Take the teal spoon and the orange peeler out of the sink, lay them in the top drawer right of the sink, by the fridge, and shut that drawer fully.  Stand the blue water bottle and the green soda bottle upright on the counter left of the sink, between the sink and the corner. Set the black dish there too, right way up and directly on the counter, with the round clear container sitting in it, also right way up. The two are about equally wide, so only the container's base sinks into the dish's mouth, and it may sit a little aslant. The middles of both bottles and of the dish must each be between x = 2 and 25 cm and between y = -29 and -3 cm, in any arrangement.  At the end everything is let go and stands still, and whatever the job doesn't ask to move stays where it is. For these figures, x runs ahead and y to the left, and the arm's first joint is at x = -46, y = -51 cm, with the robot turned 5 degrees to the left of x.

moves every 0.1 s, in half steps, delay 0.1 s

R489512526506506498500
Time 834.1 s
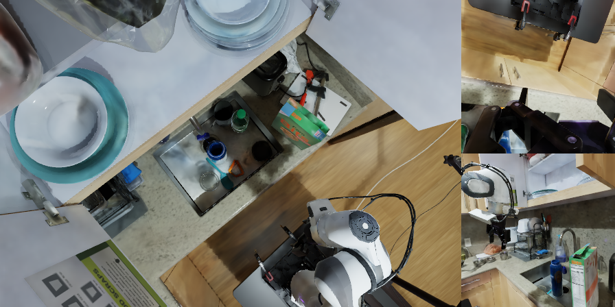C584 R554733207481595477447470421089e614669113

R480522554510512497500
R478524556512512497500
R473532568513516494500
R472534577515518494500
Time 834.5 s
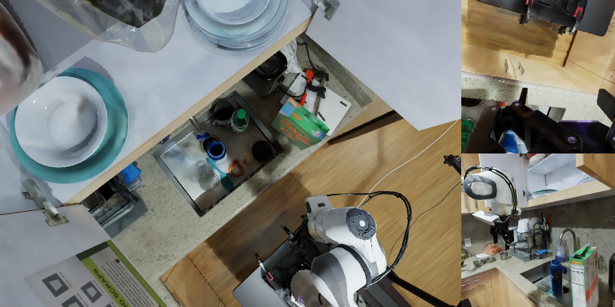C584 R552735212480596481444473422089e613667115

R468538586517520493500
R475530567515516494500
R476530571514516492500
R474530576517518493500
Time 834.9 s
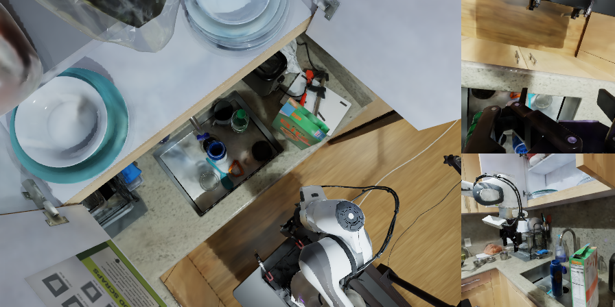C584 R548740222480597489438479425089e608665120

R471532587519522493500
R478526571515518494500
R477528573515518494500
R477528581517518495500
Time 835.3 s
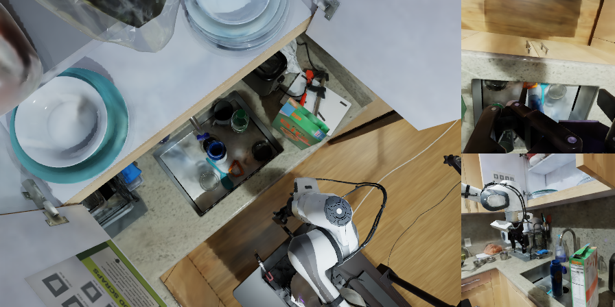C584 R543745232481598497431485429089e603663125

R472530591520520496500
R479524574515518496500
R476526577515518496500
R474524584517520495500
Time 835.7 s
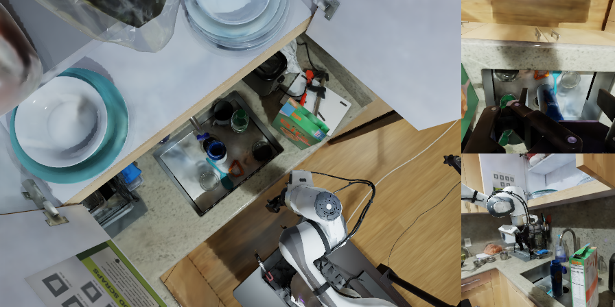C584 R539750242481598506425490434089e598662130

R471526596520522496500
R479520579515518496500
R477524581516518498482
R475526586518518497482
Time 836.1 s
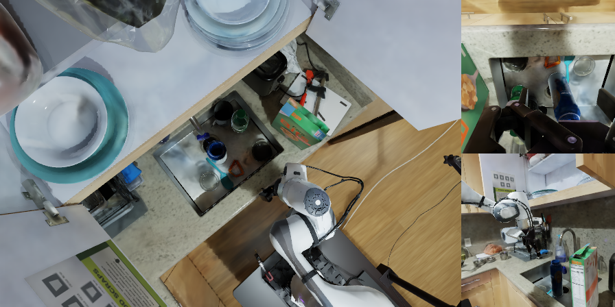C584 R535754252482597515420495440087e593661136

R471528596520520498486
R477522579516516498500
R475526582516518499500
R475526588519520501500
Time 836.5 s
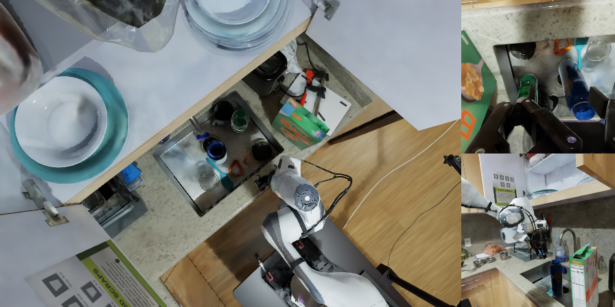C584 R531759263483596524415499447071e587661143

R471528597521522500500
R477524579516516499500
R473526582517516501500
R471526589519518503500
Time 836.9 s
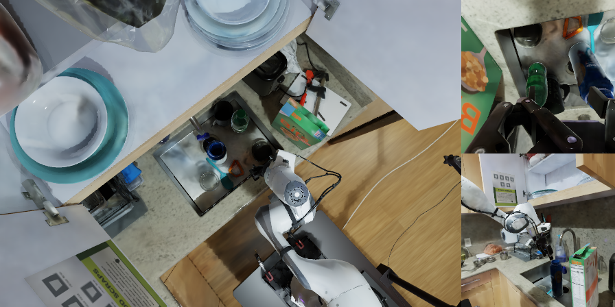C584 R527763273484593533411502454071e580663150

R470530598522520504500
R475524582517516501500
R474528584518516503500
R471528589520516505500
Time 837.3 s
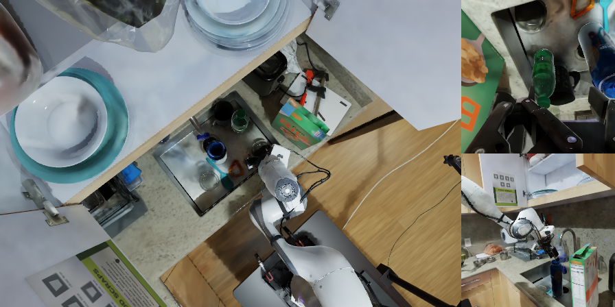C584 R524768283486589542408503462071e573666157

R468530599523518506500
R475526582518514503500
R475530586518514503500
R471528589520516505500
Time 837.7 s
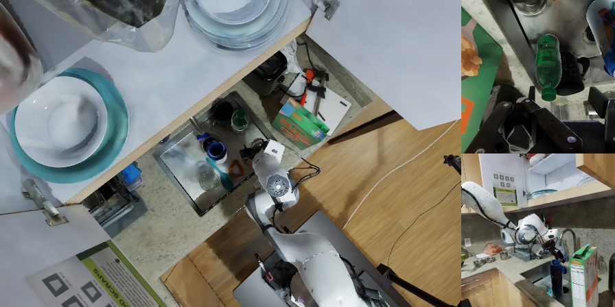C584 R520773293486585551405503469071e567670165

R466530599523518508500
R469524582518514505500
R468530584518512505500
R468530586520512505500
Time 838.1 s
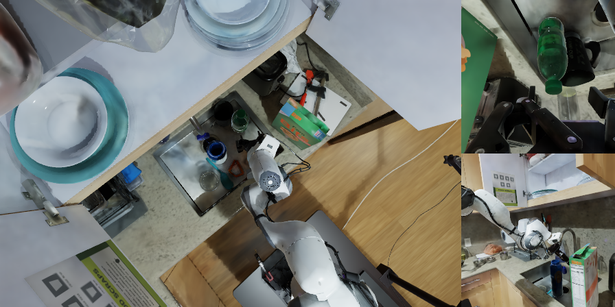C584 R516778303487580558403502476071e559676172

R470528585520512505500
R471528581518510505500
R476518561513508503500
R480512554511506503500
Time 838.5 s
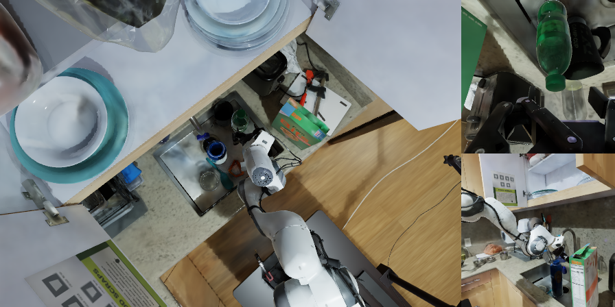C584 R513783312489576564402501481071e552684178

R484508548509506504500
R485506544509504504500
R489506541507504504500
R490506538507504504500
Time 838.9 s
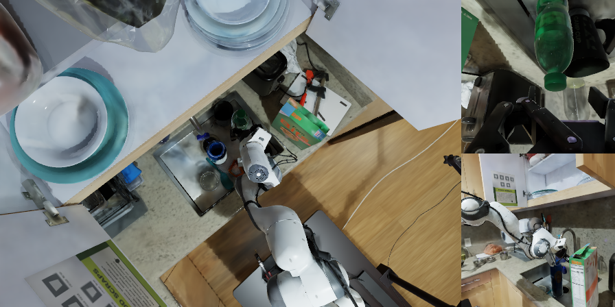C584 R511786317489574567402501482071e548689181

R493506535507504504500
R493504535507504504500
R495504535507504502500
R496502530505504503500
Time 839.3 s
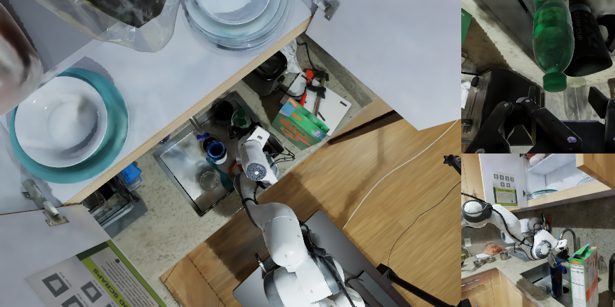C584 R509788320489573568401501483071e546692183

R497500526505504503500
R498496521505504503500
R499494519505504503500
R499492517
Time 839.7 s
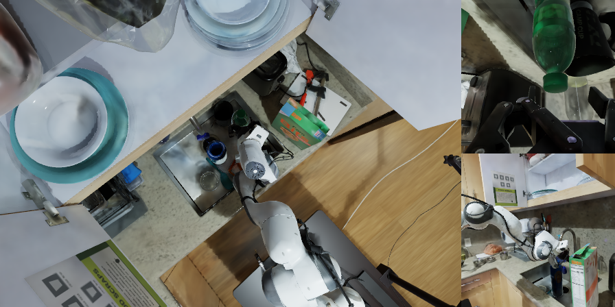C584 R509789321490572568401501484071e545693184

R497492513
R497494511
R497498505
hold
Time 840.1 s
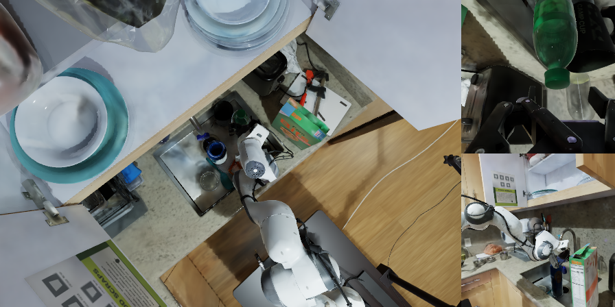C584 R509788323490571570401500485071e545694184

hold
hold
hold
hold
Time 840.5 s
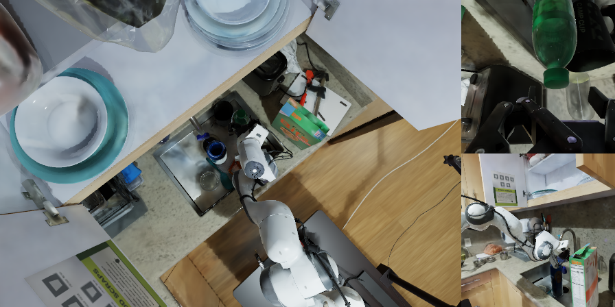C584 R509788324490571570401500486071e544695185

R498516521
R495534543
R494546554
R495554557
R495546547
R494534537
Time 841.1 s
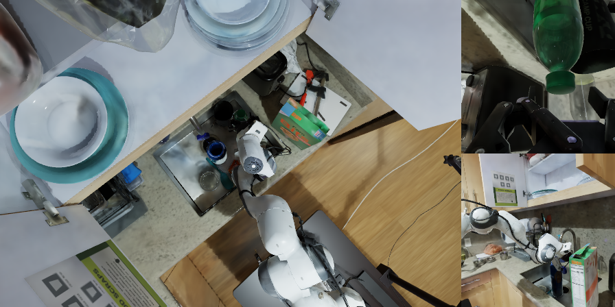C584 R509793329490570571401501486071e543701189

R493520525
R492510517
R495506512
R498504507494498502500
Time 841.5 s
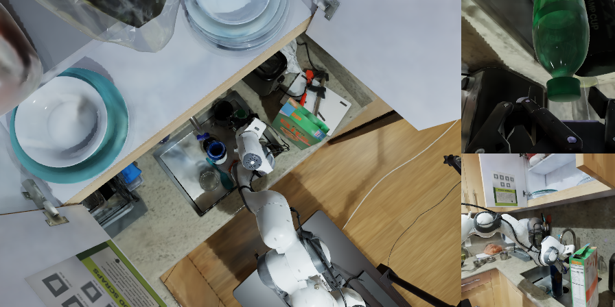C584 R508796333490569572401501486071e543706192

R501506504494498502500
R503506503494498500500
R502506501494498500460
R501502502496498499460
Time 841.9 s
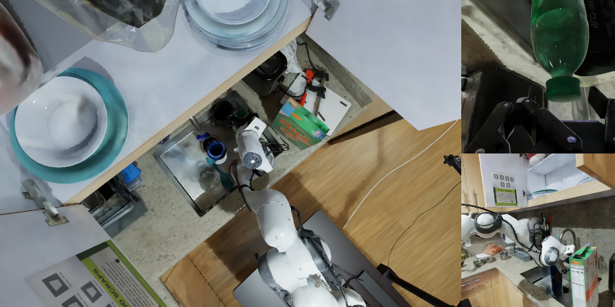C584 R508796333490569571401500486069e544706193

R500500500498498499460
R499500498498498499460
R499500496498500499460
R501500496498500499460
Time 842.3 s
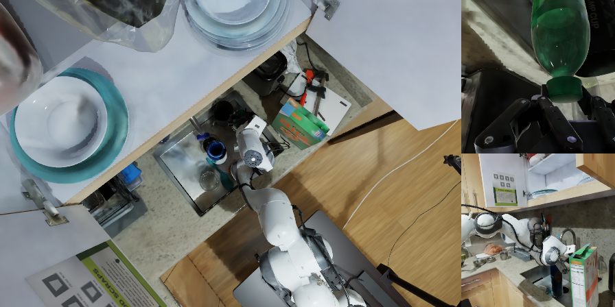C584 R508797334489570570401500485042e545706194

R501500496500500500460
R501500496500500500460
R501500496
R501500496
R501500496
R503500495
R503492495
R505484495
R507468494
R510452493
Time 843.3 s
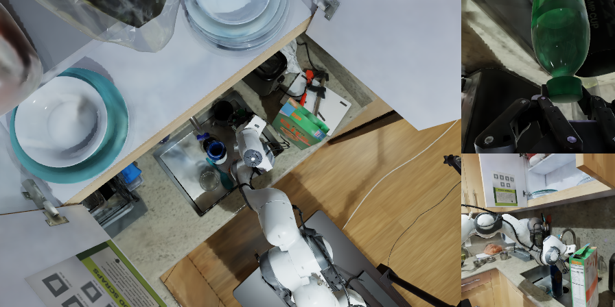C584 R508796334489571570401500485042e545706193

R512442492
R514438492
R514454492
R512472490
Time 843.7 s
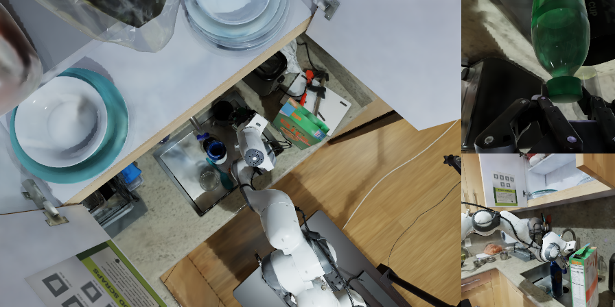C584 R508789334489570570401500485042e547702192

R510488491
R506498492
R505500495
R503498495
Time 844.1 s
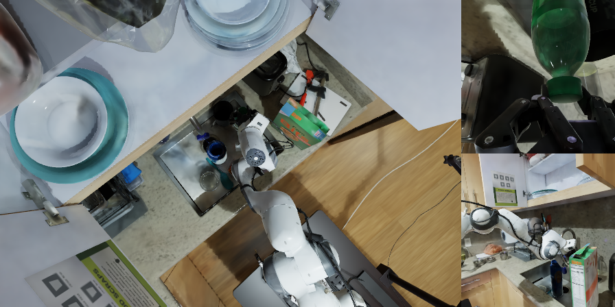C584 R509787334489571570401500485042e547700191

R503496497
R501494498
R501496498
hold
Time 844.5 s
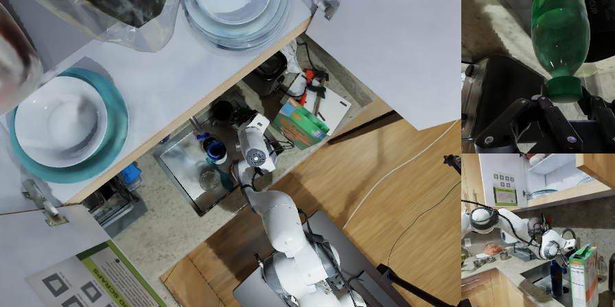C584 R510787333489571570401500485042e548700191

hold
hold
hold
hold
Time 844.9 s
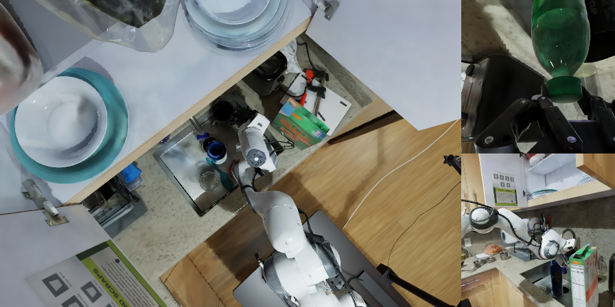C584 R510787333489571570401500485042e548699190

hold
R501482487498500501490
R501464473498498499490
R499444438495496497490
R499428407493492496490
R500430390491492496490
R504438382490492494490
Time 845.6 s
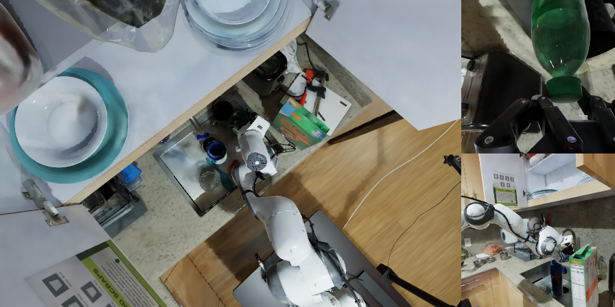C584 R508780327488572569402500482042e550692186

R509448385490492494490
R513466413493494496490
R512468418493494496490
R511466420495494495490
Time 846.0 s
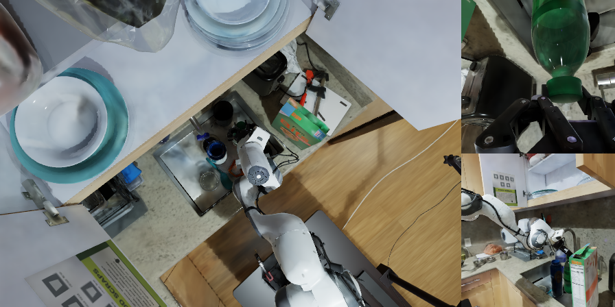C584 R507772312486575565403501477042e553681175

R507460413495492495490
R505464430495494497490
R502460427496494499490
R500456427498494499490
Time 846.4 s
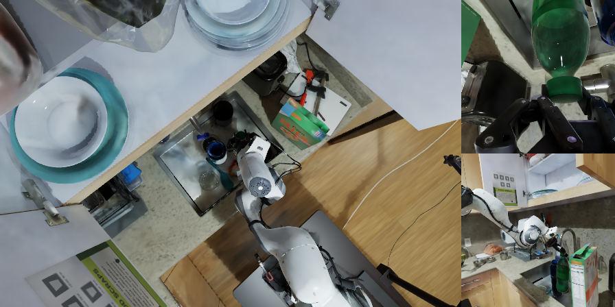C584 R506767301484577562404503472042e558674167

R498454420498492499490
R499462436
R490460434497496503490
R483460434499496502490
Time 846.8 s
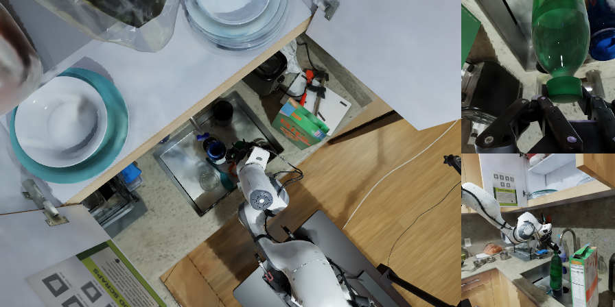C584 R504762290482578560406504467042e564669160

R474456429499494502490
R480464445
R470466446499498504490
R464468448499498504490
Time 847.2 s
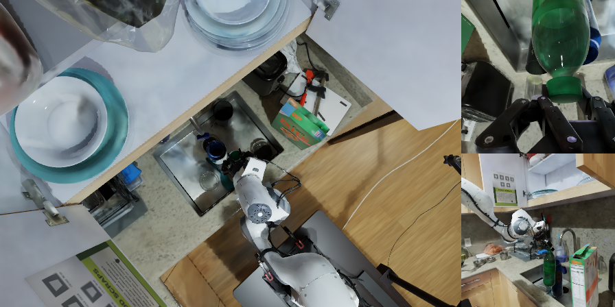C584 R500758280480579558408504462042e570665154

R453468443499498504490
R461474457
R453476457500498506490
R446478457
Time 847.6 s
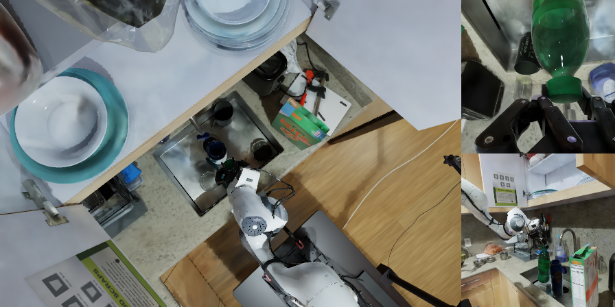C584 R493755271477579557409504458042e574664151

R436478451502498506490
R446482463
R444482462502500506490
R440482463502500506490
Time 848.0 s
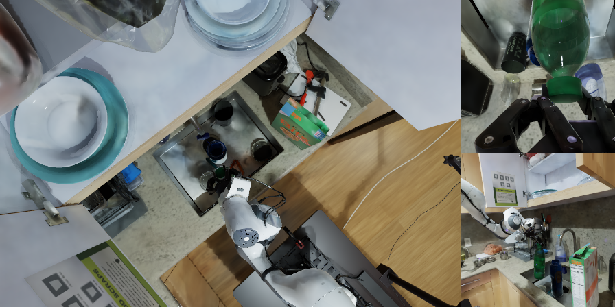C584 R485753263474578556411503455042e575663149

R430482458502498506490
R443484468
R439484469
R435482469501502504490
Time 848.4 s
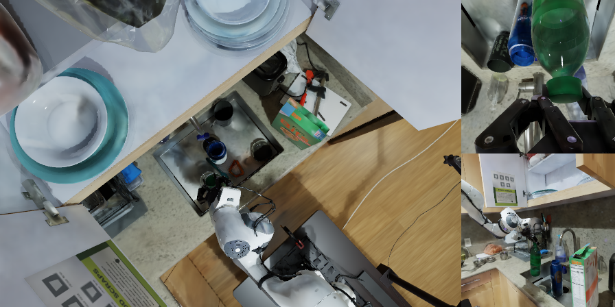C584 R476752255471578556412502452042e575663148

R424478465504500505490
R433478477
R431480478504502505490
R427482477504502505490
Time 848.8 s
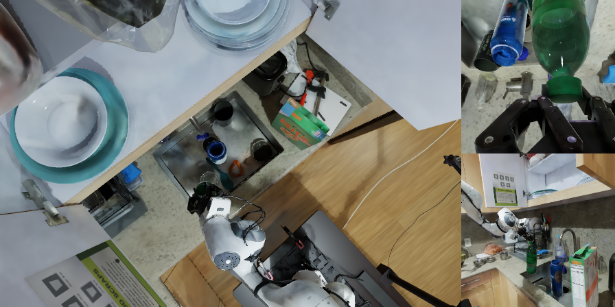C584 R467751247468577555414501449042e573663147

R415484472504500505490
R427488483
R422492482503502503490
R418496482505502503490
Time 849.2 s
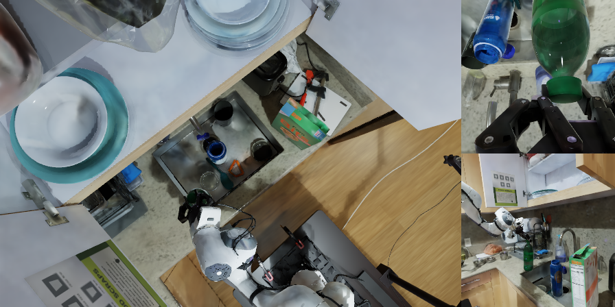C584 R459749239466577554416500446042e572663146

R407496474505502503490
R418498484505502503490
R414500483505502505490
R412502481505502505490
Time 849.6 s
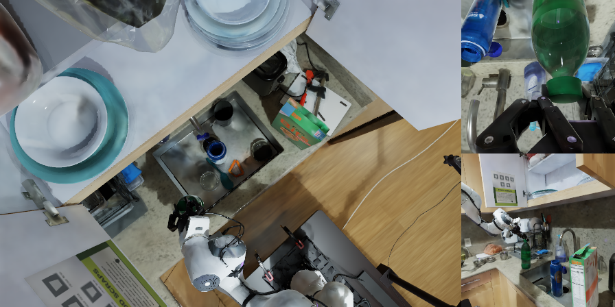C584 R449749232464576554417500444042e568664145

R404502475505502505490
R417502484
R414502481504502505490
R409502480504502505490
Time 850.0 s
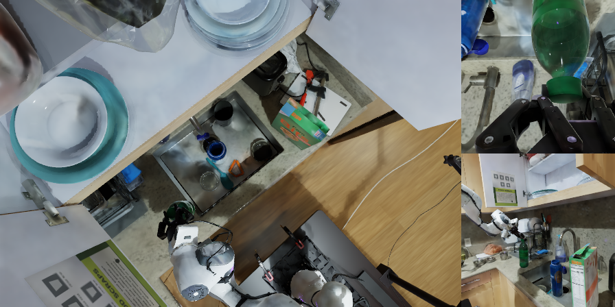C584 R440749226462575554418500442042e563665145

R401502474505500505490
R414502483505502503490
R411502479503502503490
R406500477504502505490
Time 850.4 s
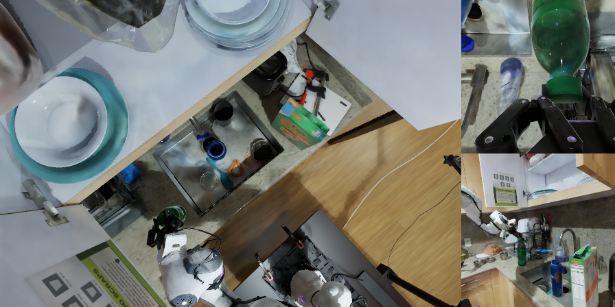C584 R431750220460574554420500440042e558666144

R398498469504502505490
R412498477504502505490
R409498474
R405496473503502503490
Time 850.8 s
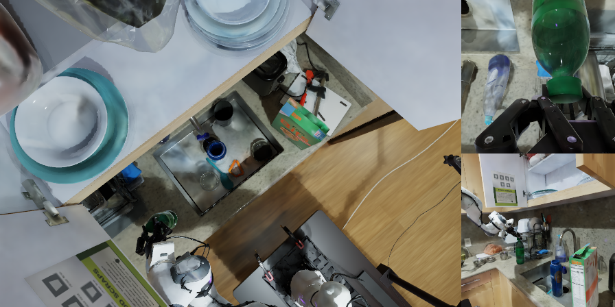C584 R421749213458573554421501438042e553668143

R397492467
R412496475
R408500470499504504490
R408504470499502504490
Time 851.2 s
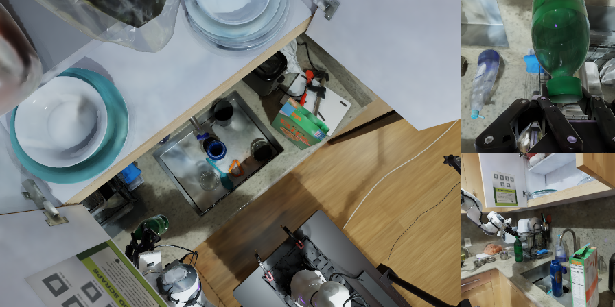C584 R412747207457572555422502437042e547671142

R416506474499504504490
R423522478497504505490
R433534484497504505490
R446536492497504505490
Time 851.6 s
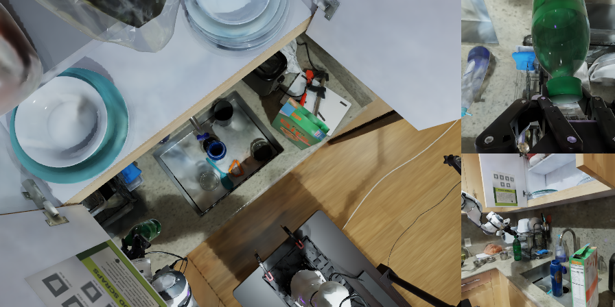C584 R404747202456571555423502436042e542674141

R456538498497504505490
R463536500497504505490
R465532502497504505490
R466528503498504507490
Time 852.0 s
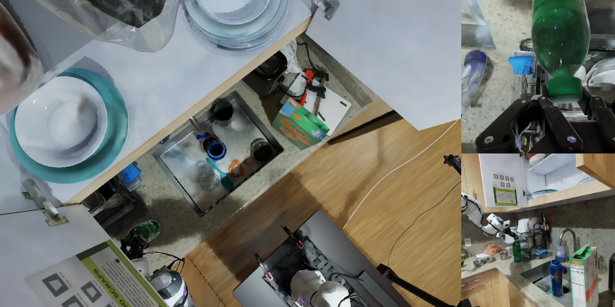C584 R402752201457572555423503437042e539676141

R466524503498504507490
R466524503500502506490
R466524503500502506490
R466524503500502508490
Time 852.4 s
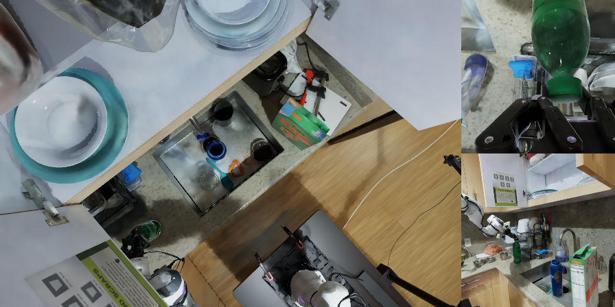C584 R402755201458572555422503437042e538677141

R466518503500500508490
R466512505500500508490
R469508507500500508490
R469506507500502508490
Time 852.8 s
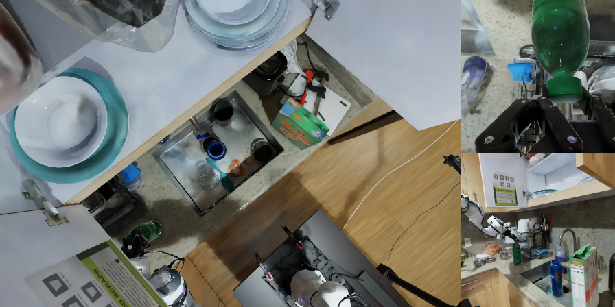C584 R401757201458573555422503437042e537677141

R469506507500502508490
R471506508500502508490
R473506508502500506490
R480506504
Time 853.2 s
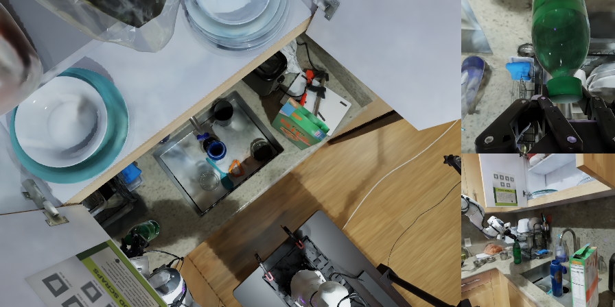C584 R400757201457572555422501438042e536678141

R486502502
R494500500
hold
R504500501
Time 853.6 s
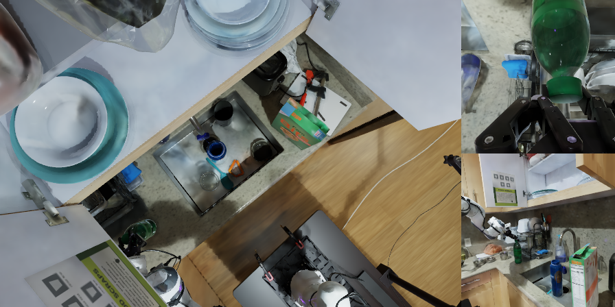C584 R397758202456571555422500437042e534680141

R506500500
R506500500
R506500498
R506500498
R506500498
R506500498
R506500498
R506500498498500501528
R506500498498500501528
R506500498498500501528
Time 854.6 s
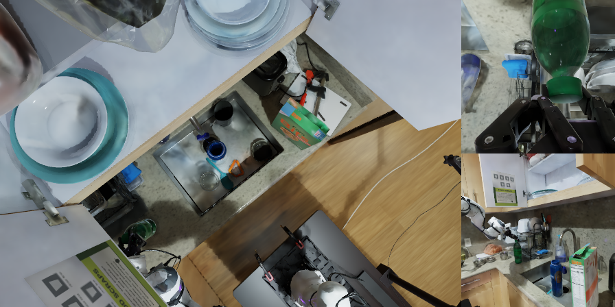C584 R397758202456571556422500438046e534680141

R506500498498500501520
R506500498498500501510
R504500499
hold
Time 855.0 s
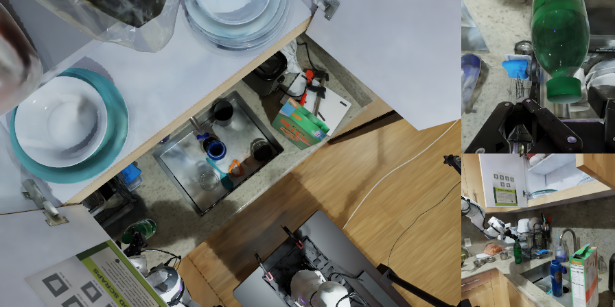C584 R397758202456571555422500437070e534680141

hold
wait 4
R507486488
R516472477
R532458468499502498500
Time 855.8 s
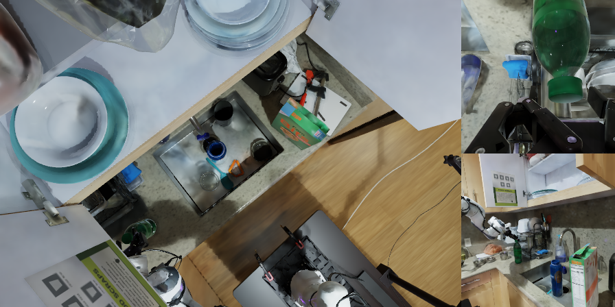C584 R398757202456571555422500437070e535679141

R549450461
R575456477498512494500
R596466494498518492500
R587480505500518492500
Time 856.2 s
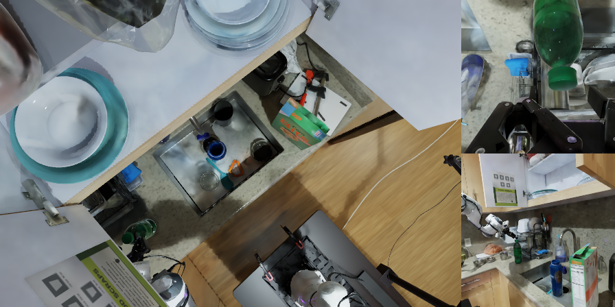C584 R403751198456571555421498439070e541674140

R588492519500520494500
R590502531502522493500
R595506542504524493500
R596510552504528493500
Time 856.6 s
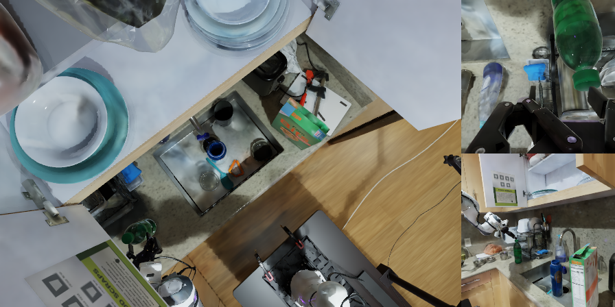C584 R415750201463574556415498447070e548670140

R593512557506530492500
R590514560506530492500
R564508544507522494500
R561510547509522493500
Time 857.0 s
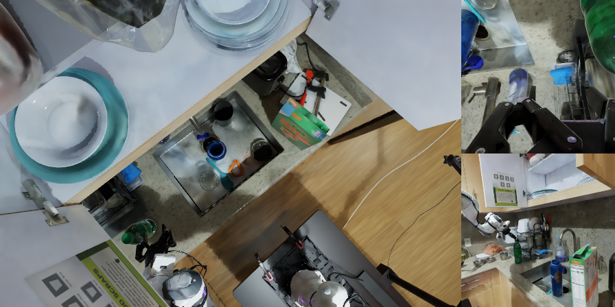C584 R427753209473575560409500459070e552668140

R561512553509524495500
R568516564511528495500
R553510554511522495500
R554510558511524495519
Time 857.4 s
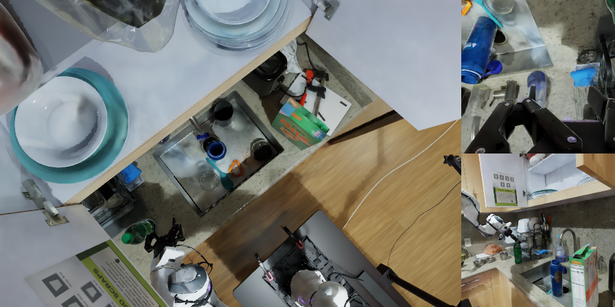C584 R436757216481575564405502469070e553668141

R553512564513526496519
R560516572513528496516
R544512560513522496506
R541514565513522496500
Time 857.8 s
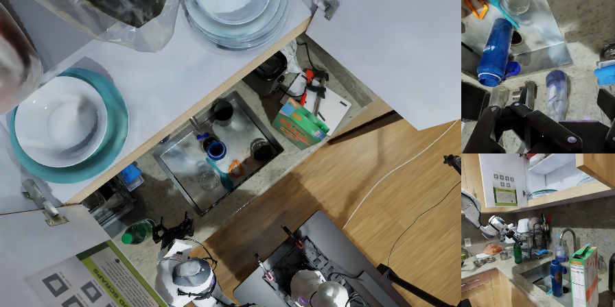C584 R444760223489573567402503481089e554668142

R543516571515524496500
R548520582517528495500
R536516567517522495500
R535516571517522495500
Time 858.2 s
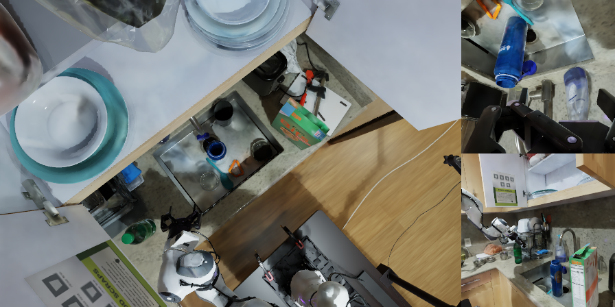C584 R452764231498571570400504492089e552669143

R534516576520524496500
R539516587522528496500
R525508574520522496500
R522508579520520496500
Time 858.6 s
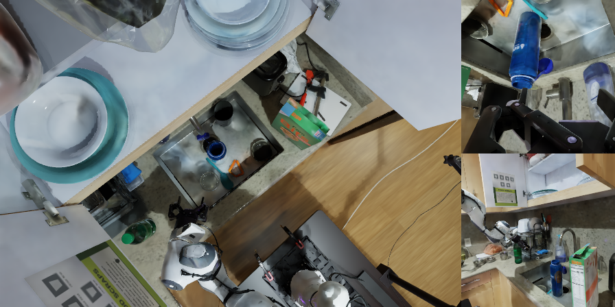C584 R459769239506569572400505504089e549670145

R522506585522522496500
R527508596524524495500
R517504582522518496500
R514506585522518496500
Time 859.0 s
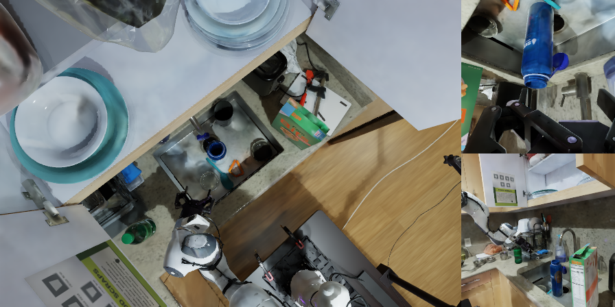C584 R466772248514565574401504515089e545673146

R515506589524518495500
R520508598526522497500
R513504584524516495500
R512506586522514496500
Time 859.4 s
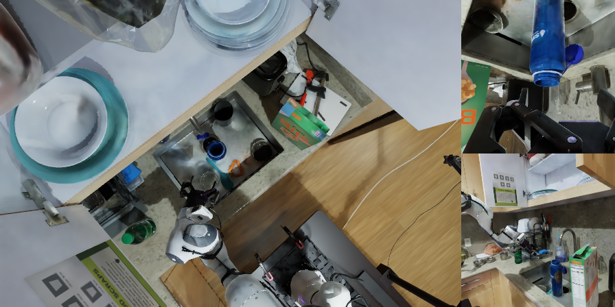C584 R471776258521561576403503525089e540676149

R510506587522514496500
R508506587522512496500
R507504583519510495500
R495498564517506495500
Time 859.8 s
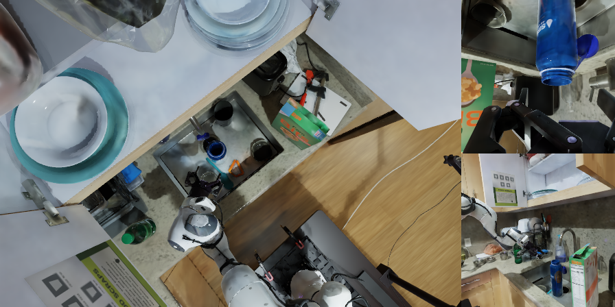C584 R476779267527558577405501532089e536680152

R491498557515504496500
R488496551513502496500
R489496549513500496500
R488496547512500497500
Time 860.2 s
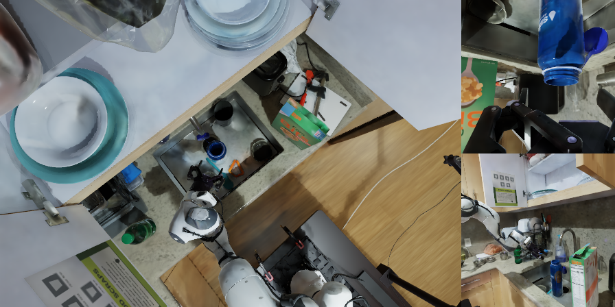C584 R478781272530555578407501536089e533684154

R488496545512500497500
R485496544512498497500
R485498542512498499500
R485498542510498499500
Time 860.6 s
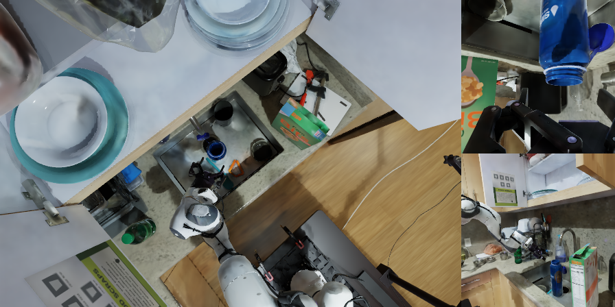C584 R479782276532554578407501537089e532685155

R484496538510498497500
R483492534510498497500
R479490529510496497500
R478490525510496497500
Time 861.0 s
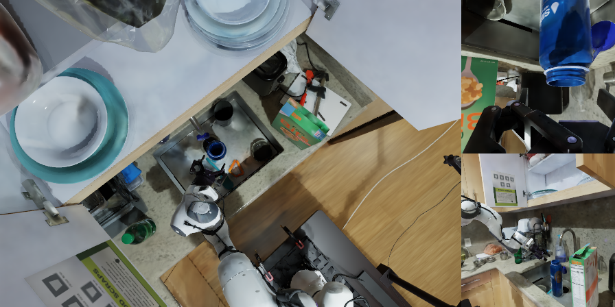C584 R480783278533554578408501538089e531687156

R477490523510496497500
R479490522510496497500
R483492519508496498500
R487494514506498498500
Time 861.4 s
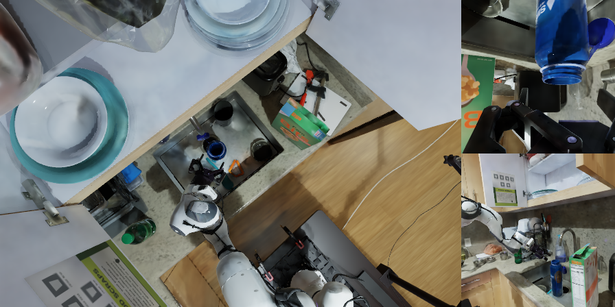C584 R479782279532552579407500537089e530688156

R494496508
R497498503
hold
R504498499
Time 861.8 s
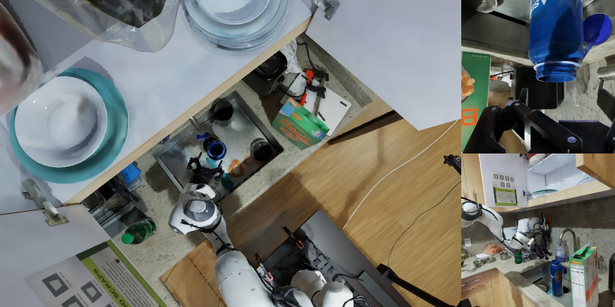C584 R477782281532550581407500536089e529689157

R503498497
R503498497
R503498497
R503498497
R503498497
R503498497
R503498497
R514514519
R523530543
R526538555
R523544560
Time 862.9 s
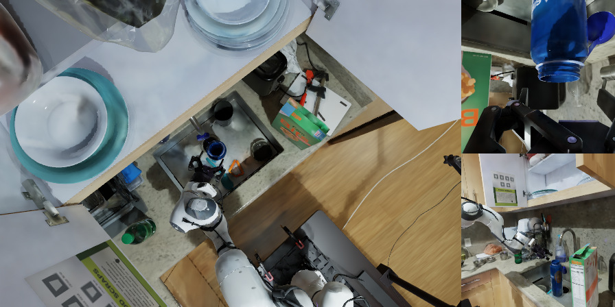C584 R479783283532550580407500537089e529690158

R510536551
R499528540
R491520526
R486514518
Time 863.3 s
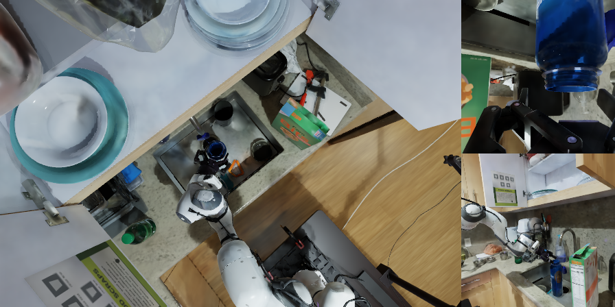C584 R484788289533551580407500538089e528692162

R487510514
R489508513
R491508513
R493508512
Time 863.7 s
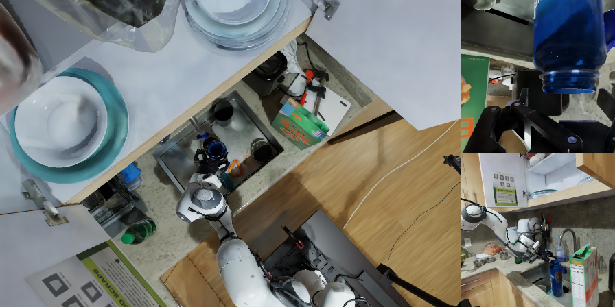C584 R483788290532550580407500537089e527694162

R494508510500498500460
R496508507500498500460
R497504503500500500460
R498500501500500500460
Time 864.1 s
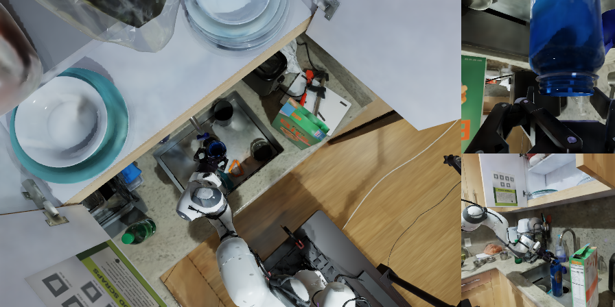C584 R482789292532550580407500536069e527695163

R499498498500500500460
R499498498500500500460
R499498498500500500460
hold
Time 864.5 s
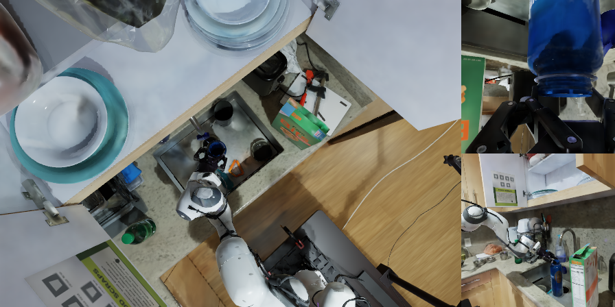C584 R482789292531550581407500536065e526695163

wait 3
R499490498
R499482498
R499466498
R501450498
R503438497
R507430494
R510444491
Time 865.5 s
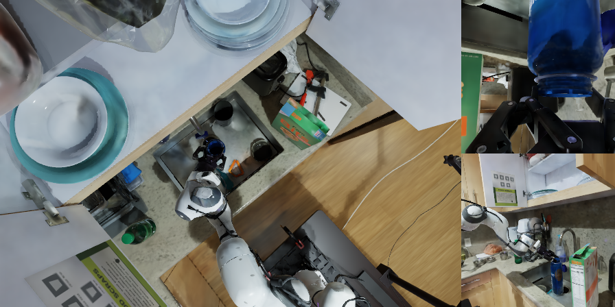C584 R481785293530550581407499536065e527694163

R511462488
R515478485496504495490
R517488485496504495490
R516490483496504495490
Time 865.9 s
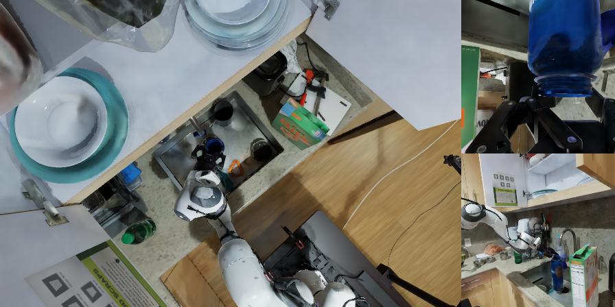C584 R480781294529550582406498535065e529692163

R516490483496504495490
R514490484
R510492485
R507496490
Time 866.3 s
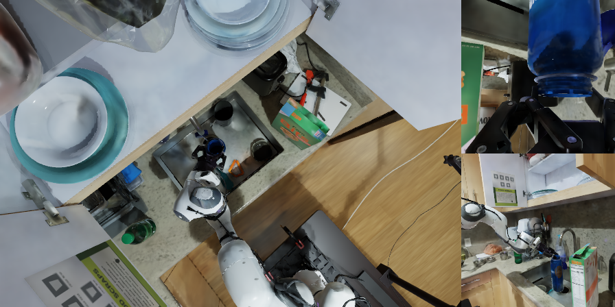C584 R481780293531549581407500536065e529691162

R505498495
hold
hold
hold
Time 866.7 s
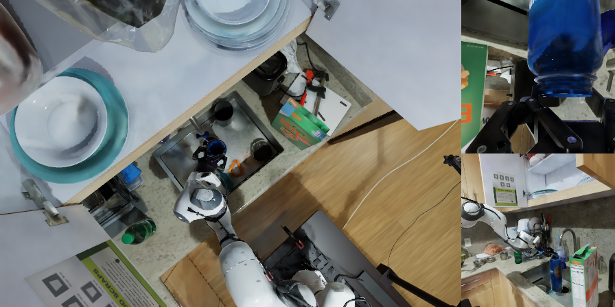C584 R482779291532550580407501537065e530690161

R497502503
R497502503
R497502503
R497502503
R497502503
R497502503
R497502503
R498472492498498501490
R499442482498496501490
R502406456492492500490
R507380429488488501490
R514376394482482501490
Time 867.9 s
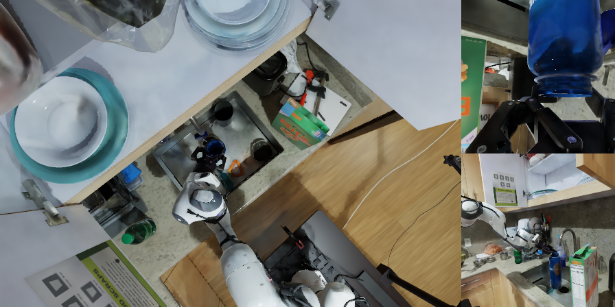C584 R481772290530551581406501534065e533686160

R521384369478478502490
R524410364478476502490
R524432371480476502490
R523448381484476501490
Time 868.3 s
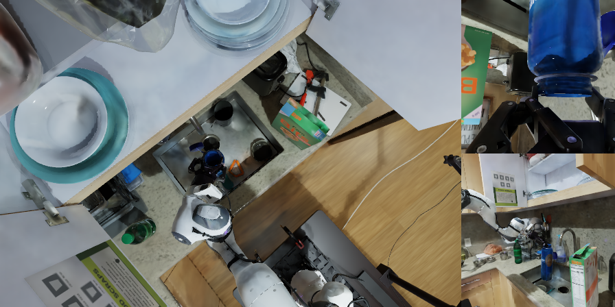C584 R481755276522558578403502525065e548673152

R521466411489482499490
R516470417492480500490
R509470414494478500490
R505464407494476502490
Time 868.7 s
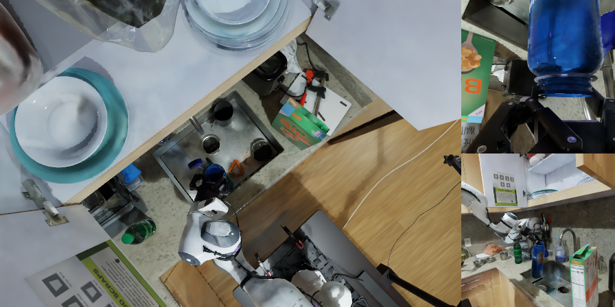C584 R482749262514564575401503516065e562666148

R505468424496480501490
R502468420497478503490
R501472416499476502490
R497474407499474502490
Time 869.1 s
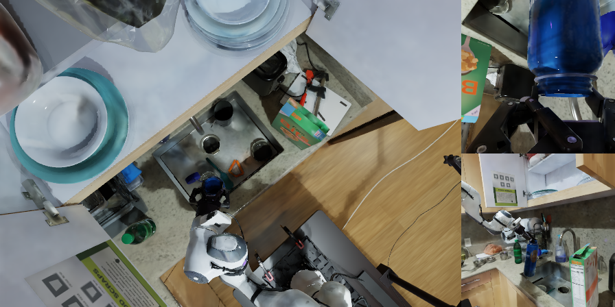C584 R480746251506567574400502506065e572663145

R497478422499478502490
R494478421499476502490
R492480419501474502490
R486480413501470502490
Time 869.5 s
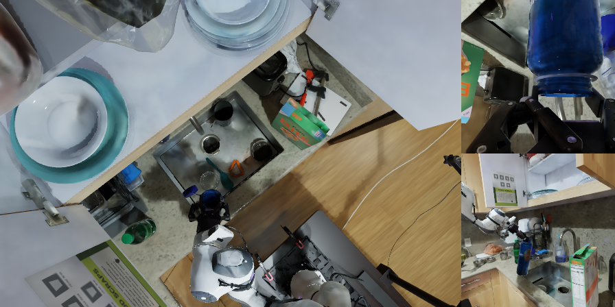C584 R478743239497569572400501495065e582662143

R488484427501474504490
R483486426502472506490
R476486424502470506490
R470488415502466506490
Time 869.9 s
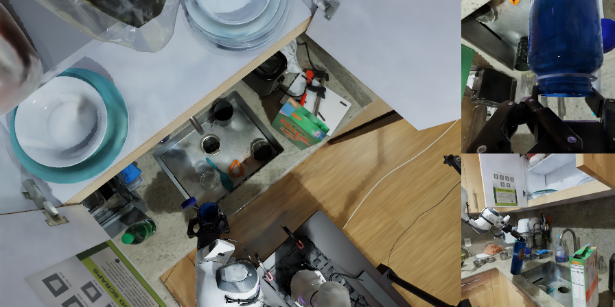C584 R476741227489570571401500484065e589661142

R474488429502472506490
R467488428504472507490
R461488428504470507490
R452490420505466509490
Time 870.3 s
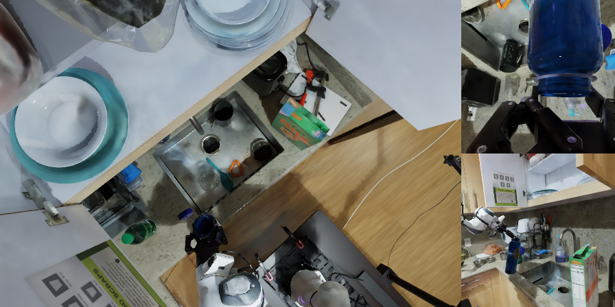C584 R471740216479570568404499471065e594662141

R461492436504472507490
R457492437504472507490
R450492435507472509490
R440490428507468509490
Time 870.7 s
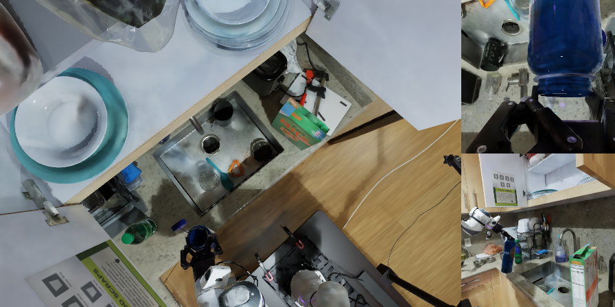C584 R465740205468568566409497459065e596662140

R450492439507474509490
R442494444507474509490
R434496444507474509490
R422498439507472510490
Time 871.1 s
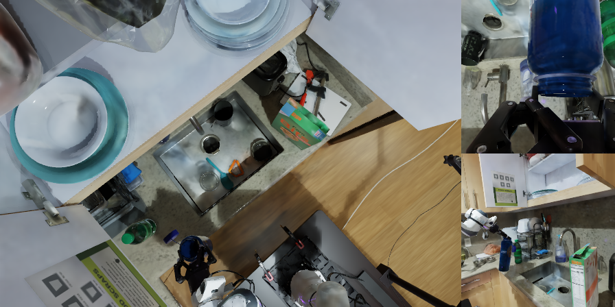C584 R458739196458566563415497447065e596662140

R432500451505478509490
R421498456507480509490
R409494459509478510490
R396490457510476512490
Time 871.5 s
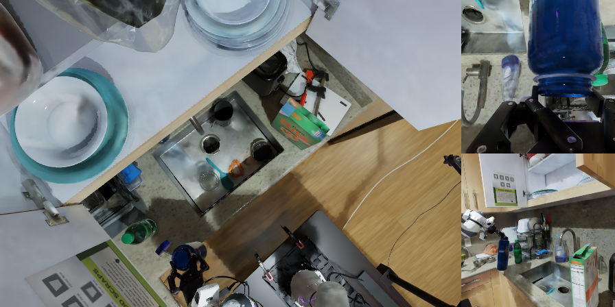C584 R451739188450563559422497437065e592661139

R409494465507480510490
R404498469509482510490
R398498469509480510490
R388496465512478511490
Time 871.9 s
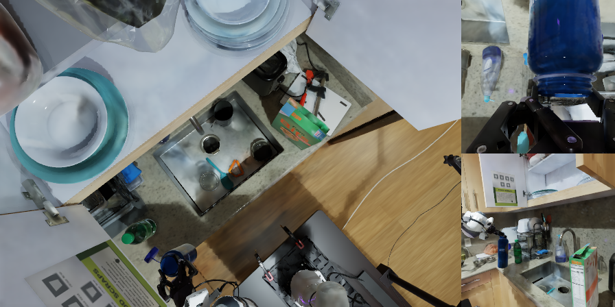C584 R440738182442559556429498430065e585661139

R407498472507484509490
R403506473508484508490
R403512473508482508490
R412512477507484509490
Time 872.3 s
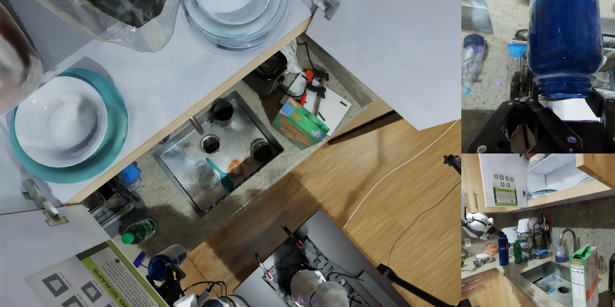C584 R430738178436555554435500424065e577661138

R426528481505488509490
R438538486504490507490
R451536489502492506490
R462536492499494504490
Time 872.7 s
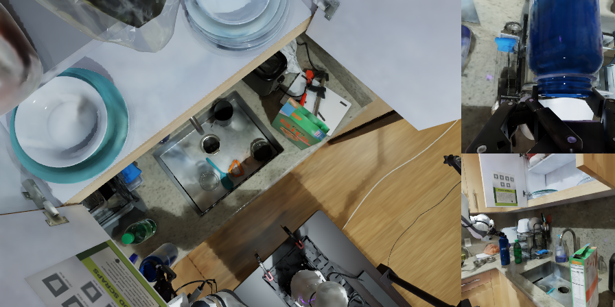C584 R422741176433551553438501421065e569663138

R471532494499494504490
R476528494499494504490
R479526493499496504490
R479524493497496505490
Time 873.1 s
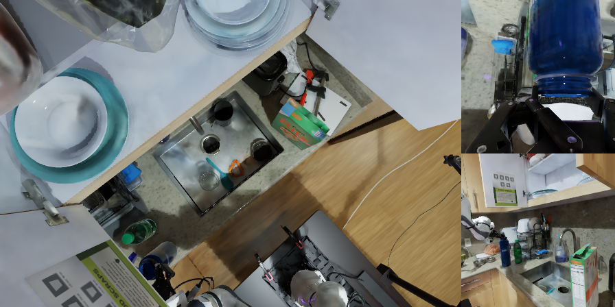C584 R420746176432551553439502421065e565664138

R479522493497496505490
R482522495497496505490
R482522495
R482518495
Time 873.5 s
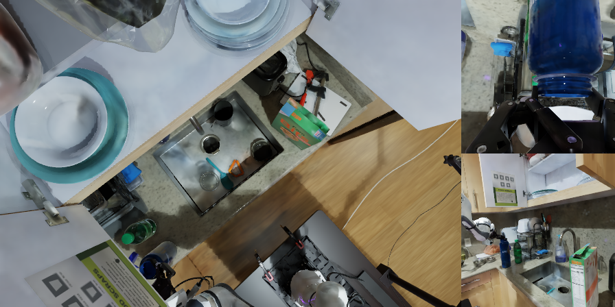C584 R420748175432551553439502421065e563664138

R482512495
R482508495
R482504495
R484504496
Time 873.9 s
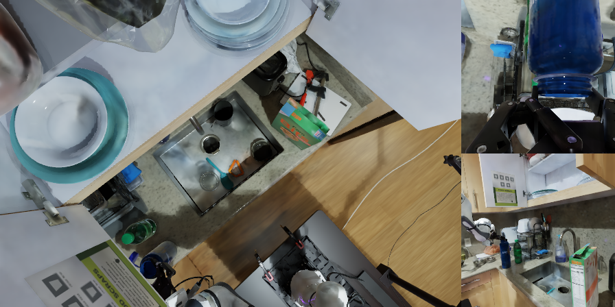C584 R420750175432551553439501421065e562664138

R484506496
R486506496
R489506499
R494504502
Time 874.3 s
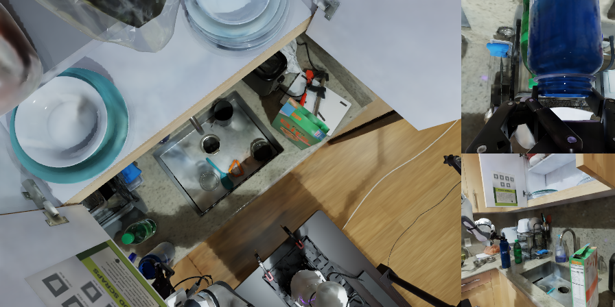C584 R418750174431550552440500420065e561664138

hold
R501498504
R504498505
R505498503
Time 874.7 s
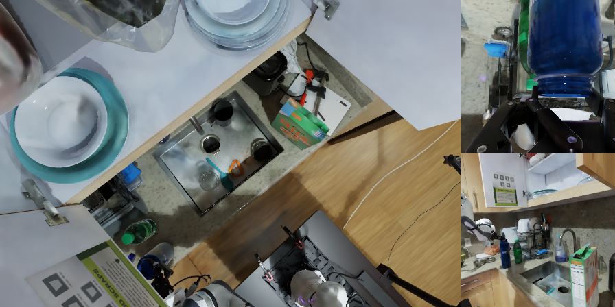C584 R417750174430550551441500420065e560665138

R505500503
R504498501
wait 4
R504498499501500498525
R504498499501500498525
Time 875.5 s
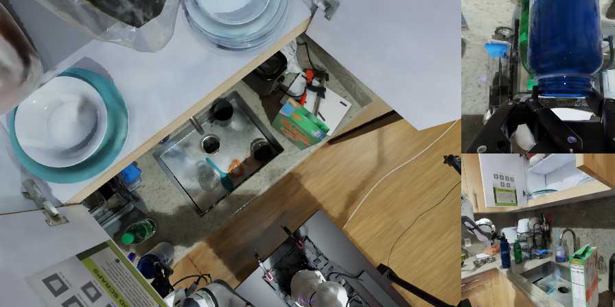C584 R417750175430550551440500420065e560665138

R504498499501500498525
R504500499499500498517
R504506499499500498507
R504510499
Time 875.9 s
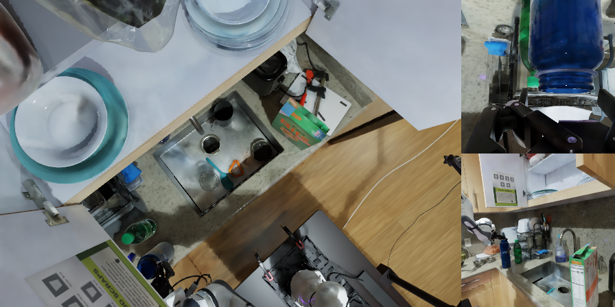C584 R417749175430549551441500419089e561665138

R504510499
R504510499
R504510499
R502508499
R500504500
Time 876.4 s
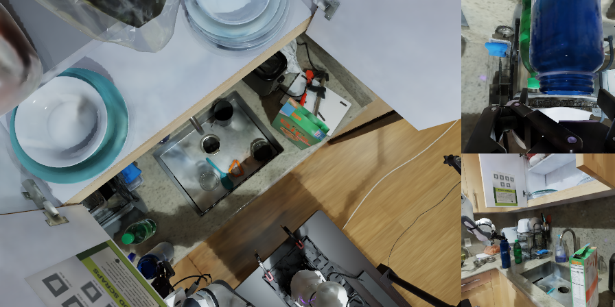C584 R418750175430550551441500419089e561665138

hold
R513490488
R527480478
R551470467
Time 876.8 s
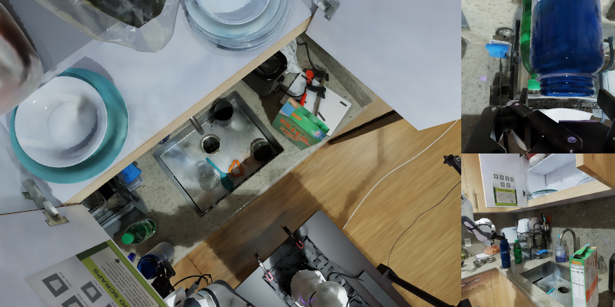C584 R418750175431551551441500420089e562664138

R572460461498502499500
R594470471495506495500
R609482488493508491500
R593492499496508493500
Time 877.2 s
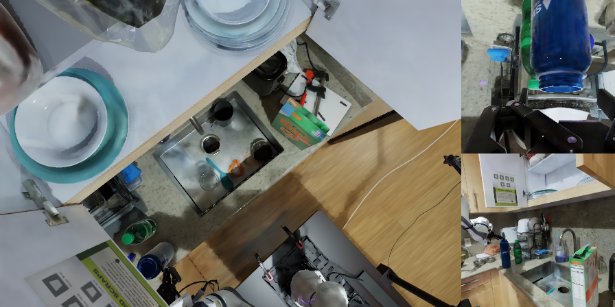C584 R426748170432554549441498419089e569663138

R590510518495512491500
R587524536492514488500
R589536550489516484500
R583540560489516484500
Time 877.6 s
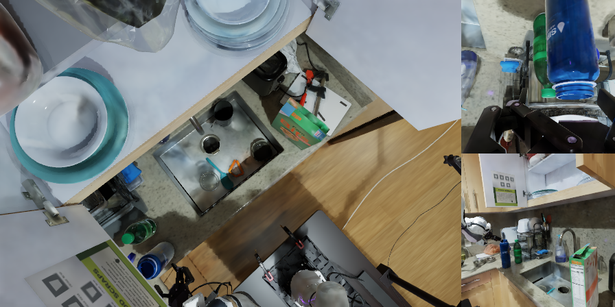C584 R437750171437560549437497422089e579661138

R576542564489516484500
R570544565487514485500
R552534550490510488500
R546536551490510488500
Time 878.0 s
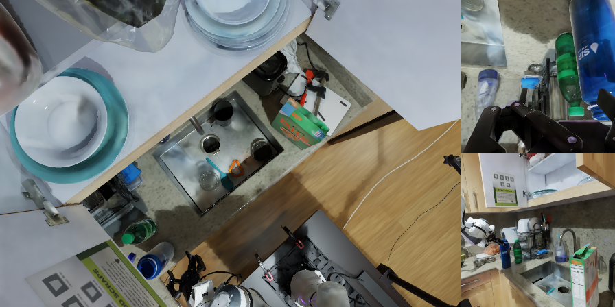C584 R448757181446568549431498428089e582661140

R543538556490512488500
R543546565490512486500
R534540555493510490500
R531544558492510488500
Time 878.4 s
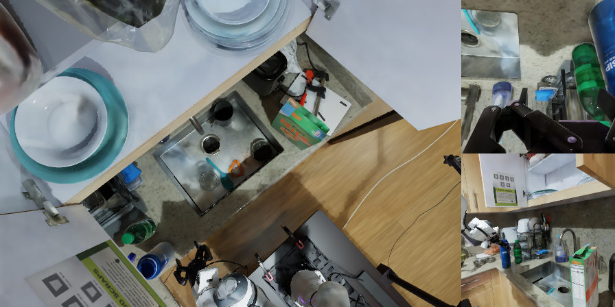C584 R454763189454574549427499432089e582661141

R531548560490512486500
R534554567489514484500
R527546557492510488500
R527546559495510489460
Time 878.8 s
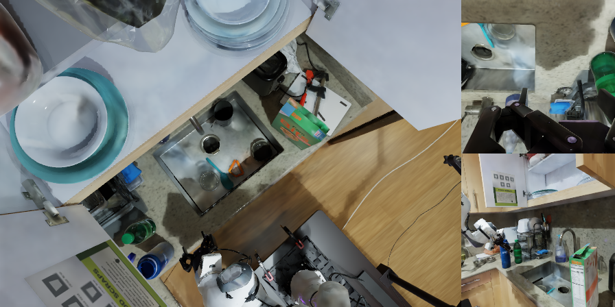C584 R460769198462580547422500437089e580661142

R528548563494512487460
R533552572492514486460
R524542562495512489463
R522542564497512488473
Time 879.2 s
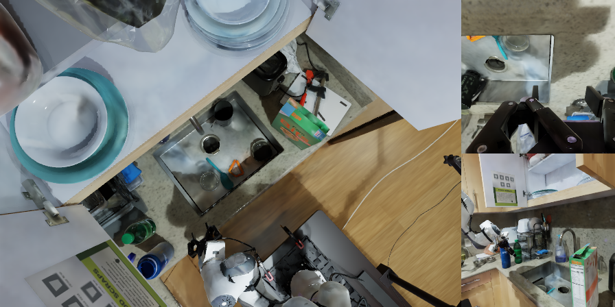C584 R466776206470584545419502442059e576662143

R525544566496514487484
R531548572494514485495
R524540564496512487500
R527542567496512487500
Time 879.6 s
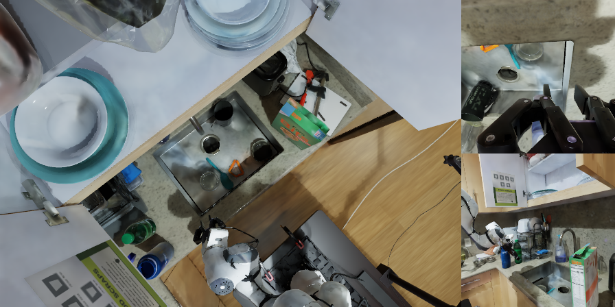C584 R472783214478588543415505447037e572663145

R528544569498514486500
R534550576496516485500
R527542565498514486500
R530544568498514486500
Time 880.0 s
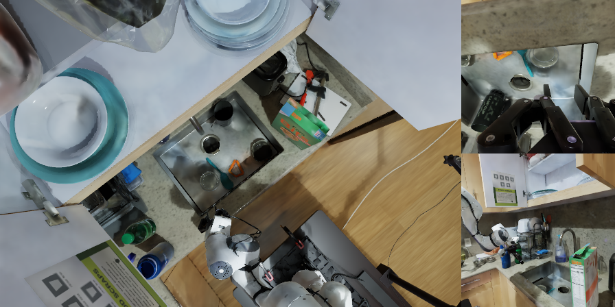C584 R478789223486590541412508453037e566664147

R532546570498514484500
R538550576495516483500
R529542567496512485500
R532542568496512485500
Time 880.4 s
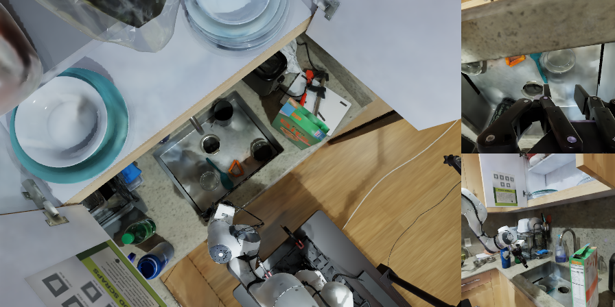C584 R484795232493592539410511459037e560667150

R532546568495514483500
R537550573493516481500
R527544559495512483500
R525546559493512483500
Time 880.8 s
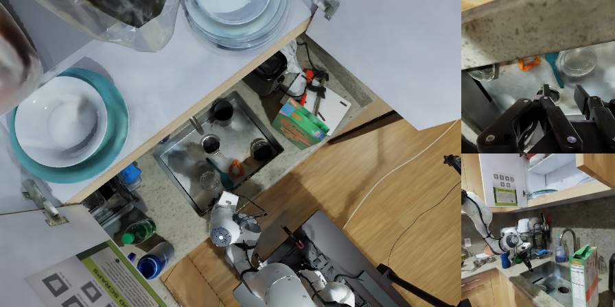C584 R490801241500593536408514464037e554670153

R528550561491512482500
R532554568489514482500
R525546557491512484500
R526548561489512484500
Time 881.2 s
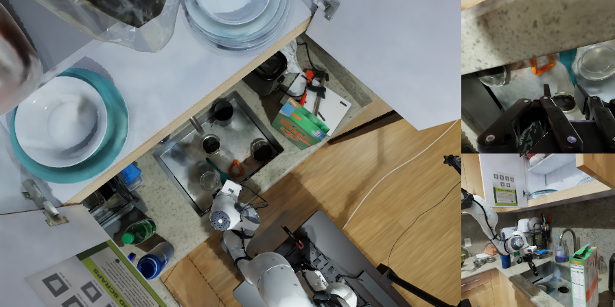C584 R496807250508594532407518469037e549674158

R526550561489512484500
R529554567487514483500
R522546556487512485500
R523548560487512485500
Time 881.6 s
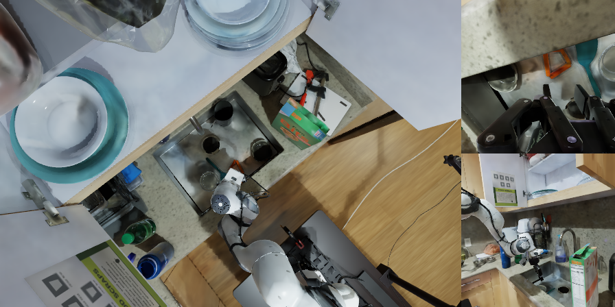C584 R502813259515595528406522474037e544680164

R522550562485512485500
R526554570485514485500
R519546559488512487500
R521550560488512487500
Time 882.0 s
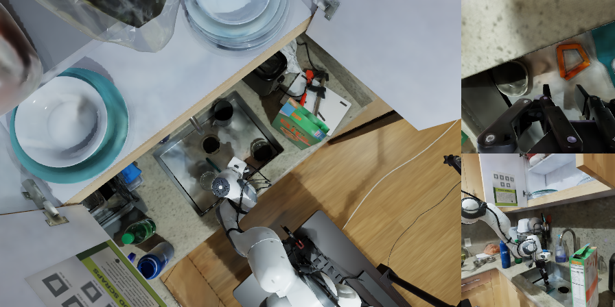C584 R508818268521595522406526478037e541686171

R521552560485512485500
R525556568484512486500
R518548557487510489500
R520552557487510489500
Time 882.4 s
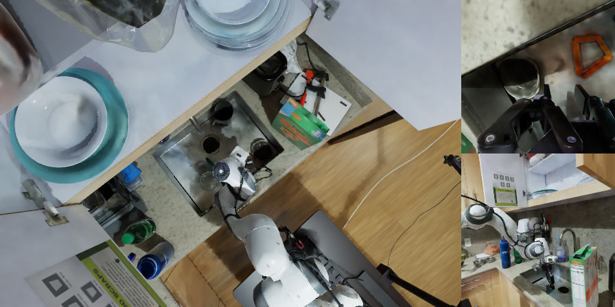C584 R513824277527595516406530482037e538695179

R518552549488510489500
R514552544489510491500
R511548538490508493500
R506540527490506493500
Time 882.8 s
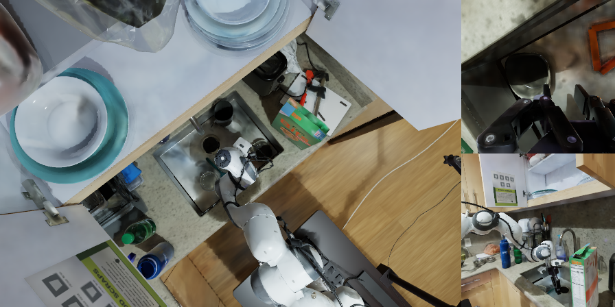C584 R518829285532594511407533484037e537703185

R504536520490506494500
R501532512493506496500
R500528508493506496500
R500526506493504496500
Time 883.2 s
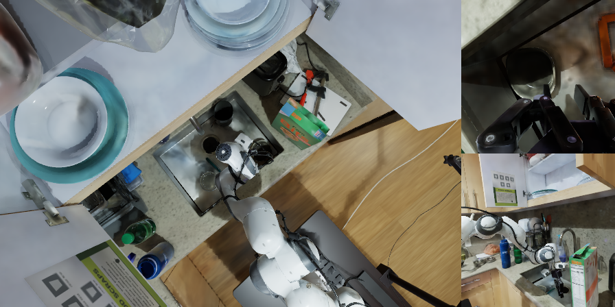C584 R520834288534594509407535485037e537709189

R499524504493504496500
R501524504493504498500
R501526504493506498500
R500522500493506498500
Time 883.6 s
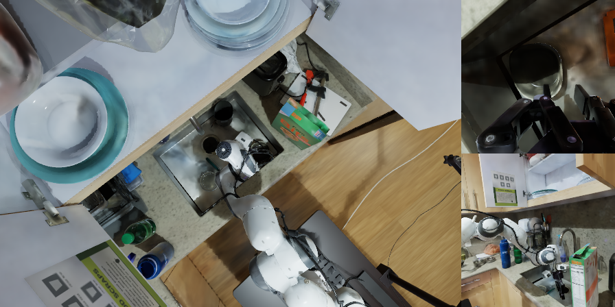C584 R521836290535593508408535485037e537712191

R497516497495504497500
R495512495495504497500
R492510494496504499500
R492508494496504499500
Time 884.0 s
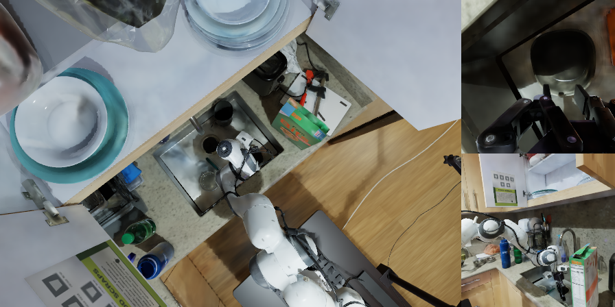C584 R522837291535593508408536485037e537713191

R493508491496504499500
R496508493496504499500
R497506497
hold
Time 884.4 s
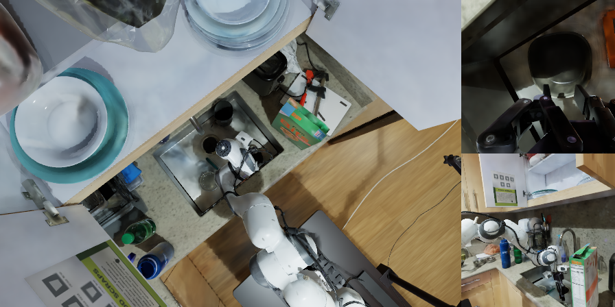C584 R521838290535594506408535485037e537714192

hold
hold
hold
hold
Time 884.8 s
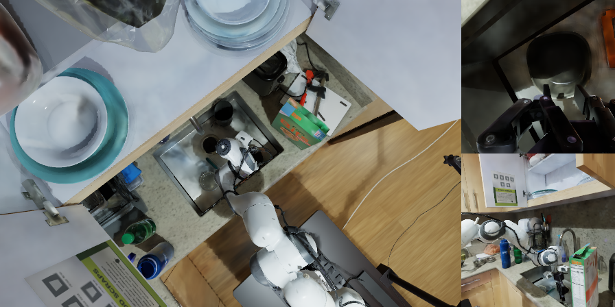C584 R521839290535594505407535486037e538715193

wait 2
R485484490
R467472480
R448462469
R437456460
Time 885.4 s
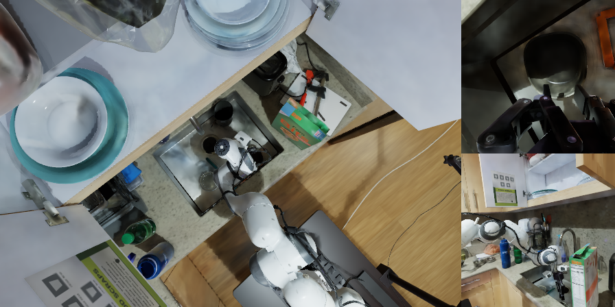C584 R518838289535594505407535486037e537715192

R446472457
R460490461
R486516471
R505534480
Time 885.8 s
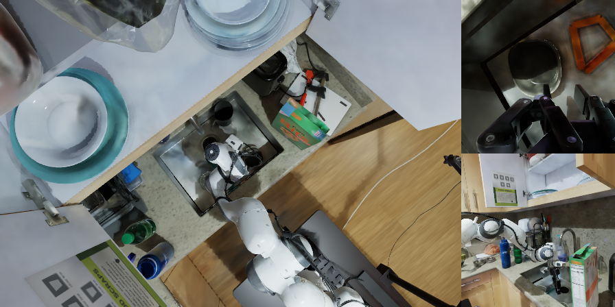C584 R509835284535594505407535486037e534714189

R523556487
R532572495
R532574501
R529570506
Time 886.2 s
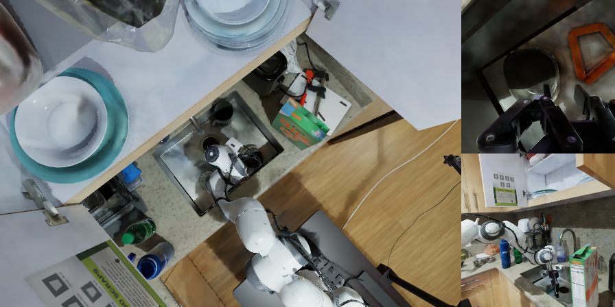C584 R511842282536593503408536486037e534716190

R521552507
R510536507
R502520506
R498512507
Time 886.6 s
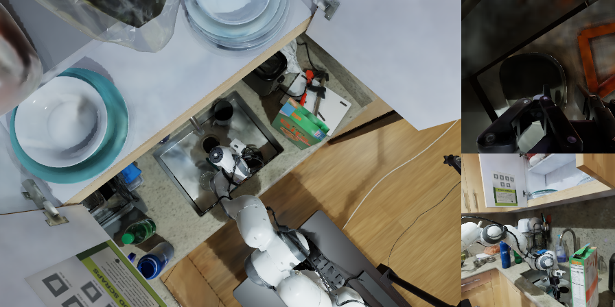C584 R515850282537593503408537486037e533721191

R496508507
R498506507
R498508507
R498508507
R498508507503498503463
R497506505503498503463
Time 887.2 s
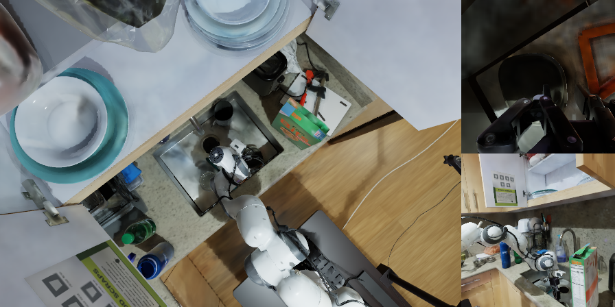C584 R515851282537593504408537486035e533721192

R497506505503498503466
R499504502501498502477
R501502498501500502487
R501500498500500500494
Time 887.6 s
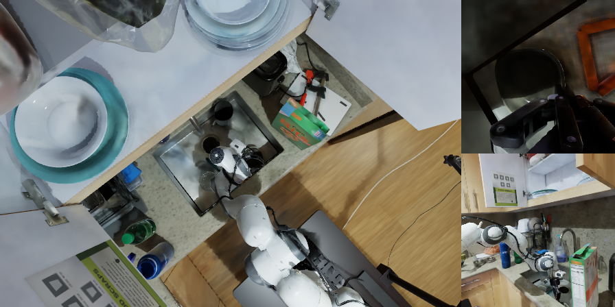C584 R515851283536593505408536486006e533722192

R501500498500500500495
R501500496500500500495
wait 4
R501492496
R501484496
R501466496
R501450496
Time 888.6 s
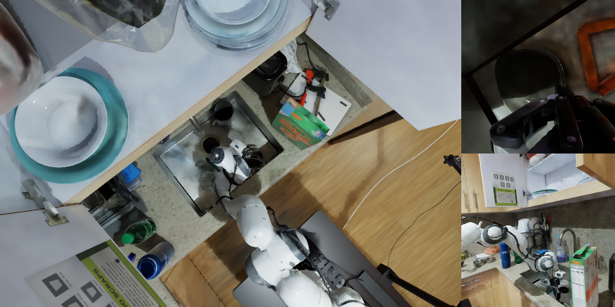C584 R515851283535593505408536486006e534721192

R501436498
R501428496
R503440495
R506454492
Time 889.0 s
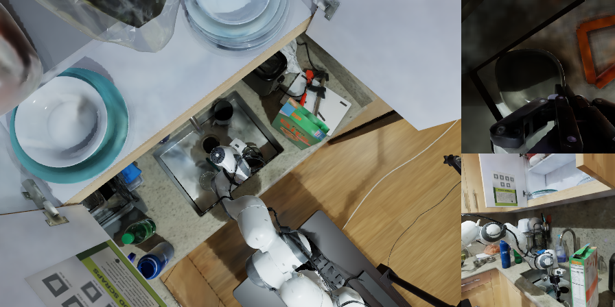C584 R514846284534594506407534487006e534718191

R510468491496498495495
R510476491496498495495
R510478493496498495495
R507478496496498495495
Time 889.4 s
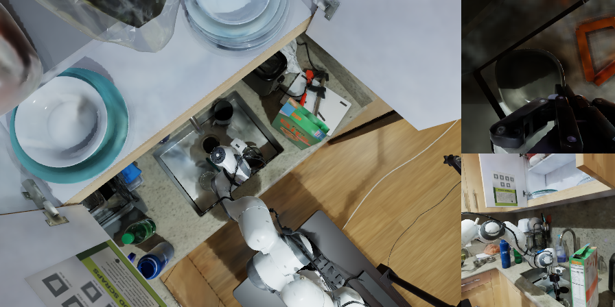C584 R514844283533594506407534487006e535715190

R507478496496498495495
R505482496
R502490499
hold
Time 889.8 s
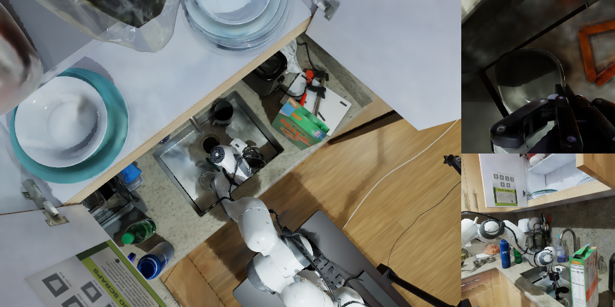C584 R515841283535594505407535486006e535714190

hold
R502504501
R501504502
R501504502
R499504502
R499504502
R499504502
R499504502
R499504502
R485484500502502499495
R472466497502506501495
R443438489502516501495
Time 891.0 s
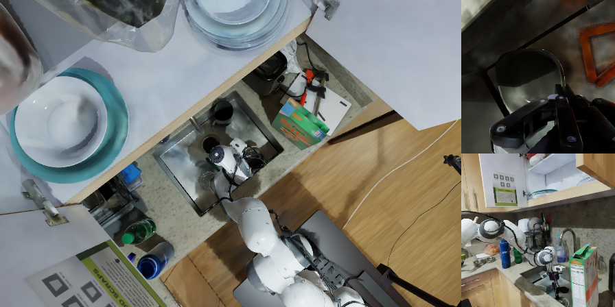C584 R515841282535593505408536486006e534714189

R416414482503524503495
R393398468502534506495
R381396455502540508495
R392410448502542508495
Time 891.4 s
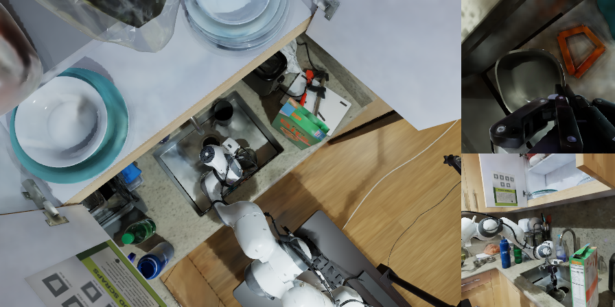C584 R504830280535594502406535495006e533711186

R408428447502542508495
R421442450502540506495
R448462465501530504495
R448464465499532504495
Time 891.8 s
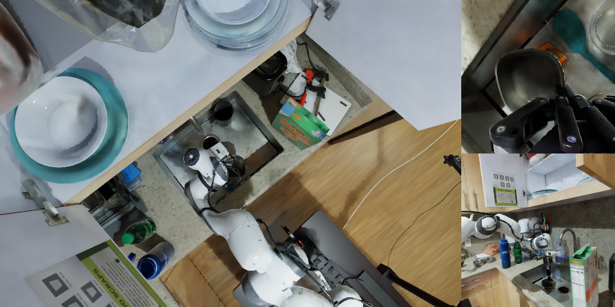C584 R490820271533595498406533512006e530709182

R444464458499536504495
R437462453500540506495
R425460448500542506495
R420462444500544506495
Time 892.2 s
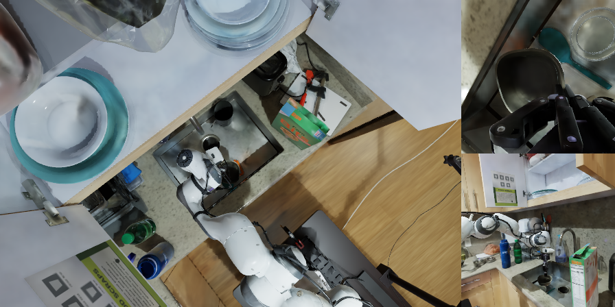C584 R482815265530595493409531526006e529709180

R425464447499540504495
R426468444499542504495
R425472440499544502495
R430476443499542502495
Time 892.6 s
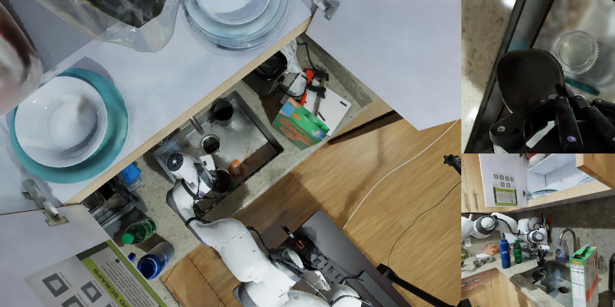C584 R472811257527595488415530543006e527709178

R429478439497542503495
R428480437496542501495
R431482439496540501495
R428482435496542501495
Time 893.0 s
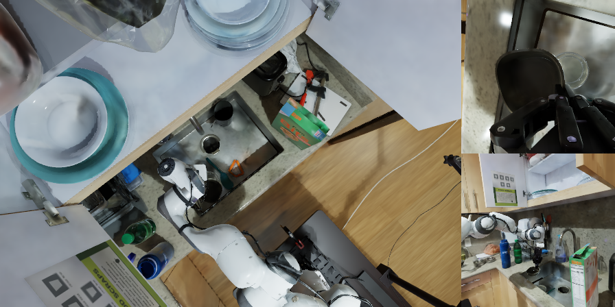C584 R463807247524595482424530558006e525709175

R425484434496542501495
R427484433496542499495
R427486431494540500495
R426486429493540498495
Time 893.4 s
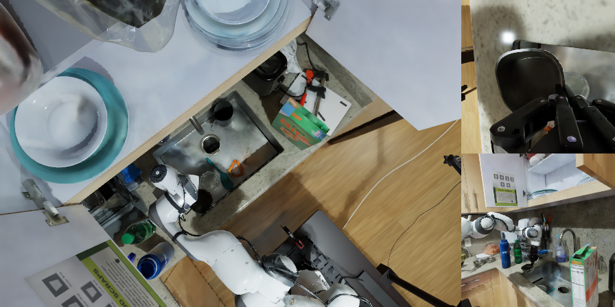C584 R454804237521595477436531571006e523709173

R426486429493540498495
R424490428493540498495
R427494431493538498495
R439498445495532497495
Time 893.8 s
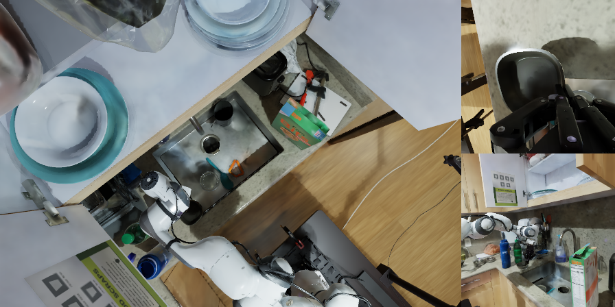C584 R445802226518594472450533580006e521710171

R451514460496526499495
R463526471496520499495
R470528482496516501495
R474532491496512501495
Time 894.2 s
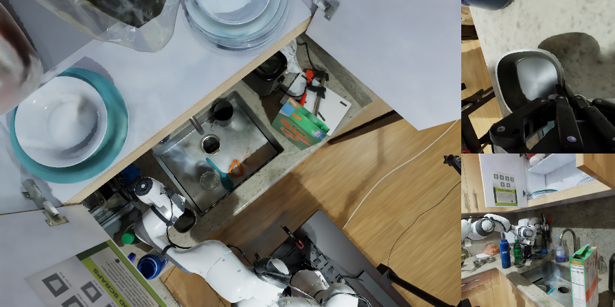C584 R439804219517594469459535584006e519712169

R477530498497510503495
R477528500499508504495
R476526503499508504495
R476522503500508506495
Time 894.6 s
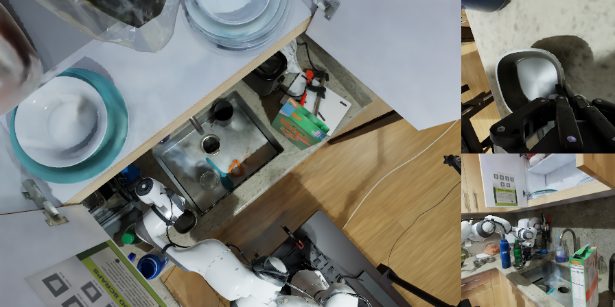C584 R439808218518593468461537584006e518714169

R476520503500508506495
R476520503500508506495
R476520503500508506495
R477516500500508506495
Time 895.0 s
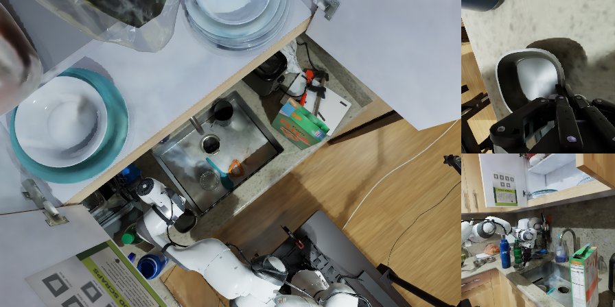C584 R439811219518593468461537585006e518716170

R477512500498508507495
R477506500498506507495
R477504500498506507495
R478504502500506506495
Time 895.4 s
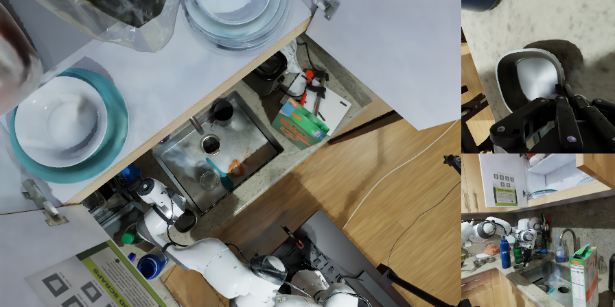C584 R439812218518593468461537585006e518716170

R478504502500506506495
R482504503499506504495
R487504504499506502495
R493504504
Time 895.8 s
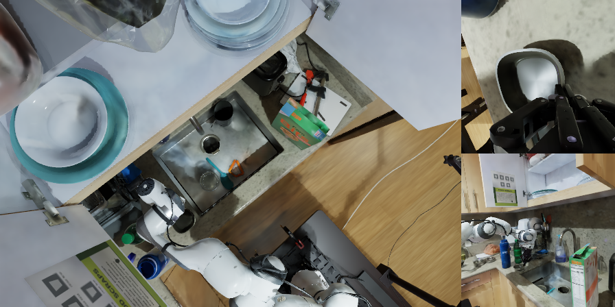C584 R437812218515593468462536585006e518717170

R497502503
hold
hold
hold
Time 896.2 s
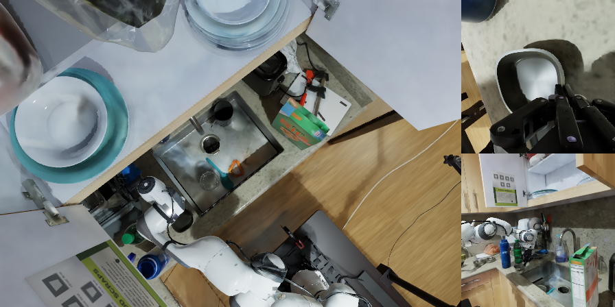C584 R436812219514593467463536586006e518718171

hold
R504502499
R504502499
R504502499
R504502499
R504502499
R504500499500498500521
R504500499500498500521
R504500499500498500520
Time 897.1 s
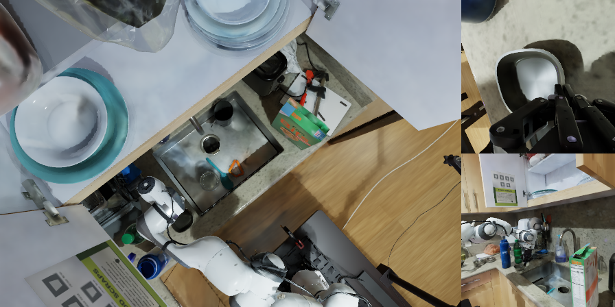C584 R436813219514593467463536586012e518718171

R502498499500498500509
R500494500
R500492500
R500492500
R500492500
R502492499
R502494501
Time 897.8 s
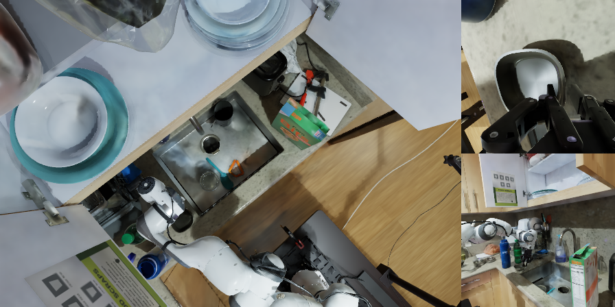C584 R436813219514593467463536586027e518718171

R502494501
R502478508
R500462515
R506450529500504500500
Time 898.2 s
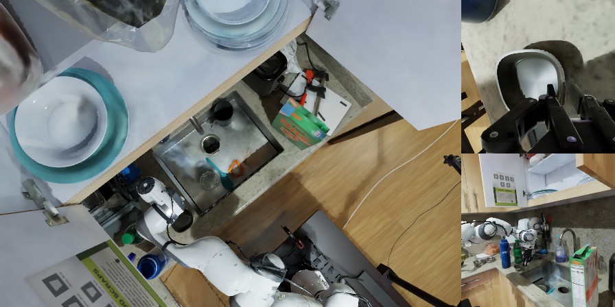C584 R436812219514593467462536585027e518718171

R515446546501506502500
R534466563501514504500
R550486573502518506500
R552502566500518506500
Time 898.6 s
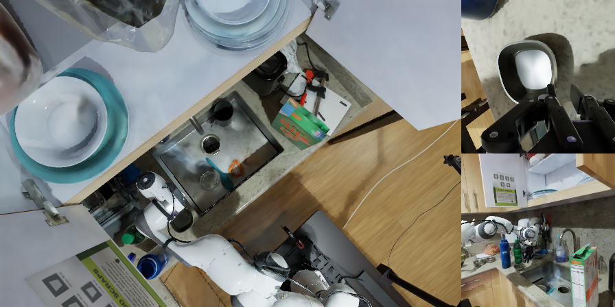C584 R437805225512594468464534587027e520716173

R555518563498520509500
R554530559499522511500
R554536559499524513500
R541528542499518513500
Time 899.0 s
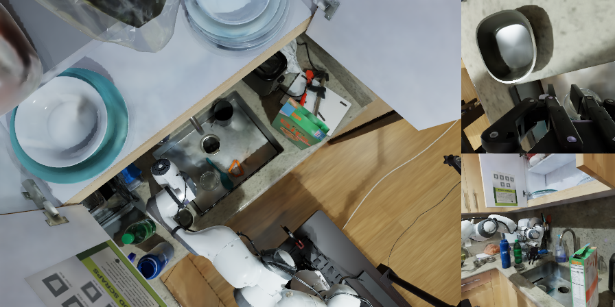C584 R446806237507595468471532590027e523713176

R542530540499520513507
R543534542499520513507
R550542550500524515505
R540534539499520513500
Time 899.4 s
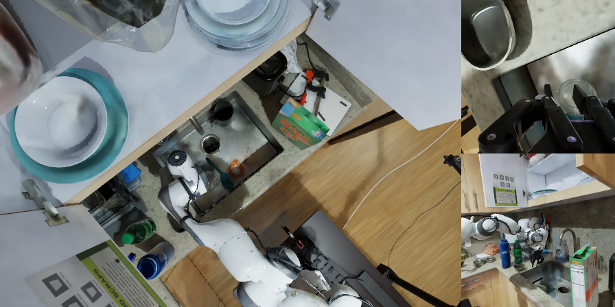C584 R452811244500595468477531592034e526711179

R542540540497520513500
R543544542497520513500
R547552547500522515500
R536542540499520513500
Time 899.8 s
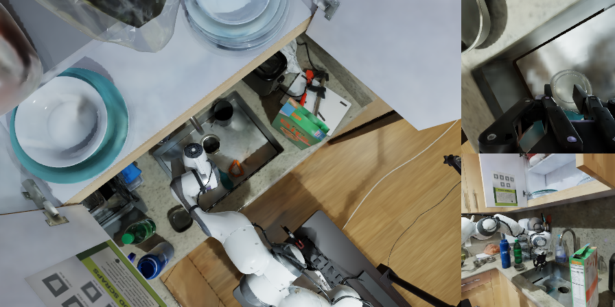C584 R459817252492594468484530594034e529711182

R536550540499520513500
R533556543499520513500
R534566548500522515500
R526560540499518513500
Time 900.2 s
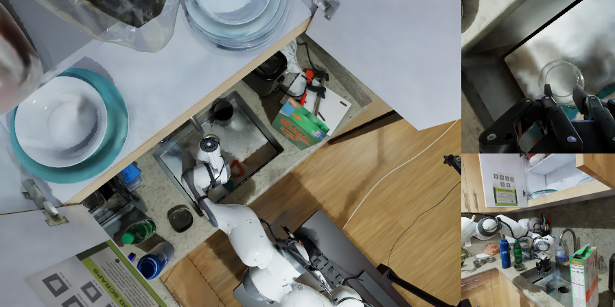C584 R465823258485594469491530595034e531711185

R523562537499516511500
R516558533499514511500
R509554531501514510500
R504550528500512508500
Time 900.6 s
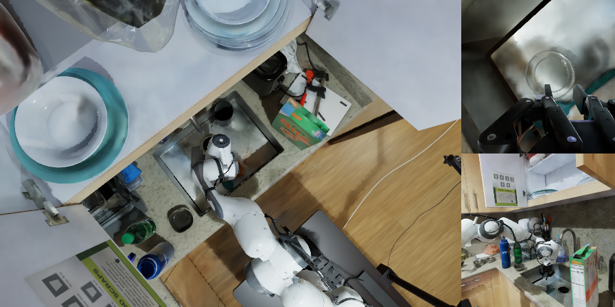C584 R471830263480593469497531595034e533714188

R501544527500512508500
R496534522500508508500
R493530519500508508500
R491530519500506506500
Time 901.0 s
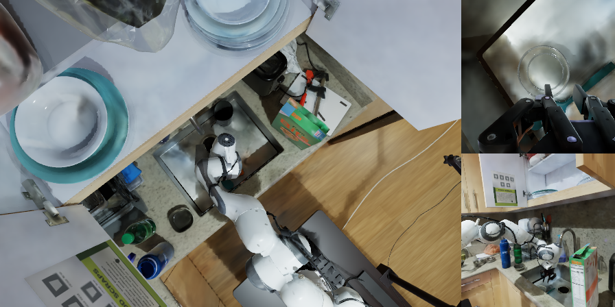C584 R473835265478593469500531595034e534717190

R488532518502506506500
R489534520502506506500
R489536520502506508500
R491534519500506508500
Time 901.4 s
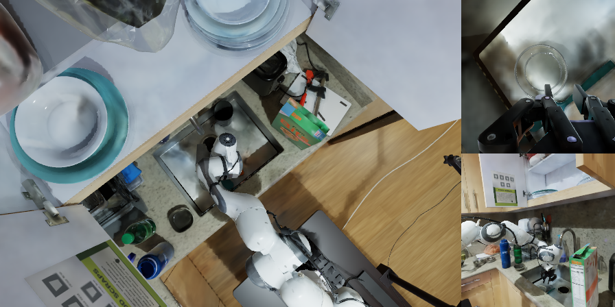C584 R473837266477592470500531595034e534718191

R490528517500506506500
R490522515502506506500
R488516516502506506500
R487514514502504506500
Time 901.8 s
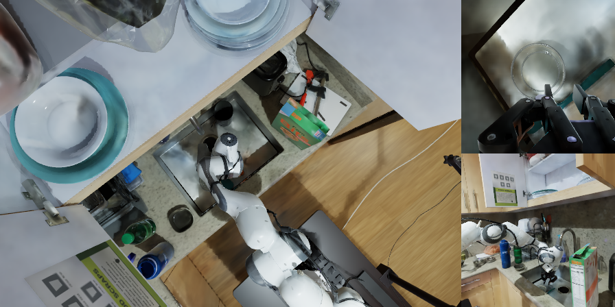C584 R474839266476592470501531595034e534720192

R487514512502504506500
R489514512502504506500
R491514511
R496512507
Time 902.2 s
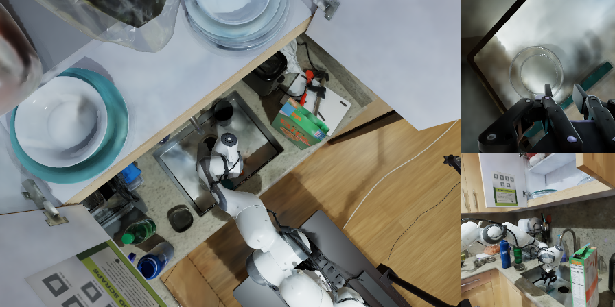C584 R473840267474592470502531595034e535720192

R497506505
hold
hold
R498496499
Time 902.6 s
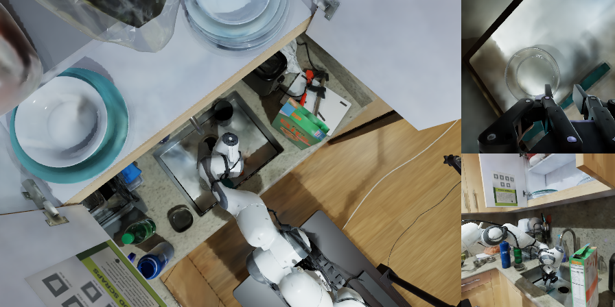C584 R472841268473592471502531595034e535722193

hold
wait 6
R495526489
R484552482
R481566478
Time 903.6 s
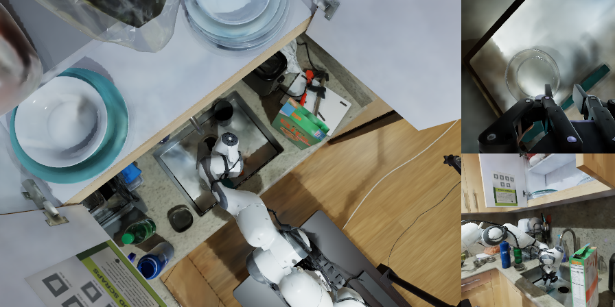C584 R472842268473592471502531595034e535723193

R479572479
R482558488
R484540496
R487522504
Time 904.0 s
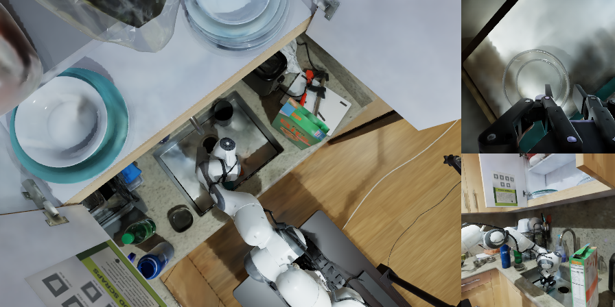C584 R470851263474592470502532595034e533727193

R490512507
R492506508
R493506506
R493506506
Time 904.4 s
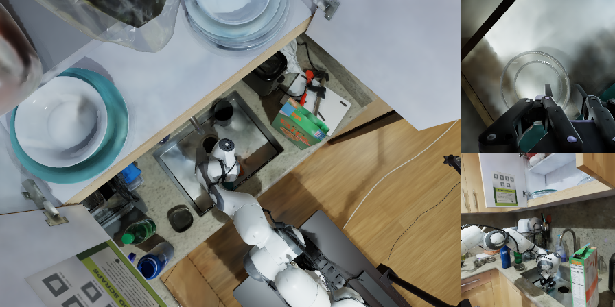C584 R469852263473592470502532595034e533728193

R493508506
R493508506502502499466
R493506506502502499466
R495506505502502499470
R495506505502502499481
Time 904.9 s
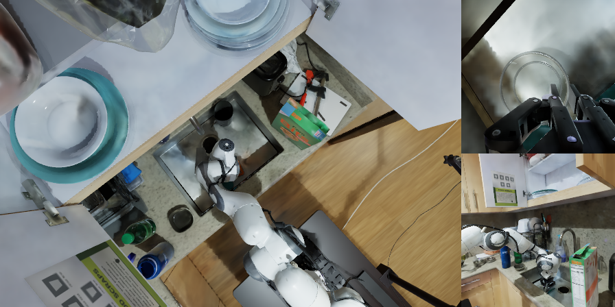C584 R469853263473592470502531595014e533729193

R495506504500500500491
R497504503
R499504502
R500504500
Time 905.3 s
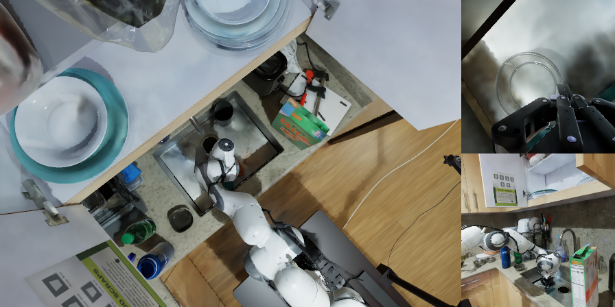C584 R468853264473592471502531595002e533729193

R504504499
R503504497
R505504496
R505504496
R505496496
R505488496
R505472496
R505454496
R505440496
R505426496
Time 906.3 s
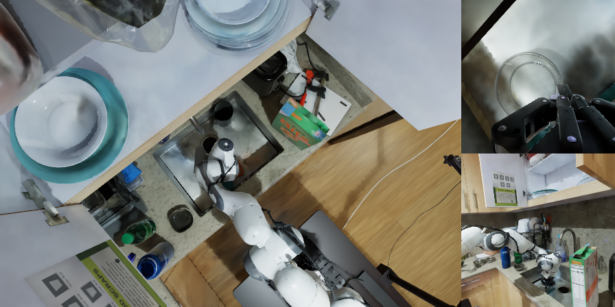C584 R468852264473592471502531595002e533729193

R505430495
R506442490
R509456487
R512468484
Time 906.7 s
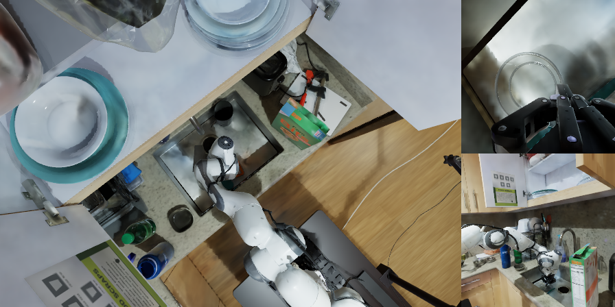C584 R467847266472592471502531595002e533727193

R513474486
R513480488
R514490490
R511498495
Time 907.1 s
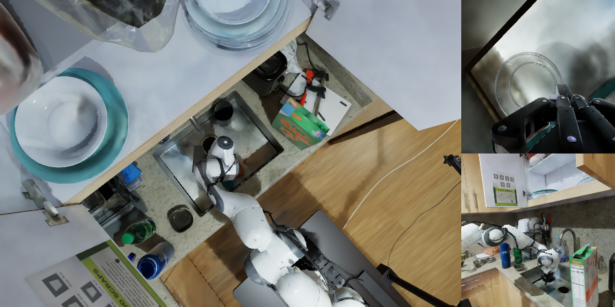C584 R467843264472591471502531595002e533724192

R508504498
R502506501
R499506502
R495504504
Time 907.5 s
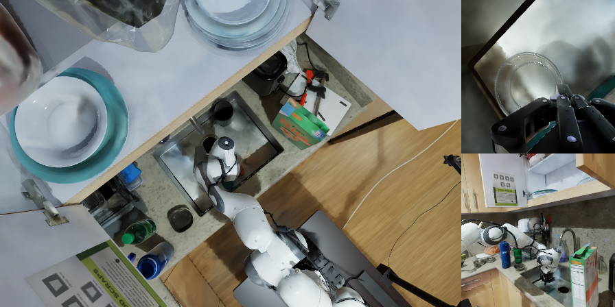C584 R469843263474592470502532595002e533722191

R495502505
R495502505
R495502505
R495502505
R495502505
R495502505
R492472500
R489442497502498501498
R481404485504496501498
R477372471506496500498
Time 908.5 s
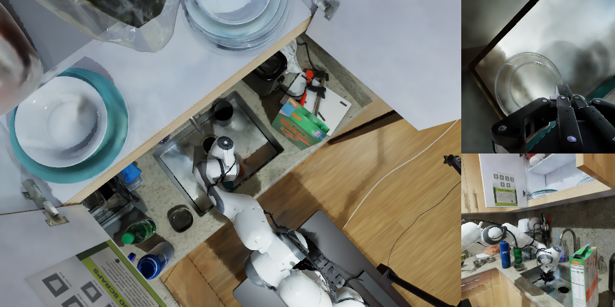C584 R467840264473592471501530595002e533720191

R476354451506494498498
R477350434504492499498
R478356421504490499498
R480364414506490498498
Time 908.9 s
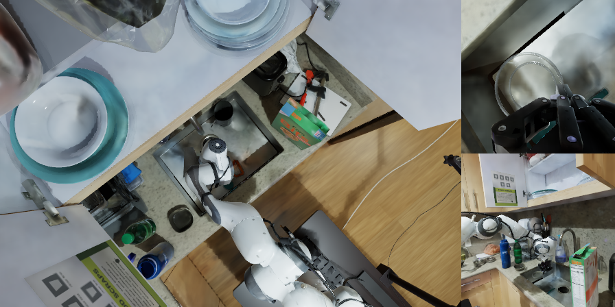C584 R460820261473593475497525597002e533708184

R478376407508488500498
R474382401508488500498
R468394395510488499498
R464402394512488499498
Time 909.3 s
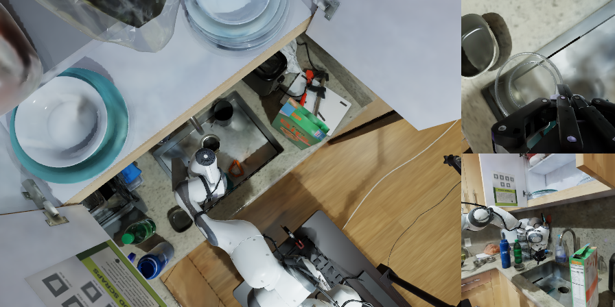C584 R452801250475594478489520597002e534695174

R465422400513488501498
R468438409513490501498
R476454422511492501498
R491472446508496500498
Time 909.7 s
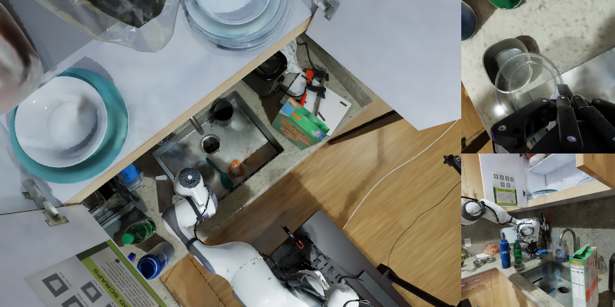C584 R443788236476595481482514597002e535687165

R496482455508498500498
R498488463506498500498
R496490464506498500498
R495490466506498500498
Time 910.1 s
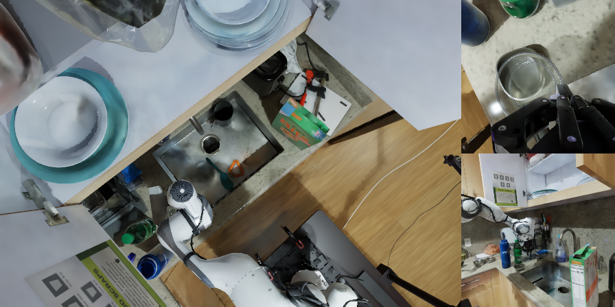C584 R440785229477596484479511597002e536684160

R496490470507500502498
R500492477
R503496481
R503500482502500501498
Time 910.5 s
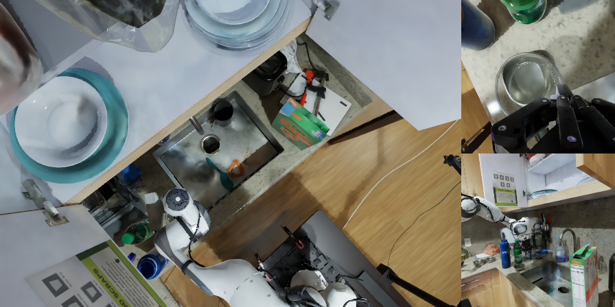C584 R437784225477596486477509597002e536682158

R503502482
R501504481
R501504483504500501498
R503502487
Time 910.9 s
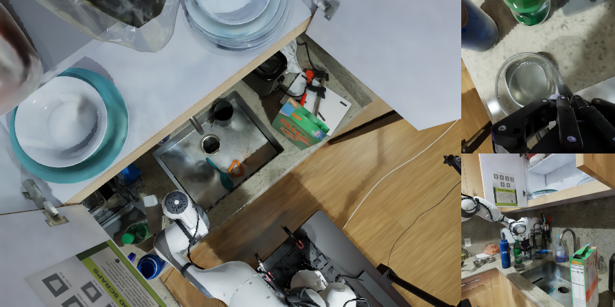C584 R436785223477596486476508597002e536682157

R506500490
R509498493
R509498495
R510498497
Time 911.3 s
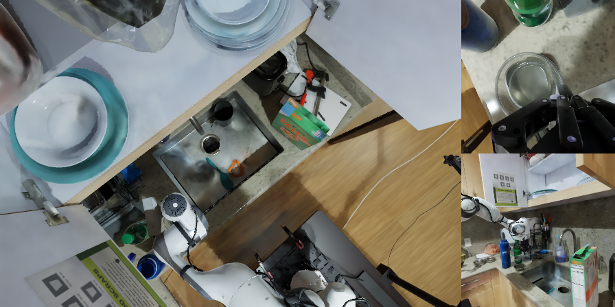C584 R436785222478597487476507597002e536682157

R510498497
R509496495
R507496496
R503498497
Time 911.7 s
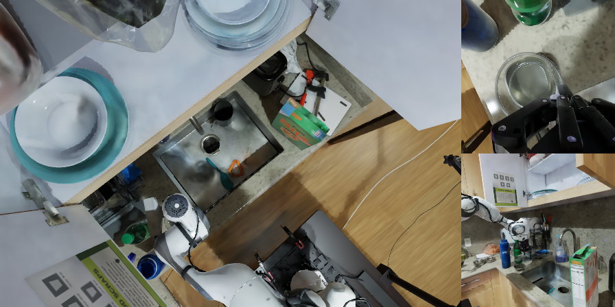C584 R437785222477597488476507597002e537681156

hold
hold
hold
hold
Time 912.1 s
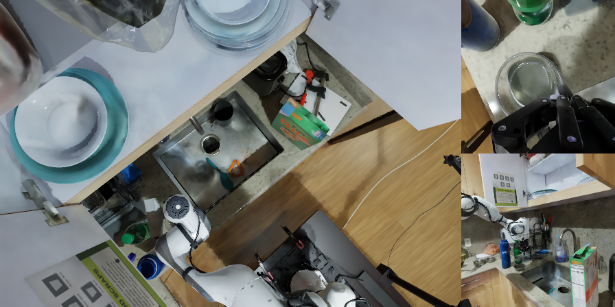C584 R437785221477596488477507597002e537681156

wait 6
R497532503
R497562503
R496586501
R496574499
R490566494
R488556493495498505498
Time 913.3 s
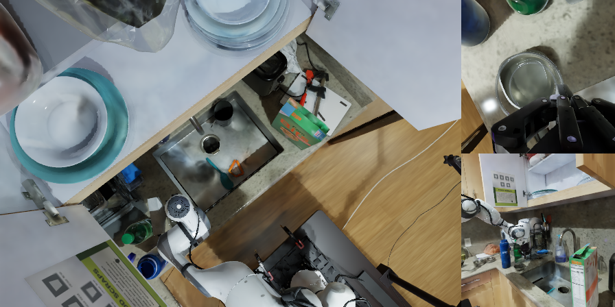C584 R438795222479597490478506597002e534684157

R488538493495498505498
R490528493496498507498
R490520493496498507498
R490514486494496508498
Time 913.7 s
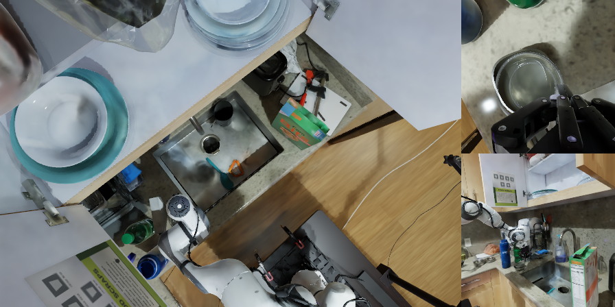C584 R438801222480597490478505597002e532686157

R493512483493496506498
R494512479493498506498
R495512474491498507498
R495518476482498503498
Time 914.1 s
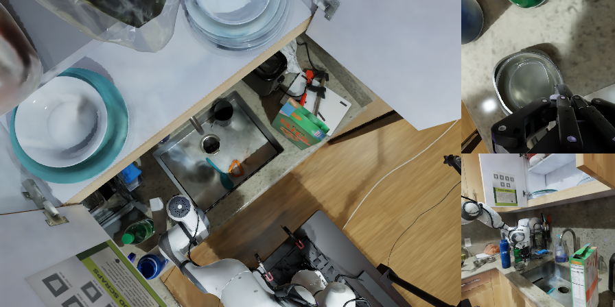C584 R438802221480597489478506597002e532686158

R495520481473498501498
R496520487471498502498
R491518496467498501498
R487520499465496502498
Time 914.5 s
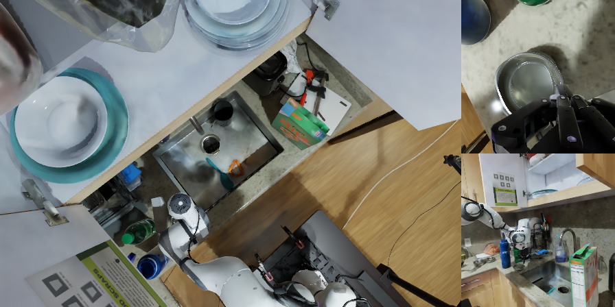C584 R439804219481597482479514597002e531688159

R483520499467496501498
R481520499471496502498
R479516498476496503498
R478512496483496505498
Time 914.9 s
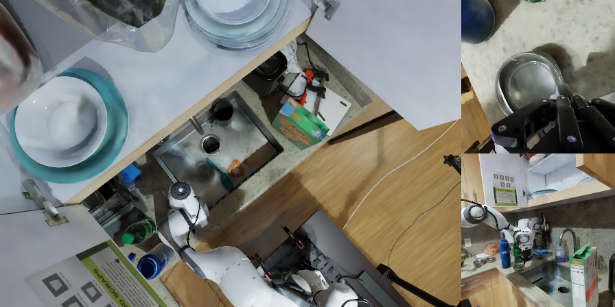C584 R440806219483594471480525595002e530692164

R480510495487496506498
R481508493489496505498
R483508492489496505498
R485508492489496505498
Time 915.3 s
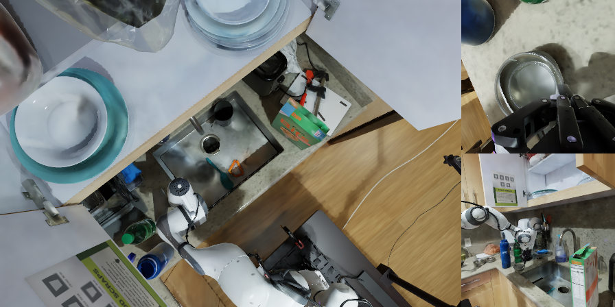C584 R439807219484594469480528594002e529694165

R488508495491498505498
R493506498495498504498
R495506497
R496504499
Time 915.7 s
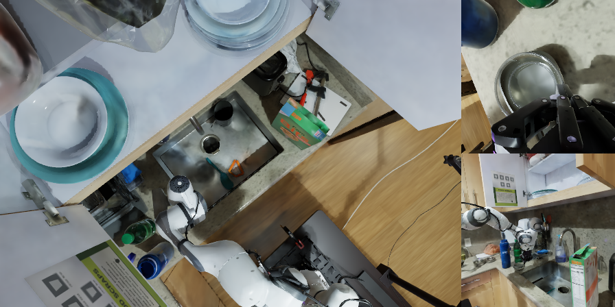C584 R438807219482592466478530593002e528695167

R498504499
R499504498
R502504499
R502504499
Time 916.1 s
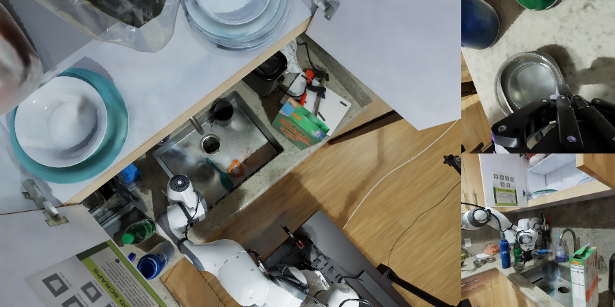C584 R437807219482592465478531592002e528696167

R502504499
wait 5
R502504499500500500521
R502504499500500500521
R502502499500500500518
R499490502501500502508
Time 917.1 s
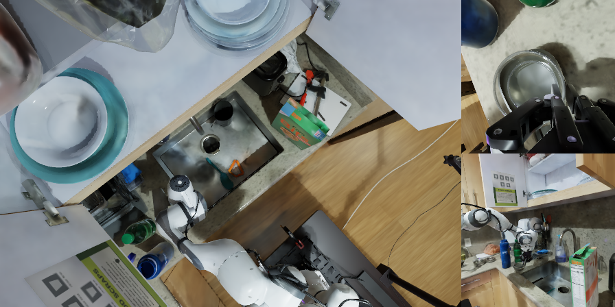C584 R438810218483592464477532592019e528697168

R495478505
R493476506
R497478503
R501484502
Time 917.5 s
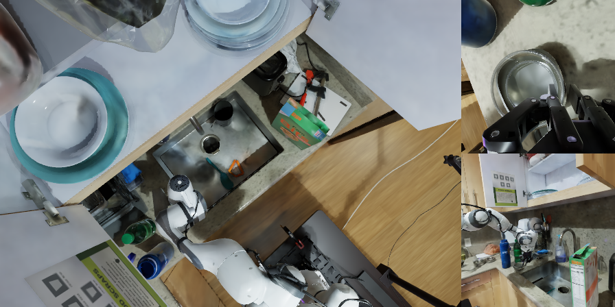C584 R437809219482592465477531592023e527697168

R502490499
R503496497
R505502495
R511486501
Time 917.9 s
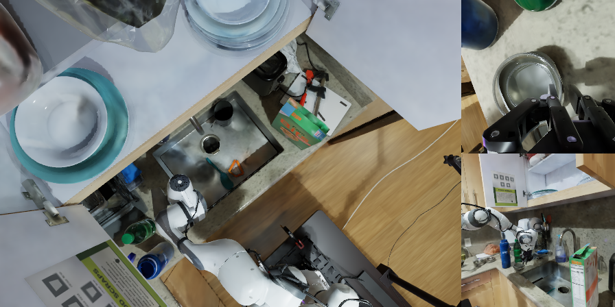C584 R437807219481592465477530592023e528696168

R515470508
R535456521502500499500
R554448530506500500500
R581462535509498502500
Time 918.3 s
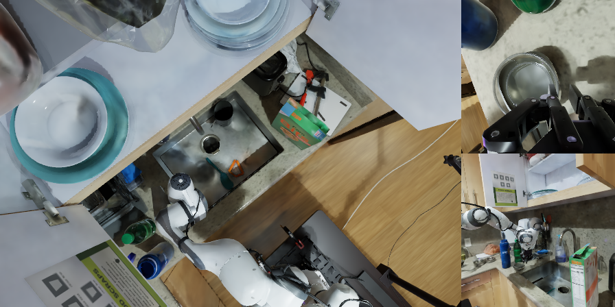C584 R437804222480592466478529593023e530694168

R599478534513496503500
R603492533516494504500
R606506530520494505500
R607510526520494505500
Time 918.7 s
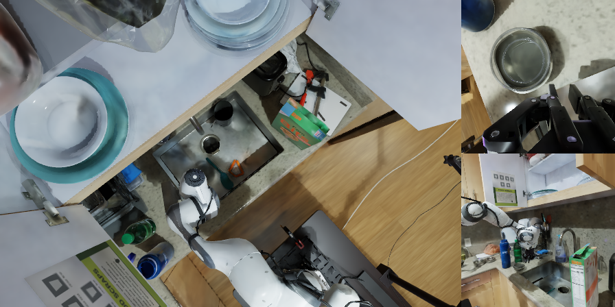C584 R448800228477593470476524594023e535688167

R609512525520496505500
R586508517516496504500
R584506518516496504500
R585508520518496505500
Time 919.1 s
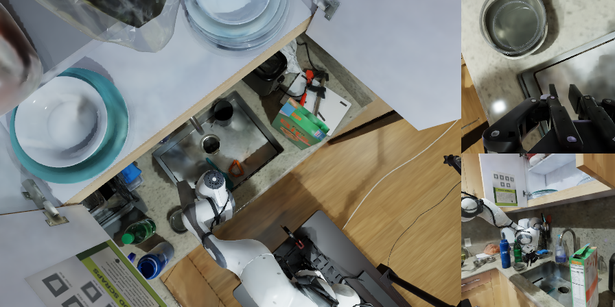C584 R462803233474594478474515595023e541682165

R592510524519496507500
R576506518514496506500
R578504519515498508500
R579504523517498508500
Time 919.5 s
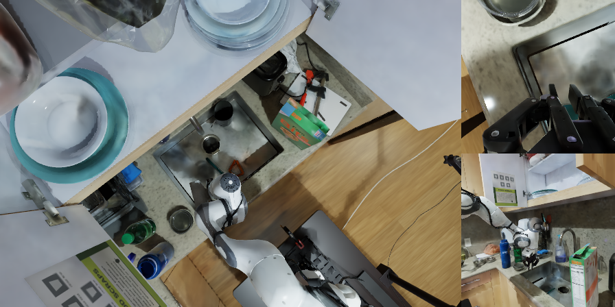C584 R473805236472595484472507596023e546678164

R589506527519496509500
R574502521516496506500
R576500520516496506500
R579498521517496508500
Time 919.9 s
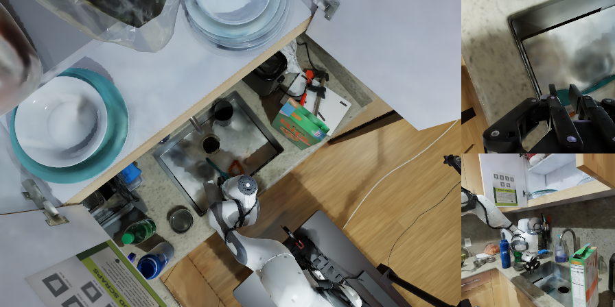C584 R485807240469595492471499596023e551675164

R586500525519496509500
R572498521514498506500
R576496520516498506500
R577494522519496507500
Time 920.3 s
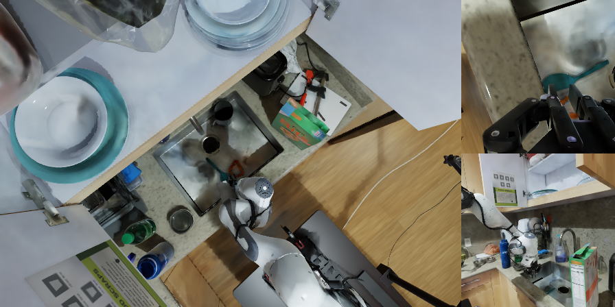C584 R496808244465594498470491595023e556673164

R584496524519496507500
R569494518514496506500
R572492519516496506500
R574490521519496507500
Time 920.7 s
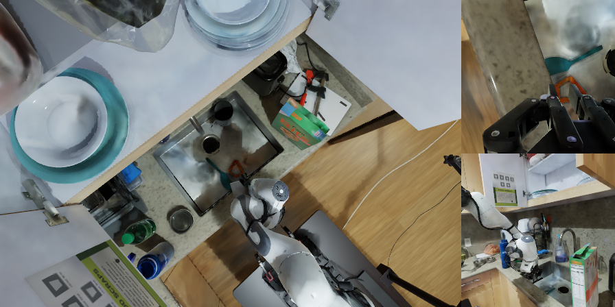C584 R508809247462593505470483594023e560671164

R583490522519496507500
R565490517516496506500
R569490518516496506508
R572488519518496505508
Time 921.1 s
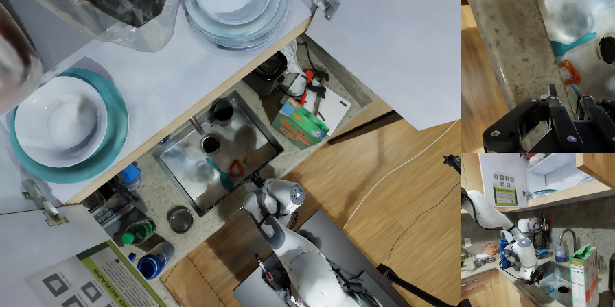C584 R520810250459591511469475592024e564670164

R581490521518496505506
R565490517516498504500
R570488520516498506500
R574488521518496505500
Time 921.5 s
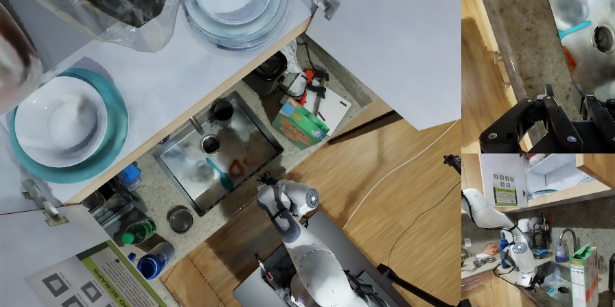C584 R531810252457589517470468590031e568669164

R586488524518496505500
R570488520516496504500
R572488521514496506500
R571488522517496508500
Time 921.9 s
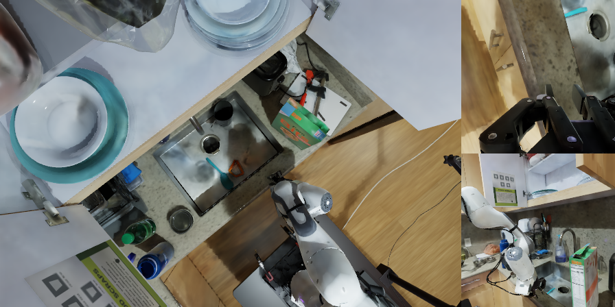C584 R543810254456587524469460587031e572669164

R581490523517496510500
R566490519515496510500
R569490522515496510500
R572492525517496510500
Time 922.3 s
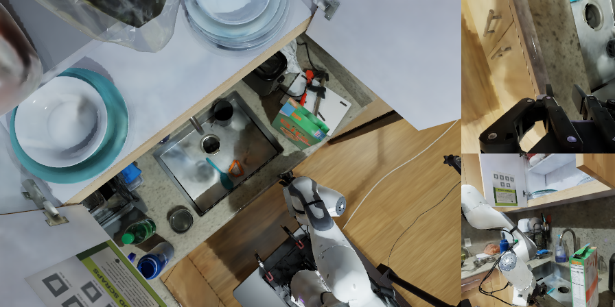C584 R555810256454583530470454583031e575668165

R581494529519496509500
R565496525517496508500
R571500530516496506500
R574506533518496505500
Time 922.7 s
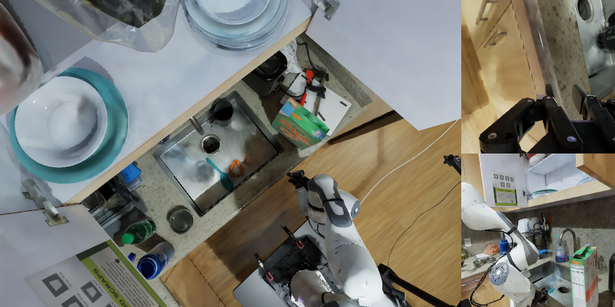C584 R566809259450579536471446579031e579668166

R584510539520496505500
R571512536516496504500
R575514545518496505500
R578514555520496505500
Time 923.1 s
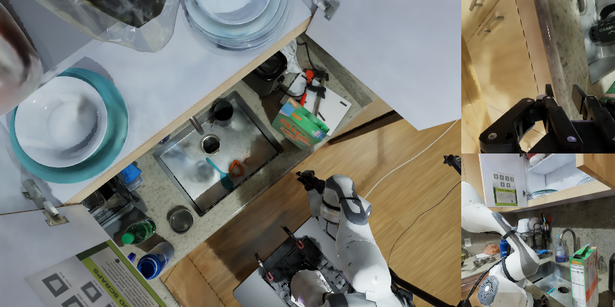C584 R576810260448574542472439574031e582670169

R588518560522496504500
R575518553517496501500
R577520557517496501500
R578522561519496503500
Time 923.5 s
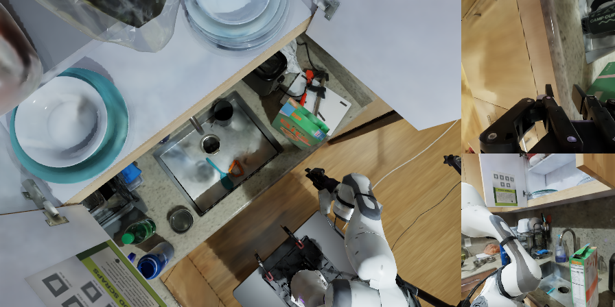C584 R587811265445569548474432568031e584673175

R584524568522496504500
R573524558517496501500
R577530559517496501500
R578532561519496501500
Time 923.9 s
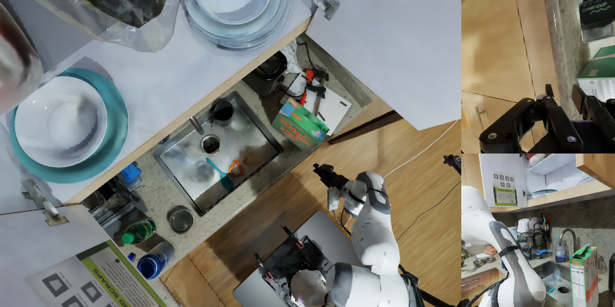C584 R597813271444562554476425561031e587677182

R584532568521496502500
R570530557517496501500
R575534558517496501500
R575536560519496501500
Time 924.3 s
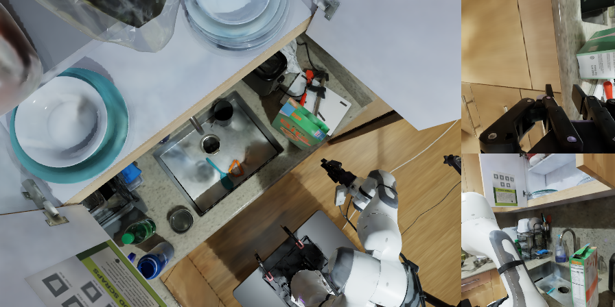C584 R607815277443556560477419554031e591684189

R581538564521496502500
R565536554517496501500
R568542556517496501500
R568542558518494503500
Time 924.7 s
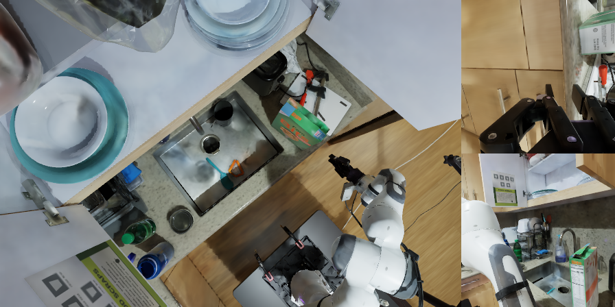C584 R617818283443549565479414546031e596692195

R574544564519494503500
R561540553518494503500
R563544555518494503500
R564546557518494503500
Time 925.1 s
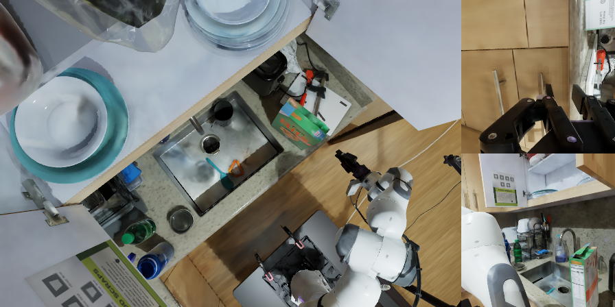C584 R627822289442542570480410539031e603701200

R565546561519494503500
R552540550515494502500
R543542548513494503500
R533538545513494503500
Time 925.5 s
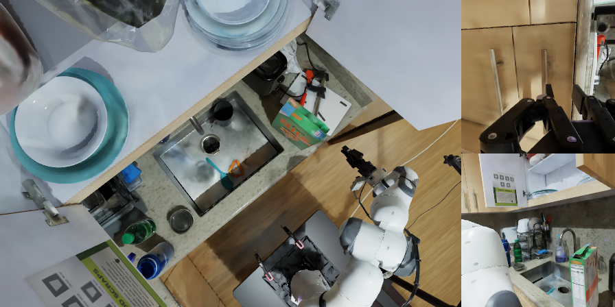C584 R636826295442536573482407531031e610710203

R527534544511494503500
R522532540511494501500
R518530534509494502500
R513526532507494502500
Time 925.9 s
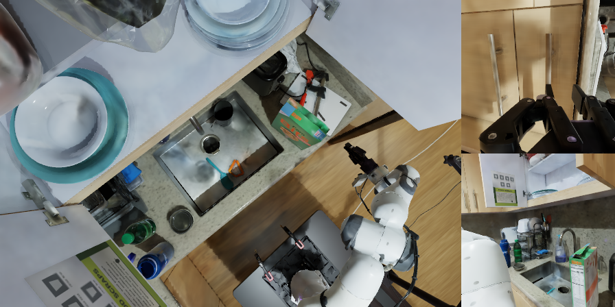C584 R641829300442532575483405527031e614718205

R506524529507494502500
R504522528507494502500
R501522527505494503500
R501522525504494501500
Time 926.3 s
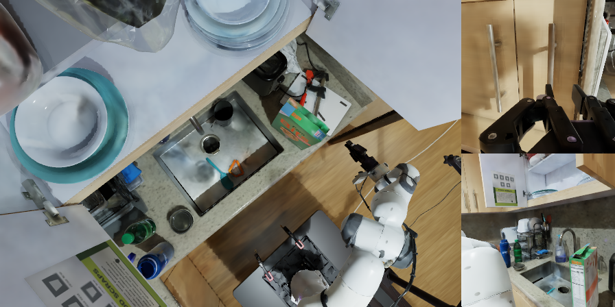C584 R643830303442530576483404524031e616722205

R500520521504494501500
R498516515502494501500
R497514511502494501500
R496514507501494502500
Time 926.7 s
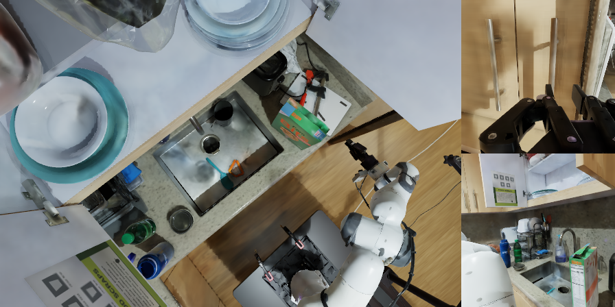C584 R644831305442529576482404523031e616724206

R494512508501494502500
R493512506501494502500
R493512506
R497510503
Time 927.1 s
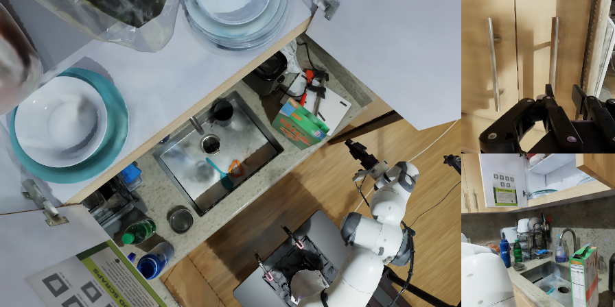C584 R644832305441528576482404522031e617726206

R498506501
hold
hold
R499496498
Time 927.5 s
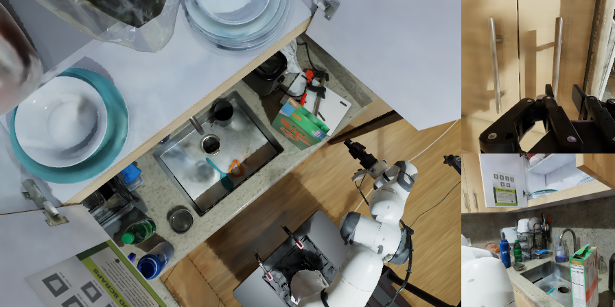C584 R643833306440527575483404521031e617728206

R497496497
R497498497
R496498495
R499498496
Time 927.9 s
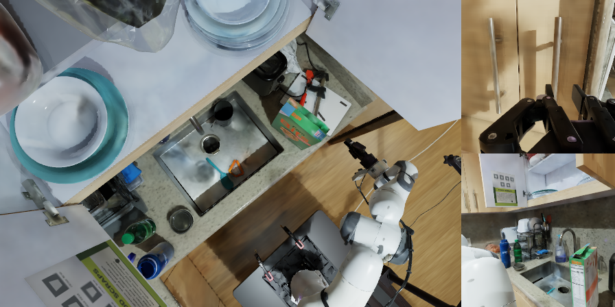C584 R643833306440528575483404522031e617728206

R499498496
R499496498
R499496498
R499496498
R483504515
R465510531
R448520550
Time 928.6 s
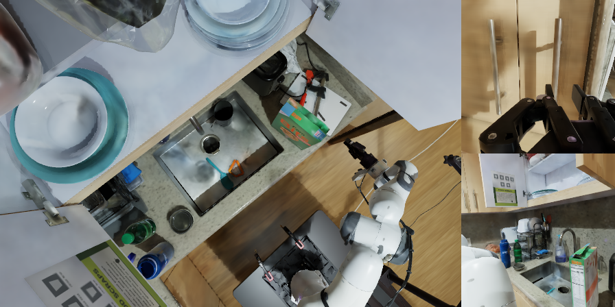C584 R642833306439527575483404521031e617728206

R438530567
R454530557
R466534555
R477536552499506498500
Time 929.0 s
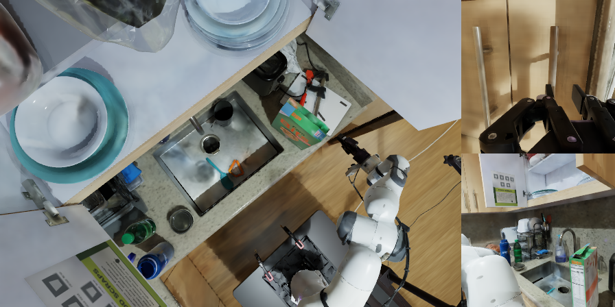C584 R633834312438527573483404521031e615729207

R488534545499506498500
R491532540499506498500
R497530532499506498500
R497526528501508498500
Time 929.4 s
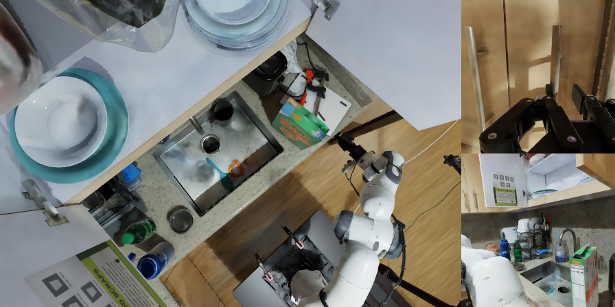C584 R630836316437527573483404521031e613731208

R501524525501508498500
R502524520499506498500
R501524518499506496500
R501522518499506496500
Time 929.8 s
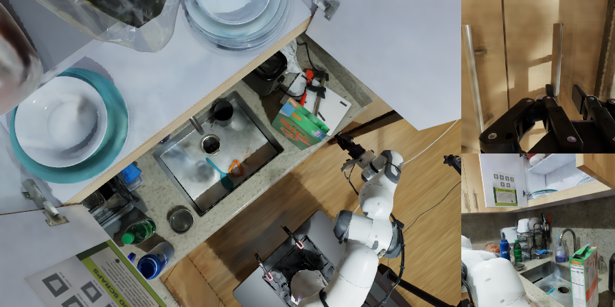C584 R630836317438527573484404521031e613732208

R503522518499506496469
R502522516499506498469
R500518515499504498472
R498508515502502499483
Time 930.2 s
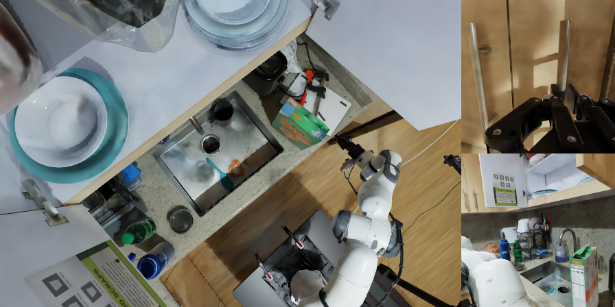C584 R630838318439528574483404522015e613733209

R497502513502502499488
R498502515502502499488
R498502515502502499488
R498502515
R498502515
R498502515
R498502515
R504502505
R512502497
R527502478
R544502456
R562502433
R581502411
R583502406
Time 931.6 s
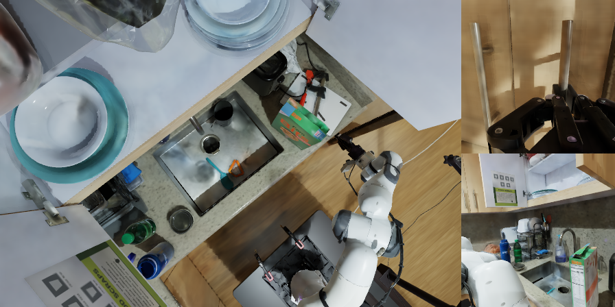C584 R632838316439527574484404522012e614734208

R591502397
R592502393
R588502400496504495490
R590502398496504493490
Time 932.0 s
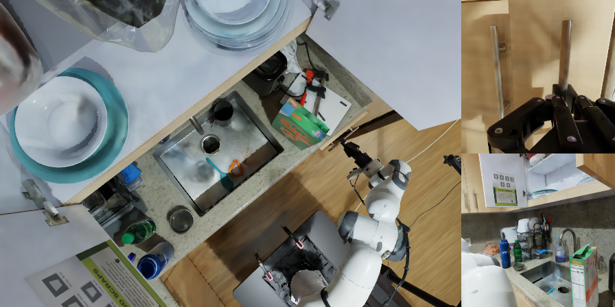C584 R640838306438525574485403520012e618733206

R590502398496504493490
R585502405496504493490
R586502401496504493490
R590502398496504493490
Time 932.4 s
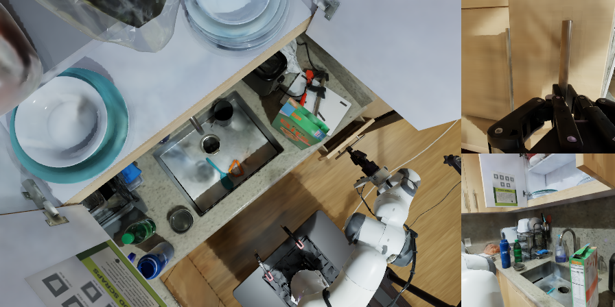C584 R648838296438525574485403520012e623731204

R583502406496504493490
R586502401496506495490
R585502403496506495490
R582502406496506495490
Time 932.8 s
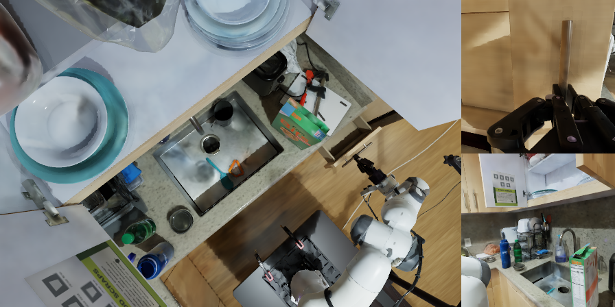C584 R656838286438525574485403520012e628731201

R577502414496506495490
R568502425496504495490
R561502435498504494490
R553502444498504494490
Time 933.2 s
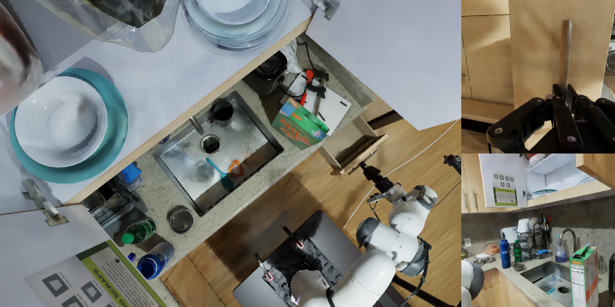C584 R663838277438525574485403520012e632731198

R547502451498504494490
R540502459498504494490
R537502462498504494490
R537502462499504496490
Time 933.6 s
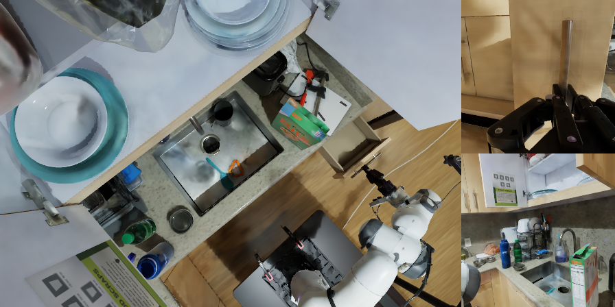C584 R666838273438526574485403521012e634731197

R539502460
R542502457
R540502459
R537502462
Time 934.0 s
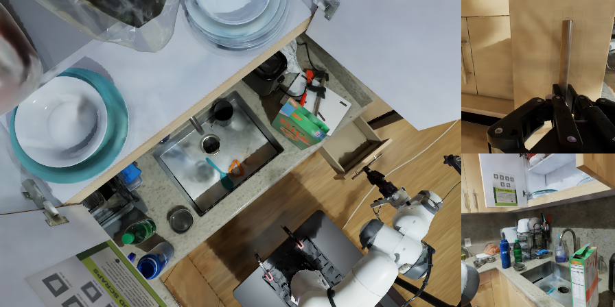C584 R668838271438526574484403521012e634731196

R532502468
R530502473
R528502475
R526502476
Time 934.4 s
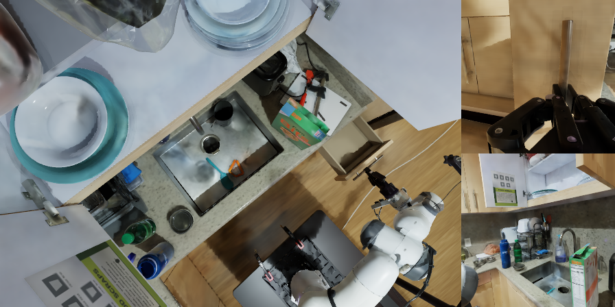C584 R669838270439526574484403521012e635731196

R526502476
R526502476
R526502476
R523502479
R522502481
R520502484
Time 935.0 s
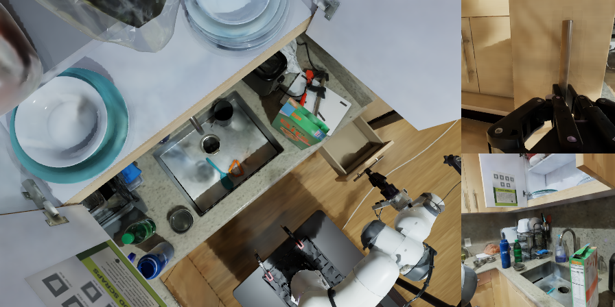C584 R669838269439526575484403521012e635731196

R520502484
R520502484
R520502484
R520502484
R520502484
R520502484
R520502484
R520502484
R520502484
R520502484499502496519
R520502484499502496519
R520502484499502496519
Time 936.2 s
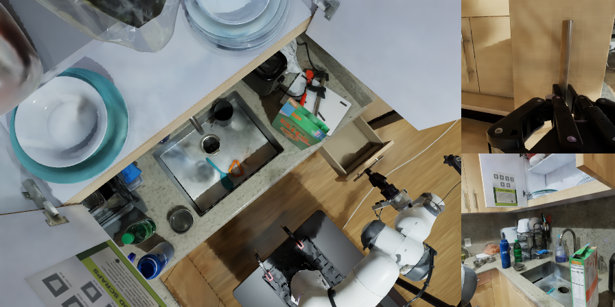C584 R670839269439527575484404521017e636731195

R511498488499500498509
R499498496
R490498501
R487498504
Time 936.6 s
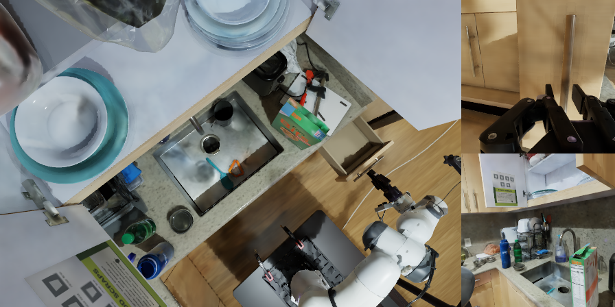C584 R674839267441528576483404522031e637731195

R487500504
R488500501
R492500500
R495500497
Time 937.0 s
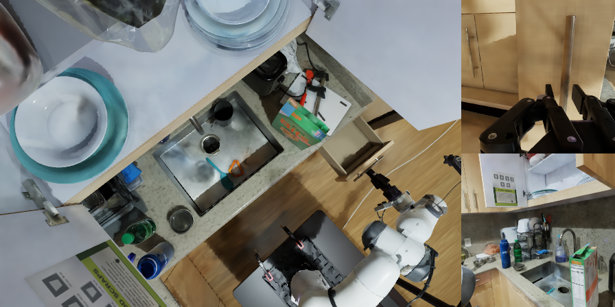C584 R672839267440528575483404522031e636731195

R507492481
R520484467
R517464458499500498500
R509442452497500497500
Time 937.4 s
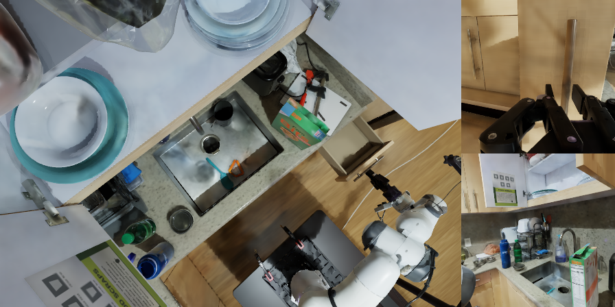C584 R673839266439529574482404523031e636730195

R475412461494500493500
R440386473491500490500
R403370488486500487500
R377364497483500484500
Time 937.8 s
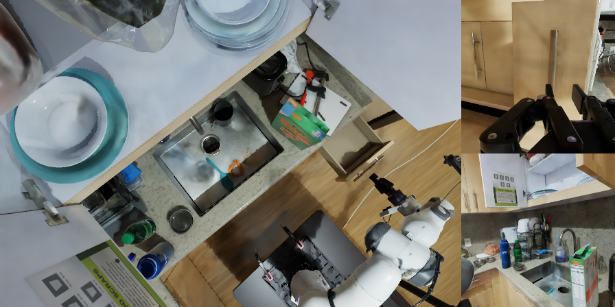C584 R672831261438533572478406524031e633721194

R399400495486504487500
R390404494484506488500
R388406488482506488500
R376404489479504485500
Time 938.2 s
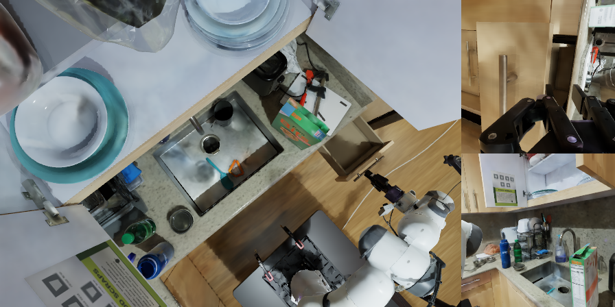C584 R657816264439543567469410529031e618701194

R363394495477504484500
R366404496479504485500
R376418494482504488500
R388432488485504492500
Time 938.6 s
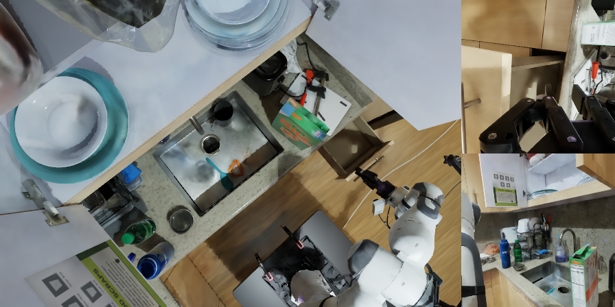C584 R639805267442555560459417537031e603685187

R422452481488506495500
R427460483488506493500
R425464486486506494500
R412464490483504492500
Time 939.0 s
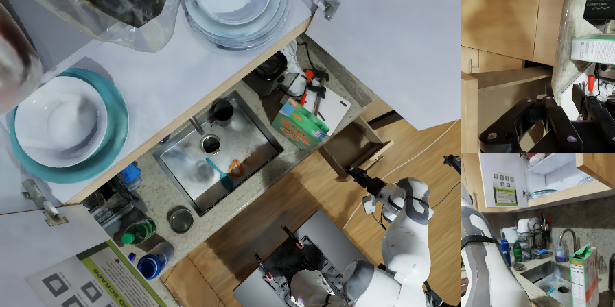C584 R626799268445562556454422541031e595675177

R423468491486504494500
R419470492488502493500
R416472490485502492500
R409474493485502490500
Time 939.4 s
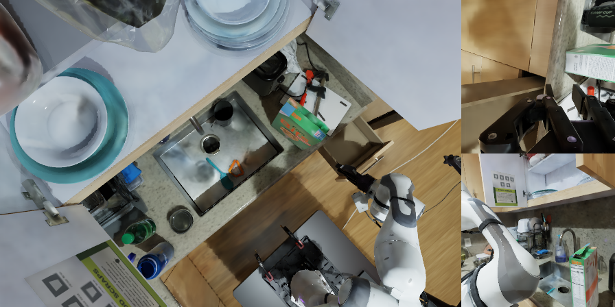C584 R615795269448569550448427545031e591670170

R423478491488502493500
R417478492488502493500
R416484490485502492500
R410484492483502490500
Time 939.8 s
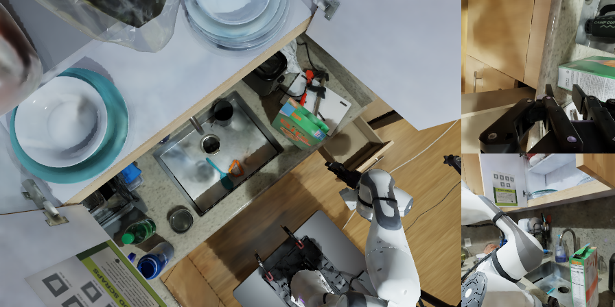C584 R603793271451575544443434548031e588668165

R424486490488504493500
R421490493488502493500
R421494491485502492500
R412496492483502490500
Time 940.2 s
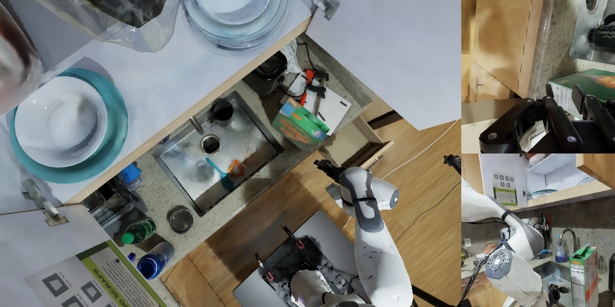C584 R590791272454580538438440551031e585666163

R427496492487502491500
R424500495487502491500
R422502497487502489500
R417506501485502490500
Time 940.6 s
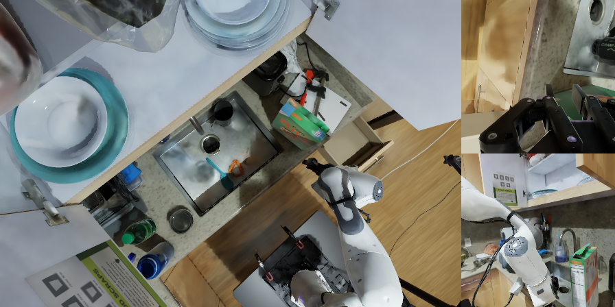C584 R578792272458585531433448553031e583666162

R430504503487504491500
R429510508487504491500
R430520509487502489500
R422528512484502486500
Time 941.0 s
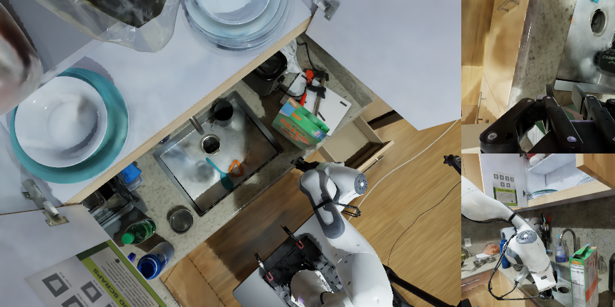C584 R566792272461589524429454554031e579667162

R435528512487502489500
R431534513486502487500
R429538514484502488500
R423542514482502488500
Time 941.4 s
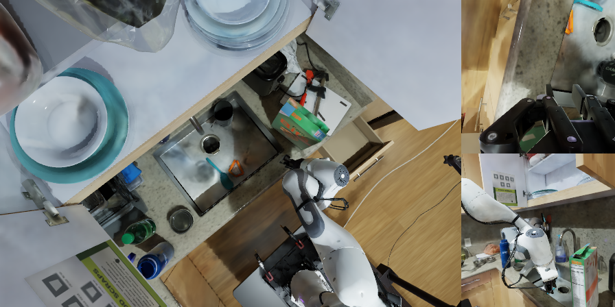C584 R554795273466592518425462554031e574668165

R435536512485502490500
R434542510483502490500
R432546509483500490500
R424552509481500491500
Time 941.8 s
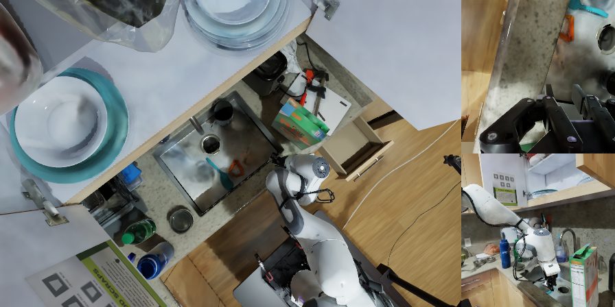C584 R544800274471595512422469555031e567672170

R438544509483500492500
R436550510483502490500
R436554508483502490500
R427560508482500488500
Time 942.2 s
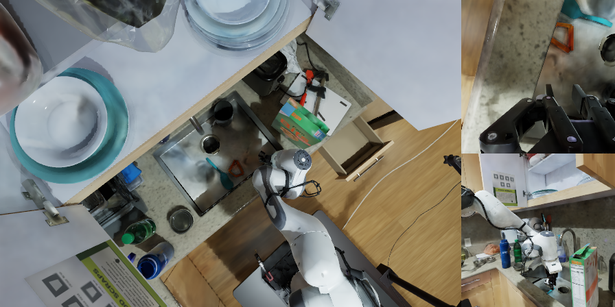C584 R533806275475597505419476554031e560677174

R440550507485500492500
R438556507485500492500
R438560507483502490500
R433564506483502490500
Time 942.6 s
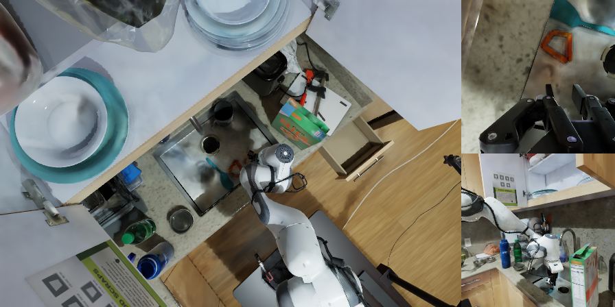C584 R524813275479598499417482553031e553684179

R444554508485502492500
R443562506485502492500
R443566504485502492500
R438572503485500490500
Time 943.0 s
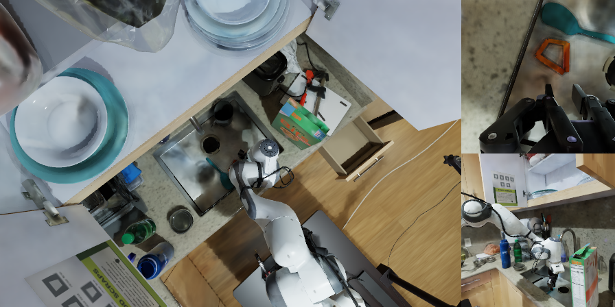C584 R515821276482598493416489552031e547692183

R449562504487502491500
R451568503488502493500
R454572500490502493500
R458572499490502493500
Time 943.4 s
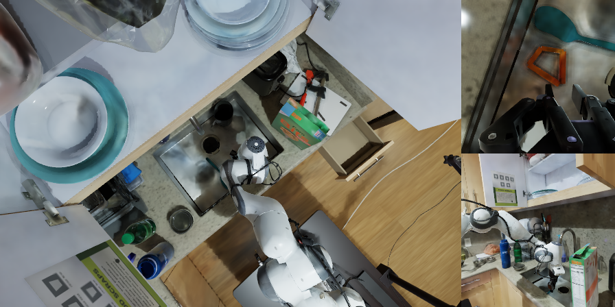C584 R507830276486598488414494551031e542700187

R460568499490504494500
R473548499491504496500
R479540500493504496500
R485534498493506498500
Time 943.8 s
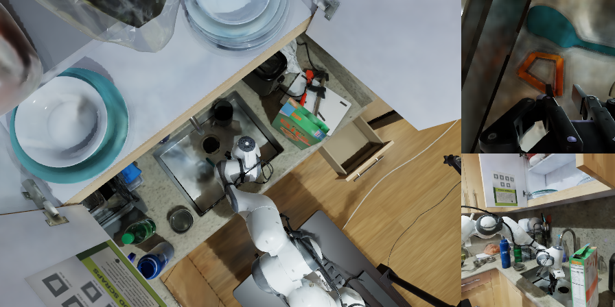C584 R502839275488598485413497550031e539709190

R486530496493506498500
R488528493493506498500
R488526495494506500500
R490524494494506500500
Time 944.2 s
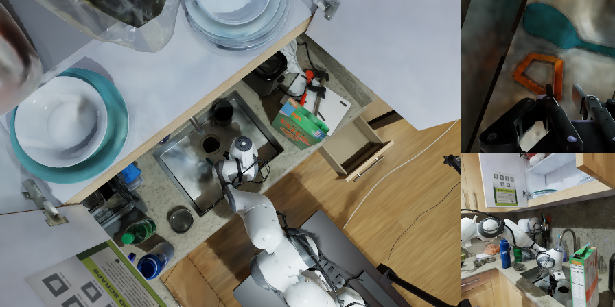C584 R500844275489598485413498549031e537712191

R490522494494506500500
R490522494494506500500
R490520494494506500500
R493514496494506500500
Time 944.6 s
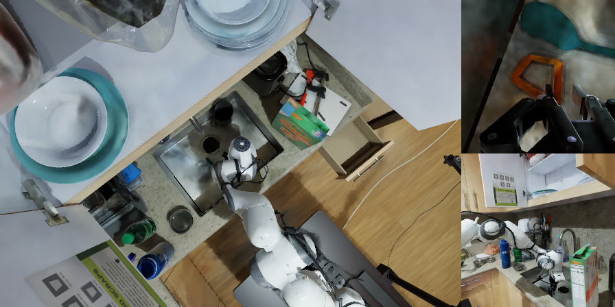C584 R499847275490598484413499549031e537715192

R495508495494506500500
R497504497494508502500
R497502497494508502500
R499502496494508502500
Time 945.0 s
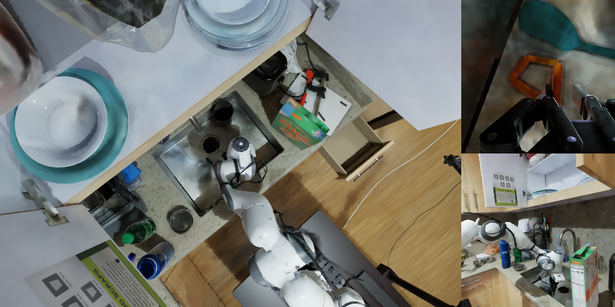C584 R499848275490598484413499549031e536716192

R499502496494506502500
hold
hold
hold
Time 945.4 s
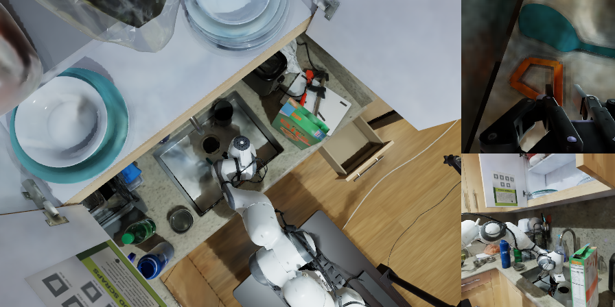C584 R499848274489598482414500552031e537717193

R496500499
hold
hold
hold
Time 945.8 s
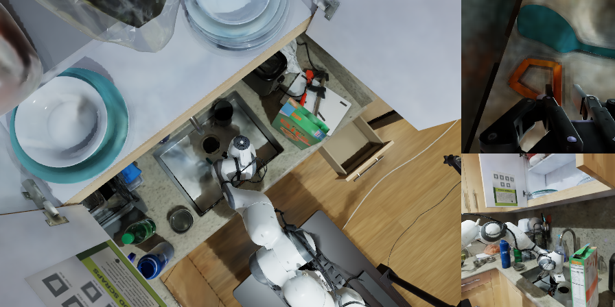C584 R498848274489598481415500552031e537717193

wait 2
R499516496502504499500
R498532492502506499500
R498540492502508499500
R496542495502508499500
R494534500504506501500
R493526506504504501500
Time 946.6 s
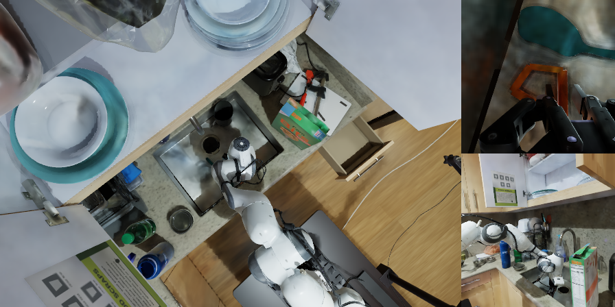C584 R499853272489597480416502554031e537719193

R492516508507502502500
R493510510507502502500
R493508510507502502500
R494506510
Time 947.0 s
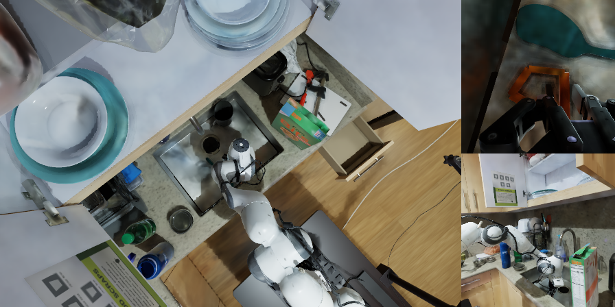C584 R498855272489597480416502555031e536721194

R494506510
R494506510
R494506510504502501469
R497504505504500501469
R499504502502500501473
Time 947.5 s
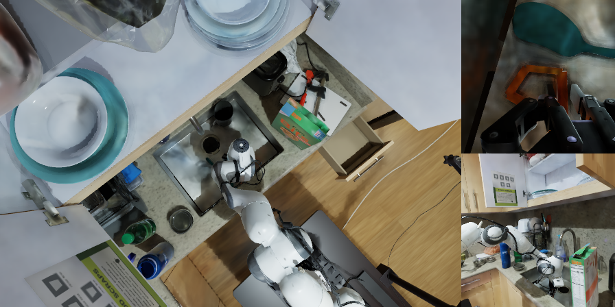C584 R498856272489598481417501555022e536721194

R498502501502500499483
R500500500500500500487
R501500498500500500487
R501500498500500500487
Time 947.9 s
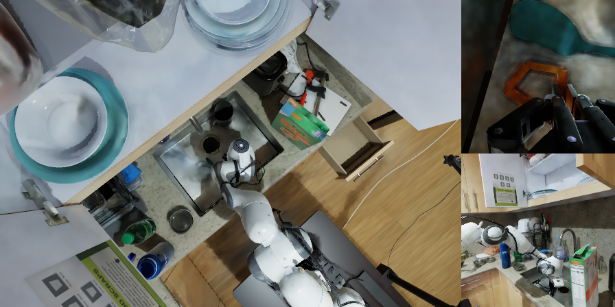C584 R497856273488598482417500556013e536721194

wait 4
R501492498
R501482498
R501458498
R501434498
R503404497
R509380493
R515376485
R519380478495500495490
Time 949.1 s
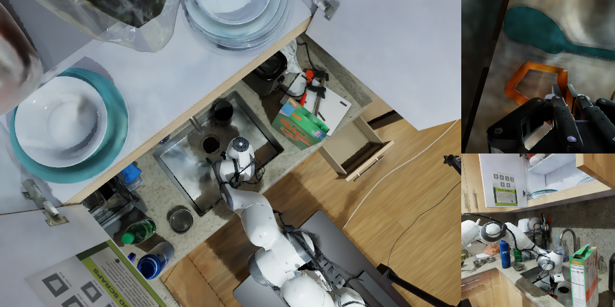C584 R495846276486598485417497556013e536716192

R522414475494498493490
R526446474494498493490
R526470474493498491490
R526484476493500491490
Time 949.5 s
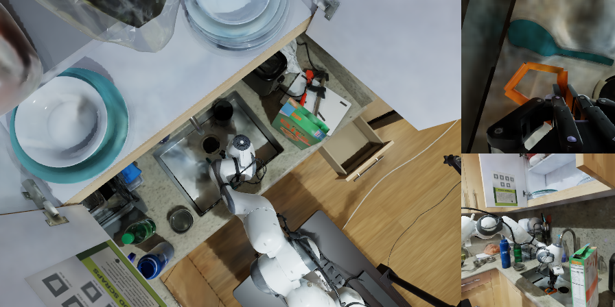C584 R494835275485598485417496556013e538709189

R526486480493498491490
R522484483496498493490
R517482487496500495490
R510482491
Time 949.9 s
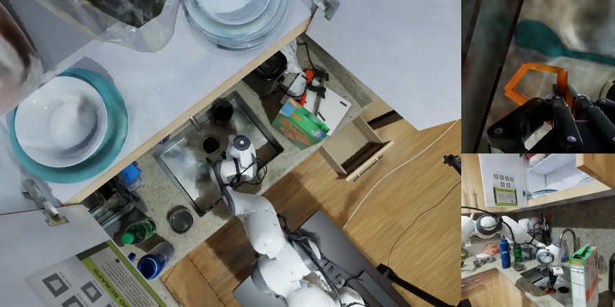C584 R497835274488598483417499555013e538708189

R504488493
R501494498
hold
R501506502
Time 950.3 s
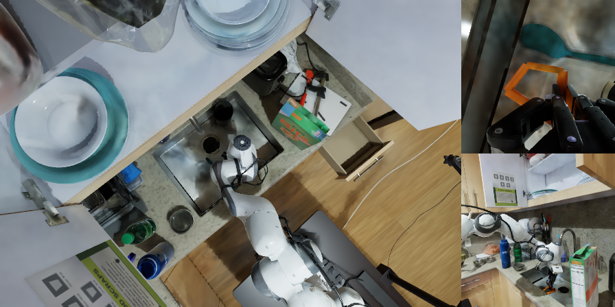C584 R498833273488598482417500555013e538706188

R501506502
R499504502
R497504505
R497504505
R497504505
R497504505
R497504505
R505472511
R511442516
R530404527504498501490
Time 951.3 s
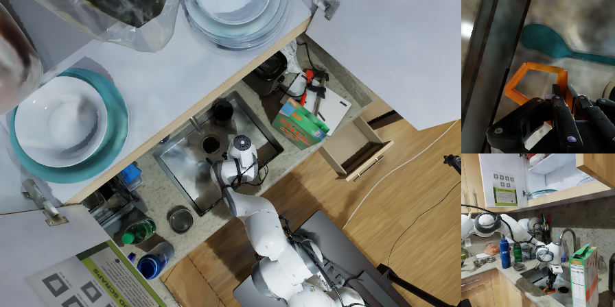C584 R498832273489598482417500556013e539705188

R546374531
R574366527505498503490
R595372519505498503490
R606402499504496505490
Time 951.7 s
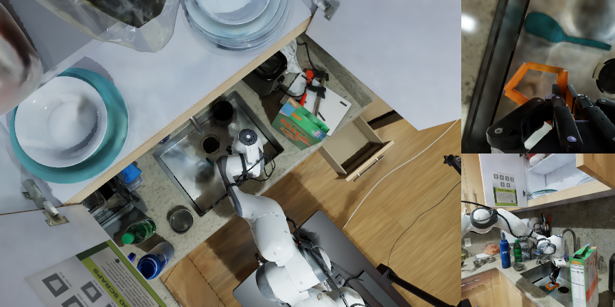C584 R505817280489599487417499556013e542699186

R605430483502496506490
R602450471502496506490
R570468470501496504490
R568476468503496503490
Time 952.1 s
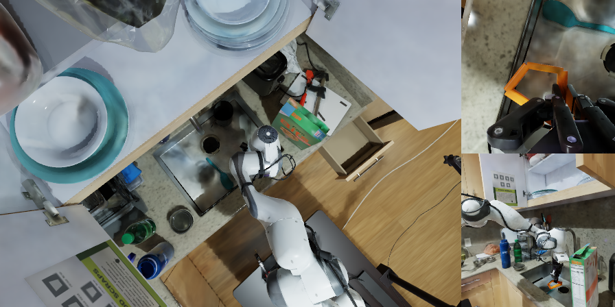C584 R520806281489599489417497556013e549689183

R570478470505494505490
R582478468507494504490
R570480474507496504490
R573480471507496504490
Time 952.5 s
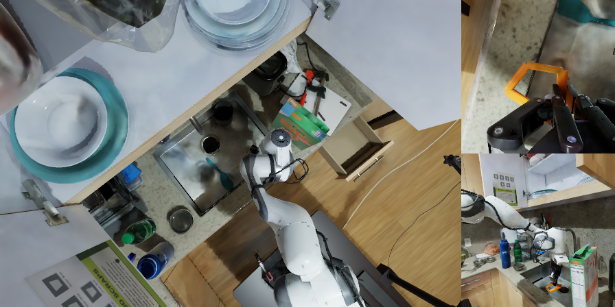C584 R531804278489599490417497556013e553684180

R577480470507496504490
R587482469507496504490
R570484474505496505490
R574484475506496507490
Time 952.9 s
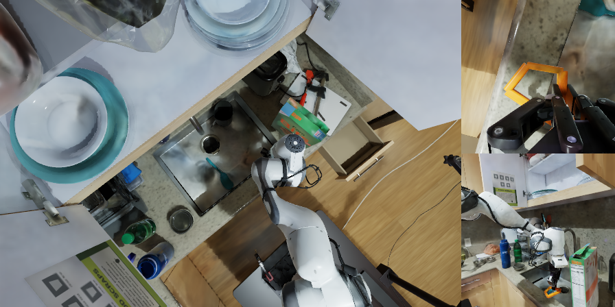C584 R542803275489599491417496556013e558680177

R577484478508494506490
R590486479509494504490
R572486482507494504490
R572486484507496504490
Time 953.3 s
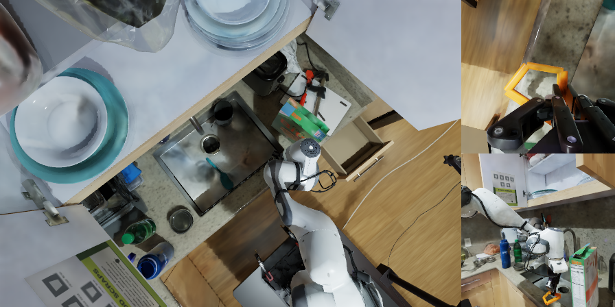C584 R554802272488599493417494555013e563676175

R575486487507496504490
R587488490507496502490
R571488492507496502490
R576488497507494502490
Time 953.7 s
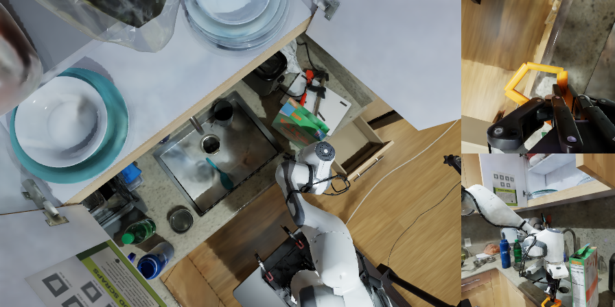C584 R566802271488599494417493555013e567674173

R579488500507494502490
R588490504507494502490
R572492505507496502490
R575492508505496503490
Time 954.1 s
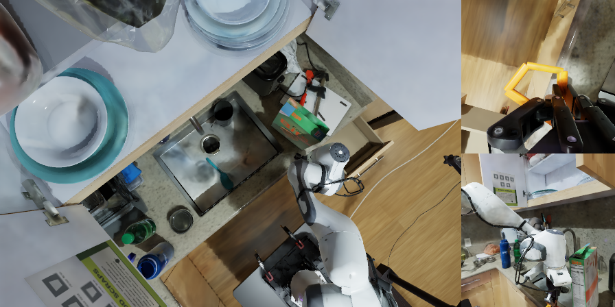C584 R577801270488599495416493555013e570673174

R577494514505494503490
R586496517505494503490
R570496520503496503490
R572500527
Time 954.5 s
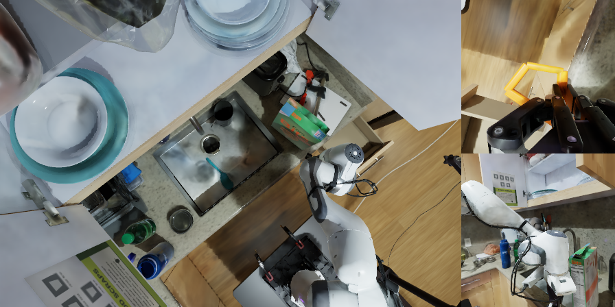C584 R589801271488599496416492554013e574674175

R575504537
R583510543
R565510540499496504490
R566516544497496503490
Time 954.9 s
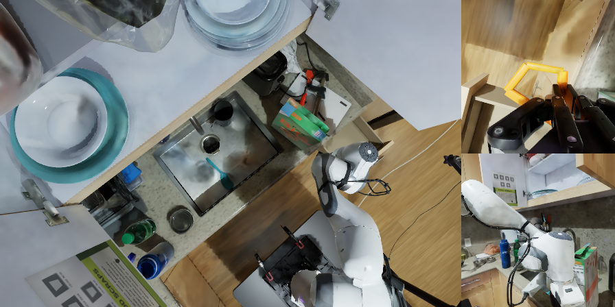C584 R601801273488599496416492554013e576675178

R566518550497494503490
R573522558497494503490
R558520550499496504490
R559526554499496504490
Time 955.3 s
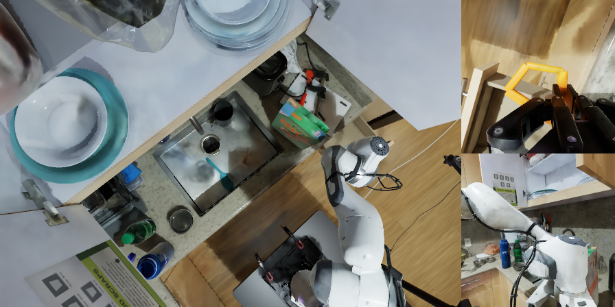C584 R612803277490599494416494553013e577680184

R560530558499496504490
R566534564497496505490
R552530558498496507490
R554538559498496507490
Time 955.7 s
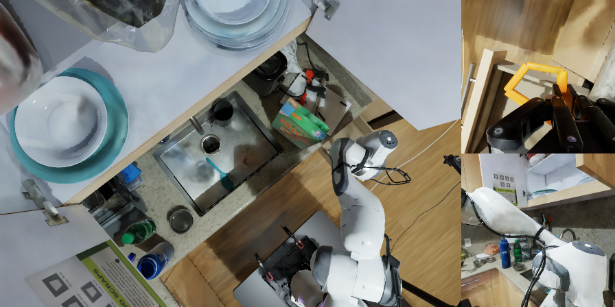C584 R622806282490599493416496553013e580686191

R555544561498496507490
R560550566497496505490
R545542556499496504490
R544552554497496505490
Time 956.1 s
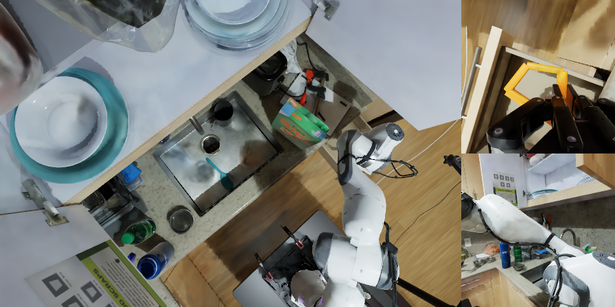C584 R631811287491599491415497553013e584694198

R544562552498496507490
R539560549498496507490
R533576536496496507490
R525588522494496508490
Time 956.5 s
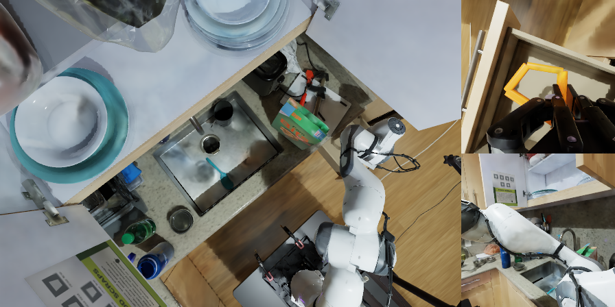C584 R638818291492599488415500553013e588704204

R513580517496496507490
R502584506496496507490
R491586496496496507490
R486578496498496509490
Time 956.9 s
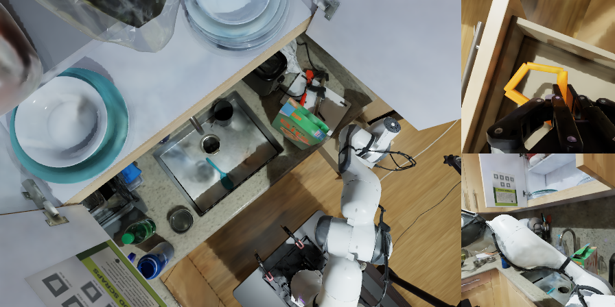C584 R641830290492598483415503553013e591712208

R487574497500496508490
R491568505504498507490
R494562510506498507490
R496546514506498507490
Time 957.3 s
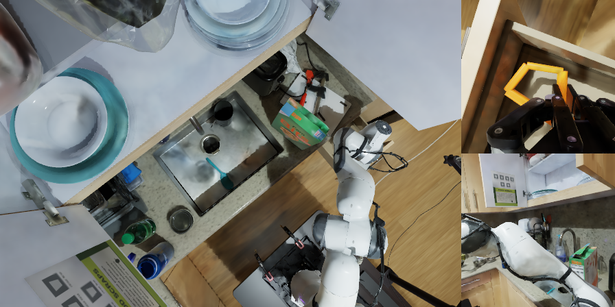C584 R639840286492597479415504552013e590717210

R497540518506498507490
R498534521508498506490
R498534523508500508490
R500534523508500508490
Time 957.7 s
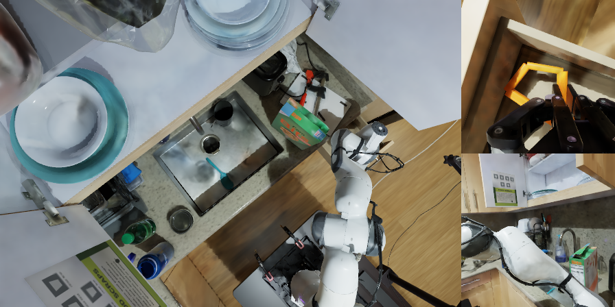C584 R638844285492597478415505552013e590720211

R500532523508500506490
R500532523508498506490
R498532523508498506490
R498530523508498506490
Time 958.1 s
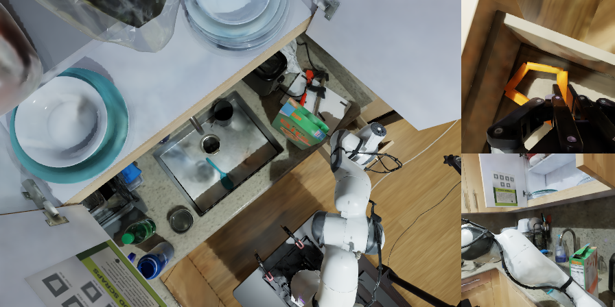C584 R639847285492597478415505552013e591722211

R498526521508500508490
R500520521508500508490
R500516521508500508490
R500512523508500506490
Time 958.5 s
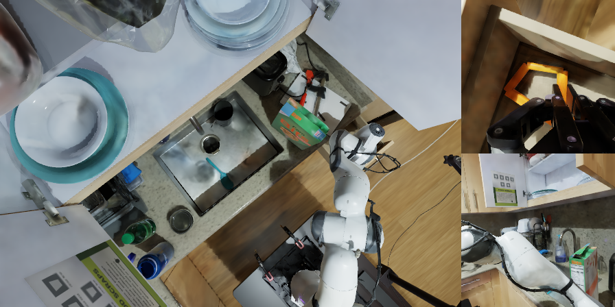C584 R639849285492597478415505552013e591724212

R498512521508498506490
R496512522508498506490
R499512517508498506490
R501508510505500505490
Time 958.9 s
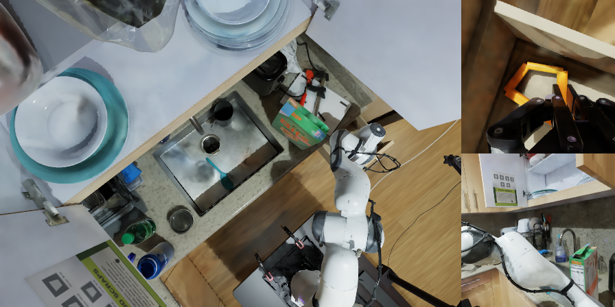C584 R638850287490598480414502552013e592724212

R502504506
hold
hold
R496498499
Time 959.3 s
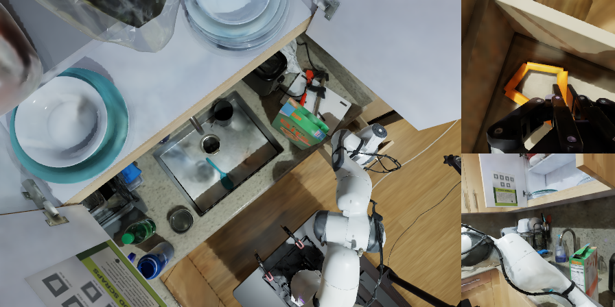C584 R639851288489598482414500552013e594725212

hold
hold
hold
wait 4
R499498496499500498517
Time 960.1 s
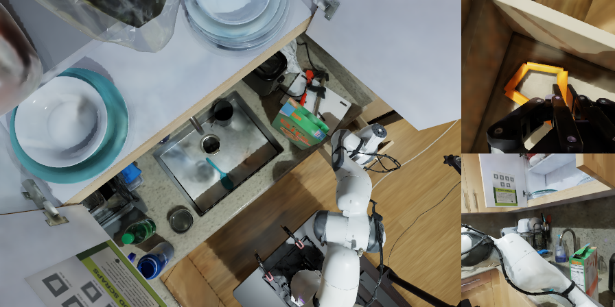C584 R638851289488598482414499552013e593725212

R499498496499500498517
R501498496499500498517
R503498495499500498508
R503498495
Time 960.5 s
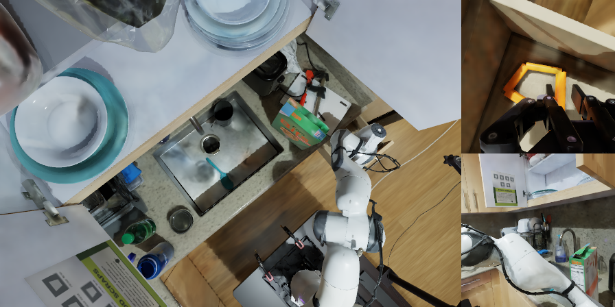C584 R638851289489598482414499551030e593725212

R503498497
R503496497
R502496499
R500496500
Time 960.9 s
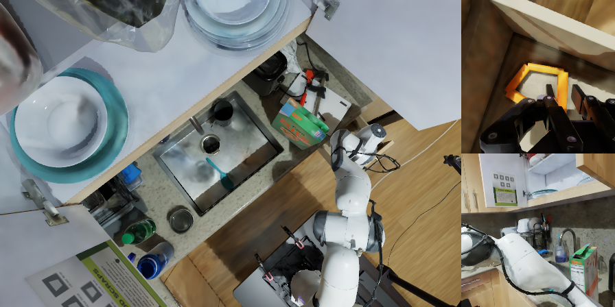C584 R638851288489598482414500551030e593725212

hold
hold
R499478498
R499458498
R497424497
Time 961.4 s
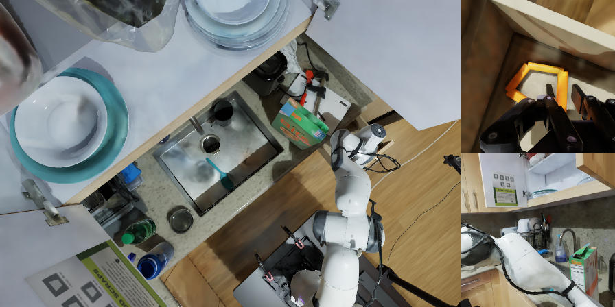C584 R639850288490598482414500551030e593724211

R494398493
R483370484499496502500
R476354474499492502500
R458348460501484502500
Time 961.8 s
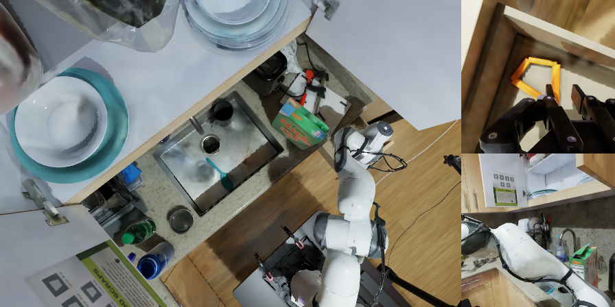C584 R639837290491598485414500551030e590715209

R442350448501478504500
R421362435503470503500
R407374427505466503500
R405400427507468502500
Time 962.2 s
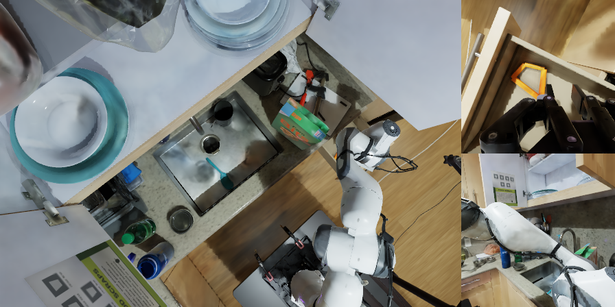C584 R631816287492599487410498543030e585698201

R410424432508470500500
R418440438508472500500
R445460453506478498500
R447466459506478498500
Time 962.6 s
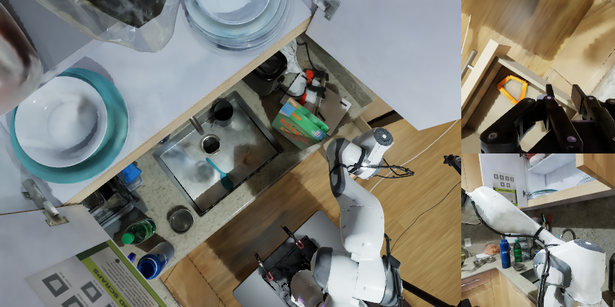C584 R617804278492599489405496531030e579684189

R446468463507476496500
R436466464507474496500
R449470473507480496500
R443470475507480496500
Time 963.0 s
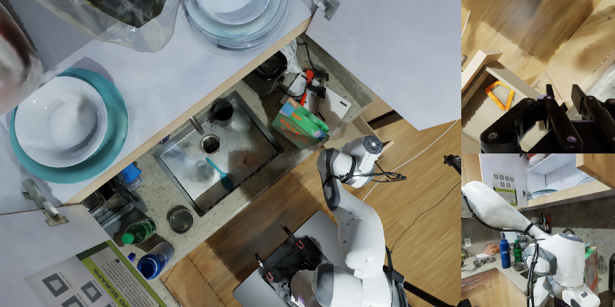C584 R607802273494599490402496521030e577677181

R441472475509478495500
R432472473509476495500
R447476482509482495500
R441476483509482495500
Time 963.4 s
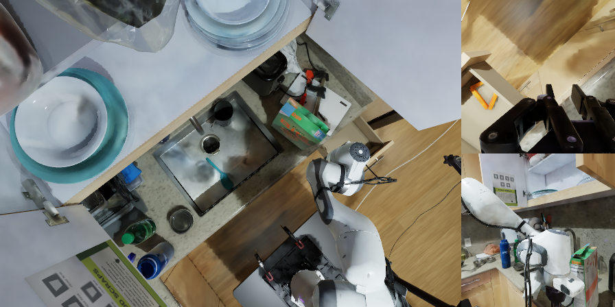C584 R596800268495600492401496509030e577672174

R438478486509482495500
R425480486509480495500
R440482492509484495500
R436484495509482495500
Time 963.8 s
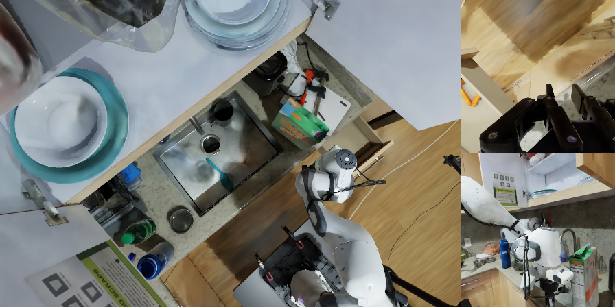C584 R585799264497600495400497499030e576669168

R433486498509482493500
R423488501509480493500
R439488505509484493500
R436492510509484493500
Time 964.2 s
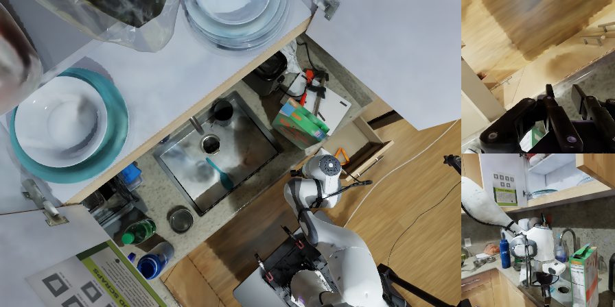C584 R574799261498600497401498489030e576668164

R433496513509482493500
R423498514509480493500
R438496517507486494500
R437502520507486494500
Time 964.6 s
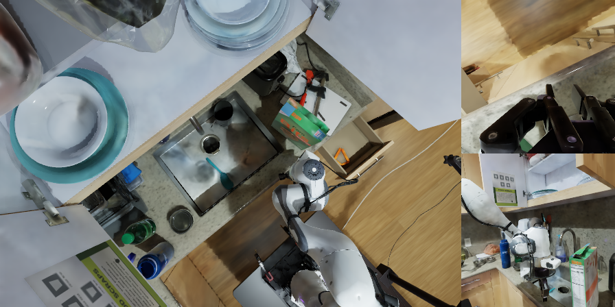C584 R562800260500600499402500480030e573668163

R434508525506484492500
R425514528508482492500
R440514530506486492500
R437520534506486490500
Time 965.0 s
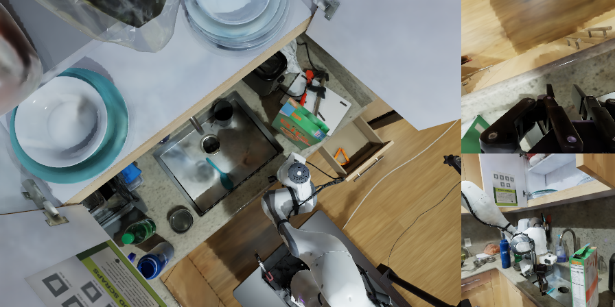C584 R551801258500600500404500471030e571668163

R435522541506484490500
R424526547507482490500
R436522547506486490500
R432526546506486490500
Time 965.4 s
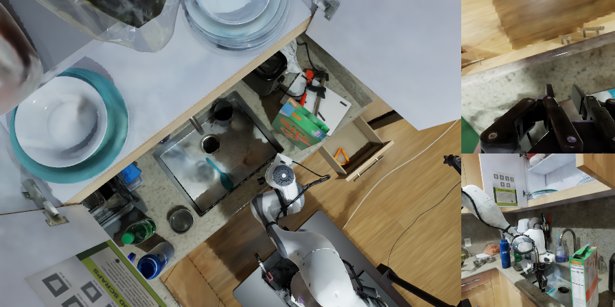C584 R540804258502600502407502463030e566670165

R429530549506486490500
R419536550507484490500
R434530548506486492500
R432536546506486492500
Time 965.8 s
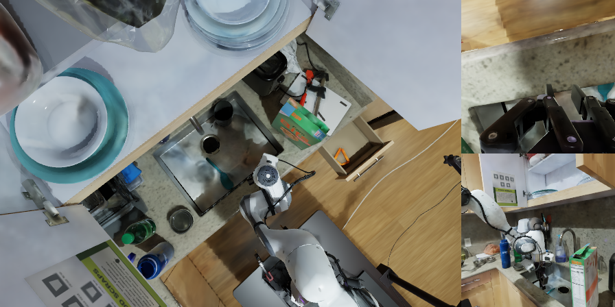C584 R530808259504600503410505456030e560673167

R428540547506486492500
R418544548506484492500
R431538544506486492500
R429542543506486492500
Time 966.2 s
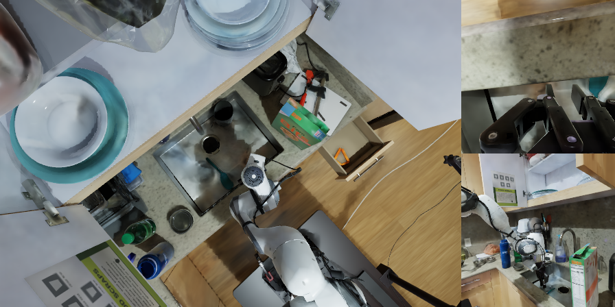C584 R520813260505600504414507450030e554677170

R425546544506486492500
R417552544506484492500
R431544542506488492500
R429548543506488492500
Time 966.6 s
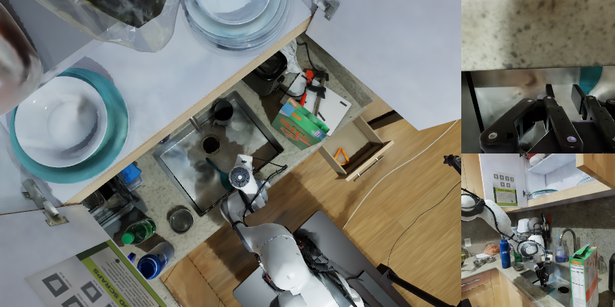C584 R510818261507600506418509443030e547683173

R425552542506488492500
R416558542507486494500
R430550539505490495500
R430556539505490495500
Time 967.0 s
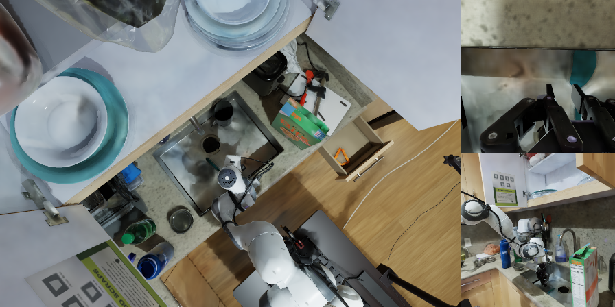C584 R500825262509599507422511438030e541689175

R428560539507488494500
R420566539507488494500
R433556536505490495500
R439560534505492495500
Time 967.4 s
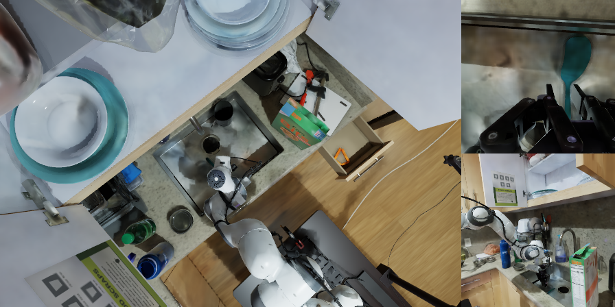C584 R491831262510599509426513434030e536696177

R448558536505492495500
R452556534505494495500
R455552533503494495500
R463544531503496497500
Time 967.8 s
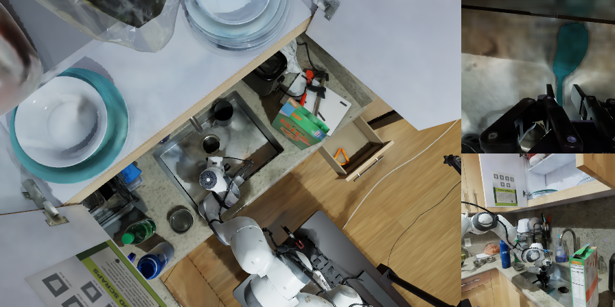C584 R485838263511599511430515431030e531703179

R471538529
R477534527
R480532526
R480530526501498498500
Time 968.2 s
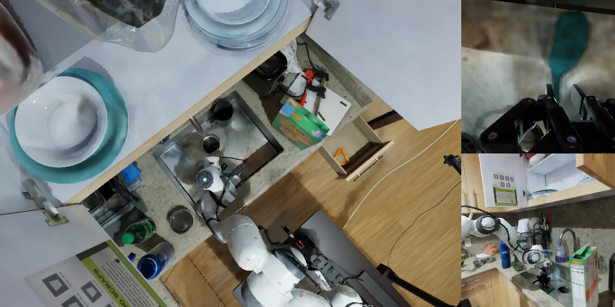C584 R482843264511599511431516430030e529707180

R482530524
R482532524
R484528523
R486522523
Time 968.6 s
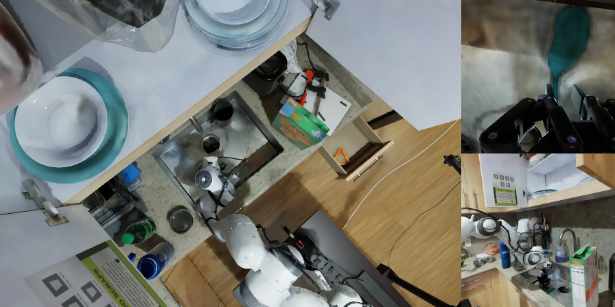C584 R481845265511599512431516429030e528710180

R488518522
R490514522
R491512519
R492510517
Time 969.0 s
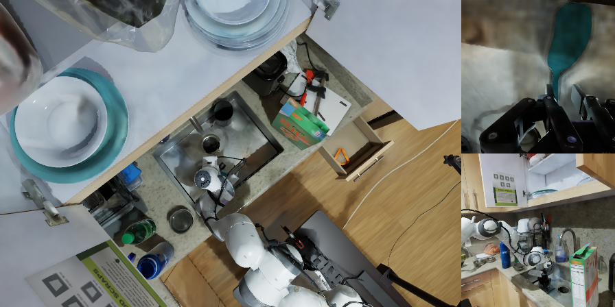C584 R480847265512599512432517429030e527712181

R494506514
R494500510
R495496505
R496494501
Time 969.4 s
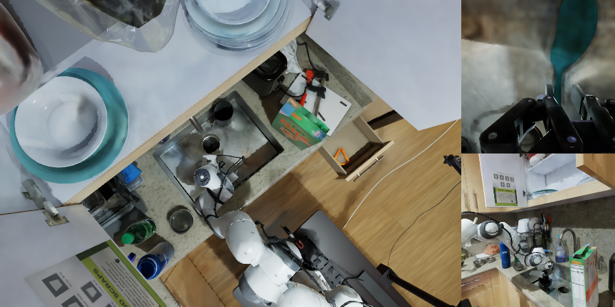C584 R480848267512599512432517429030e528714183

R499496496
R501498496
R503500495
R503498497
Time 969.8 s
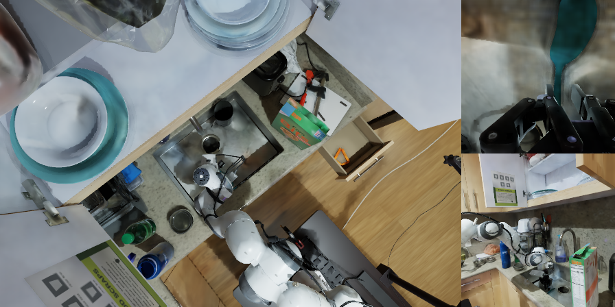C584 R479848268512599512432517429030e528715183

R503498497
R503498497
R503498497
R503498497
R503498497
R503498497
R506516498
R509532502502502499500
R509538504
R506542507502504499500
R501536512
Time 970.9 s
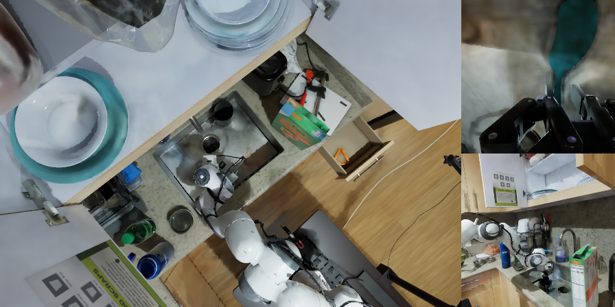C584 R481851266514599511431517430030e527716183

R497528518
R491520521505500505500
R488514524505500505500
R488512522505500505500
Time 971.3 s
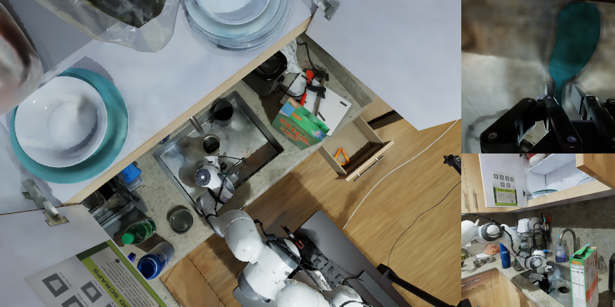C584 R482854265515598510431517430030e527718183

R488510522505500505500
R488510522505500505500
R488510522505500505500
R488508522505500505470
R490508517503500503470
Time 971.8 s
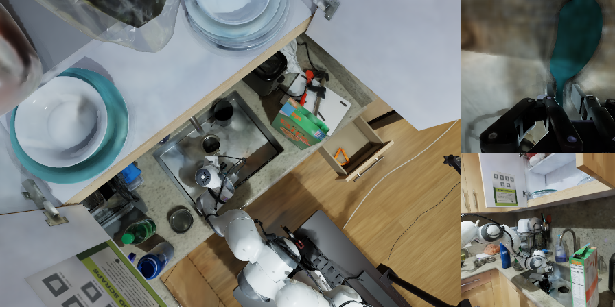C584 R482855266514598511430518430028e527718184

R493506512502500501474
R495504505501500502484
R499504502501500502489
R500502500500500500489
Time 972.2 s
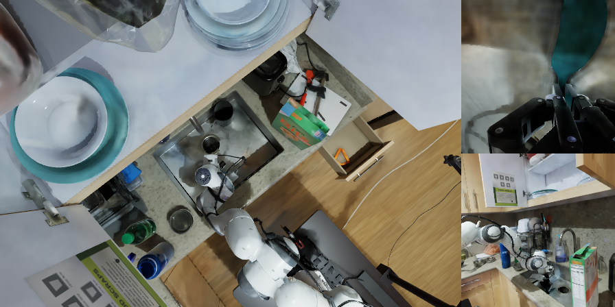C584 R481855268513598512430518430011e527720184

R501502498500500500489
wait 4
R499494498
R500484500
R497462503
R493438506
R490406509
R490378507
R492370502
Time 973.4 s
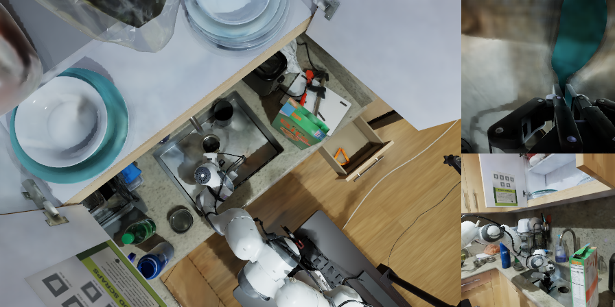C584 R479851271511598514430518431011e527718184

R496374495495498495490
R503406489493498496490
R508440483493496496490
R514466482495496495490
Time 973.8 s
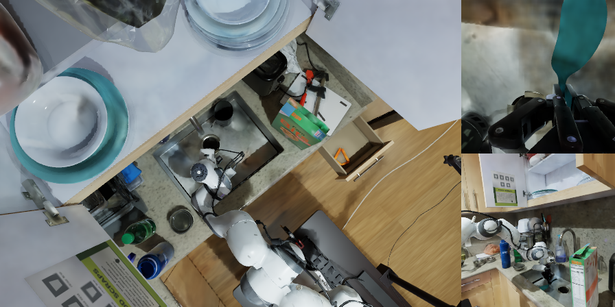C584 R476837274510598514429518432011e529711182

R515480481495496495490
R515482481495496495490
R514480482495496495490
R512478482495498495490
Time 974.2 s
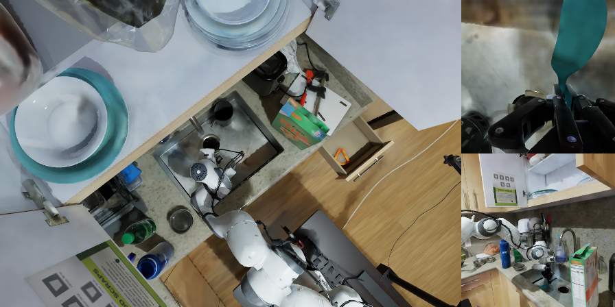C584 R477836273511598514430517431011e529710182

R510480485
R507484490
R505492495
hold
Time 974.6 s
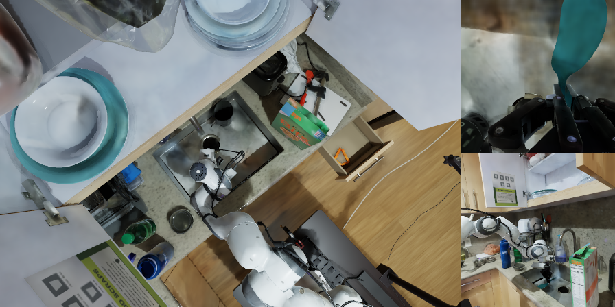C584 R478833271512599512430517430011e530708181

hold
R501504504
R499504504
R497502505
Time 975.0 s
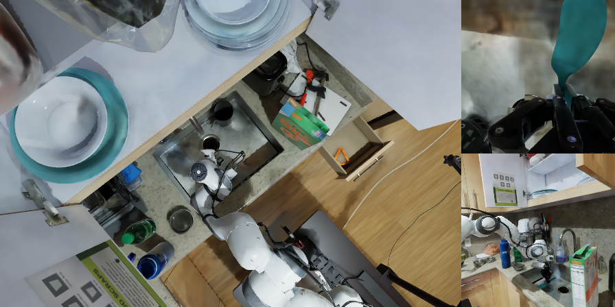C584 R479833271513599511430517430011e530707181

R497502505
R497502505
R497502505
R497502505
R497502505
R501470512
R505438517502498499490
R525398524500496500490
R544368523498492501490
R574360519496490501490
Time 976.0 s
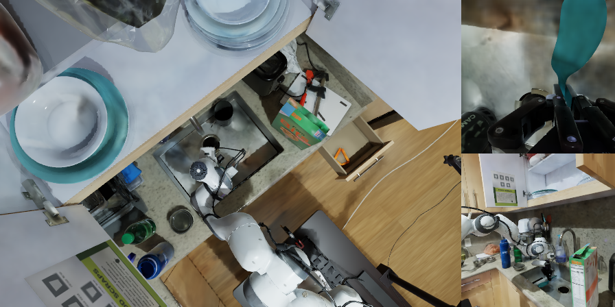C584 R480826274513598513431519430011e532704180

R599364512494488502490
R610394500492488502490
R609420490492488502490
R603440481492486502490
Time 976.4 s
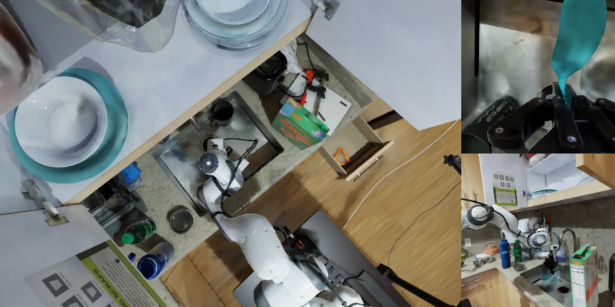C584 R492807280512598514435519426011e540693178

R575460477492490502490
R571464474494488502490
R574464475497488503490
R585462476497488503490
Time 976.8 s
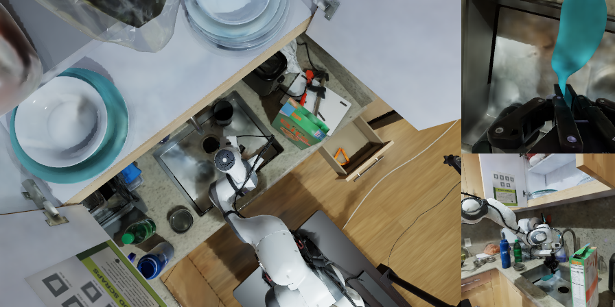C584 R504801280512599512439517423011e547686176

R569466480499490504490
R573466479500490506490
R576468476502488506490
R584470472502486506490
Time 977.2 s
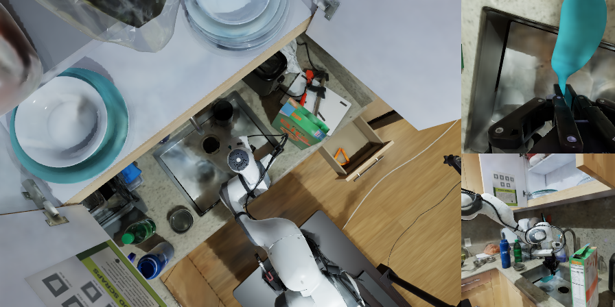C584 R516797278512599511442516420011e553680174

R570474476502488506490
R571474474502488506490
R575474471502488506490
R583474470504486505490
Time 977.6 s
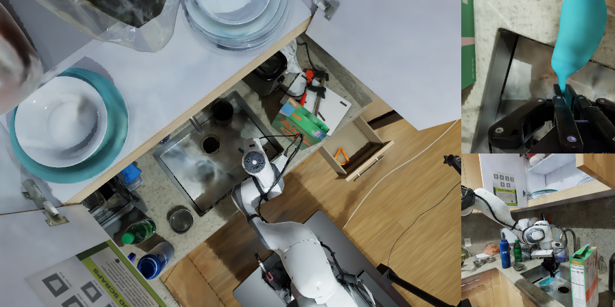C584 R527794276511599510446515417011e559675171

R570478474504488507490
R571478474504488507490
R575478472504486507490
R584478472504484505490
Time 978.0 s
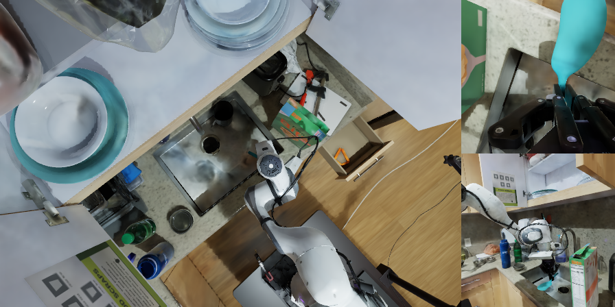C584 R539792273510599511450514414011e566671167

R568482477504486505490
R571482478505486505490
R576482481506486507490
R584482480505484505490
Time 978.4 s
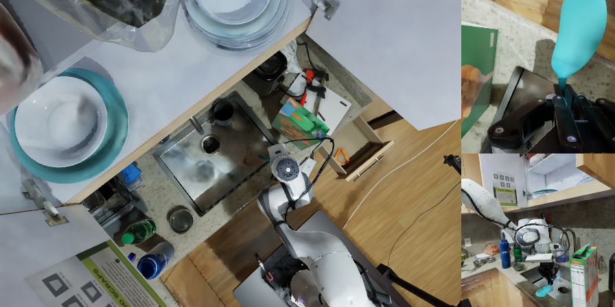C584 R551790270509599511455514412011e572668163

R570484484505486505490
R573482488505486505490
R574484491505484505490
R585486493505482505490
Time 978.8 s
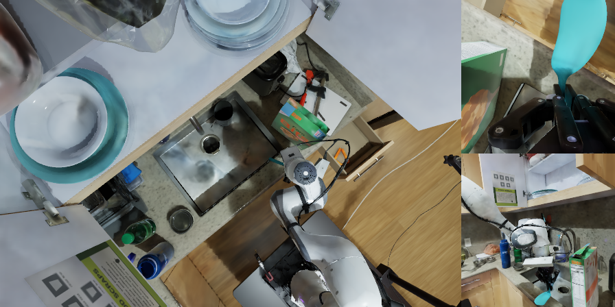C584 R563789268508599511461514409011e577666160

R569486495505484505490
R572488498508484506490
R571490503508484506490
R580492504506482507490
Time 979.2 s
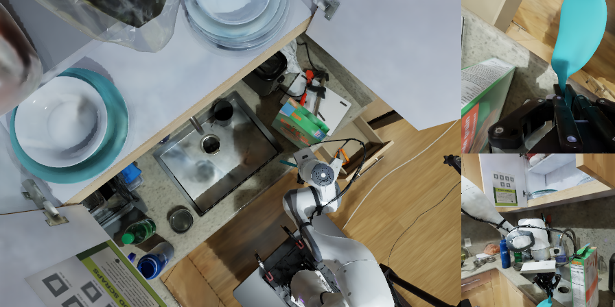C584 R575789268507599512468514406011e581665158

R564492505506486507490
R566492513506484507490
R568496518506482507490
R577498524506480507490
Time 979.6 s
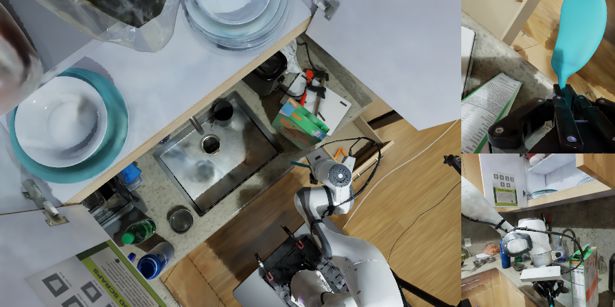C584 R587789268506599513476514404011e583665158

R565500523505486505490
R570504534505484503490
R571508544505482503490
R580512556504480501490
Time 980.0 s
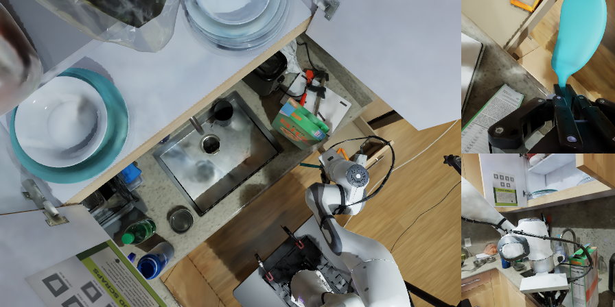C584 R598789268503599513485514402011e585665159

R567512554504484501490
R571516559504482499490
R570520563504480499490
R576524570504478501490
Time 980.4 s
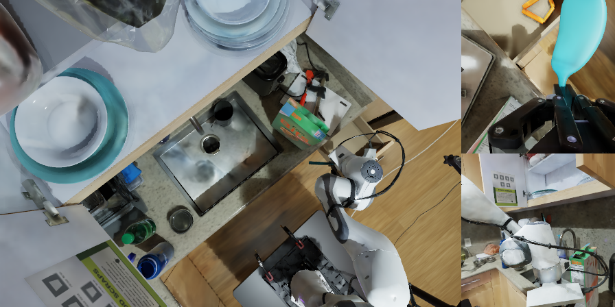C584 R609791273502599514494514401011e585667165

R561520562502482501490
R560526564502482501490
R556530567501482502490
R561534574501480504490
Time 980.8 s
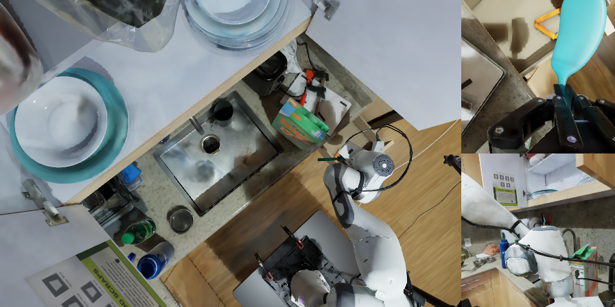C584 R619794279502599515504515401011e585671173

R550530565501484504490
R550538567501486504490
R548546567502486506490
R552552573502486506490
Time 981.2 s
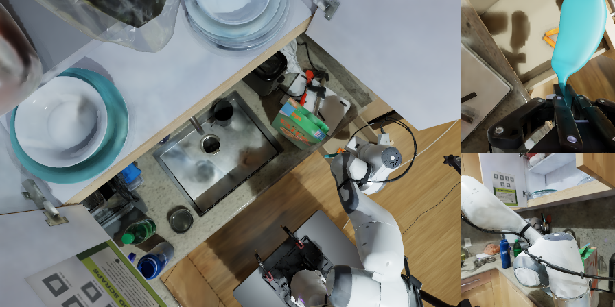C584 R628799285502599515512514402011e586677181

R543544565502490506490
R543554563502494506490
R541560563504496507490
R543570565504498507490
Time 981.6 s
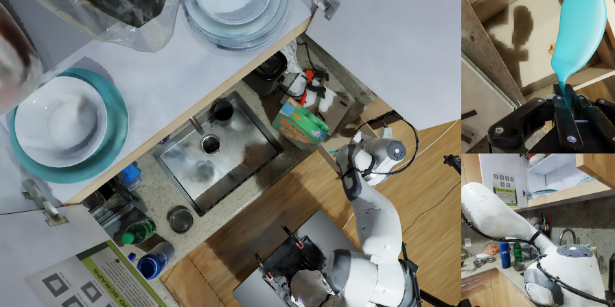C584 R636805291502599514517514402011e589684189

R535558557504498507490
R534566555504502507490
R532572553505506509490
R534582555507508509490
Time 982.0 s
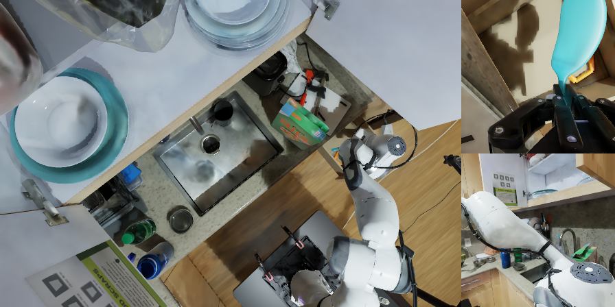C584 R642814296501599514518513402011e593692196

R528570548507508509490
R528576546506510507490
R526582549508512506490
R526590549510514506490
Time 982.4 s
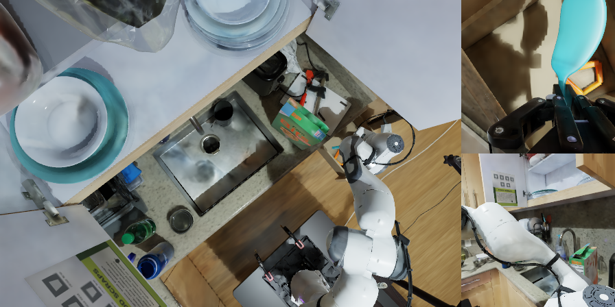C584 R647825299501599513514513402011e596701202

R521574546510512506490
R518576541510514506490
R513570538510514506490
R510566537510512506490
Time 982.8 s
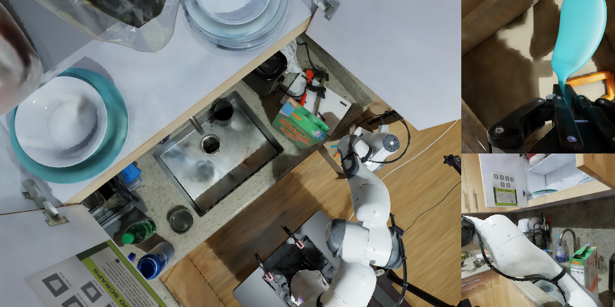C584 R649836301501599513511513401011e598709206

R510556535510512506490
R507548531510510506490
R504542530510510506490
R502536529510508506490
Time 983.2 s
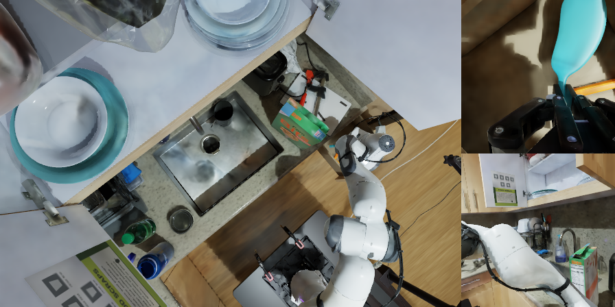C584 R650843302501599513509513401011e600715208

R501532527510508506490
R501528525510508506490
R503526524508508506490
R502526522508508506490
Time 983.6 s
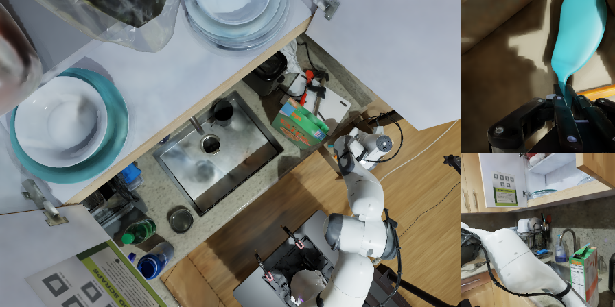C584 R651847302502599513509513401011e600718209

R502526522508508506490
R500520523508508506490
R500514523510508506490
R500510523510508506490
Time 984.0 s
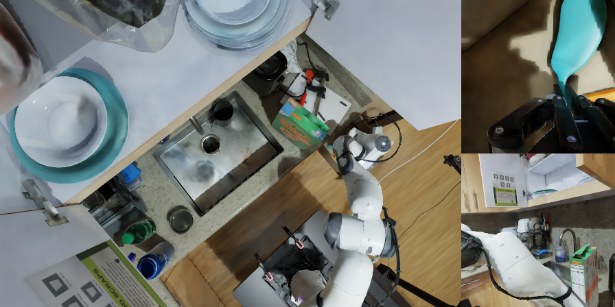C584 R651850303502599513509513401011e601720209

R500508521510508507490
R500506521508508508490
R502506520508508506490
R502506516507506504490
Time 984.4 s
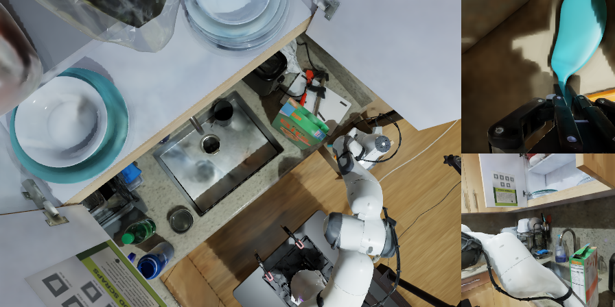C584 R650850304501599515507514401011e601721209

R501506512505504503490
R498504507
R497502503
hold
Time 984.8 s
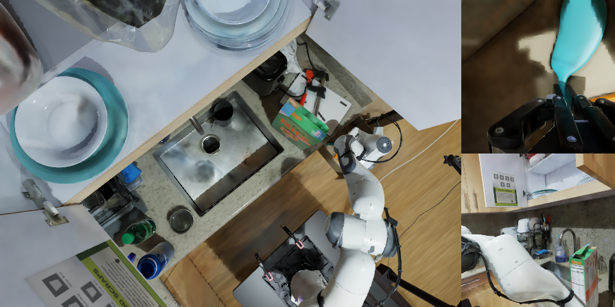C584 R651851305499599517505517402011e603722209

hold
hold
hold
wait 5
R501498498500500500519
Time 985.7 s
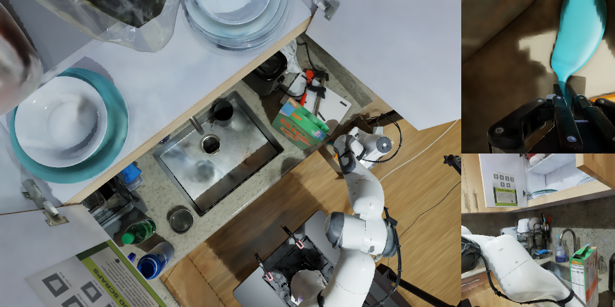C584 R651851306499598517505517402011e603723210

R501498498500500500519
R501498498500500500519
R499498498500500500509
R499498498
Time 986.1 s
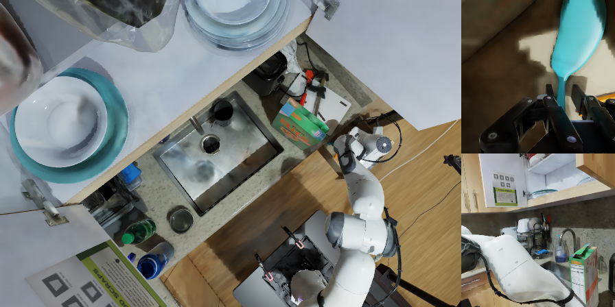C584 R651851306499598517505517402030e603722209

R501498498
R499498498
R499500496
R499500496
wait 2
R499478496
R499458496
R500430492
R499408484500504500500
R497396461501514504500
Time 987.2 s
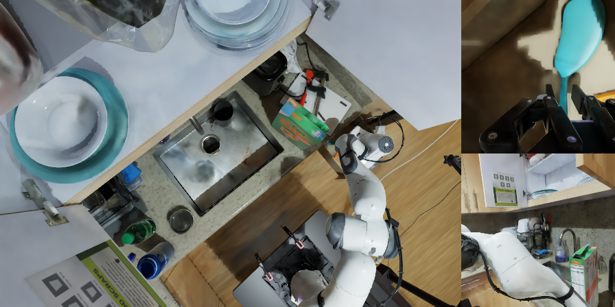C584 R652846307500598519504519402030e603719208

R496390441501522510500
R495394416504534515500
R497400401505544519500
R499412394508548521500
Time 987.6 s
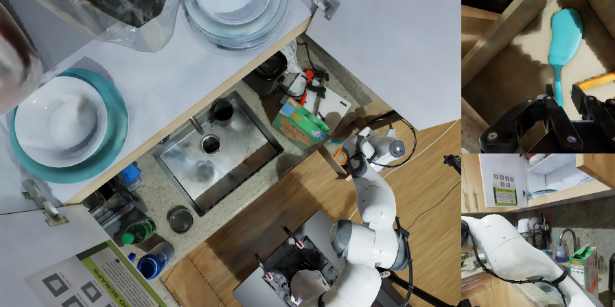C584 R653832302498597522493522403030e602706203

R501422394508550523500
R502434398510550522500
R506442403511550524500
R507452409511550526470
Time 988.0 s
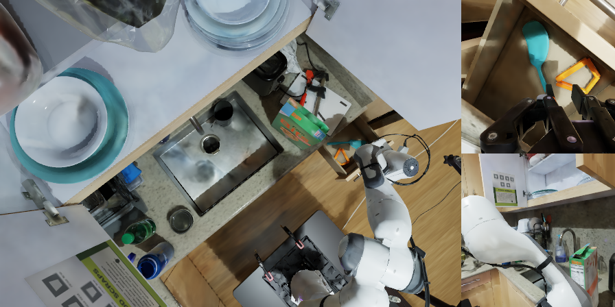C584 R655821288495596528467525409030e602692194

R509460414510550528470
R513470420510548528474
R516478423510548528484
R519490428513548530495
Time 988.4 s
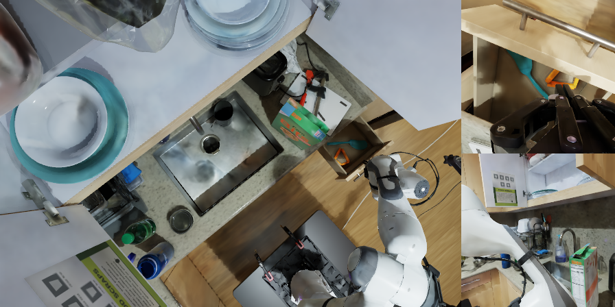C584 R659817275490593535442524422003e604684186

R522500431513546530500
R527516434513544530500
R532528437511542530500
R518520462508526523500
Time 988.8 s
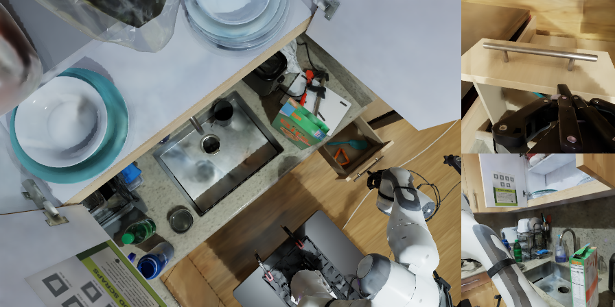C584 R663820263488590542421517441000e609682182

R517532472510522522500
R517546481510522522500
R518556484510522522500
R520564488508518521500
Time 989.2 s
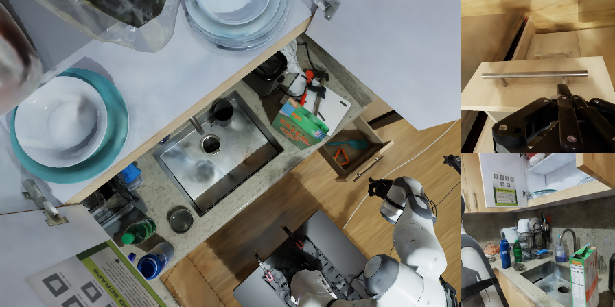C584 R667825255486587548412511455000e613683181

R520562496507514517500
R519554509508510514500
R518546518510508512500
R519538524509506510500
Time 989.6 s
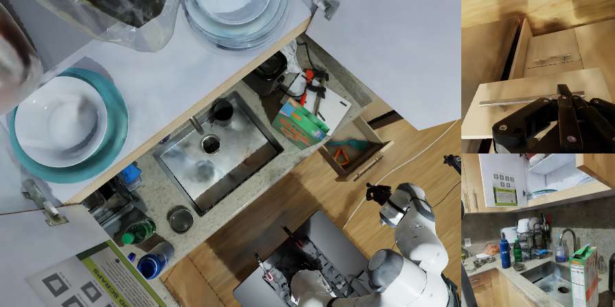C584 R668833250484585550407504463000e618687182

R518526526508504508500
R514522529508502506500
R513518530507500504500
R511520530507500504500
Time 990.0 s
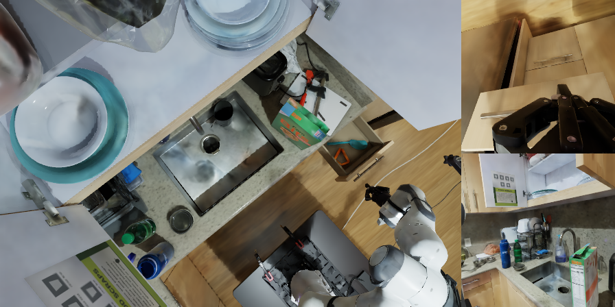C584 R669838249484585551406502467000e620690184

R511522530508500506500
R511524530508502506500
R513520530508500506500
R512514528507500504500
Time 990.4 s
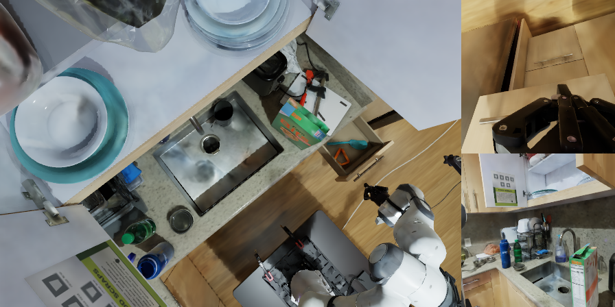C584 R668840250483584551405500469000e621691185

R512508528507498502500
R512504528509498502500
R512502528509498502500
R511502526507498502500
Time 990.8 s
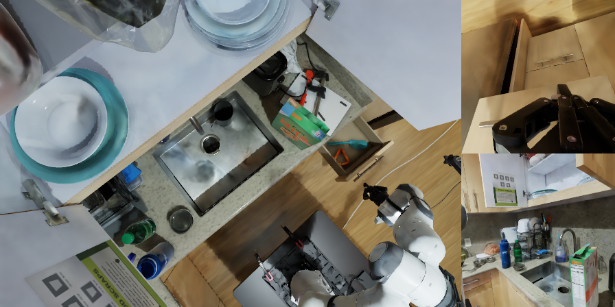C584 R668841250483584552405500469000e622692186

R510502522505498503500
R508504514
R504504507
hold
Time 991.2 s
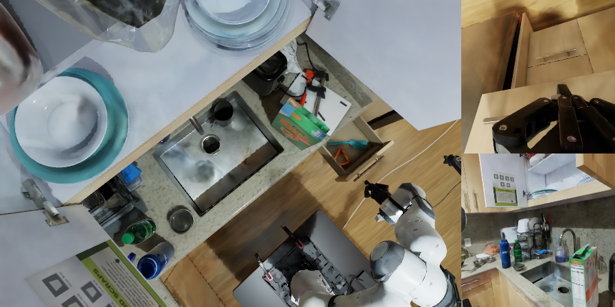C584 R670841253482582554405500469000e623694186

R497500497
R495498497
R497496497
R497496497
R497496497
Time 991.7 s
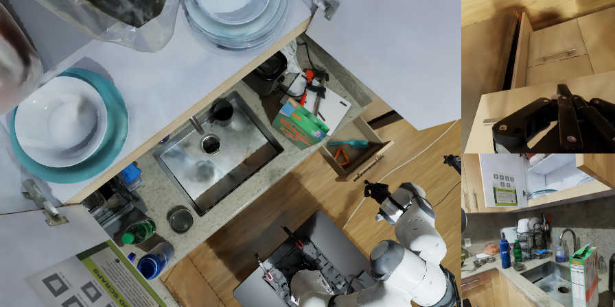C584 R670842253482582554405500468000e623695187

R497496497
R497496497
R497496497
R497496497
R488496510
R477496523
R465496539
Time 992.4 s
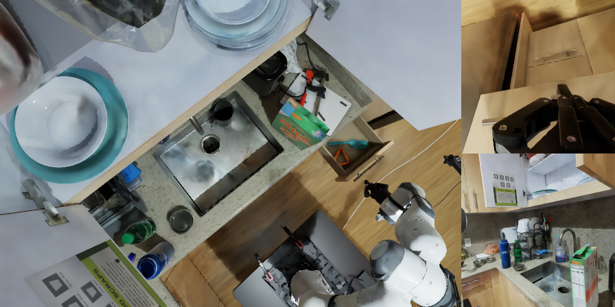C584 R670842254481582554405500468000e623695187

R458496549
R451498564
R450500572
R464500562499506496500
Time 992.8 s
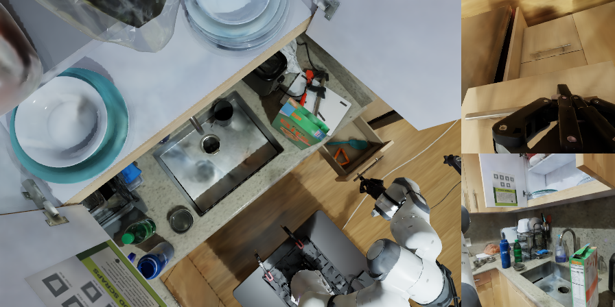C584 R663842259480582553406499466000e621695188

R451500576
R443500587
R443500591
R437500599
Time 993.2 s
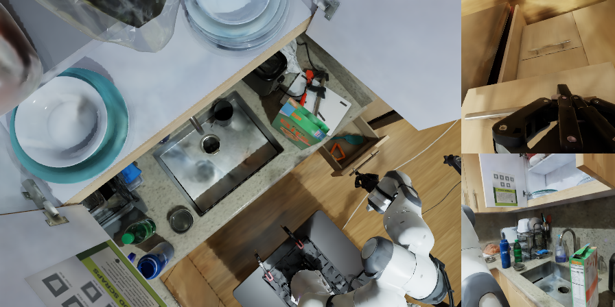C584 R658842266481583552406499466000e617695191

R432500604
R435500601504504499500
R433500602504504499500
R433500602504506501500
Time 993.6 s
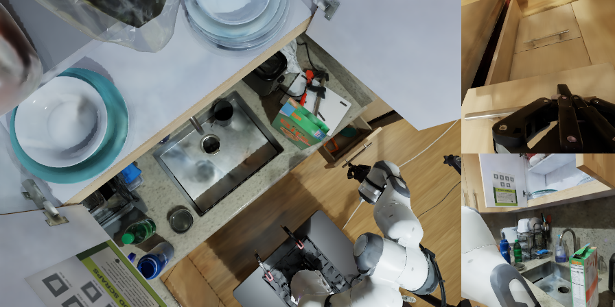C584 R649842277480583552406500466000e613697195

R438502598504506501500
R437502601504506499500
R436502603504506499500
R440502596504506499500
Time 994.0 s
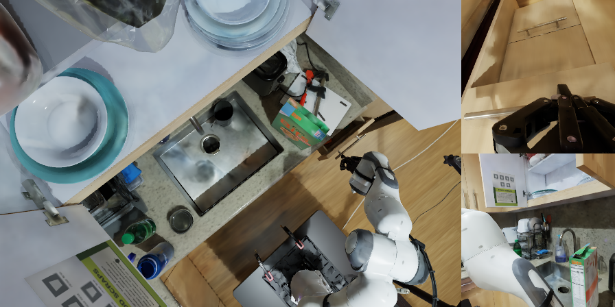C584 R640841287480583553406499465000e609700198

R442502595502506499500
R448502588502506499500
R457502577
R463502569
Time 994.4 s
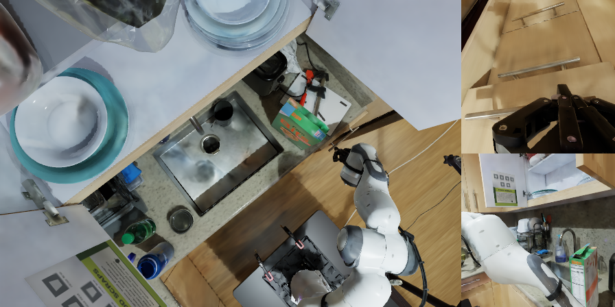C584 R632842297480583553406499467000e604704202

R469502561
R476502555
R483502544
R487502541
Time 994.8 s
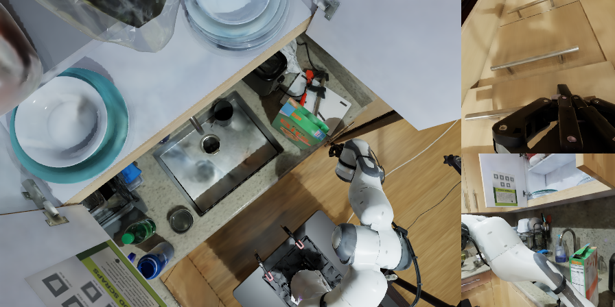C584 R628842303480582553406498467000e602706203

R488502539
R486502539
R488502537
R486502537
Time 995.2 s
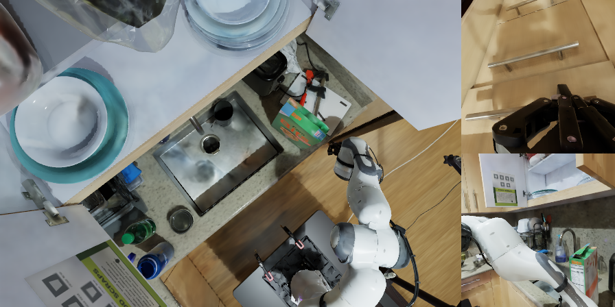C584 R627842305480582553406498467000e601707204

R484502540
R488502537
R490502532
R494502529
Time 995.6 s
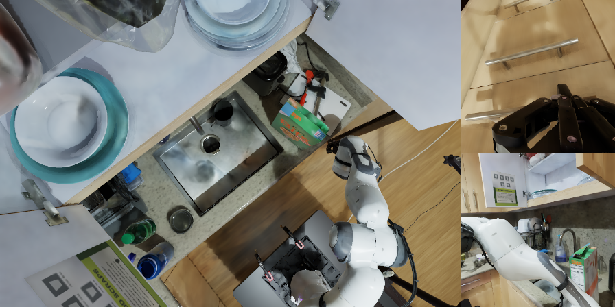C584 R625842307480582553406498467000e600708205

R495502526
R496502524
R496502524
R494502523
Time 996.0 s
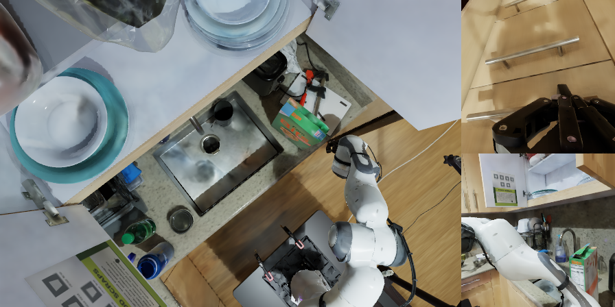C584 R625842307481583553405499467000e600708205

R493500521
R492496517
R491494513
R491492511
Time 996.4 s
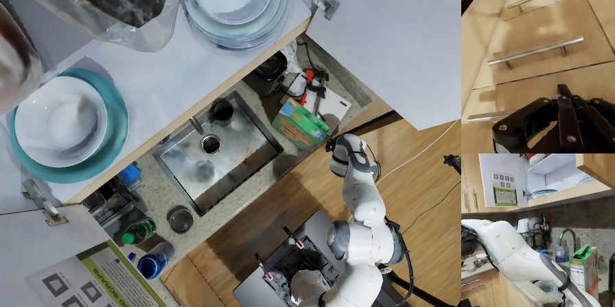C584 R626843309483583553405500469000e599710206

R491490511
R491490511
R491490511
R491490511
R491490511
R491490511
R491490511
R491490511
R501486496
R514482482
R529470463
R541460447
R547454433
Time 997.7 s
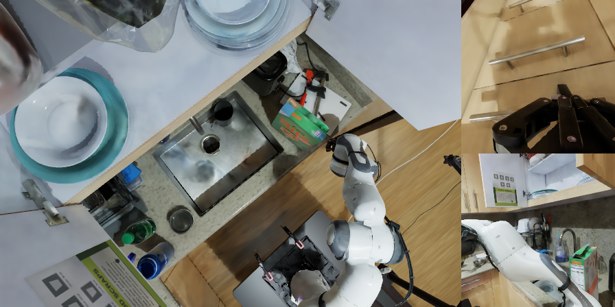C584 R627842309484583553405501469000e600709206

R538462429
R542460407499496504540
R546456391499496504540
R536466398497496505540
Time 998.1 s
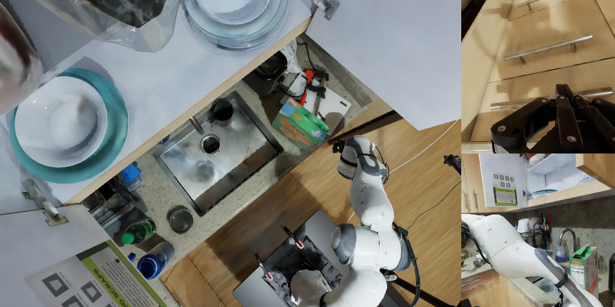C584 R633836306484582555405502470009e602705203

R521476413497496505540
R505488430497496505540
R496498441497496503540
R495504445497496503540
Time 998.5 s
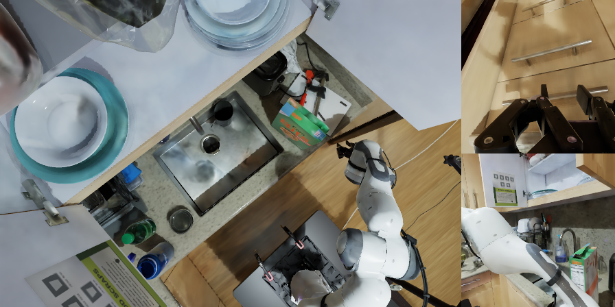C584 R637832301484582555405502470048e603699199

R497506447497496503536
R498506451497496503525
R501506458499498502516
R500506469499500502506
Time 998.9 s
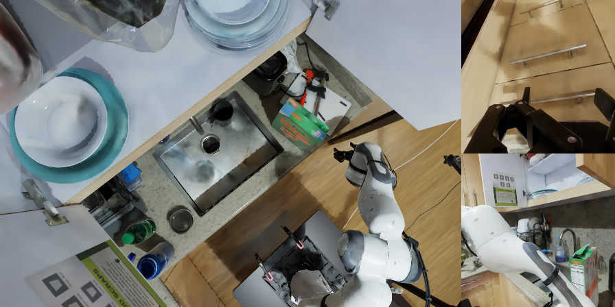C584 R637831298482582555405501468086e603698198

R499506482
R498506494
R499504502
R500504506
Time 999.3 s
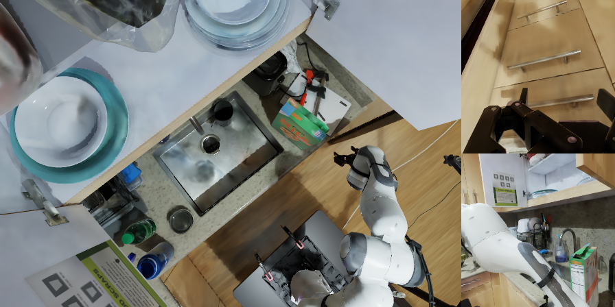C584 R637832294481582554405500468089e604696197

R500504506
R500504506
R500504506
R500504506
R500504506
R500504506
R502504506
R504504505
R504504505
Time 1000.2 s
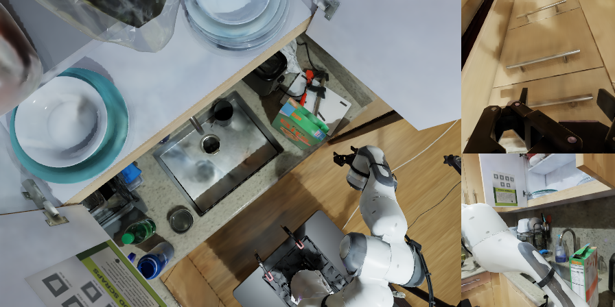C584 R636832294481582554405500468089e604696197

R503504503
R503504503
R502504501
hold
hold
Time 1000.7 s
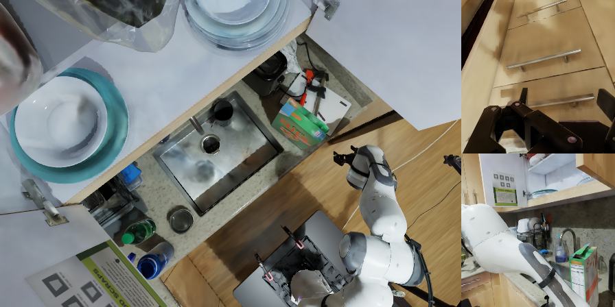C584 R636832295481582554405500468089e604696197

hold
hold
hold
hold
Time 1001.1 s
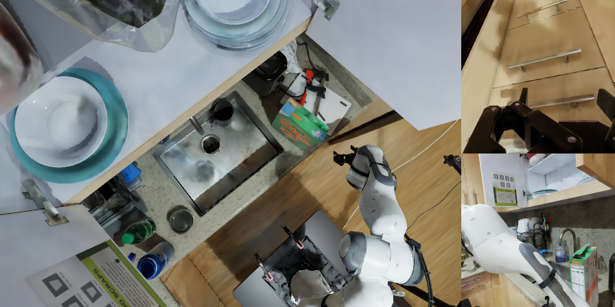C584 R637832295481582554405500468089e604697197

hold
hold
hold
hold
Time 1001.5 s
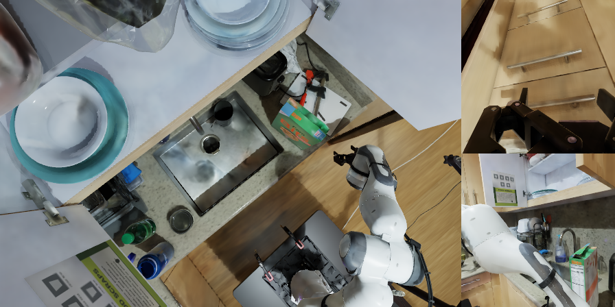C584 R637832295482582554405500468089e604697197

hold
hold
hold
hold
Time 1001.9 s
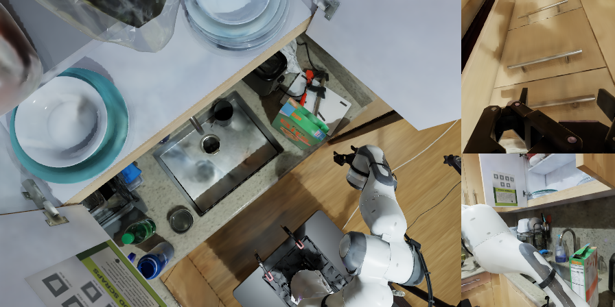C584 R637832295482582554405500468089e604697197

done
